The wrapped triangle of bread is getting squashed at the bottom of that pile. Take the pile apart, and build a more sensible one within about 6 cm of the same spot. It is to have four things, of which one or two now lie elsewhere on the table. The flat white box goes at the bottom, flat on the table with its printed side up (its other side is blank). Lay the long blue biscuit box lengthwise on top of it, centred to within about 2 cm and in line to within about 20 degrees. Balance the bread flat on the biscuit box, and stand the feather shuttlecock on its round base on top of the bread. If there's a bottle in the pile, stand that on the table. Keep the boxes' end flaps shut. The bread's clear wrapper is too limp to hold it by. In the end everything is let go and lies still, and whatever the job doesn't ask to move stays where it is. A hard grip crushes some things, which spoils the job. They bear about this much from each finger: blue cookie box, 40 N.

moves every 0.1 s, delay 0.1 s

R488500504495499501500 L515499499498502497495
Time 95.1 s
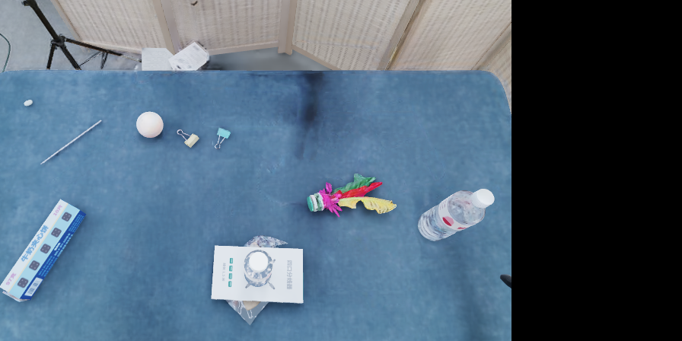C568 R605656280457571556509442581102e610597196 L380668286537580548496450587104e376598205

R477500509491498503500 L530498498495504494495
R472498512490497504500 L536498498494506493500
R473499512489497504500 L535498497494506493500
R472499512489497504500 L536498497494506492500
R473499512489498503500 L536498498494506492500
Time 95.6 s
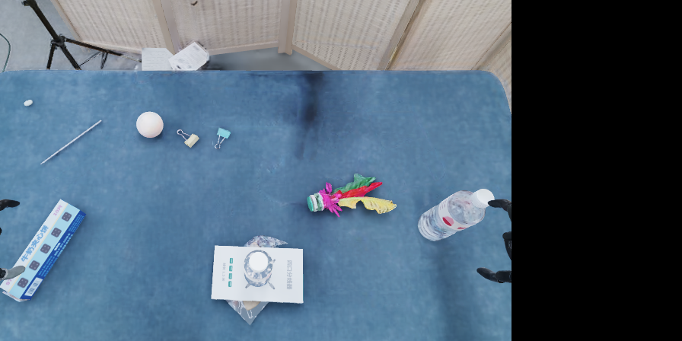C568 R594656284452577542508456589102e609587201 L395667285549579538497458591102e376592208

R472499511489498504500 L535498498495505493494
R472499512489497504500 L536498497494505493494
R472499512489497504500 L535498497494506493500
R472499511489497504500 L535497497494506493500
R472500509489497503500 L536498497494505492500
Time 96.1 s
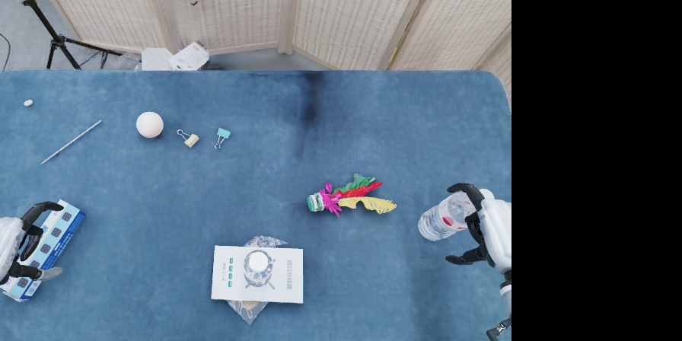C568 R581656289446580526507474596102e606577209 L412666284561575526501467594095e377588211

R473500509490498503500 L536498497494505492500
R473503506490498504500 L536498498495506492493
R474505502489497504500 L536497499495506492493
R475506500488497504500 L536497498494505493500
R475510496489497504500 L537497498494505493500
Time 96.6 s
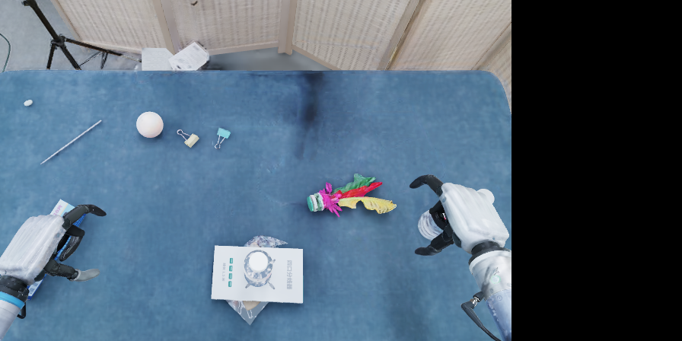C568 R566658292440579506503495600102e600568218 L432665282574567511507477597088e379586217

R475514491489498504500 L537497498495506492500
R476518488489498503500 L537498498495506492500
R476519484489497504500 L537498497494506492494
R478522480489497504500 L538497497494506492494
R480522479489498503500 L538498497494505492500
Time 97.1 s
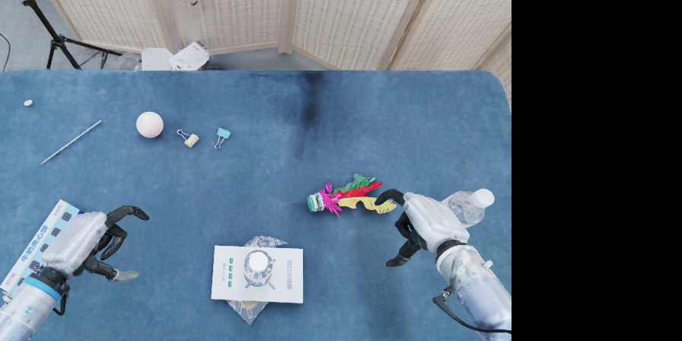C568 R555665287435575489499513599102e596566223 L448664281582558498513485598086e381586223

R479522479489498503500 L538498497494505492500
R479522479489497504500 L538498497494506492500
R480522479490497504500 L537497498495506492500
R481522480490498503500 L537498498495506493494
R480523480489498503500 L537498498494506492494
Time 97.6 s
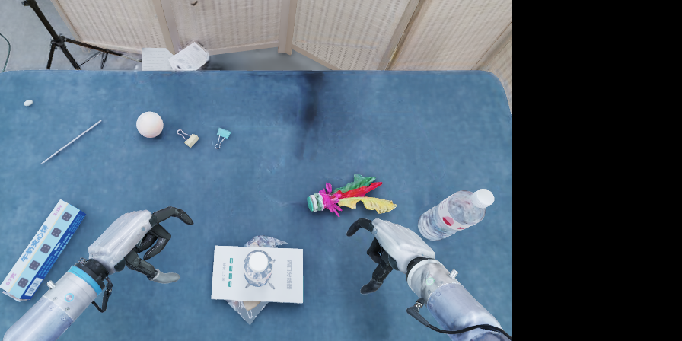C568 R544677275432567471493533594102e593571230 L469663280588544483522493597081e386590231

R482520482490498503500 L535498497495505493500
R488513488494499502500 L522499498497503496500
R491511491495499502500 L518499499497503496500
R491511491495499502500 L517499500497502496500
R491510490495499502500 L518499499498503497500
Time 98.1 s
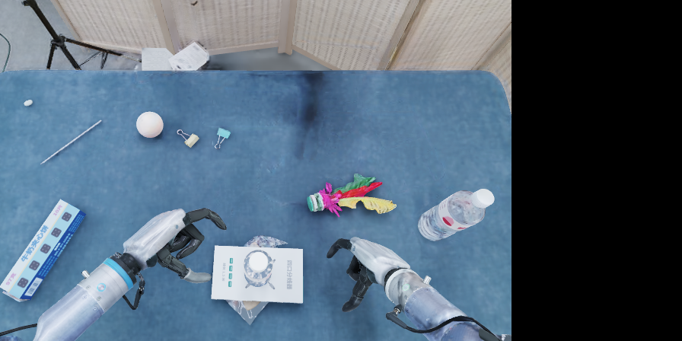C568 R538685269430560462489544589102e590575235 L481663279591534475527497596076e390593236

R492508492496499501500 L514499499498502497500
R495507495497499501500 L511499500498502498500
R495505496 L509499500498501498500
R497505496498500500500 L508499500499501498500
R497505495497500500500 L508500499
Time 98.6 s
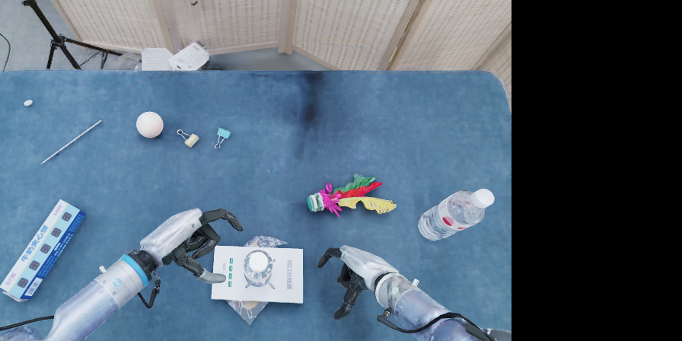C568 R534689265429556457486549586102e589578238 L487662278591529471531499595076e392595239

R496505496 L508500500499501498500
R496504497498499501500 L508499500
R498503498 L505499500
L502499500
hold
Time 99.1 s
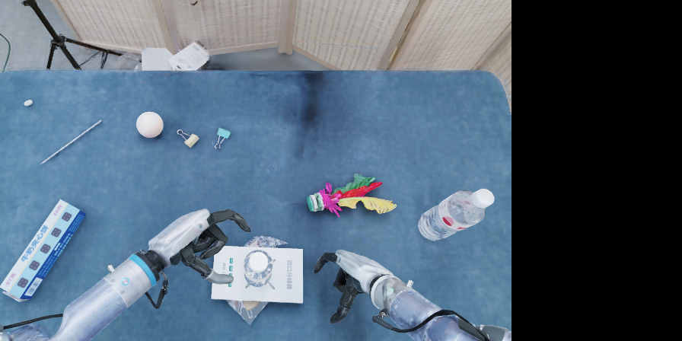C568 R533691263429553454485552584102e588579239 L491662278591526469532500595076e394597240

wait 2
L509508499500501499500
L518516497
L521514493
L519508493
L514504495
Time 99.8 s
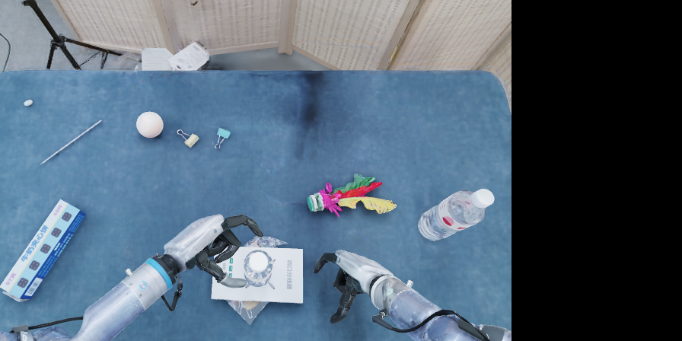C568 R533691263429553454485552584102e588579239 L496666277591526468533500594076e397603242

L511503496
L506502497499500500460
L503501498499500500460
L500500500500500500474
L500500500500500500491
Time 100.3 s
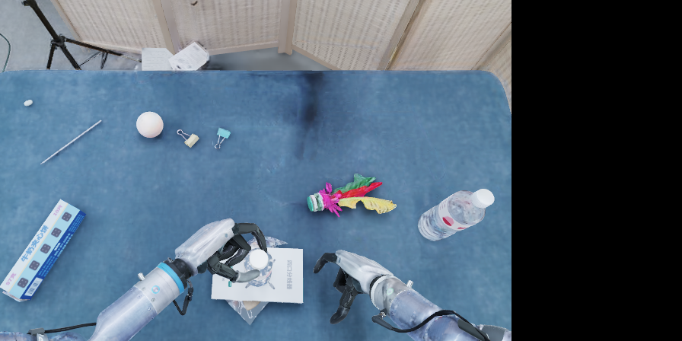C568 R533691263429553454485552584102e588579239 L501668275591525468533500595032e400605244

L500500500500500500494
L500500500500500500494
L500500500500500500494
L500477500500500500504
L500455501
L501460518502496499500
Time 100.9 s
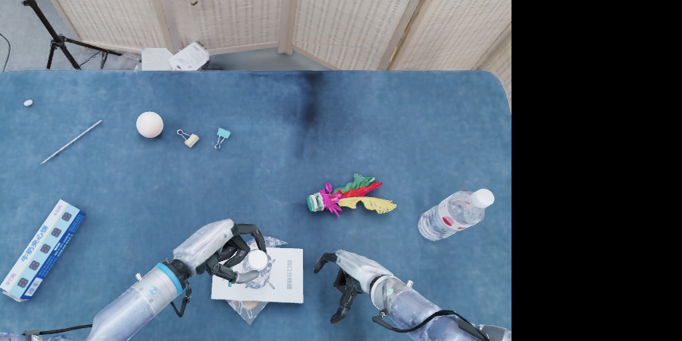C568 R533691263429553454485552584102e588579239 L500663274591526468533502594031e400602244

L499482534502492500500
L498494536500491500500
L500494536501492500500
L501496537501491500500
L501496538501491499500
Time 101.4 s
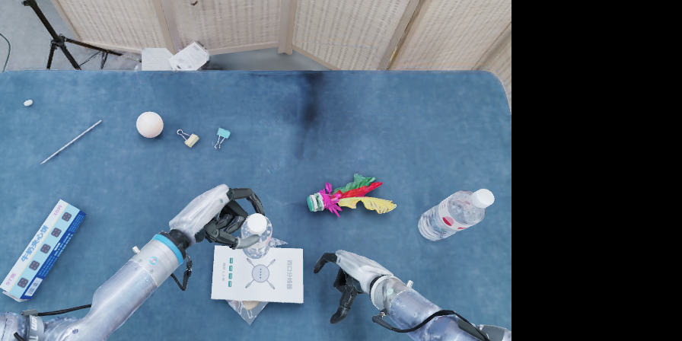C568 R533691263429553454485552584102e588579239 L500656288594526478522501598031e403594248

L501497537501491499500
L501497537501491499500
L501497536501491499500
L501496537501491500500
L501496538500491500500
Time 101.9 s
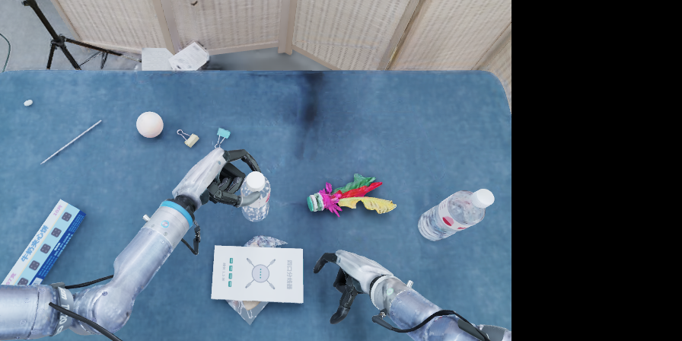C568 R533691263429553454485552584102e588579239 L499656308596526496504501600031e411595252

L502496537500491499500
L502498536501491499500
L502499536501491500500
L501499536501491500500
L502512527500494499500
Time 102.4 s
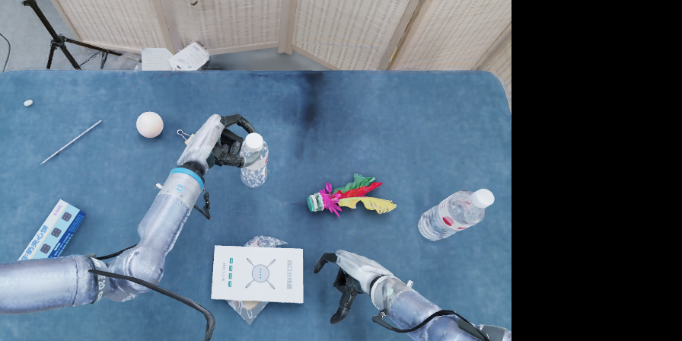C568 R533691263429553454485552584102e588579239 L498657327596527512487501599031e420597255

L502525517500497499500
L503530509500498500500
L501517505
L501513502
L500514502
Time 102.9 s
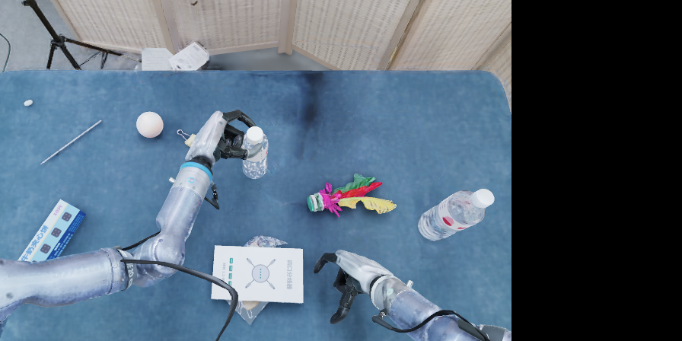C568 R533691263429553454485552584102e588579239 L499667334595526518481501598031e427605256

L500517500
L501514500
L500510501
L499508501
L499505501
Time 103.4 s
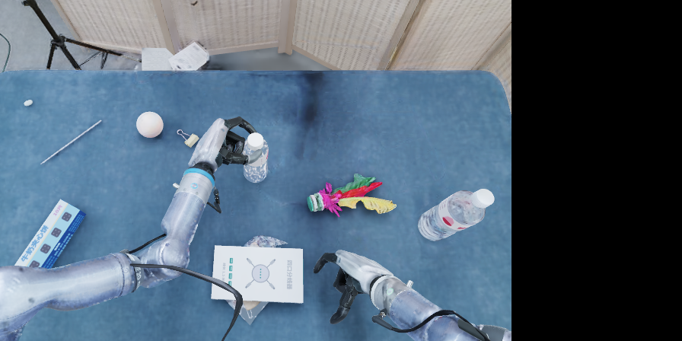C568 R533691263429553454485552584102e588579239 L499674334595526518482501598031e429611254

L500505501
L500505501
L500506501
L499504501
L499501501500500500539
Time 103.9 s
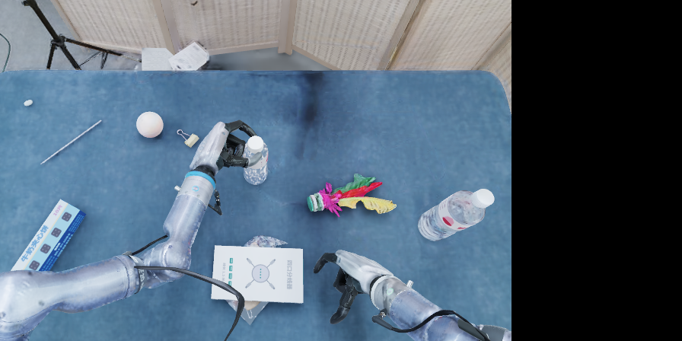C568 R533691263429553454485552584102e588579239 L499677334595526518482501598031e430613253

L499500501500500500539
L499500501500500500523
L499500501500500500506
hold
hold
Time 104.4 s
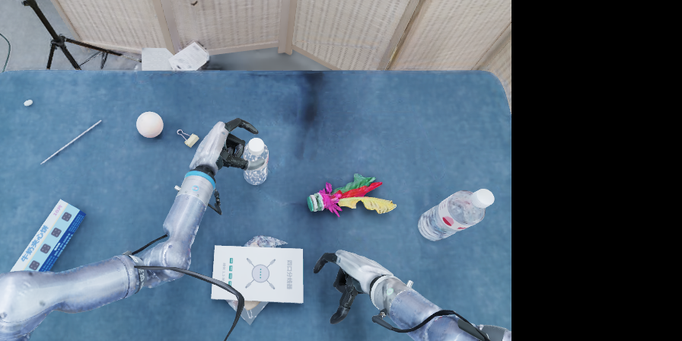C568 R533691263429553454485552584102e588579239 L499677334595526518482500598059e430613253

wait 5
L486497495
L472495490
R500499500 L465495491501499501500
L475502481501503505509
L484508471500506507509
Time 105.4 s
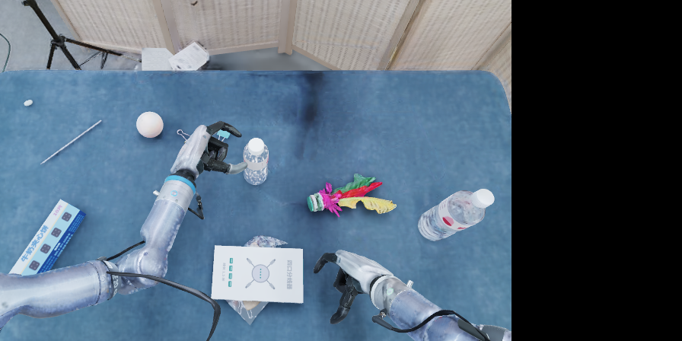C568 R533691263429553454485552584102e588579239 L490675332595526518481500598059e422611252

L487510468499507507507
L487510470500507507510
L487511468500508507509
L489512468500508507506
L488511469500507507509
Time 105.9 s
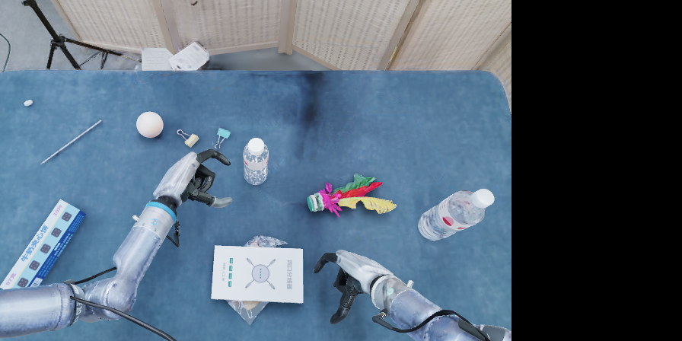C568 R533691263429554454485552584102e588579239 L483680315592538505495499600070e411608249

L488511467500507507509
L488511468500507507506
L489511468500508507509
L489511467500508507509
L488511468500507507506
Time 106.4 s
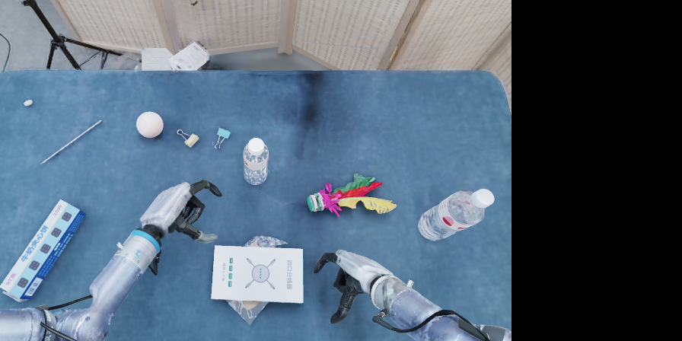C568 R533691263429553454485552584102e588579239 L478686299587549493509499600079e404606246

L488511468500507507509
L489511467500508507509
L489511468500507506506
L489510468500507506509
L489511468500507507508
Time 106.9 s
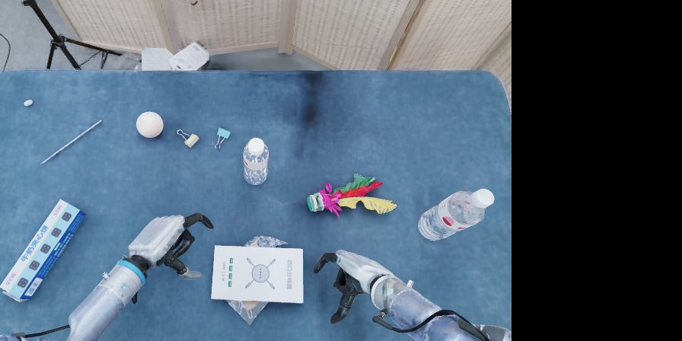C568 R533691263429553454485552584102e588579239 L472691282579559482522501598088e400605243

L490510470500507507505
L494506481500504504500
L495504485500503503508
L495505485500504503508
L495505484499504503506
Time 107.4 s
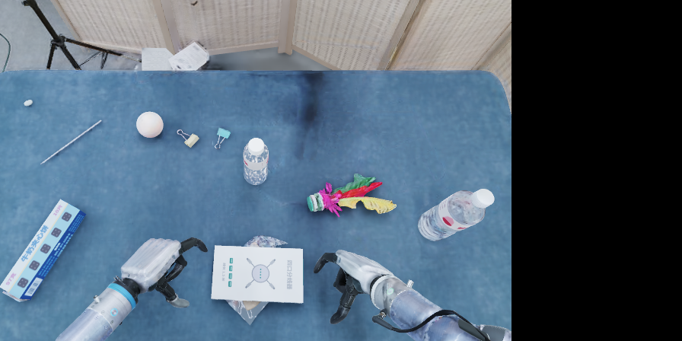C568 R533691263429553454485552584102e588579239 L468695271571566475531503595095e397605241

L495504487500503503500
L497503489
L498503491500502501500
L499503491
L498503492500502502500
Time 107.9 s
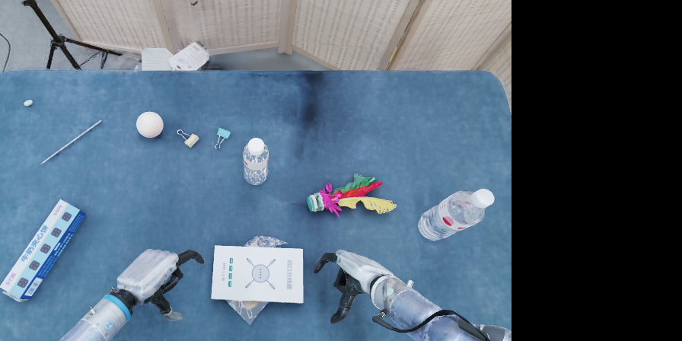C568 R533691263429553454485552584102e588579239 L466696266568568472535504594097e396606240

L498503492
L499502493499501501500
L500501495
L500500497
hold
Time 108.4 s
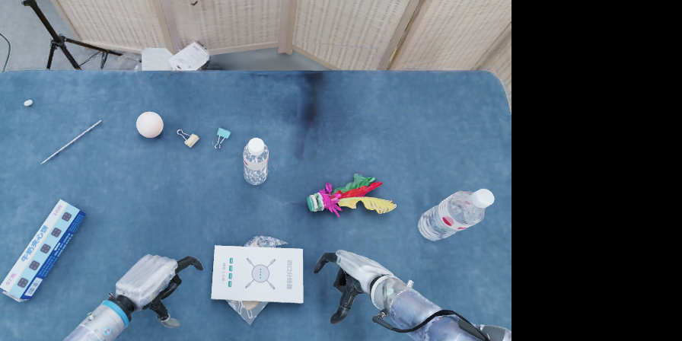C568 R533691263429553454485552584102e588580239 L465697263566569471536505593097e396606239

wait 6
R499510500 L502510500
R497519500 L504519500501501500500
R495524500 L507524499
R494525500 L508524498
R491519500500501499500 L512518498
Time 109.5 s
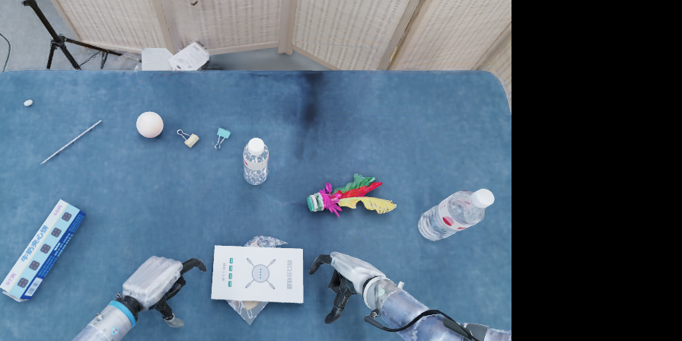C568 R531698263429553454485552584102e587586241 L467705263565570471537504593097e398612239

R488513500 L515512498
R489506502 L512506499
R493502501 L507502500
R493500499 L506499499
R493499498 L506499498
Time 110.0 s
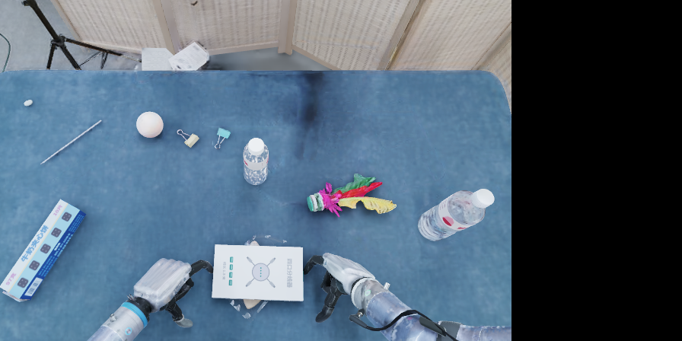C568 R528703264429555456488552584102e584592244 L470709263565570471536504593097e401617238

R493499498 L506499498
R493499498 L506499497
R486491498 L498491497
R479483498 L491483498
R468487499 L481487499
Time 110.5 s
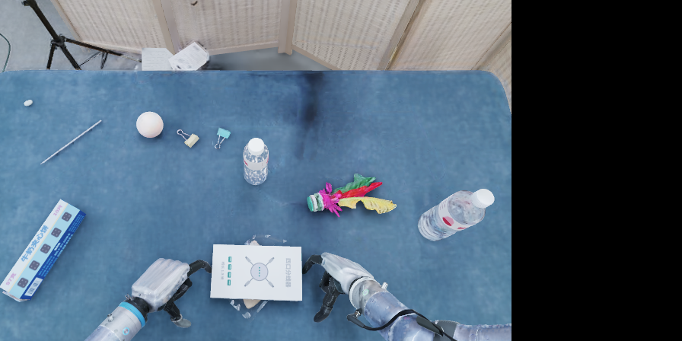C568 R528702264429555456488552584102e583591245 L469708263565570471536505593097e400616238

R462494500 L474494499
R458498498500498502500 L470499498
R458498498500498502500 L471499499
R458498499 L471500499
R458498499 L471499499
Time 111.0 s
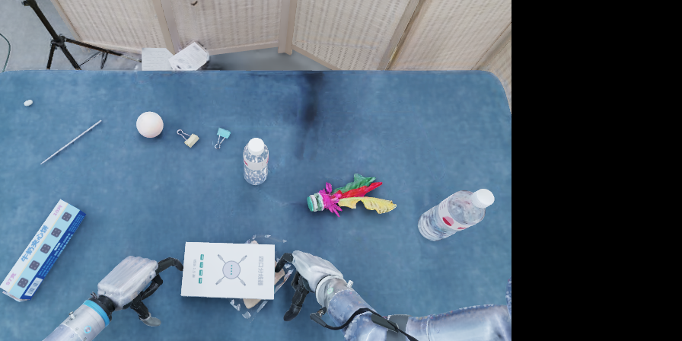C568 R511699264429555456488552584102e569591252 L453705264566570471536505593098e393608235

R458498499 L471499499
R458498499 L471499499
R458497500 L471499499
R458497499 L471499499
R459499499 L473500500
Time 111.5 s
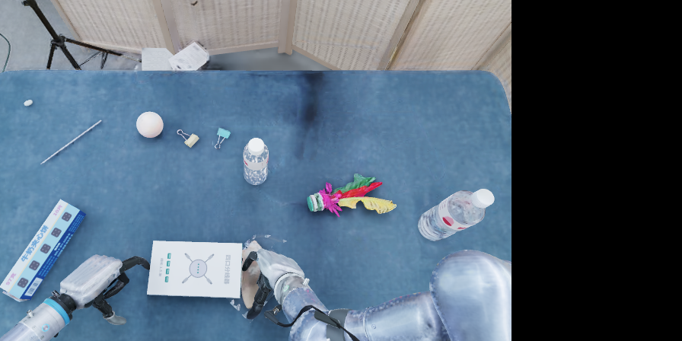C568 R494699265429555456488552584102e553593256 L435705264566570471536505593098e388605231

R463500498 L477500499
R471499498 L485500499
R478502498 L491503499
R481506498 L495506499
R486504497 L501505498
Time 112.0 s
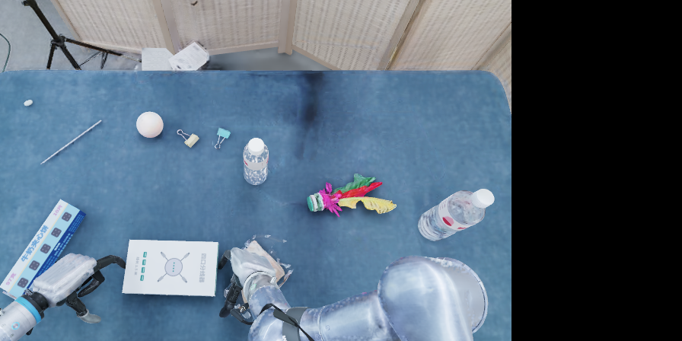C568 R482701265429555456488552585102e542595256 L423707265565570471536505593098e387606229

R488504497 L503505498
R488505498 L503506498
R487505497 L502506498
R489502497 L505503498
R489502497 L505503498
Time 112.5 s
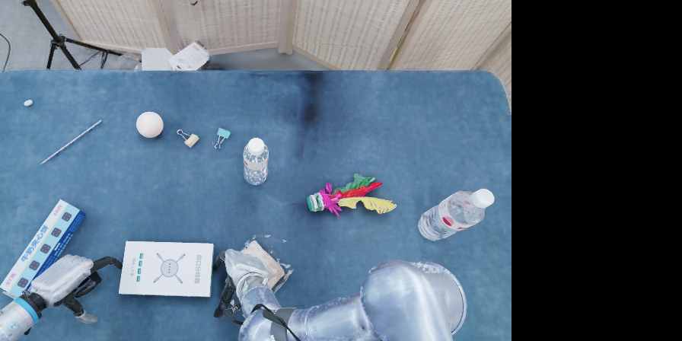C568 R479704265429555456488552585102e539598255 L421710265565571471536505593098e387610228

R489503498 L504504498
R489504497 L504505498
R489503497 L505504498
R490501496 L506502498
R492499496499498502500 L506501497
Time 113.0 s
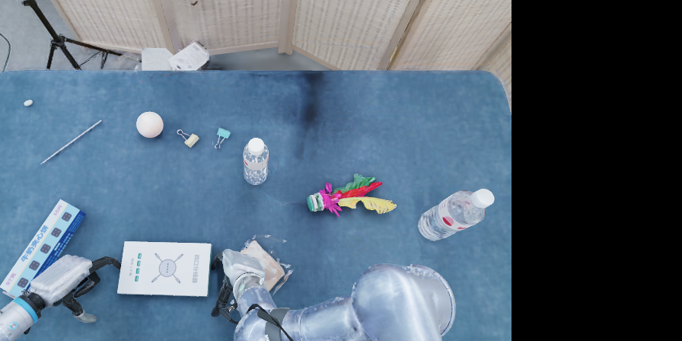C568 R478706266429556457489552585102e538600255 L420712265565571471536505593098e388612227

R494499496499498502500 L506501497
R495499495499498502500 L506501497
R495499495499498502500 L506501497
R495499496 L506501497
R494499496 L506501497
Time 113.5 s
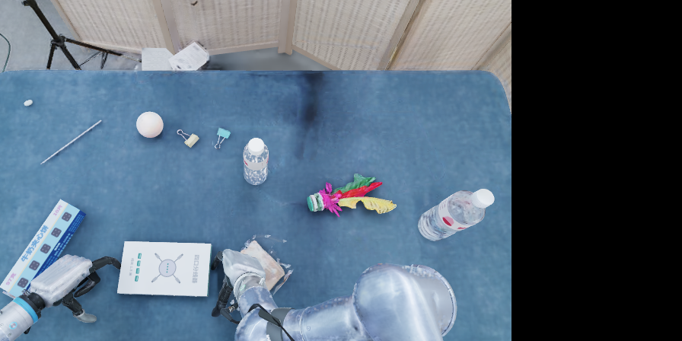C568 R478706266429555456488552585102e538600255 L420712265565571471536504593098e388613226

R494499496 L506501497
R494499496 L506501497
R494499496 L506501497
R494499496 L506501497
R494499496 L506501497
R506497496 L494499498
R518495495 L483497498
R526478505502499500500 L486479500500502501500
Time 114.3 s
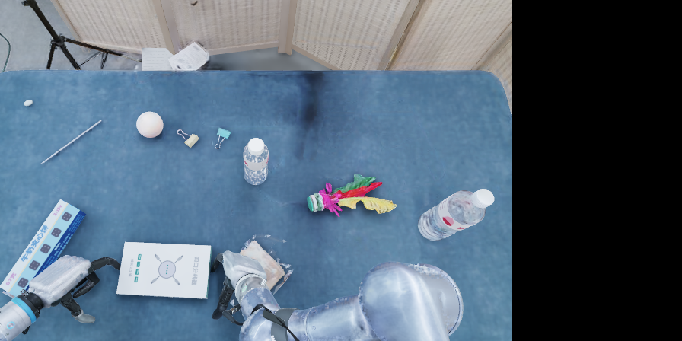C568 R478706265429554455486552584102e540600255 L419712265566569471537505593098e388613226

R525463512504499499500 L496462501501503502500
R524472522508498498492 L514467506503505502500
R525489526509498497492 L525482506505507504500
R527497527509497497500 L534489505504508503500
R517499517505498498500 L520492505502505501500
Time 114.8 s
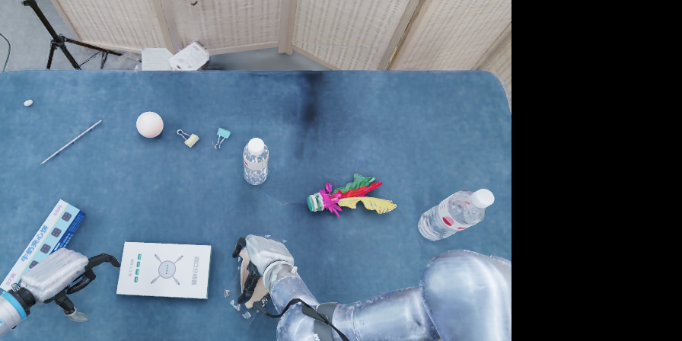C568 R491695271432559457484545588096e551590256 L421701265560574468544503590098e386601230

R517499516505498498494 L521495505503505502500
R521498521508497498494 L528497505504507504500
R528497528510497497500 L537494506504508503500
R518499518506498498500 L521496505503505502500
R517498518506498498494 L522498504502505502500
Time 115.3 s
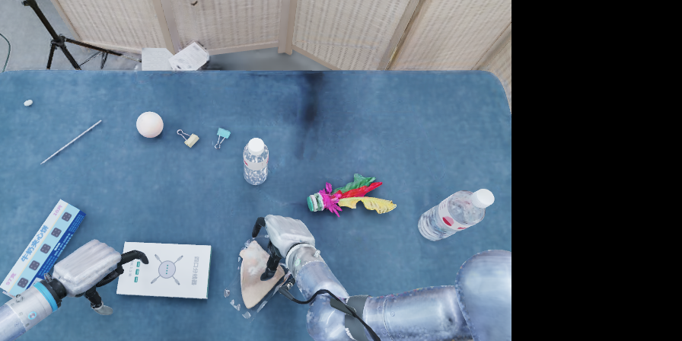C568 R501694282437567462481534592090e559590255 L435698268551579466555500583098e390596235

R521498521507497497494 L528500505504507504500
R529497528509497497500 L538498506505509502500
R518499517506498498500 L523500503502505501500
R518500517506499498494 L523500503502505502500
R521499522507497498494 L529501504504507504500
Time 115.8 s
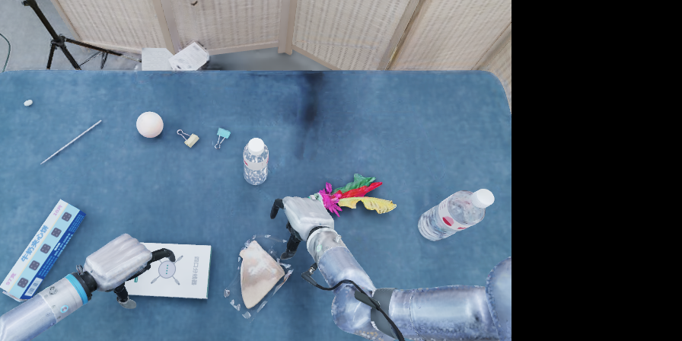C568 R512693292441574468478524595083e566590253 L448697270542584466565498576098e394596240

R529499527509497497500 L539498504504509502500
R518499516506498498500 L524499502501505501500
R517504515505498498500 L524500503502505502500
R521508521507497497500 L529501504504507504500
R527510526509497496500 L539499504504509503500
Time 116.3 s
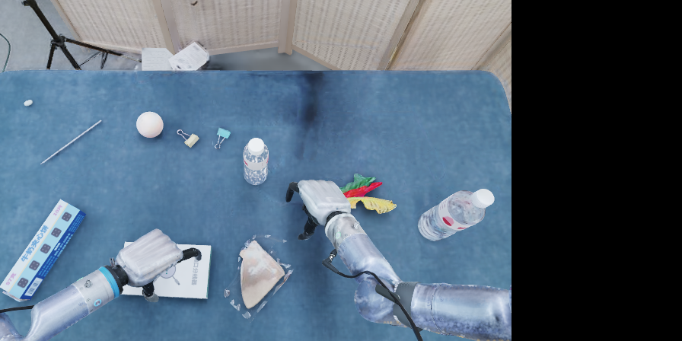C568 R522693303446580474474513596079e573593250 L461697272533589467574497567098e400596245

R515507513505498498500 L524500502502505501500
R515509513505498499500 L524500502502505501500
R518513519507497498500 L529502503504507504500
R526517523508497496500 L539500504504509503500
R514511513505498498500 L525501501501506501500
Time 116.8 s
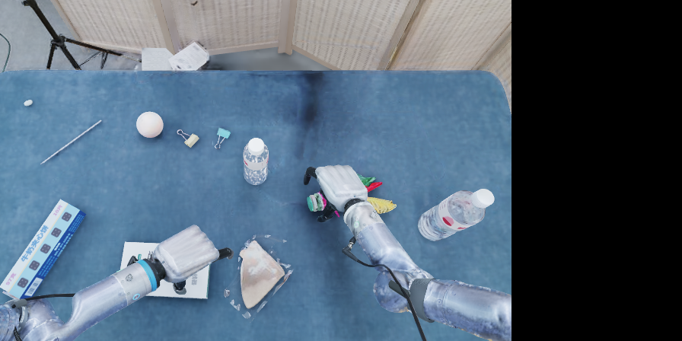C568 R532698313450585483470502595079e578602247 L476697274523593470582497557098e409596251

R505505503 L523506503503506502500
L527511504504507504500
L534510502503508503500
L522507502502505502500
L517508501502504501500
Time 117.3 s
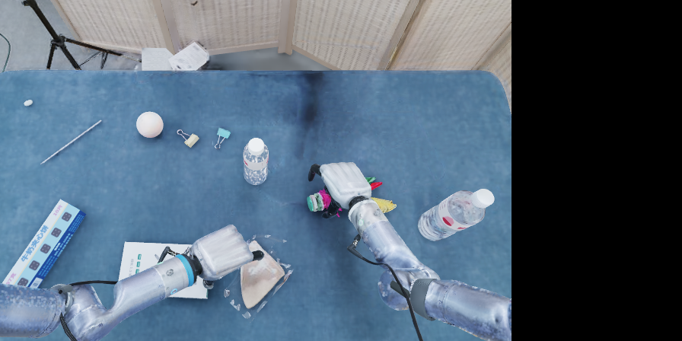C568 R534700315451586484469500595079e578606246 L489701276515595473589499546098e419599255

L515509501502503502500
L516508501502503502500
L514506501501503501500
L511505501
L509504500500502500500
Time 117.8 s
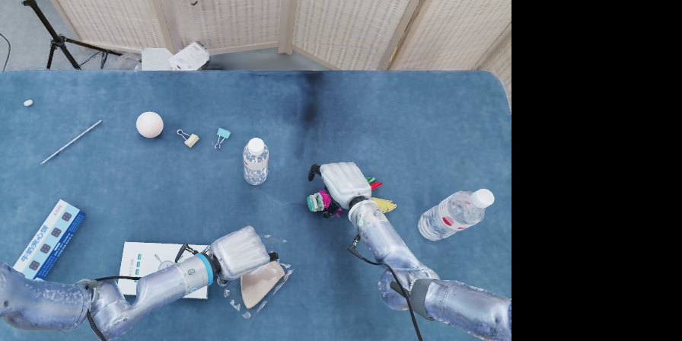C568 R534700315451586485469499595079e578606246 L496704277511596476591500541098e425602256

L508504500500502501500
L508504501
L508504501501502500500
L507504501
L504502499
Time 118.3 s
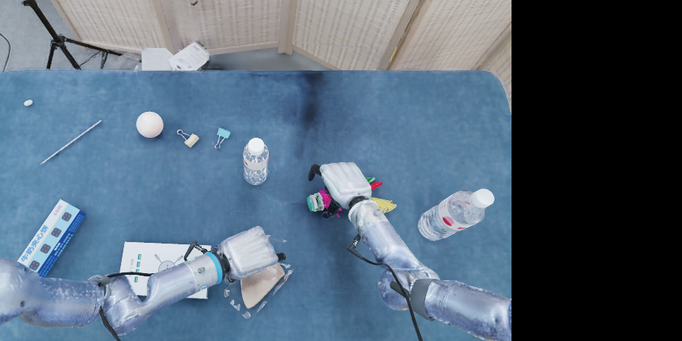C568 R534700315451586485469499595079e578606246 L499706277509597477593500538098e428604256

L502501499
hold
hold
L501503500
L501506501500499501500
L500508501
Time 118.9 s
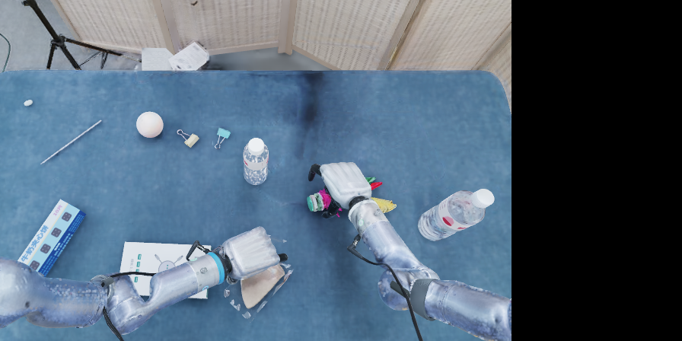C568 R534700315451586485469499595079e578606246 L500707277509597477593500538098e429605256

L501507501
L501506501
L500507500500499500500
L499508500
L499508501500499500500
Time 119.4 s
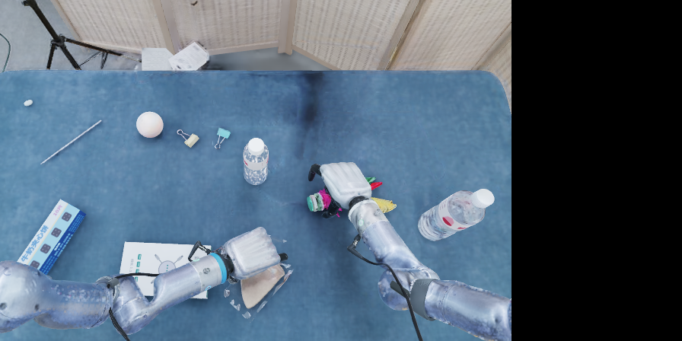C568 R534700315451586485469499595079e578606246 L500710278509597477592501539098e430608255

L500508502500499501500
L500506500
L500504499500499500483
L500502500500499500483
L500502500500499500492
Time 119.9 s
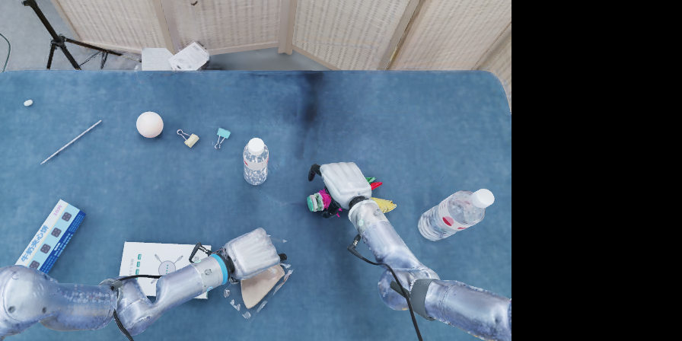C568 R534700315451586485469499595079e578606246 L500713278508597478592501540090e431610255

L499502500
L499502500
L499503500
L499503500
L500500500
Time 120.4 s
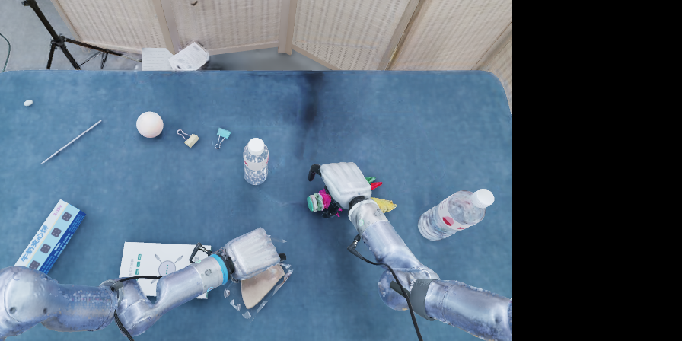C568 R534700315451586485469499595079e578606246 L500713278509597478592501540085e431611254

hold
L499499500
hold
hold
hold
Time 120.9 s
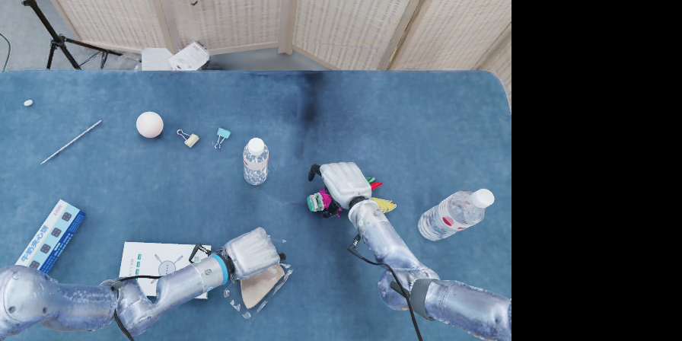C568 R534700315451586485469499595079e578606246 L500713278508597478591501540084e431610255

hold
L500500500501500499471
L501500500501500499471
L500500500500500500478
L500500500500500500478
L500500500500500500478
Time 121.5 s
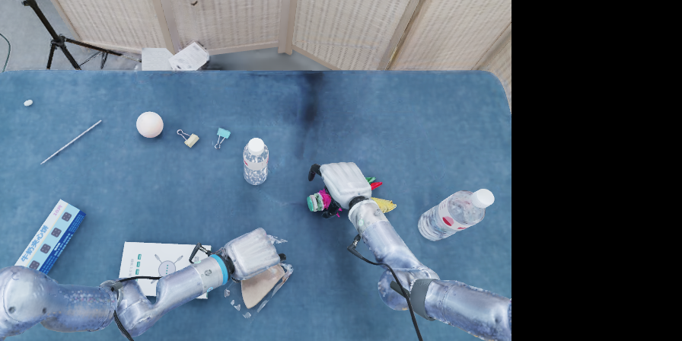C568 R534700315451586485469499595079e578606246 L500713278509597478592501540081e430609255

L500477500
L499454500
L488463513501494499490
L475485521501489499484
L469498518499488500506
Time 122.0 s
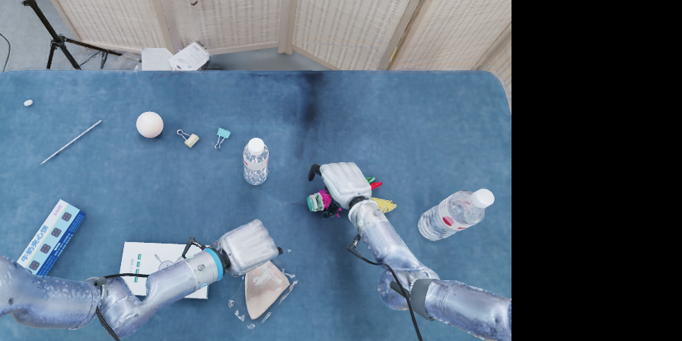C568 R534700315451586485469499595079e578606246 L497701281510597479590500544051e427600257

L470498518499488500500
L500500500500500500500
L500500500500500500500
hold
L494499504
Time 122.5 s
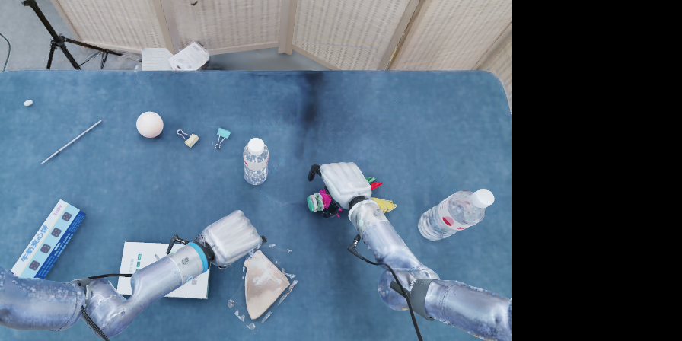C568 R534700315451586485469499595079e578606246 L491700284512597479585500552051e424599256

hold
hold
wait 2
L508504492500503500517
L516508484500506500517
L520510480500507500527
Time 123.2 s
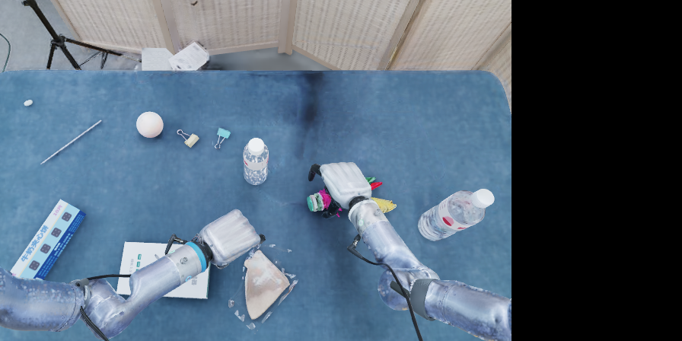C568 R534700315451586485469499595079e578606246 L491700284512597480585500553056e423599256

L517508484500506500521
L513506488500505500512
L507503493500503501505
L506503493500503501520
L507504493500503500519
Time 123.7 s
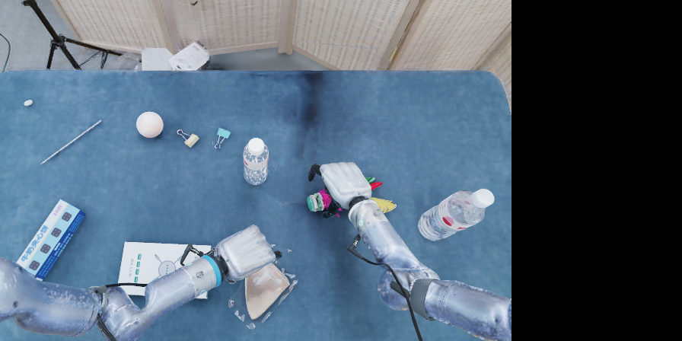C568 R534700315451586485469499595079e578606246 L498704277510597479590501544085e428603256

L508504492500503500511
L506503494
L506503494500502500500
L507503494
L507503494500503500500
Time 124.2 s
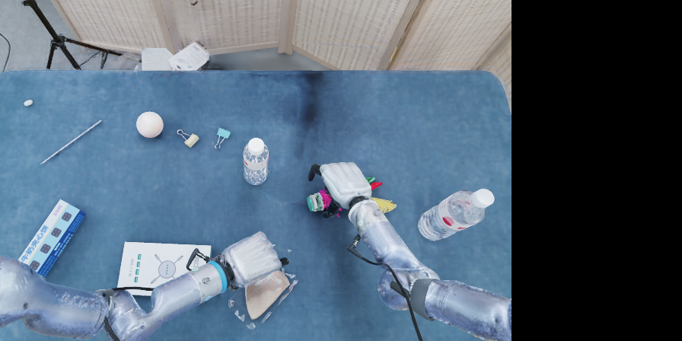C568 R534700315451586485469499595079e578606246 L501705274509597478591501541097e429604256

L504501496
L502500499
hold
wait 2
L501503500
L501506499
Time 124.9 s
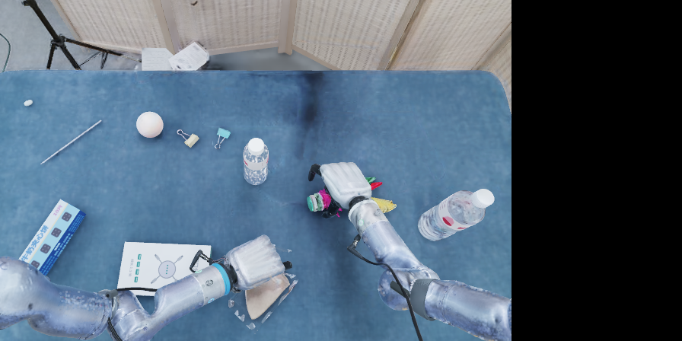C568 R534700315451586485469499595079e578606246 L502706273509597478592501539097e430605256

L501508498
L500509498
L500507499
L500507498
L500508499
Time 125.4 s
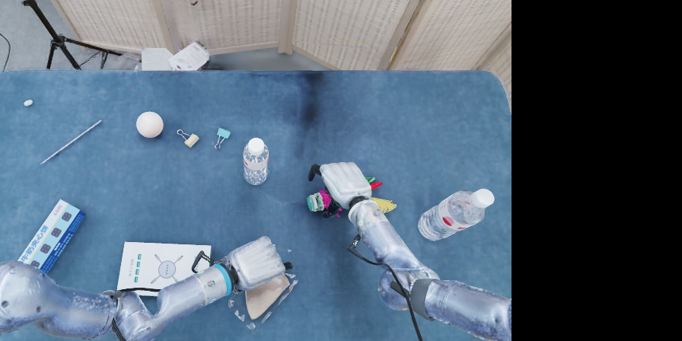C568 R534700315451586485469499595079e578606246 L502709273509597478592501539097e431608255

L499509498
L499509498
L500507498
L500504499
L500502499
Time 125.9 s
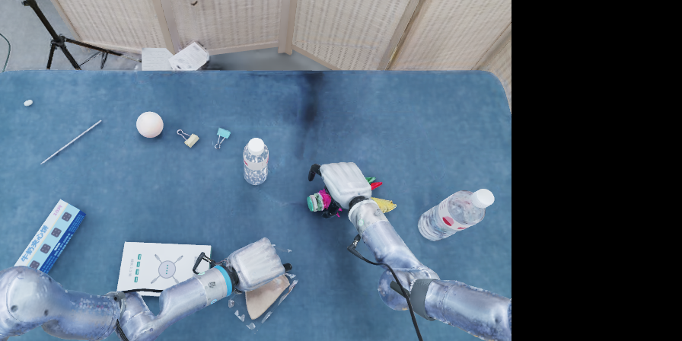C568 R534700315451586485469499595079e578606246 L503712273509597478592500539097e431611254

L500502499
L500503499
L499503499
L499502499
hold
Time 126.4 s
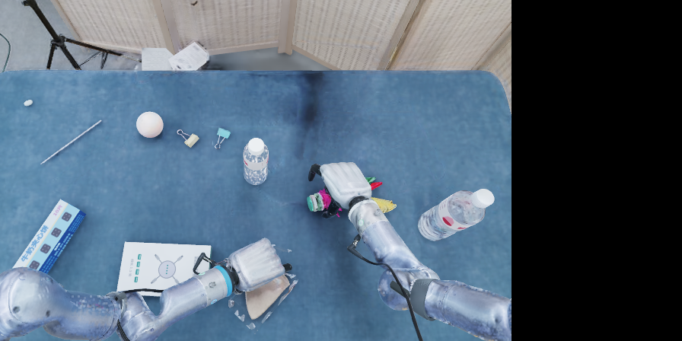C568 R534700315451586485469499595079e578606246 L503713273509597478592501539097e432612254

L500502499
L500502500
L500500500
hold
hold
hold
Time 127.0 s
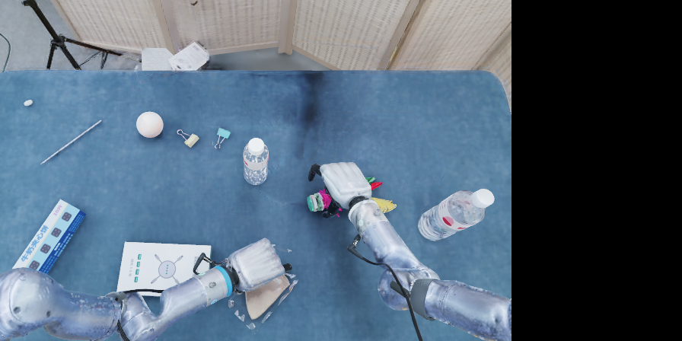C568 R534700315451586485469499595079e578606246 L503713273509597478592500539098e432612254

L500499500
L499497499
L499497500500500500483
L500498501500500499483
L501499502500500499493
hold
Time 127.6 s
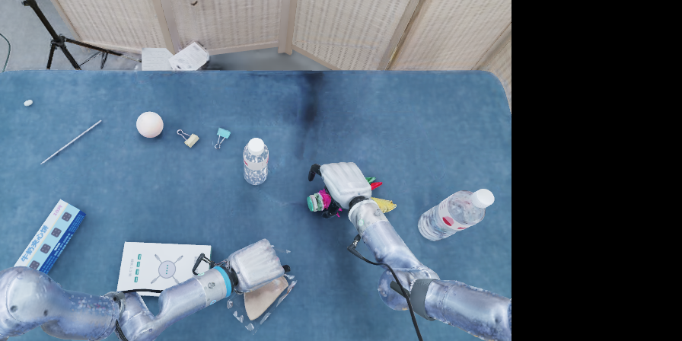C568 R534700315451586485469499595079e578606246 L502713273509597477592501539085e431611254

L500500501501499499500
hold
L501501499500500498500
hold
L499501501501500499500
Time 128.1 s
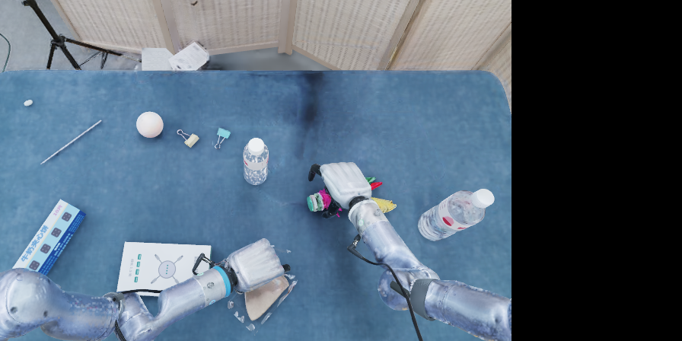C568 R534700315451586485469499595079e578606246 L502713273510597478592499539085e431612254

L500500501501500498500
L500501500
L500501500501500498500
L500500500500500500500
hold
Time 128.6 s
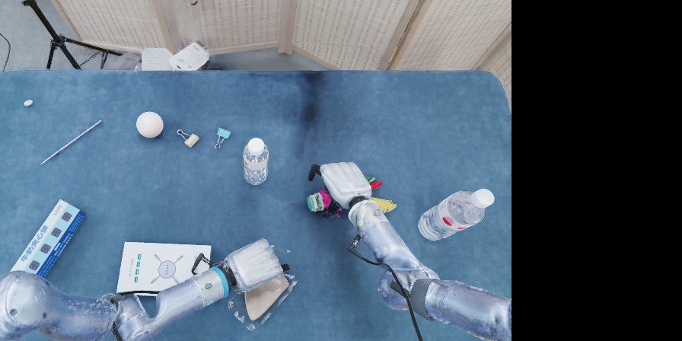C568 R534700315451586485469499595079e578606246 L502713273512597479592497539085e430613253

L500499500
hold
hold
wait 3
L500499500500499500500
L500500500
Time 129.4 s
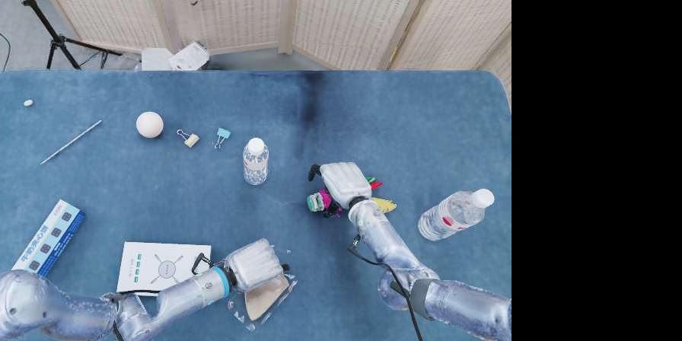C568 R534700315451586485469499595079e578606246 L502713273511597479592498539085e430613254

hold
L500501500
hold
L500501500
L499501500
L499502500
hold
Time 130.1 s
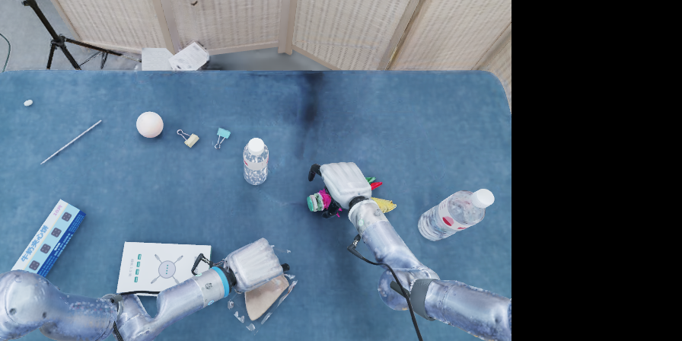C568 R534700315451586485469499595079e578606246 L502713273512597479592498540085e430613254

L500502500
L500500500
hold
L500499500
hold
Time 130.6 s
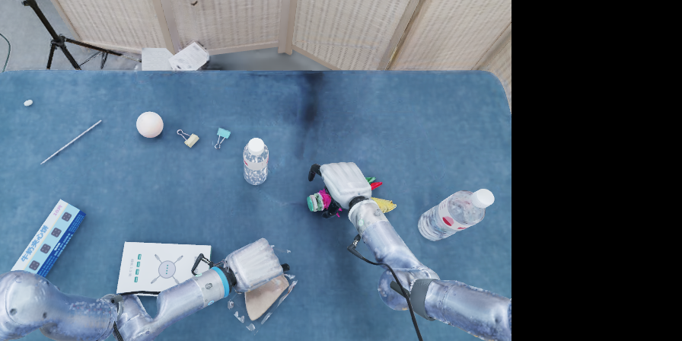C568 R534700315451586485469499595078e578606246 L502713273512597479592498540085e430613254

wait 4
L500500500
hold
L500501500499500501500
hold
hold
hold
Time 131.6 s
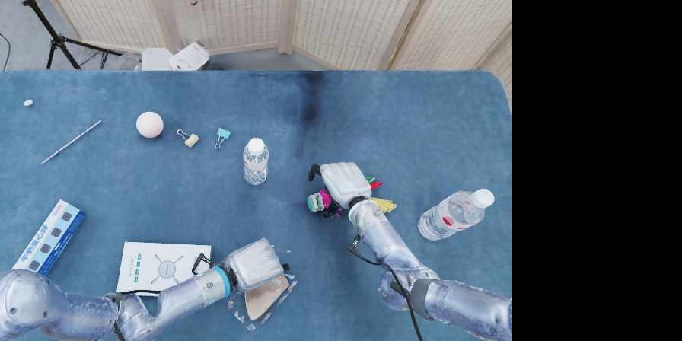C568 R534700315451586485469499595078e578606246 L502713273511597478592499540085e430612254

L500500500500500501500
L499501500
L500501500499500501500
hold
L500500501500500502500
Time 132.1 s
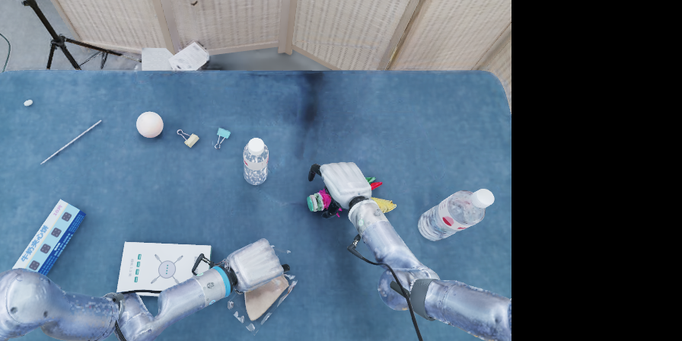C568 R534700315451586485469499595078e578606246 L502713273510597478592500540085e431612254

hold
L500500500500500500500
hold
hold
hold
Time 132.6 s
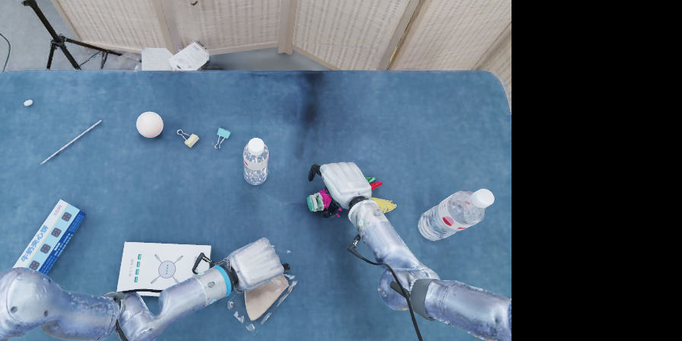C568 R534700315451586485469499595078e578606246 L502713273509597478592500540085e431612254

hold
hold
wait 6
L500500500500500499471
L500500500500500499471
L499501501500499500479
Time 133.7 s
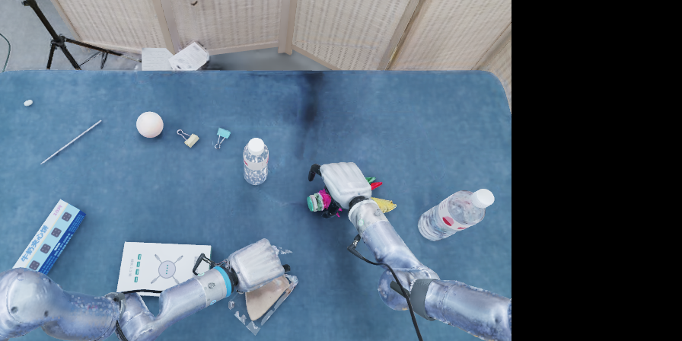C568 R534700315451586485469499595078e578606246 L503713273510597478592500539079e431612254

L499500501500499500479
L500500501500500500479
hold
hold
hold
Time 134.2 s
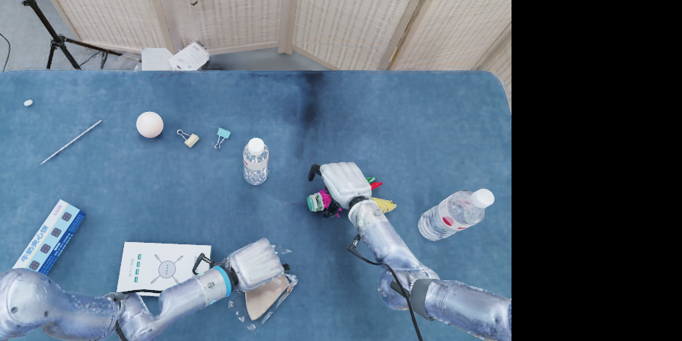C568 R534700315451586485469499595078e578606246 L502713273510597478592500540079e431611254

hold
L499477501
L499454501
L490462513501494499490
L478484522501488499490
L473497521500488500490
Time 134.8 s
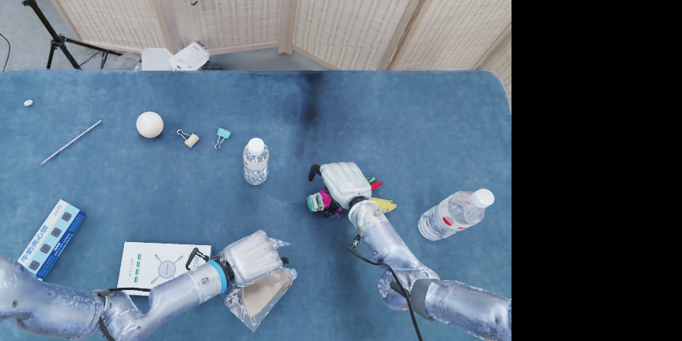C568 R534700315451586485469499595078e578606246 L501701274510597479591500542079e428601257

L473498520500488500490
L472498522500487500490
L471499522500487500490
L471499522500488500490
L471500523500487499490
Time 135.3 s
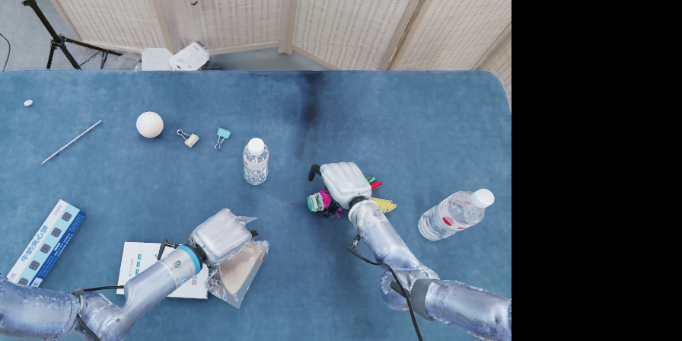C568 R534700315451586485469499595078e578606246 L487701285514597481579500561079e421600255

L471499524501487500490
L471499523501487500490
L471498524501487500490
L471499524500487499490
L472498524500487499490
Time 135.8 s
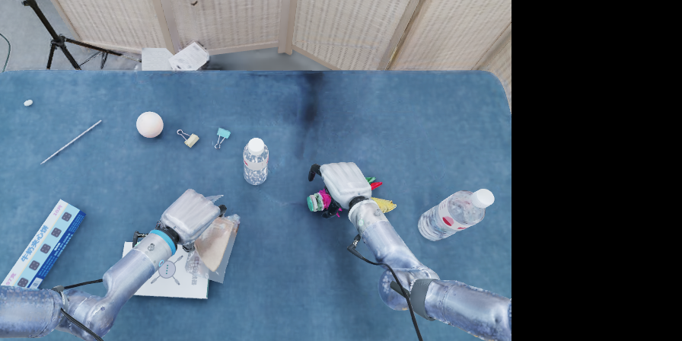C568 R534700315451586485469499595078e578606246 L471701297519597485562500578079e416600254

L471499523500487500490
L472499523500487500490
L472499523501487500490
L472499523501487500490
L473500522500487499490
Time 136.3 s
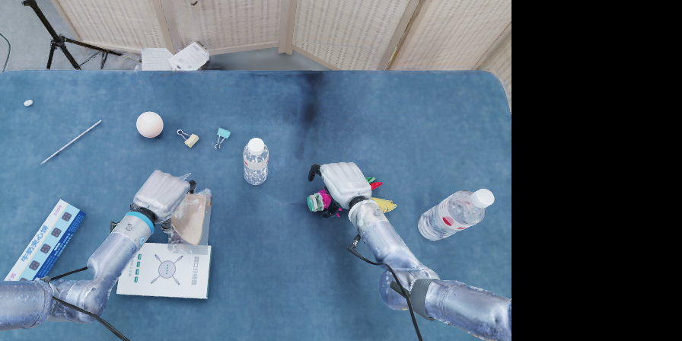C568 R534700315451586485469499595078e578606246 L456701309521597490543500590079e414600253

L473504522500488499490
L473508522500488500490
L474510520500488500490
L486507512500492499490
L488508509500494499490
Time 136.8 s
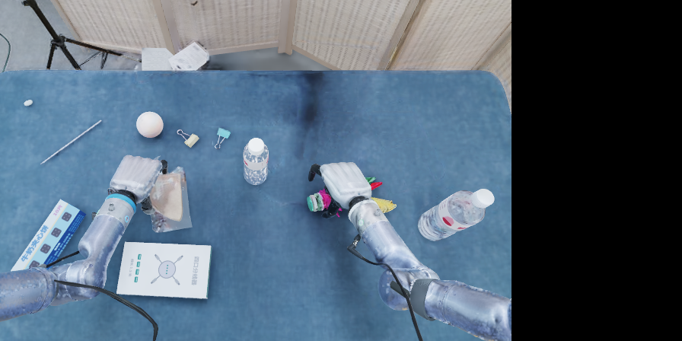C568 R534700315451586485469499595078e578606246 L443703319523597495524500597079e414602252

L489510509500494500490
L487510510500494500490
L491509508500495500490
L492507506500496500490
L494506504500497499490
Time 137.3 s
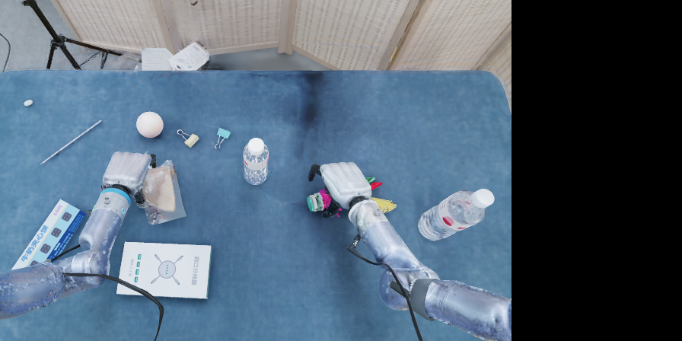C568 R534700315451586485469499595078e578606246 L437707324523597497514499599079e416607252

L497503502
L499504501
L501506500
L501508499
L502508499
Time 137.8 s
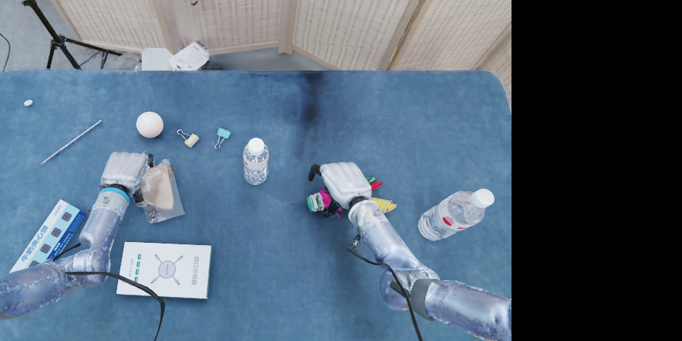C568 R534700315451586485469499595078e578606246 L435710325524597498512499599079e416610251

L501506500
L501503500500500500526
L500501500500500500526
L501500500500500500516
L501500500500500500505
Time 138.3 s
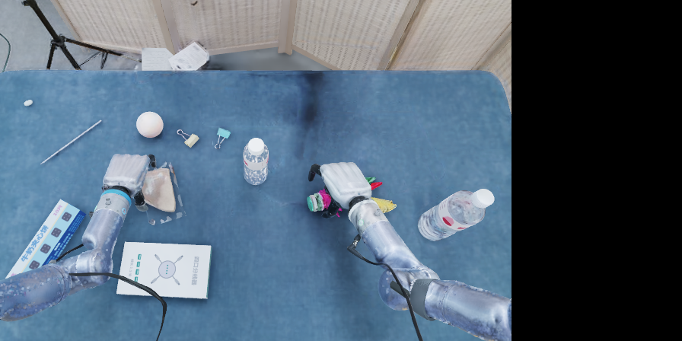C568 R534700315451586485469499595078e578606246 L435712325524597498511499599094e417612251

hold
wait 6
L501477500
L501454500
L495448496501497498500
L492458485502494495500
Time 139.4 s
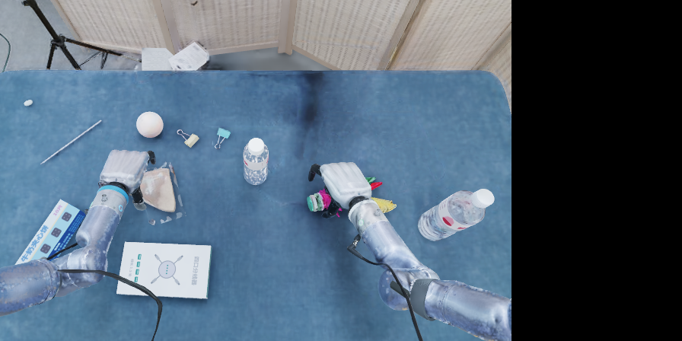C568 R534700315451586485469499595078e578606246 L436702323525597497512500599095e414603252

L492480472501492492500
L490493468502490490500
L491500468501491491500
L492499469501491492500
L491498468502490491500
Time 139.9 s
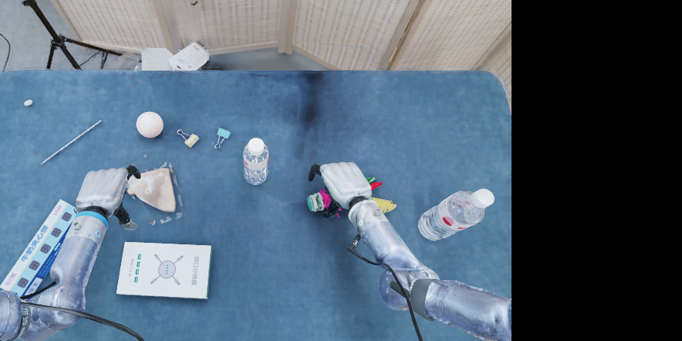C568 R534700315451586485469499595078e578606246 L434695310537593502499498600095e405596249

L491500469501491491500
L492501468501491491500
L493500465501491491500
L492502466500492492500
L492505468501492492500
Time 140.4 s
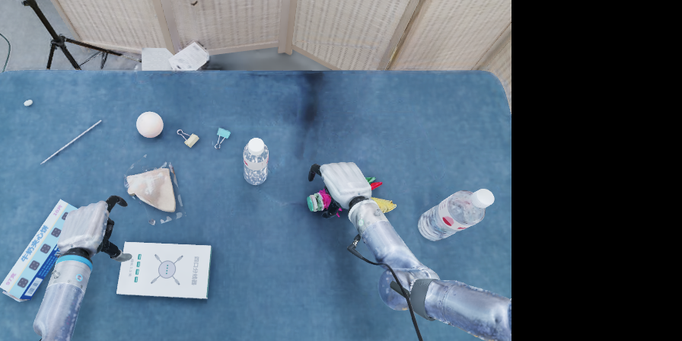C568 R534700315451586485469499595078e578606246 L431694293552585512482497598096e396603240

L492508467501491491500
L494509467500491491500
L495511475501494494500
L496513481501496496500
L496513485500496497500
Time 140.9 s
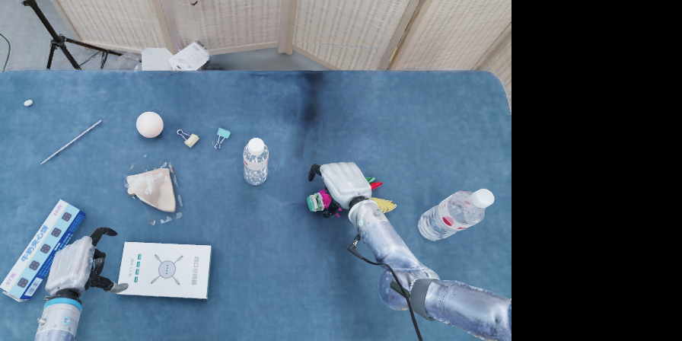C568 R534700315451586485469499595078e578606246 L429698279561576521469498595096e390612230

L497510489500497497500
L497508491500498497500
L497507492
L498507493500498499500
L499506494
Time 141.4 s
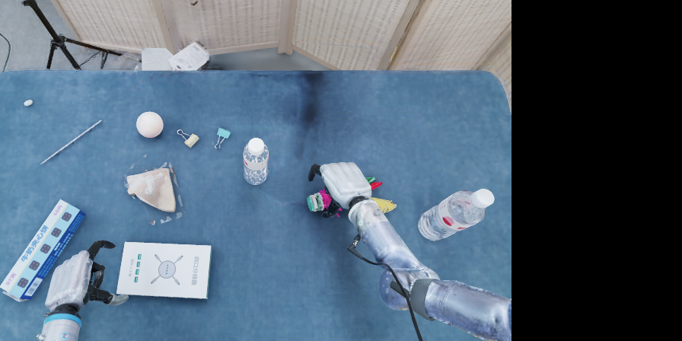C568 R534700315451586485469499595078e578606246 L428702274563574524465500594096e390617226

L498506493500498498500
L497505493
L498504495
L499502498
hold
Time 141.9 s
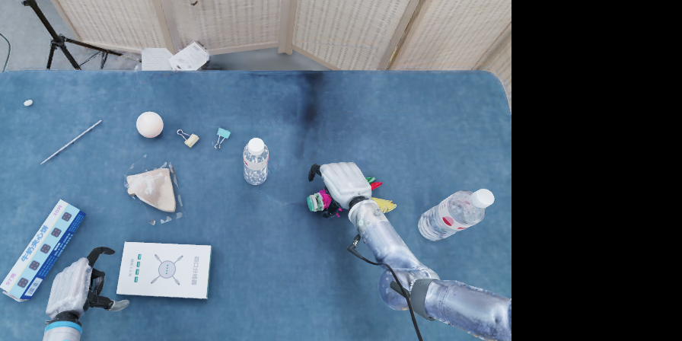C568 R534700315451586485469499595078e578606246 L427704272564572525463500593096e390620223

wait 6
L500510501
L501519501
L506521501499499499500
L508518503
L512510509500501499500
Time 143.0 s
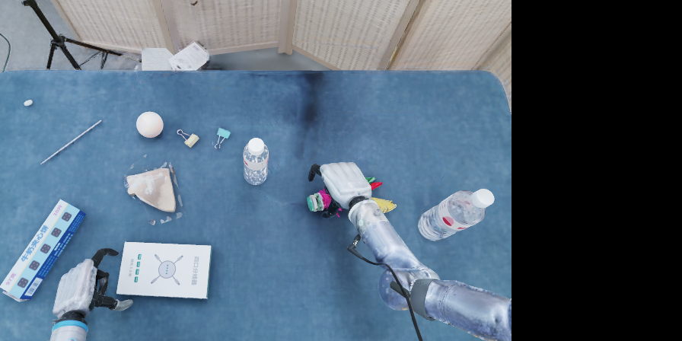C568 R534700315451586485469499595078e578606246 L427710272564572526463500593096e392623222

L515503513500503500500
L524500518501509500500
L530500520500514500500
L523499514500510499500
L523498513501510500500
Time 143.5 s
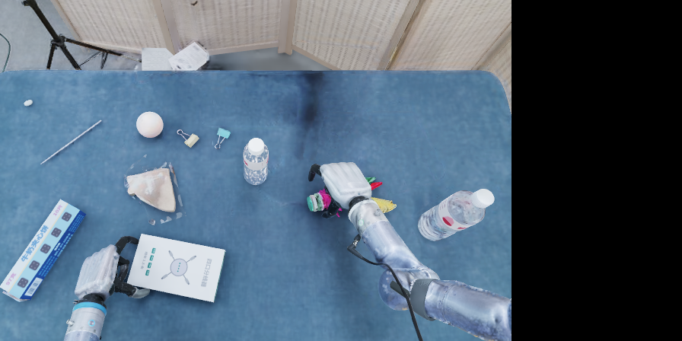C568 R534700315451586485469499595078e578606246 L436713278567572518473501596096e396624228

L528500515500513500500
L524499512500511500500
L523498511500511500500
L529499512500513500500
L524499509501510499500
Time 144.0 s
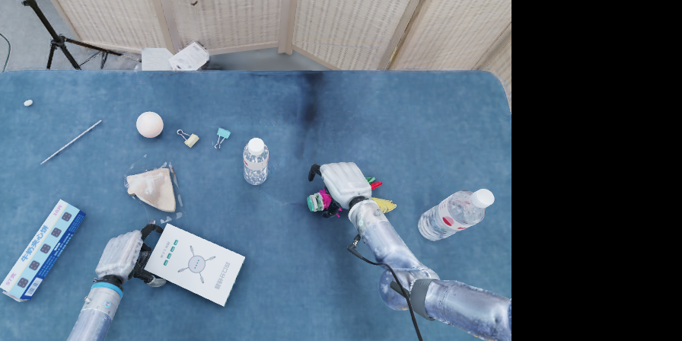C568 R534700315451586485469499595078e578606246 L448713285569572504493501600096e400621235

L526499507501510499500
L532500507500514500500
L527499505500511500500
L526499504500510500500
L533500504500513500500
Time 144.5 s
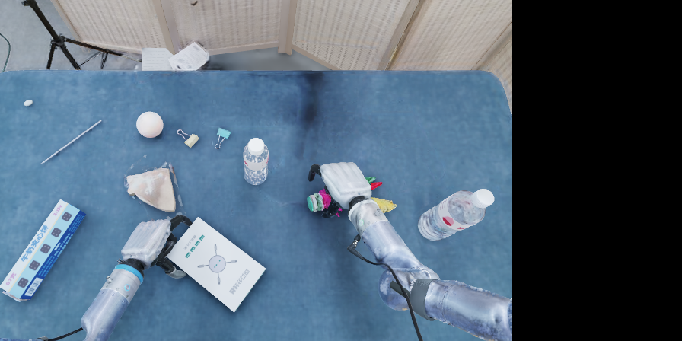C568 R534700315451586485469499595078e578606246 L460712289569572492512500599096e405619240

L528499502500511499500
L526499501500511500500
L528500500500511500500
L528499499500511500500
L523500498500509500500
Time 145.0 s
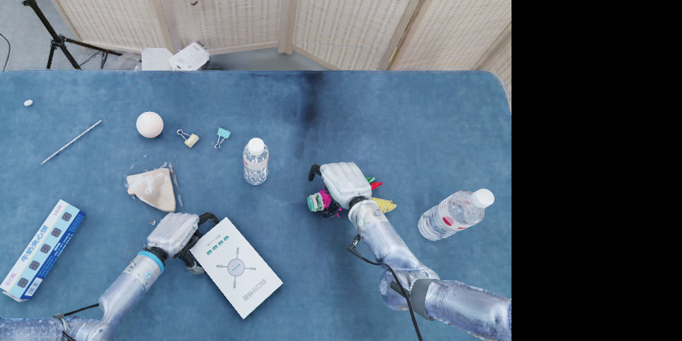C568 R534700315451586485469499595078e578606246 L472712290566572480529500596096e410618244

L519500499500508500500
L518500497499507499500
L514500497500505500500
L512500497500504500500
L511500497500504500500
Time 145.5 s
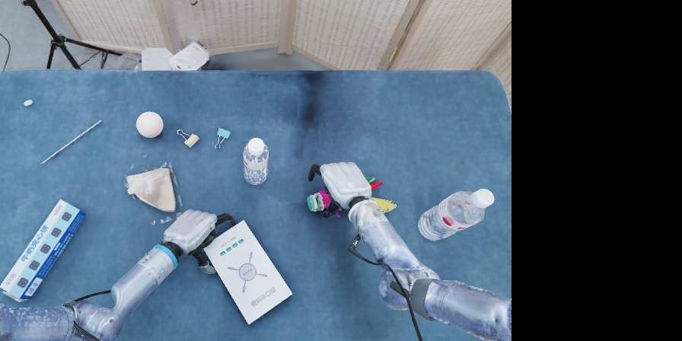C568 R534700315451586485469499595078e578606246 L480712290563572472540500592097e414617247

L510500498500504500500
L510500498499503499500
L510500498499503500500
L510500497500503500500
L507500497
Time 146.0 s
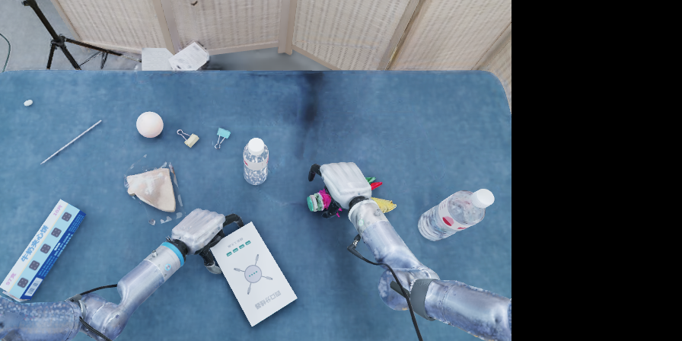C568 R534700315451586485469499595078e578606246 L484712289562572469545500589097e416617248

L504500498
L503500498
L503500498
L502500499
hold
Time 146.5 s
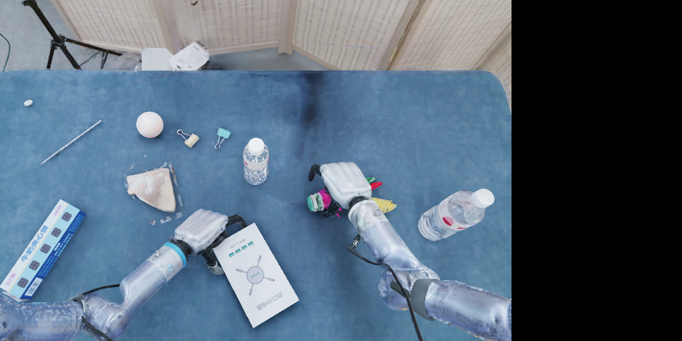C568 R534700315451586485469499595078e578606246 L486712289562572468546500589097e417617248

hold
hold
hold
L491494500
L482488501500501500500
L475471508500498502500
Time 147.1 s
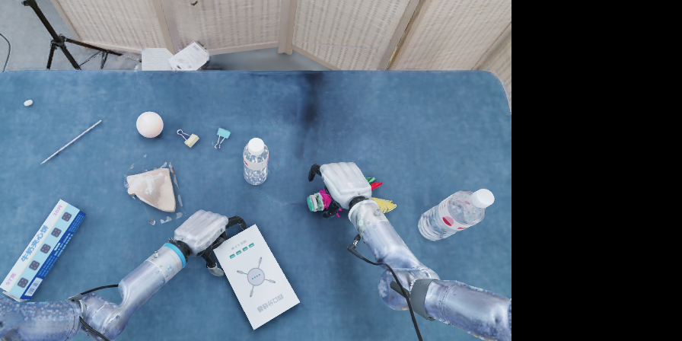C568 R534700315451586485469499595078e578606246 L485711288562571467547501588097e415615248

L475456512500495503500
L471451521500488503500
L464456527500483505500
L458461527499481506500
L456463525499482506500
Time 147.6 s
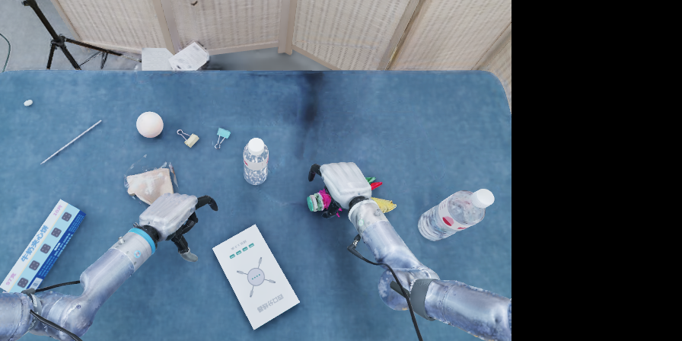C568 R534700315451586485469499595078e578606246 L470692295561575475532505595097e408595251

L457474518499482506496
L461483512499482506500
L476492505499488504500
L475494505500488504500
L467496503499485506500
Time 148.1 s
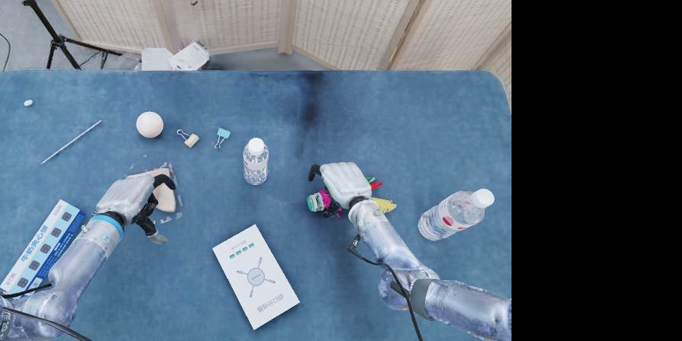C568 R534700315451586485469499595078e578606246 L455683301560579488507509599097e409581251

L473496504500489505500
L474497503500489504500
L467499501499485505500
L473498501499488505500
L474498501500489505500
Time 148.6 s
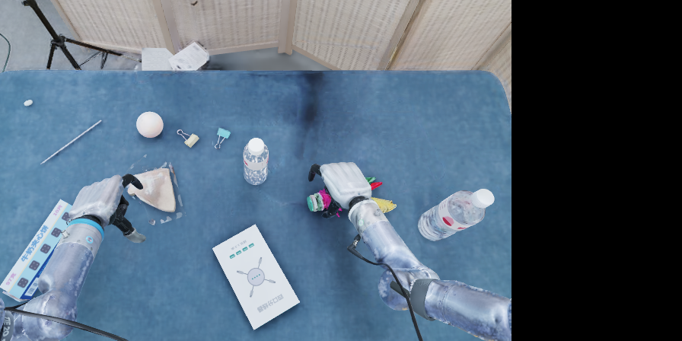C568 R534700315451586485469499595078e578606246 L441682301555584499484512598097e411578251

L467498501499485505500
L473499501499488504500
L474497502500489505495
L467497503500485506495
L474498502500489504500
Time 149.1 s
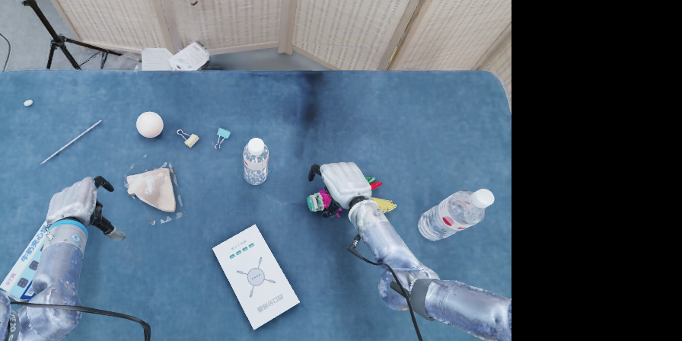C568 R534700315451586485469499595078e578606246 L429682300548587507464512593094e413576252

L475499501499489504500
L467499501498485506500
L474498501499488504500
L476500500500488504500
L468502498499484506500
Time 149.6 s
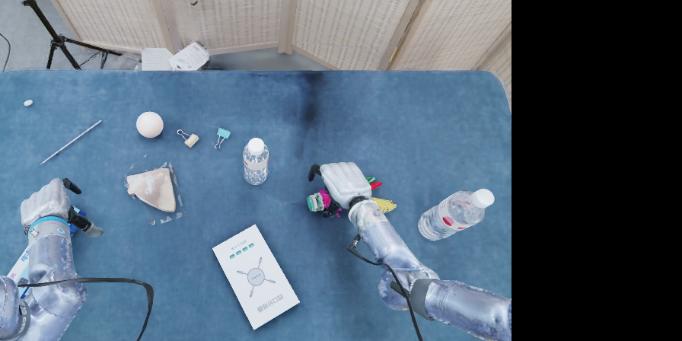C568 R534700315451586485469499595078e578606246 L414682300538591515442510581091e416576253

L476501498499489504500
L479504496499490503500
L471509493499487505500
L472508492499488505500
L475512489499490504500
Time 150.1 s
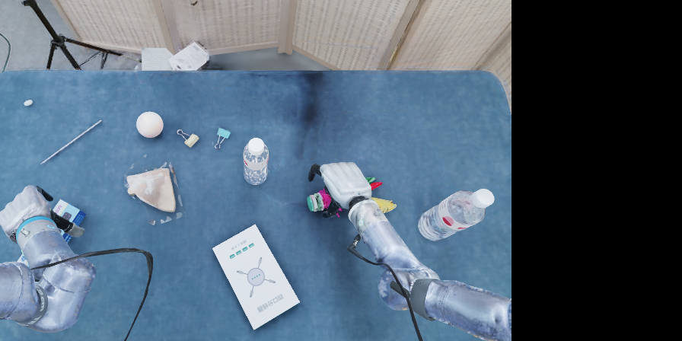C568 R534700315451586485469499595078e578606246 L402685298527594520426507566091e417581254

L472517487499489504500
L471520483498488505500
L480512488499492504500
L484510491499493503500
L484509492500493503500
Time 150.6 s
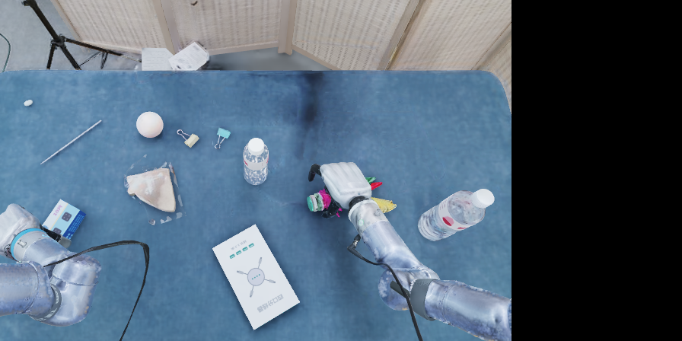C568 R534700315451586485469499595078e578606246 L392692293518596522416504554091e417589255

L485509490500494502500
L487508492499495502500
L488506494499495502500
L491504495500496502500
L492503495500497502500
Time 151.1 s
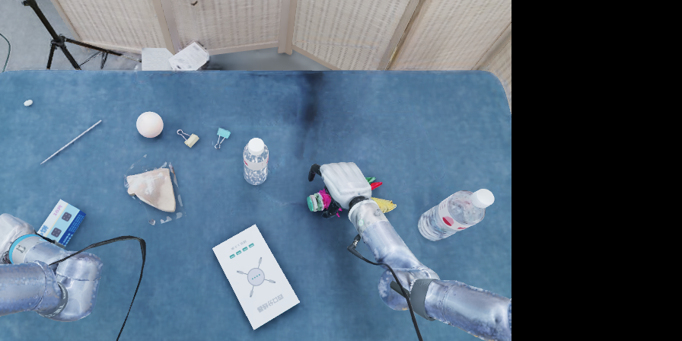C568 R534700315451586485469499595078e578606246 L387697290514596523412502547091e417594255

L492503496500497502500
L491503495500497501500
L491503495499497501500
L493502497
L496500499
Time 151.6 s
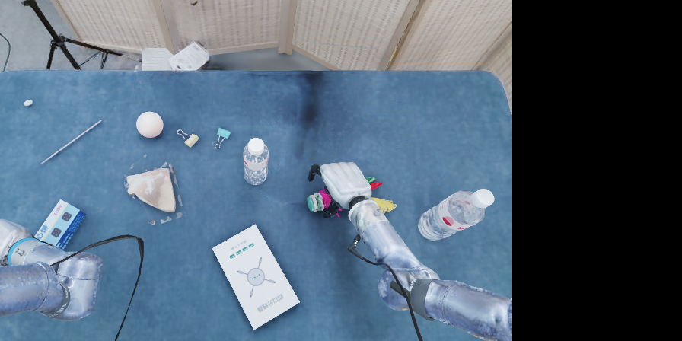C568 R534700315451586485469499595078e578606246 L384699288512597523410501543091e417597254

L497500498
L497499499
L497499499
L497499499
L497499499
L498499500
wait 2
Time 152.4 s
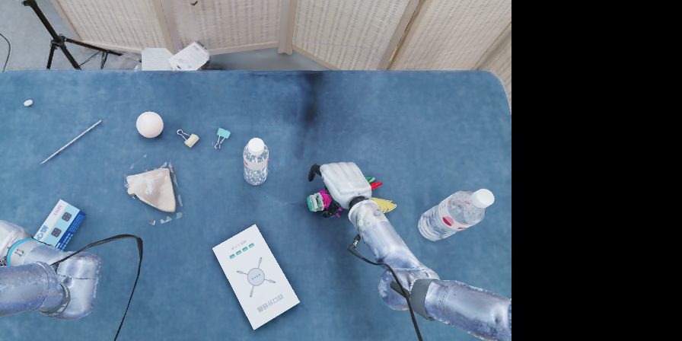C568 R534700315451586485469499595078e578606246 L384699288511597523409501542091e417598254

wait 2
L501510499501499501500
L502521497
L504525495
L503519497
L502510500500500500460
L502504499500500500460
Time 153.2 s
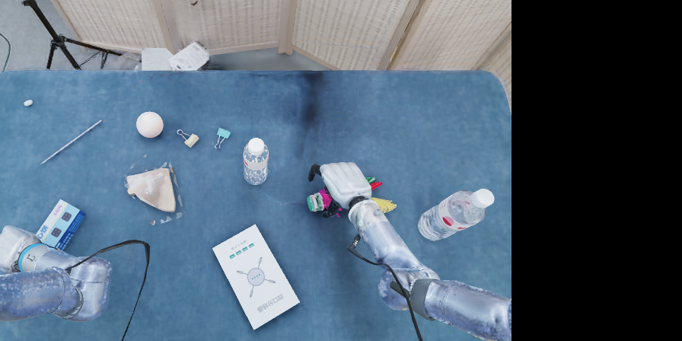C568 R534700315451586485469499595078e578606246 L384707287510597524409499541079e418605253

L501501500500500500467
L501501500500500500483
L501501500500500500484
L501501499500500499485
L501501499500500499485
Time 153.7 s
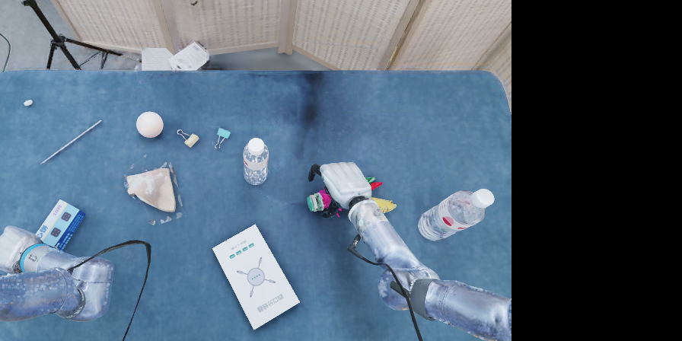C568 R534700315451586485469499595078e578606246 L384707287509597524409499541050e419606253

L507485500500503500490
L512469500500506500490
L521470505501512501490
L528481505501517501490
L535490502499519500490
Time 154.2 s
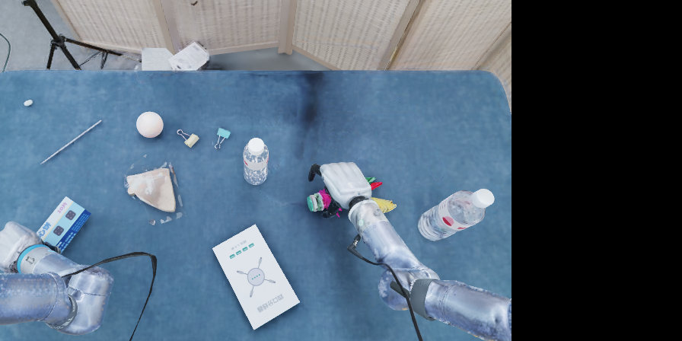C568 R534700315451586485469499595078e578606246 L389699287512597523413499549050e418598255

L533489503500519501490
L534489504501519500490
L534490503500519500490
L534490503500519501490
L533489504501519501490
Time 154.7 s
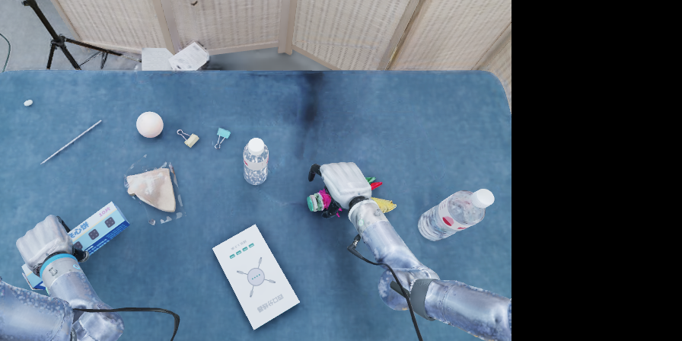C568 R534700315451586485469499595078e578606246 L409695287520597516436500577050e423595256

L534490503501519500490
L535490502500519500490
L535490502500519500490
L535490503501519500490
L534490503501519501490
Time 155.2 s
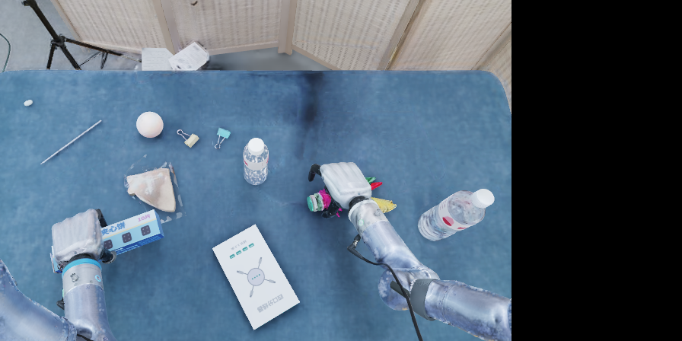C568 R534700315451586485469499595078e578606246 L424691288524597509462501592050e427593258

L535491502501519501490
L535491502500519500490
L535490502500519500490
L535490502500519500490
L535490502500519500490
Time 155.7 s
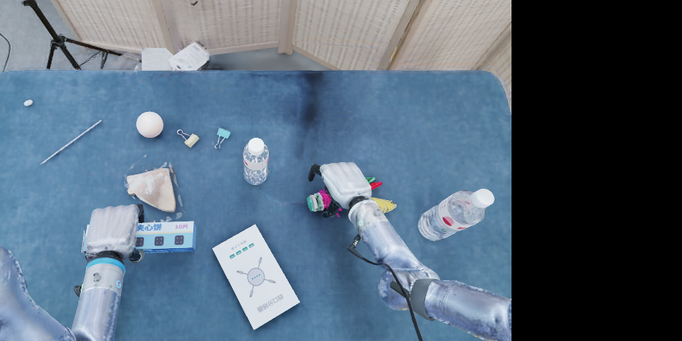C568 R534700315451586485469499595078e578606246 L442686289525597501494500600050e432589258

L535490502500519500490
L535490502501519500490
L534492501501519500490
L533494500500519500490
L533497498500519500490
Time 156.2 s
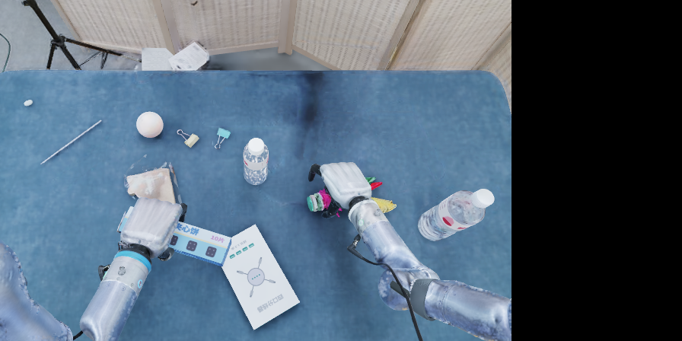C568 R534700315451586485469499595078e578606246 L460683289524597493528500596050e436583258

L533499496500519500490
L533504493500519500490
L533507491501518500490
L521506492500512500490
L520510490500511500490
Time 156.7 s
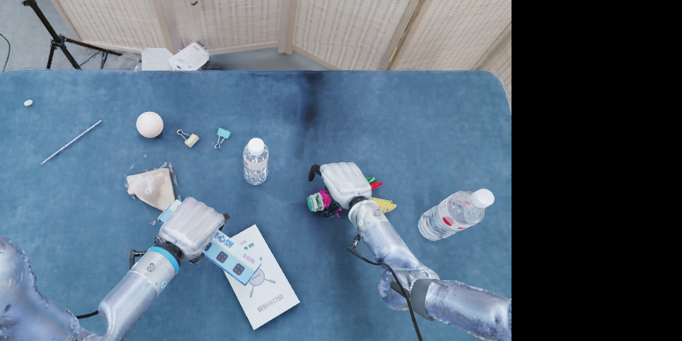C568 R534700315451586485469499595078e578606246 L477684286520597485559500581050e440582258

L524514489501514500490
L522512487500512500490
L519512488500512501490
L520513489500512500490
L521513488499512500490
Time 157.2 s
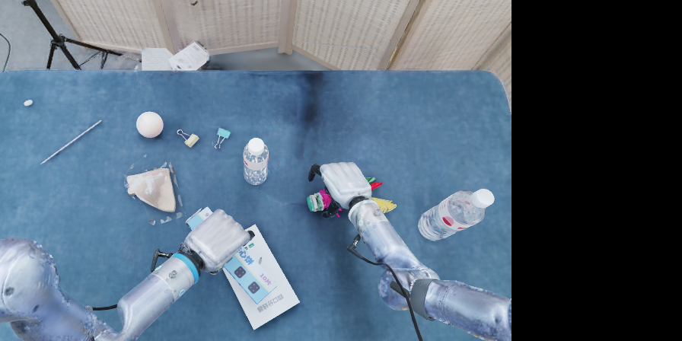C568 R534700315451586485469499595078e578606246 L488690281517597482574500567050e443586258

L511507493500507500490
L509505495500506500490
L510506495500506500490
L510507494500506500490
L509505494500505500490
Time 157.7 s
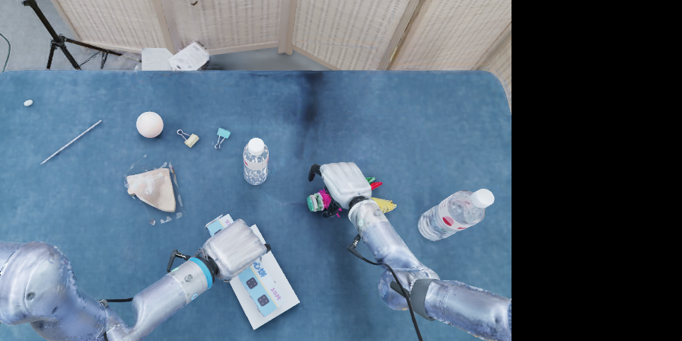C568 R534700315451586485469499595078e578606246 L494694277514597479582500557050e445590258

L507504496500504500490
L506503497500504500490
L506503496500503500490
L506503496500503500490
L506503497500503500490
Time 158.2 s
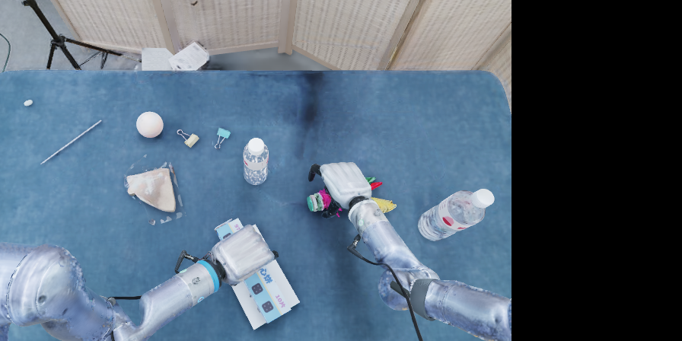C568 R534700315451586485469499595078e578606246 L497696275512597478586501552050e446592258

L504501499
L502500499
hold
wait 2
L502506499
L502512499500499500490
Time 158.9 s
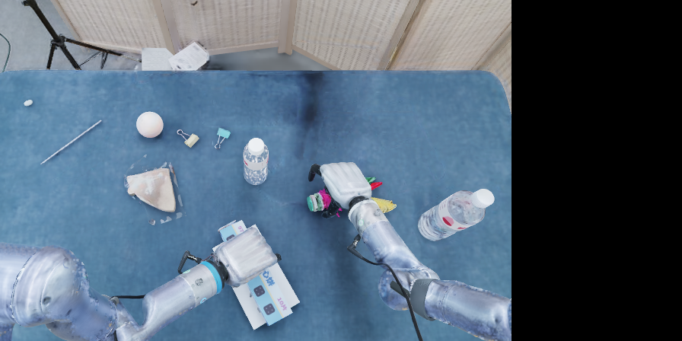C568 R534700315451586485469499595078e578606246 L498697275512597478587501550050e447593258

L500512498
L499509499
L499505500501500500533
L499502500500500500533
L498502499500500500522
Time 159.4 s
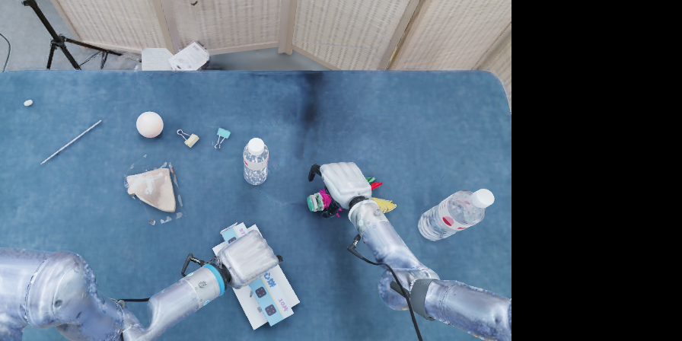C568 R534700315451586485469499595078e578606246 L499701274513597478586500551062e447597257

L498501501500500500506
L498501501
L498501500
hold
L493481500500498501500
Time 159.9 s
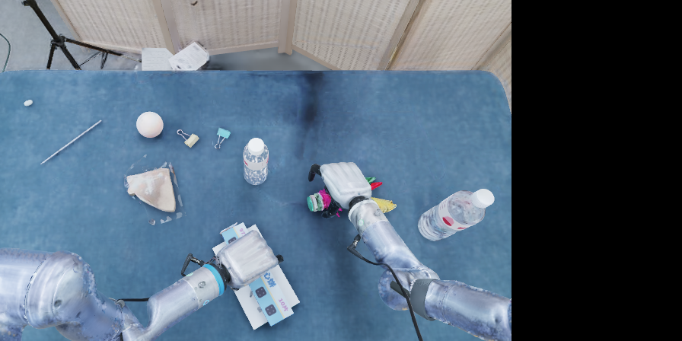C568 R534700315451586485469499595078e578606246 L499701274513597478586500550072e447597257

L488461501500497501500
L481463506501494499508
L473477507501492499508
L467487504500491500506
L468488508501490500508
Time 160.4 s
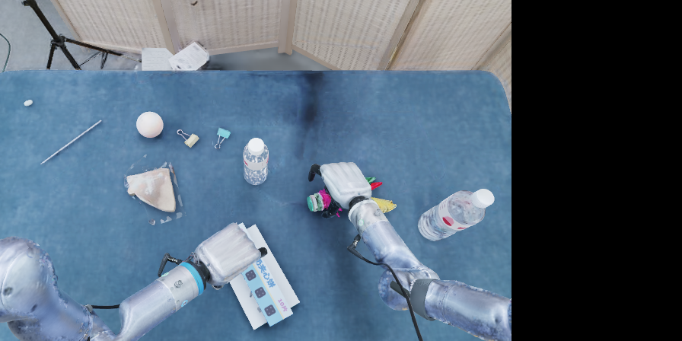C568 R534700315451586485469499595078e578606246 L491689275514597479582501557076e442586258

L467490510501490500508
L467491511500490500506
L470498516500489500507
L472503522500488500506
L474505522500489500500
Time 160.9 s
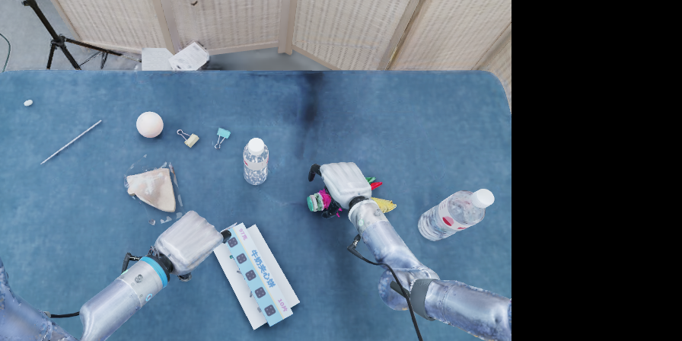C568 R534700315451586485469499595078e578606246 L475685280517597482571500570083e432583258

L476508524501489500506
L478512525501489500506
L480513524500490500500
L481513524499490500505
L480513526500489500505
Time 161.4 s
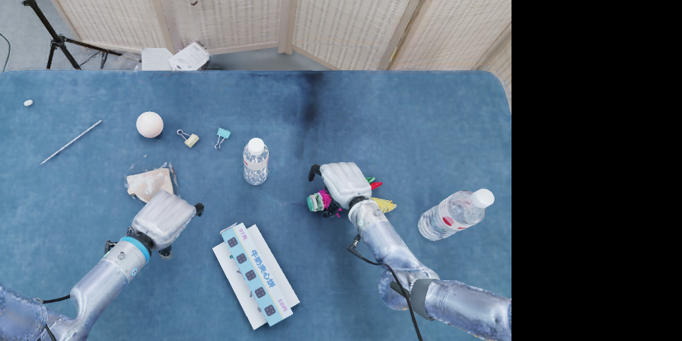C568 R534700315451586485469499595078e578606246 L463690292520597487556500583087e428586258

L481513524500489500500
L481513523500490500506
L480513525500490499506
L481513524500490499500
L481513524500489500505
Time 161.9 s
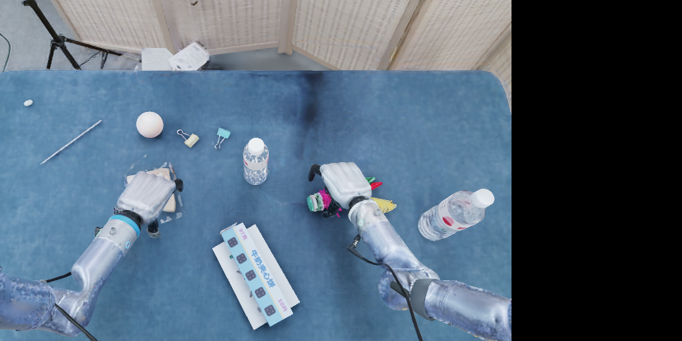C568 R534700315451586485469499595078e578606246 L451696307523597492538499593092e426592257

L481513524499489500505
L482512522500490499500
L490508513500494499500
L493508509499495500506
L492507512500495500506
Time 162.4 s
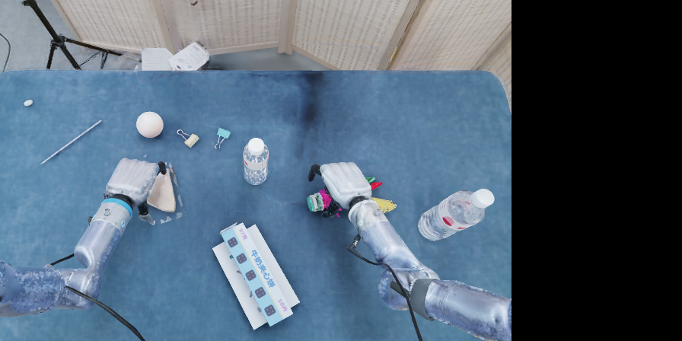C568 R534700315451586485469499595078e578606246 L443701316523597495524499597094e426597257

L492506512500496500500
L494505508500496499500
L496504506500497499500
L496504505499497499500
L497504505
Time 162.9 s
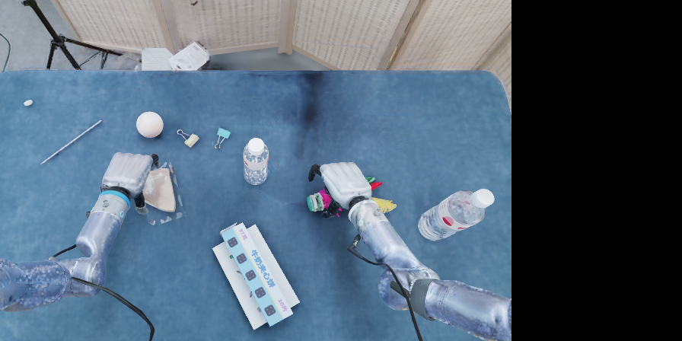C568 R534700315451586485469499595078e578606246 L438704322524597497516499599097e426600257

L497503505500498500500
L497504505500497500500
L498503504
L500502502
hold
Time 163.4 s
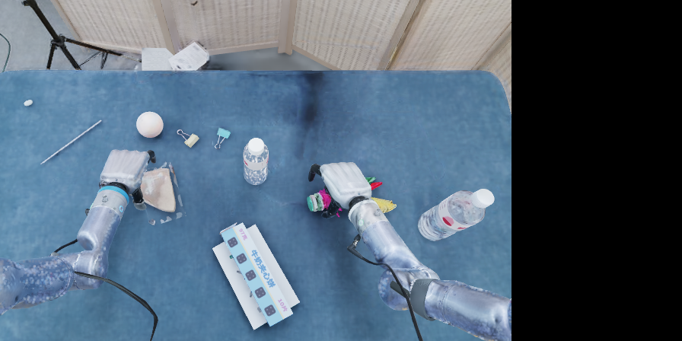C568 R534700315451586485469499595078e578606246 L437705324524597498513499599097e427601256

hold
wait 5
L500503500
L500506500
L500508499
L499508499500499500500
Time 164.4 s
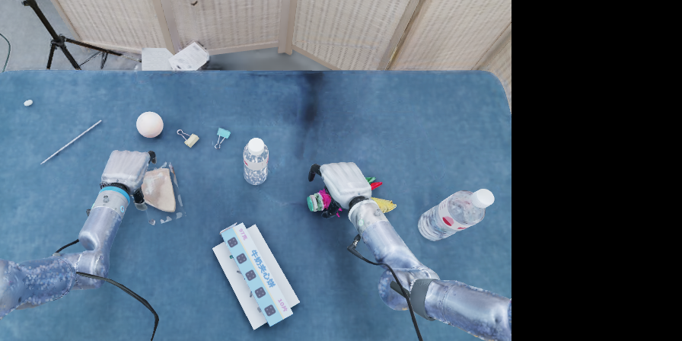C568 R534700315451586485469499595078e578606246 L437707324524597498513499599097e427603256

L499505500
L499505500
L499506500
L500508499
L500508499
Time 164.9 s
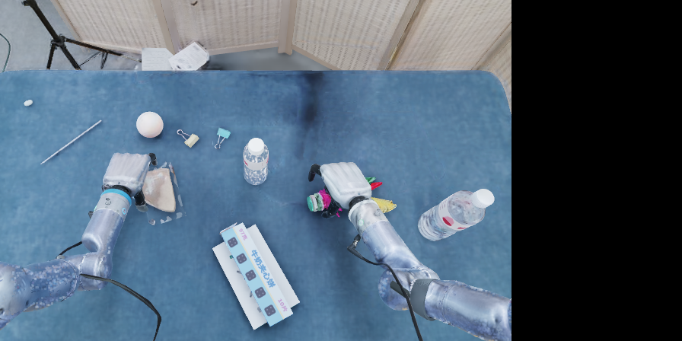C568 R534700315451586485469499595078e578606246 L436709324524597498512499599098e427606255

L500506499500499500500
L500504499500499500484
L500502500500500500484
L499500501500500500491
L499501500
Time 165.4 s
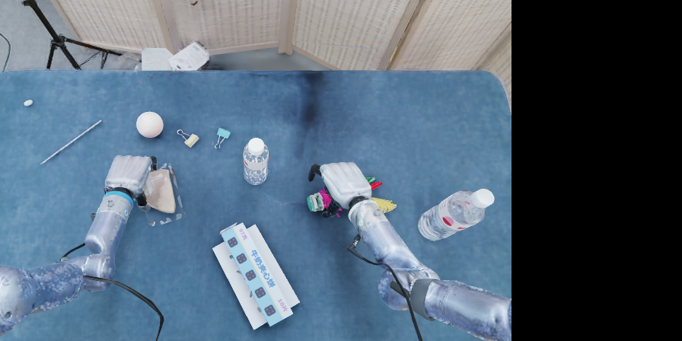C568 R534700315451586485469499595078e578606246 L436712324524597498511499599086e427609255

hold
L500501500
L500502500
hold
L500502500
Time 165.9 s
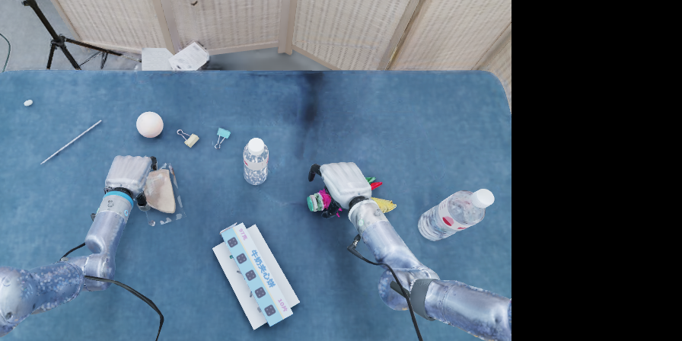C568 R534700315451586485469499595078e578606246 L436713324524597498511499599086e427609254

hold
L500502500
hold
L500502499
hold
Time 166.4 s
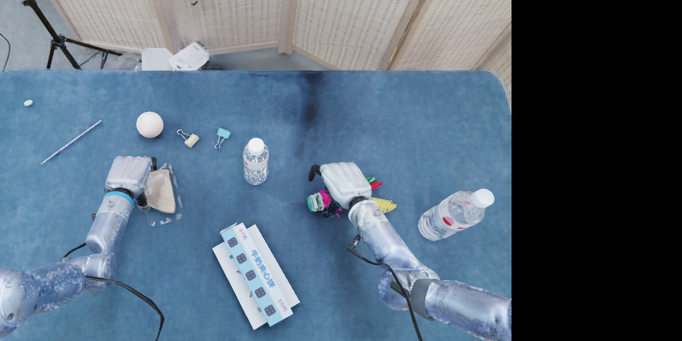C568 R534700315451586485469499595078e578606246 L436713324524597498511499599086e427610254

L500502500
L500500500
hold
L500499499
hold
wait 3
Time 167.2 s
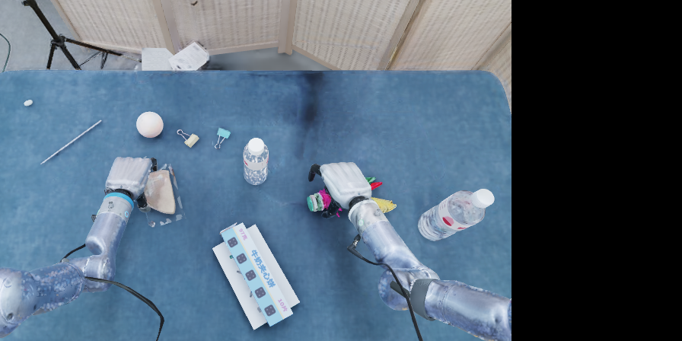C568 R534700315451586485469499595078e578606246 L436713324525597498511499599086e427610254

L500499501500500500471
L500500501500500500471
L500500501500500500476
L500500501500500500476
L500500500500500500476
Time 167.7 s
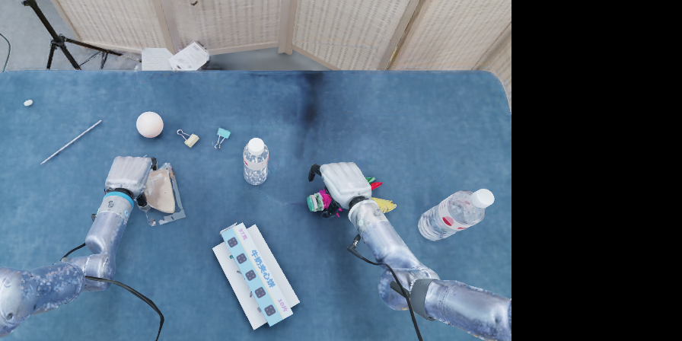C568 R534700315451586485469499595078e578606246 L436713324524597498511499599083e427608255

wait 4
L504478496500502500490
L509456493500503500490
L517446492502506500490
L524449486502509500490
L532460476500512500490
L536465475501512500490
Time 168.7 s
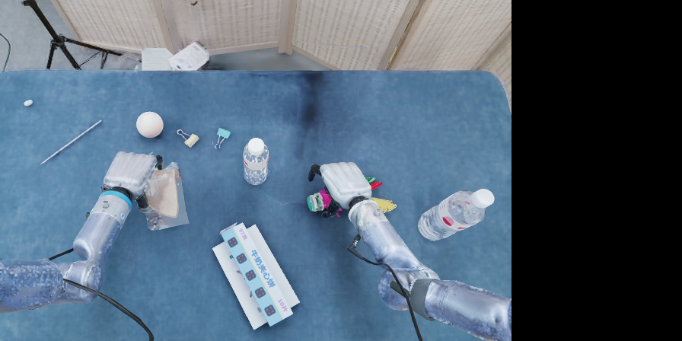C568 R534700315451586485469499595078e578606246 L443696318524597495519500598083e426591257

L535479475501512500490
L531490478501511499490
L528496478500511500490
L518498486500507500490
L520499486500507500490
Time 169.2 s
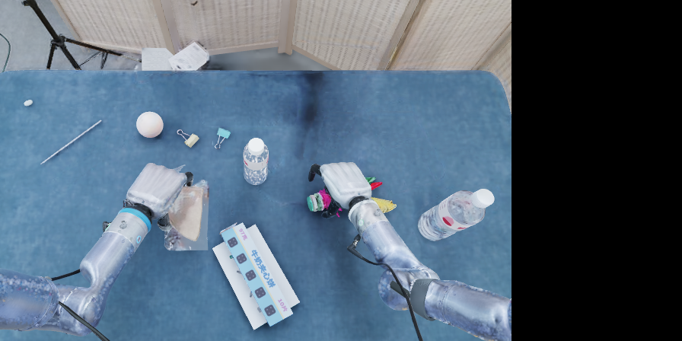C568 R534700315451586485469499595078e578606246 L459686306522597491539499592082e429582257

L524500481500509500490
L531501476499511500490
L519500485500507500490
L520500485500507499490
L524500481500508500490
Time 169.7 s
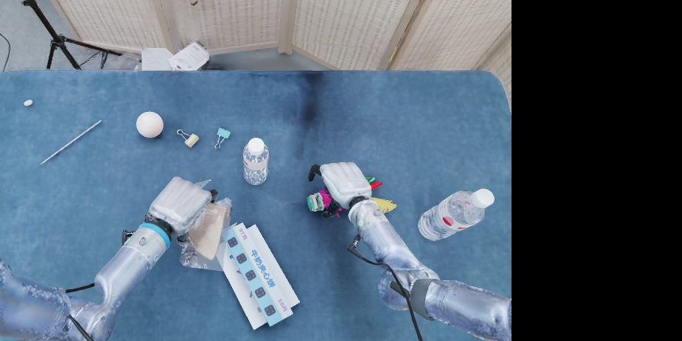C568 R534700315451586485469499595078e578606246 L471686297521597488552499585082e433583258

L530501475499511500490
L520500484500507500490
L519502485500507500490
L524504481500508500490
L529505477499510499490
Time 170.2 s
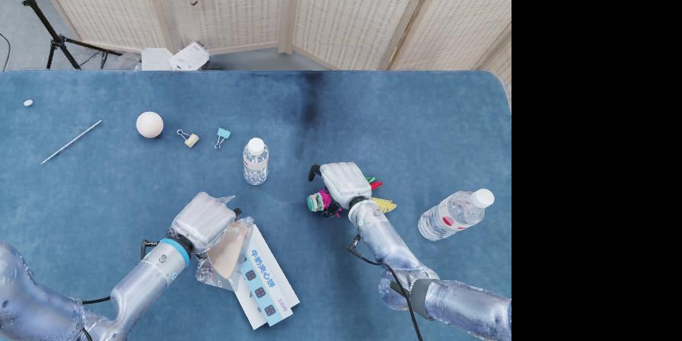C568 R534700315451586485469499595078e578606246 L482687289519597486564499577082e437584258

L520503484499507499490
L515504488500506500490
L514506488500505500490
L515506488500505500490
L511504492500504500490
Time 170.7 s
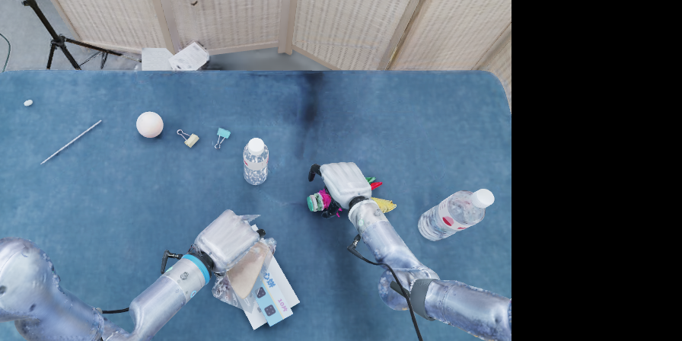C568 R534700315451586485469499595078e578606246 L492689281517597483572499569082e442587258

L509503494500503500490
L507503494500503500490
L507503494
L506503495500502500490
L506502496
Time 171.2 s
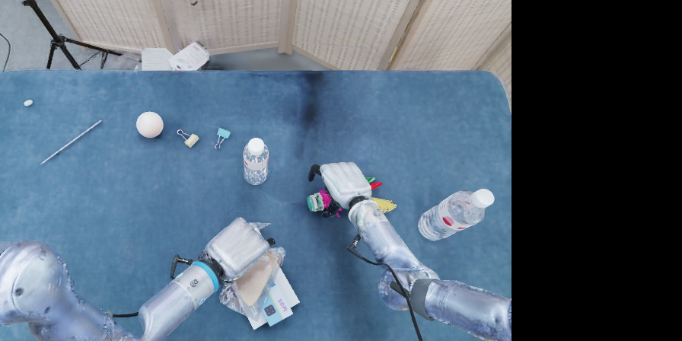C568 R534700315451586485469499595078e578606246 L496691278516597482576499565082e444589258

L506502496500502500490
L504501497
L502501499
hold
hold
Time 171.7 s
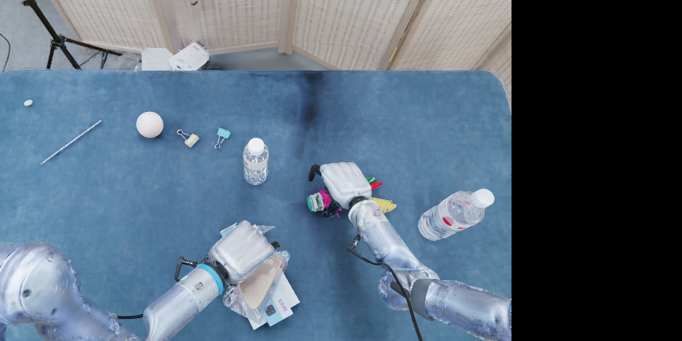C568 R534700315451586485469499595078e578606246 L497691277516597482577499564082e445590258

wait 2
L499507499500499500490
L499514499500497500490
L498514499500497500490
L499509499
L499504500500499500523
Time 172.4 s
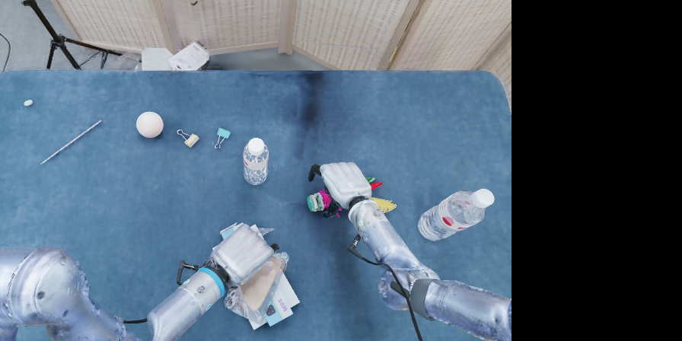C568 R534700315451586485469499595078e578606246 L497695276517597482575499566082e446595258

L499502500500500500523
L499500501500500500518
hold
hold
hold
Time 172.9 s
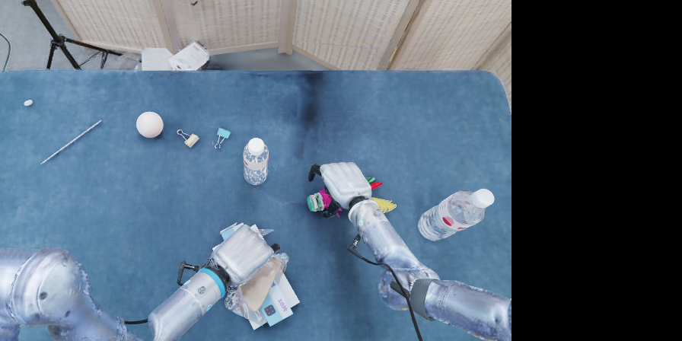C568 R534700315451586485469499595078e578606246 L497696276517597482575499566095e445595258

hold
L495486502
L491472504
L494473507
R500507500 L486483511
R500514500500501499500 L475489514
R500515498 L473492515
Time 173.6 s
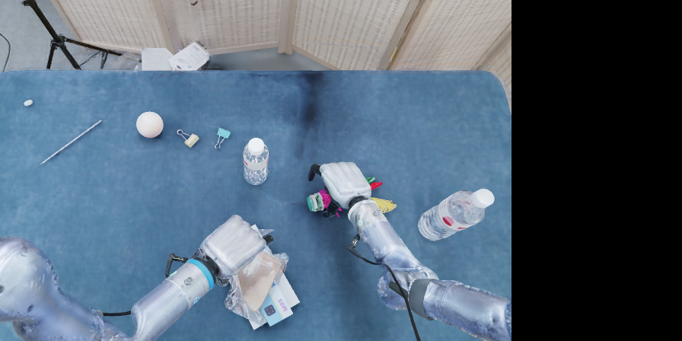C568 R534701316451586485469499595078e578607246 L494687278517597482575499566095e442586258

R500513499499502500500 L473497515
R502513500 L471500517
R501512499 L472502516
R501510499 L474506514
R500508499 L472510515
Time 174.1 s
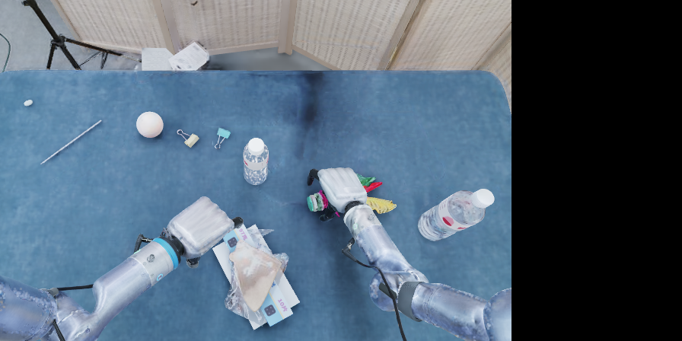C568 R534708315451586485471500596078e576613245 L479686287517597482575499566095e430582257

R500507499 L473510514
R500504499500500499460 L486505507
R501502500500500499460 L497501502
R500501500500500500468
R499500500500500500484
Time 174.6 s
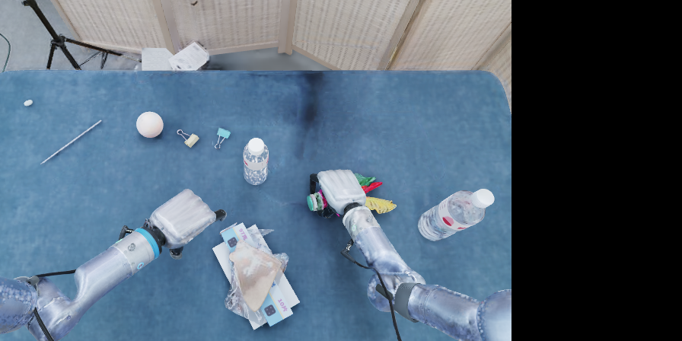C568 R534710315452587485471500596040e575614245 L471689291517597482575499566095e424584257

R499500499500500500484
R499500500500500500484
R498485498502499499490
R496471496504497497490
R498473499503498498490
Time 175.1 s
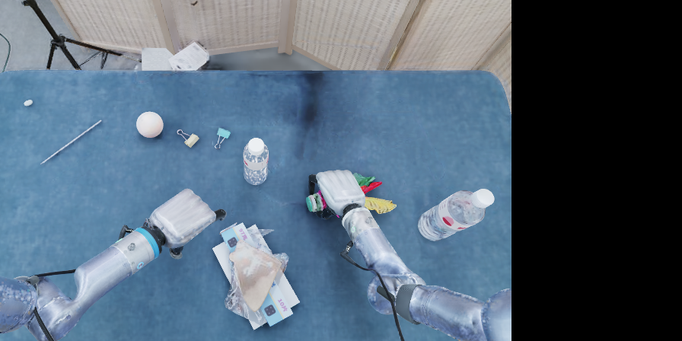C568 R534709314453587485470500595040e576613245 L471689291517597482575499566095e424584257

R496483495507496496490
R492488489511492492490
R488488485512491491490
R489488486513491492490
R488488486513491492490
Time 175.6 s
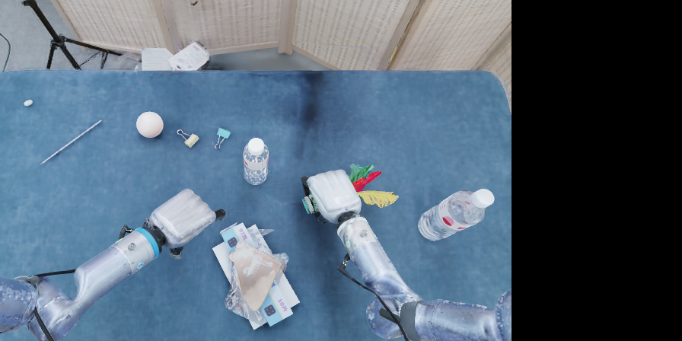C568 R530698311464593494459490591040e577608246 L471689291517597482575499566096e424584257

R489489485513491491490
R488488485513491492490
R489489485512491492490
R488488485512491491490
R488488485513491491490
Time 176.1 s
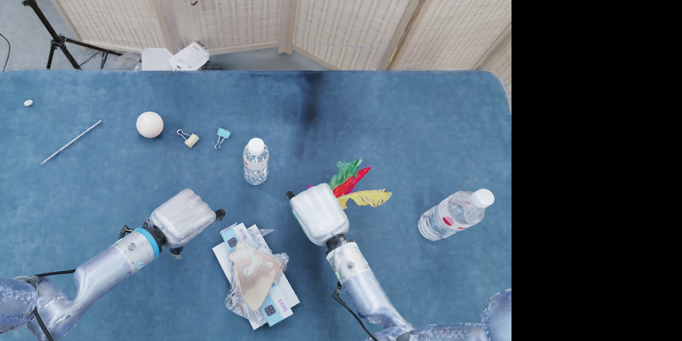C568 R524692304479597512442478578040e576612245 L471689291517597482575499566096e424584257

R488488485513490492490
R489489485512490492490
R488488485512491491490
R487488485512491491490
R487488485512490492490
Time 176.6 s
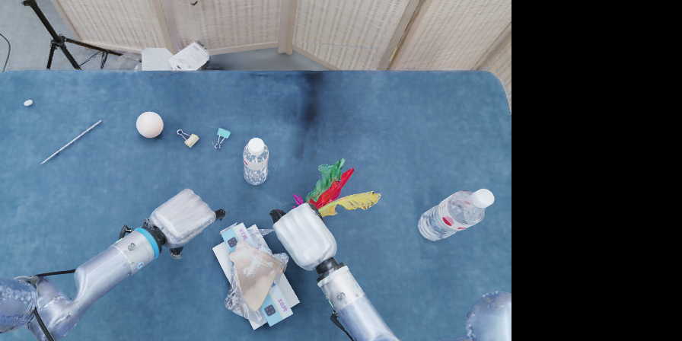C568 R519686296493594532425473561040e575615244 L471689291517597482575499566096e424584257

R487488485513490492490
R487488485513490492490
R487488485513490492490
R488490486513490491490
R488492486512490491490
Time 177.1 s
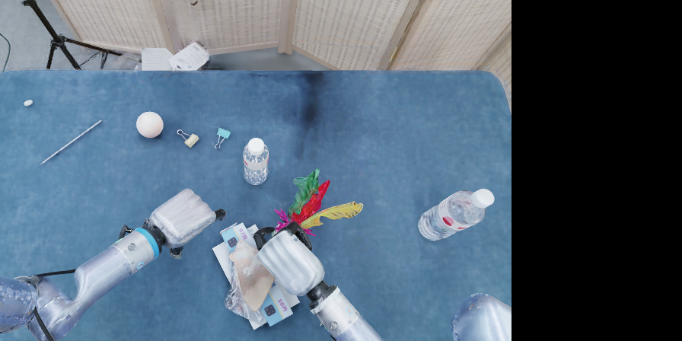C568 R512680288500584555411476537040e572618245 L471689291517597482575499566096e424584257

R488496486512491491490
R487499486513491492490
R487505485512490492490
R488508485512490491490
R489510487512491492490
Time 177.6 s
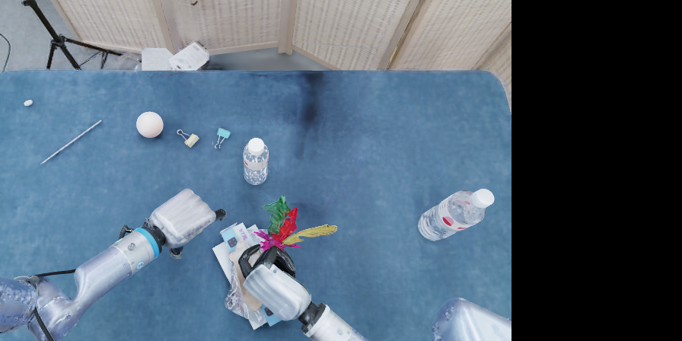C568 R506679282502570571403484519040e568622244 L471689291517597482575499566096e424584257

R491510488510493494490
R494508490507494495490
R496504495504497497490
R497504497504498497490
R496504496504497497490
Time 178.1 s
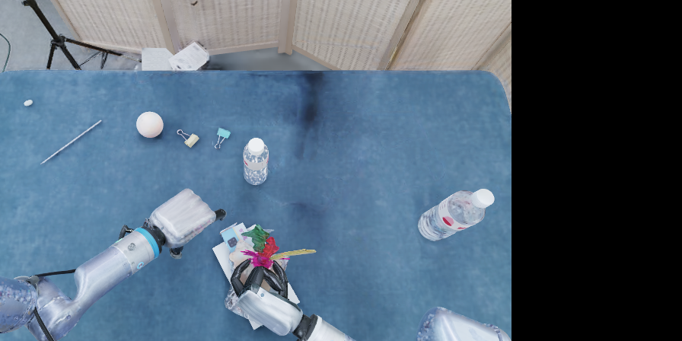C568 R502683277500558582400493504040e565627242 L471689291517597482575499566096e424584257

R497505494504497497490
R497505495504497497490
R497505495504497497490
R497504495504497497490
R498503497502498498490
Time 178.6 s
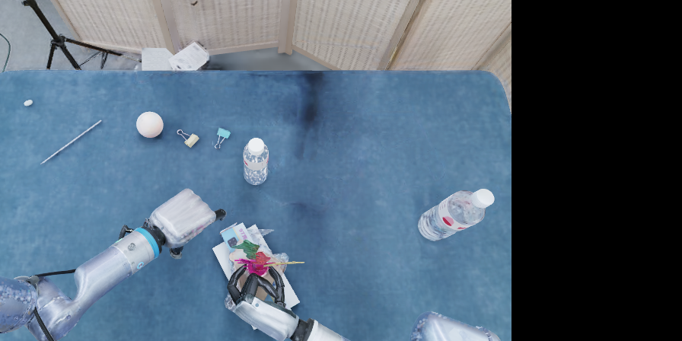C568 R500685275498552585400498499040e564629241 L471689291517597482575499566096e424584257

hold
hold
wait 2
R500503500
R500506500
R500508499
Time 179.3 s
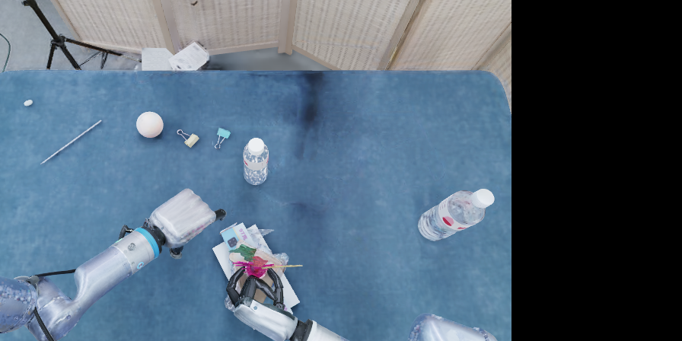C568 R500687274497550586400500497040e563630241 L471689291517597482575499566096e424584257

R500508499500501500490
R500508500
R500507500
R501507500
R501508500e505508491
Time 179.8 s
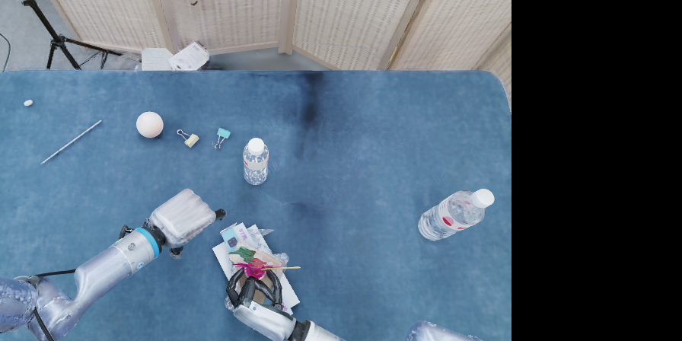C568 R499690274498550587400500498040e563633238 L471689291517597482575499566096e424584257

R501507500e506508491
R500506500
R500506499
R500500500
R500500500500500500490
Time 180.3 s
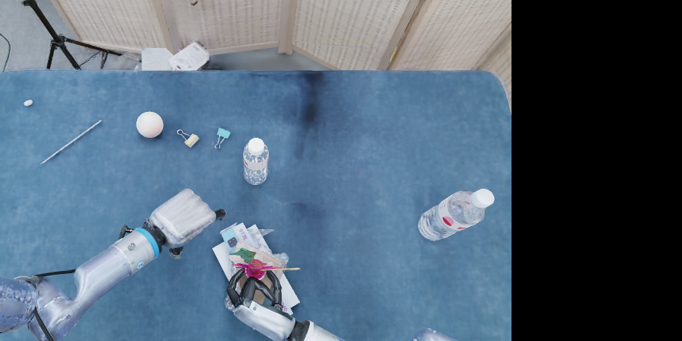C568 R500692274498550587400500498040e564635236 L471689291517597482575499566096e424584257

hold
hold
R500501499500500500532
R500501499500500500532
R500501500500500500521
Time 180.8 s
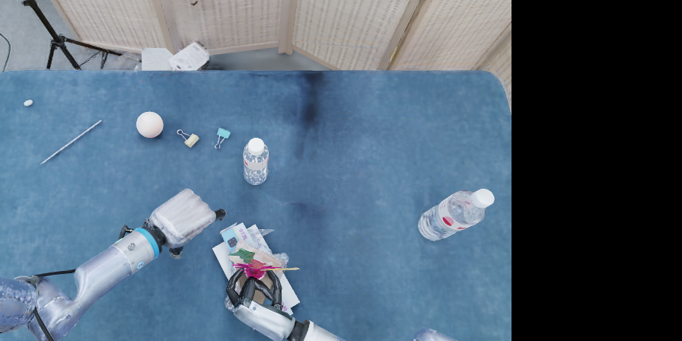C568 R499692274498549587400500498052e564635236 L471689291517597482575499566096e424584257

R500500500500500500506
hold
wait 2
R501496486
R501491472
R500493474
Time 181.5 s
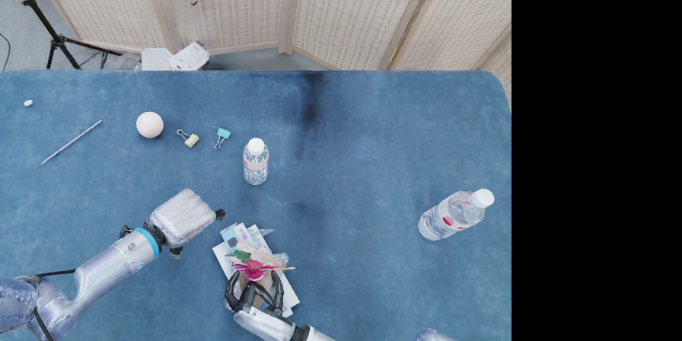C568 R499691270498549587400500498062e565635236 L471689291517597482575499566096e424584257

R501487475
R502480469
R501473469e517492498
R501469473e519490499
R501467476
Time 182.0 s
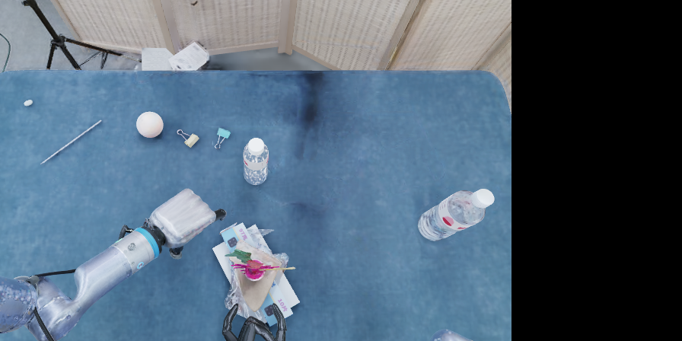C568 R500681255498549587400500497062e570633235 L471689291517597482575499566096e424584257

R501467475
R502480486
R501495497
R500500500
R500500500
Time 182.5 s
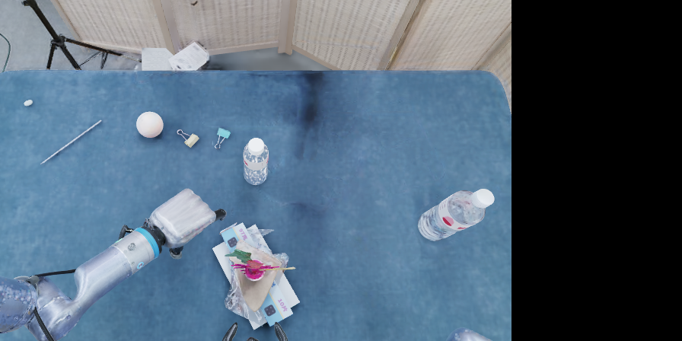C568 R500672248498549587400500498062e574630235 L471689291517597482575499566096e424584257

hold
hold
hold
hold
R500503502
R500506504
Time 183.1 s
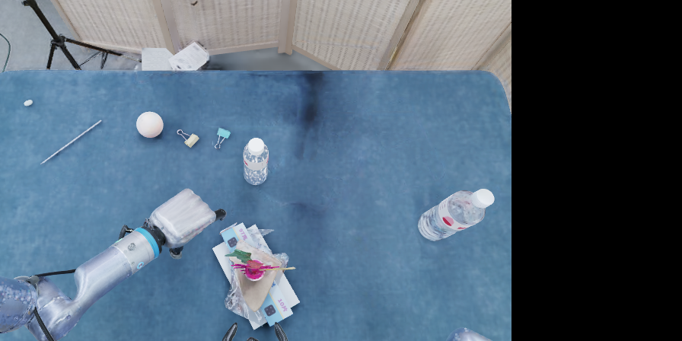C568 R500672248498549587400500498062e574630235 L471689291517597482575499566096e424584257

R500507506
R500506505
R499506505
R499506505
R499504504
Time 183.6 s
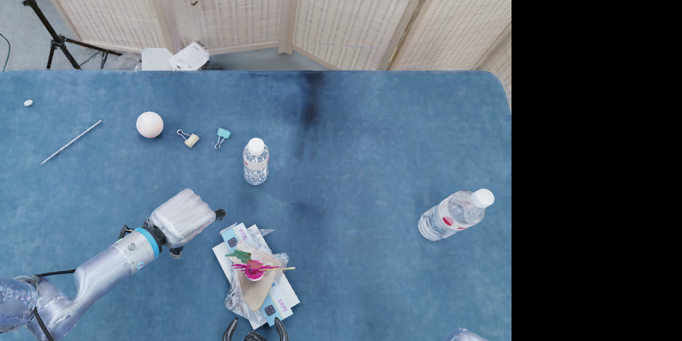C568 R500675250498550587400500498062e573631235 L471689291517597482575499566096e424584257

R499501502
hold
hold
hold
hold
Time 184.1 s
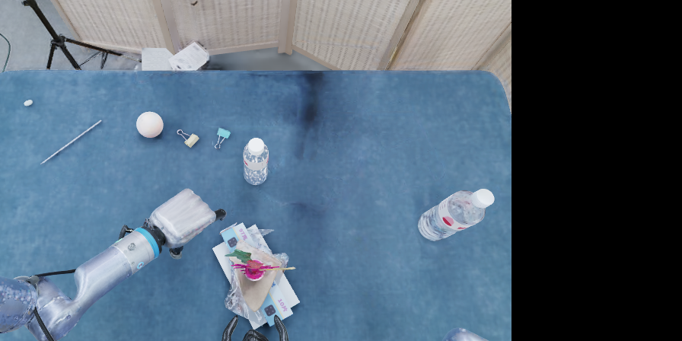C568 R500676251498549587400500498062e573631235 L471689291517597482575499566096e424584257

hold
hold
hold
hold
hold
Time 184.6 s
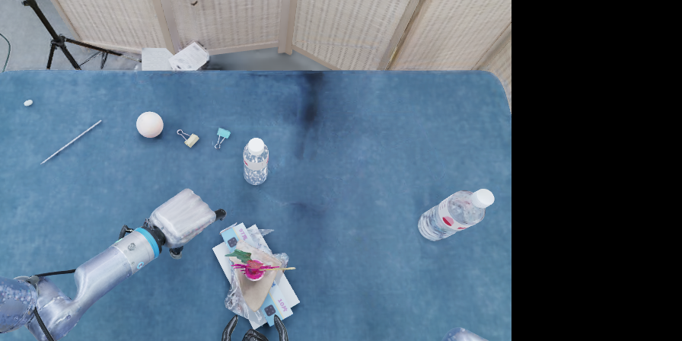C568 R500676251498549587400500498062e573631235 L471689291517597482575499566096e424584257

hold
hold
hold
hold
hold
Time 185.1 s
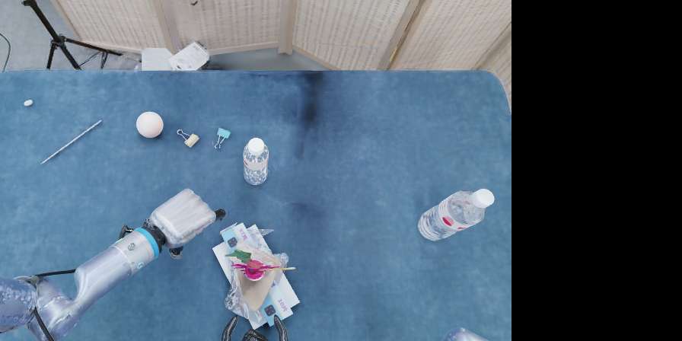C568 R500676251498549587400500498062e573631235 L471689291517597482575499566096e424584257

done
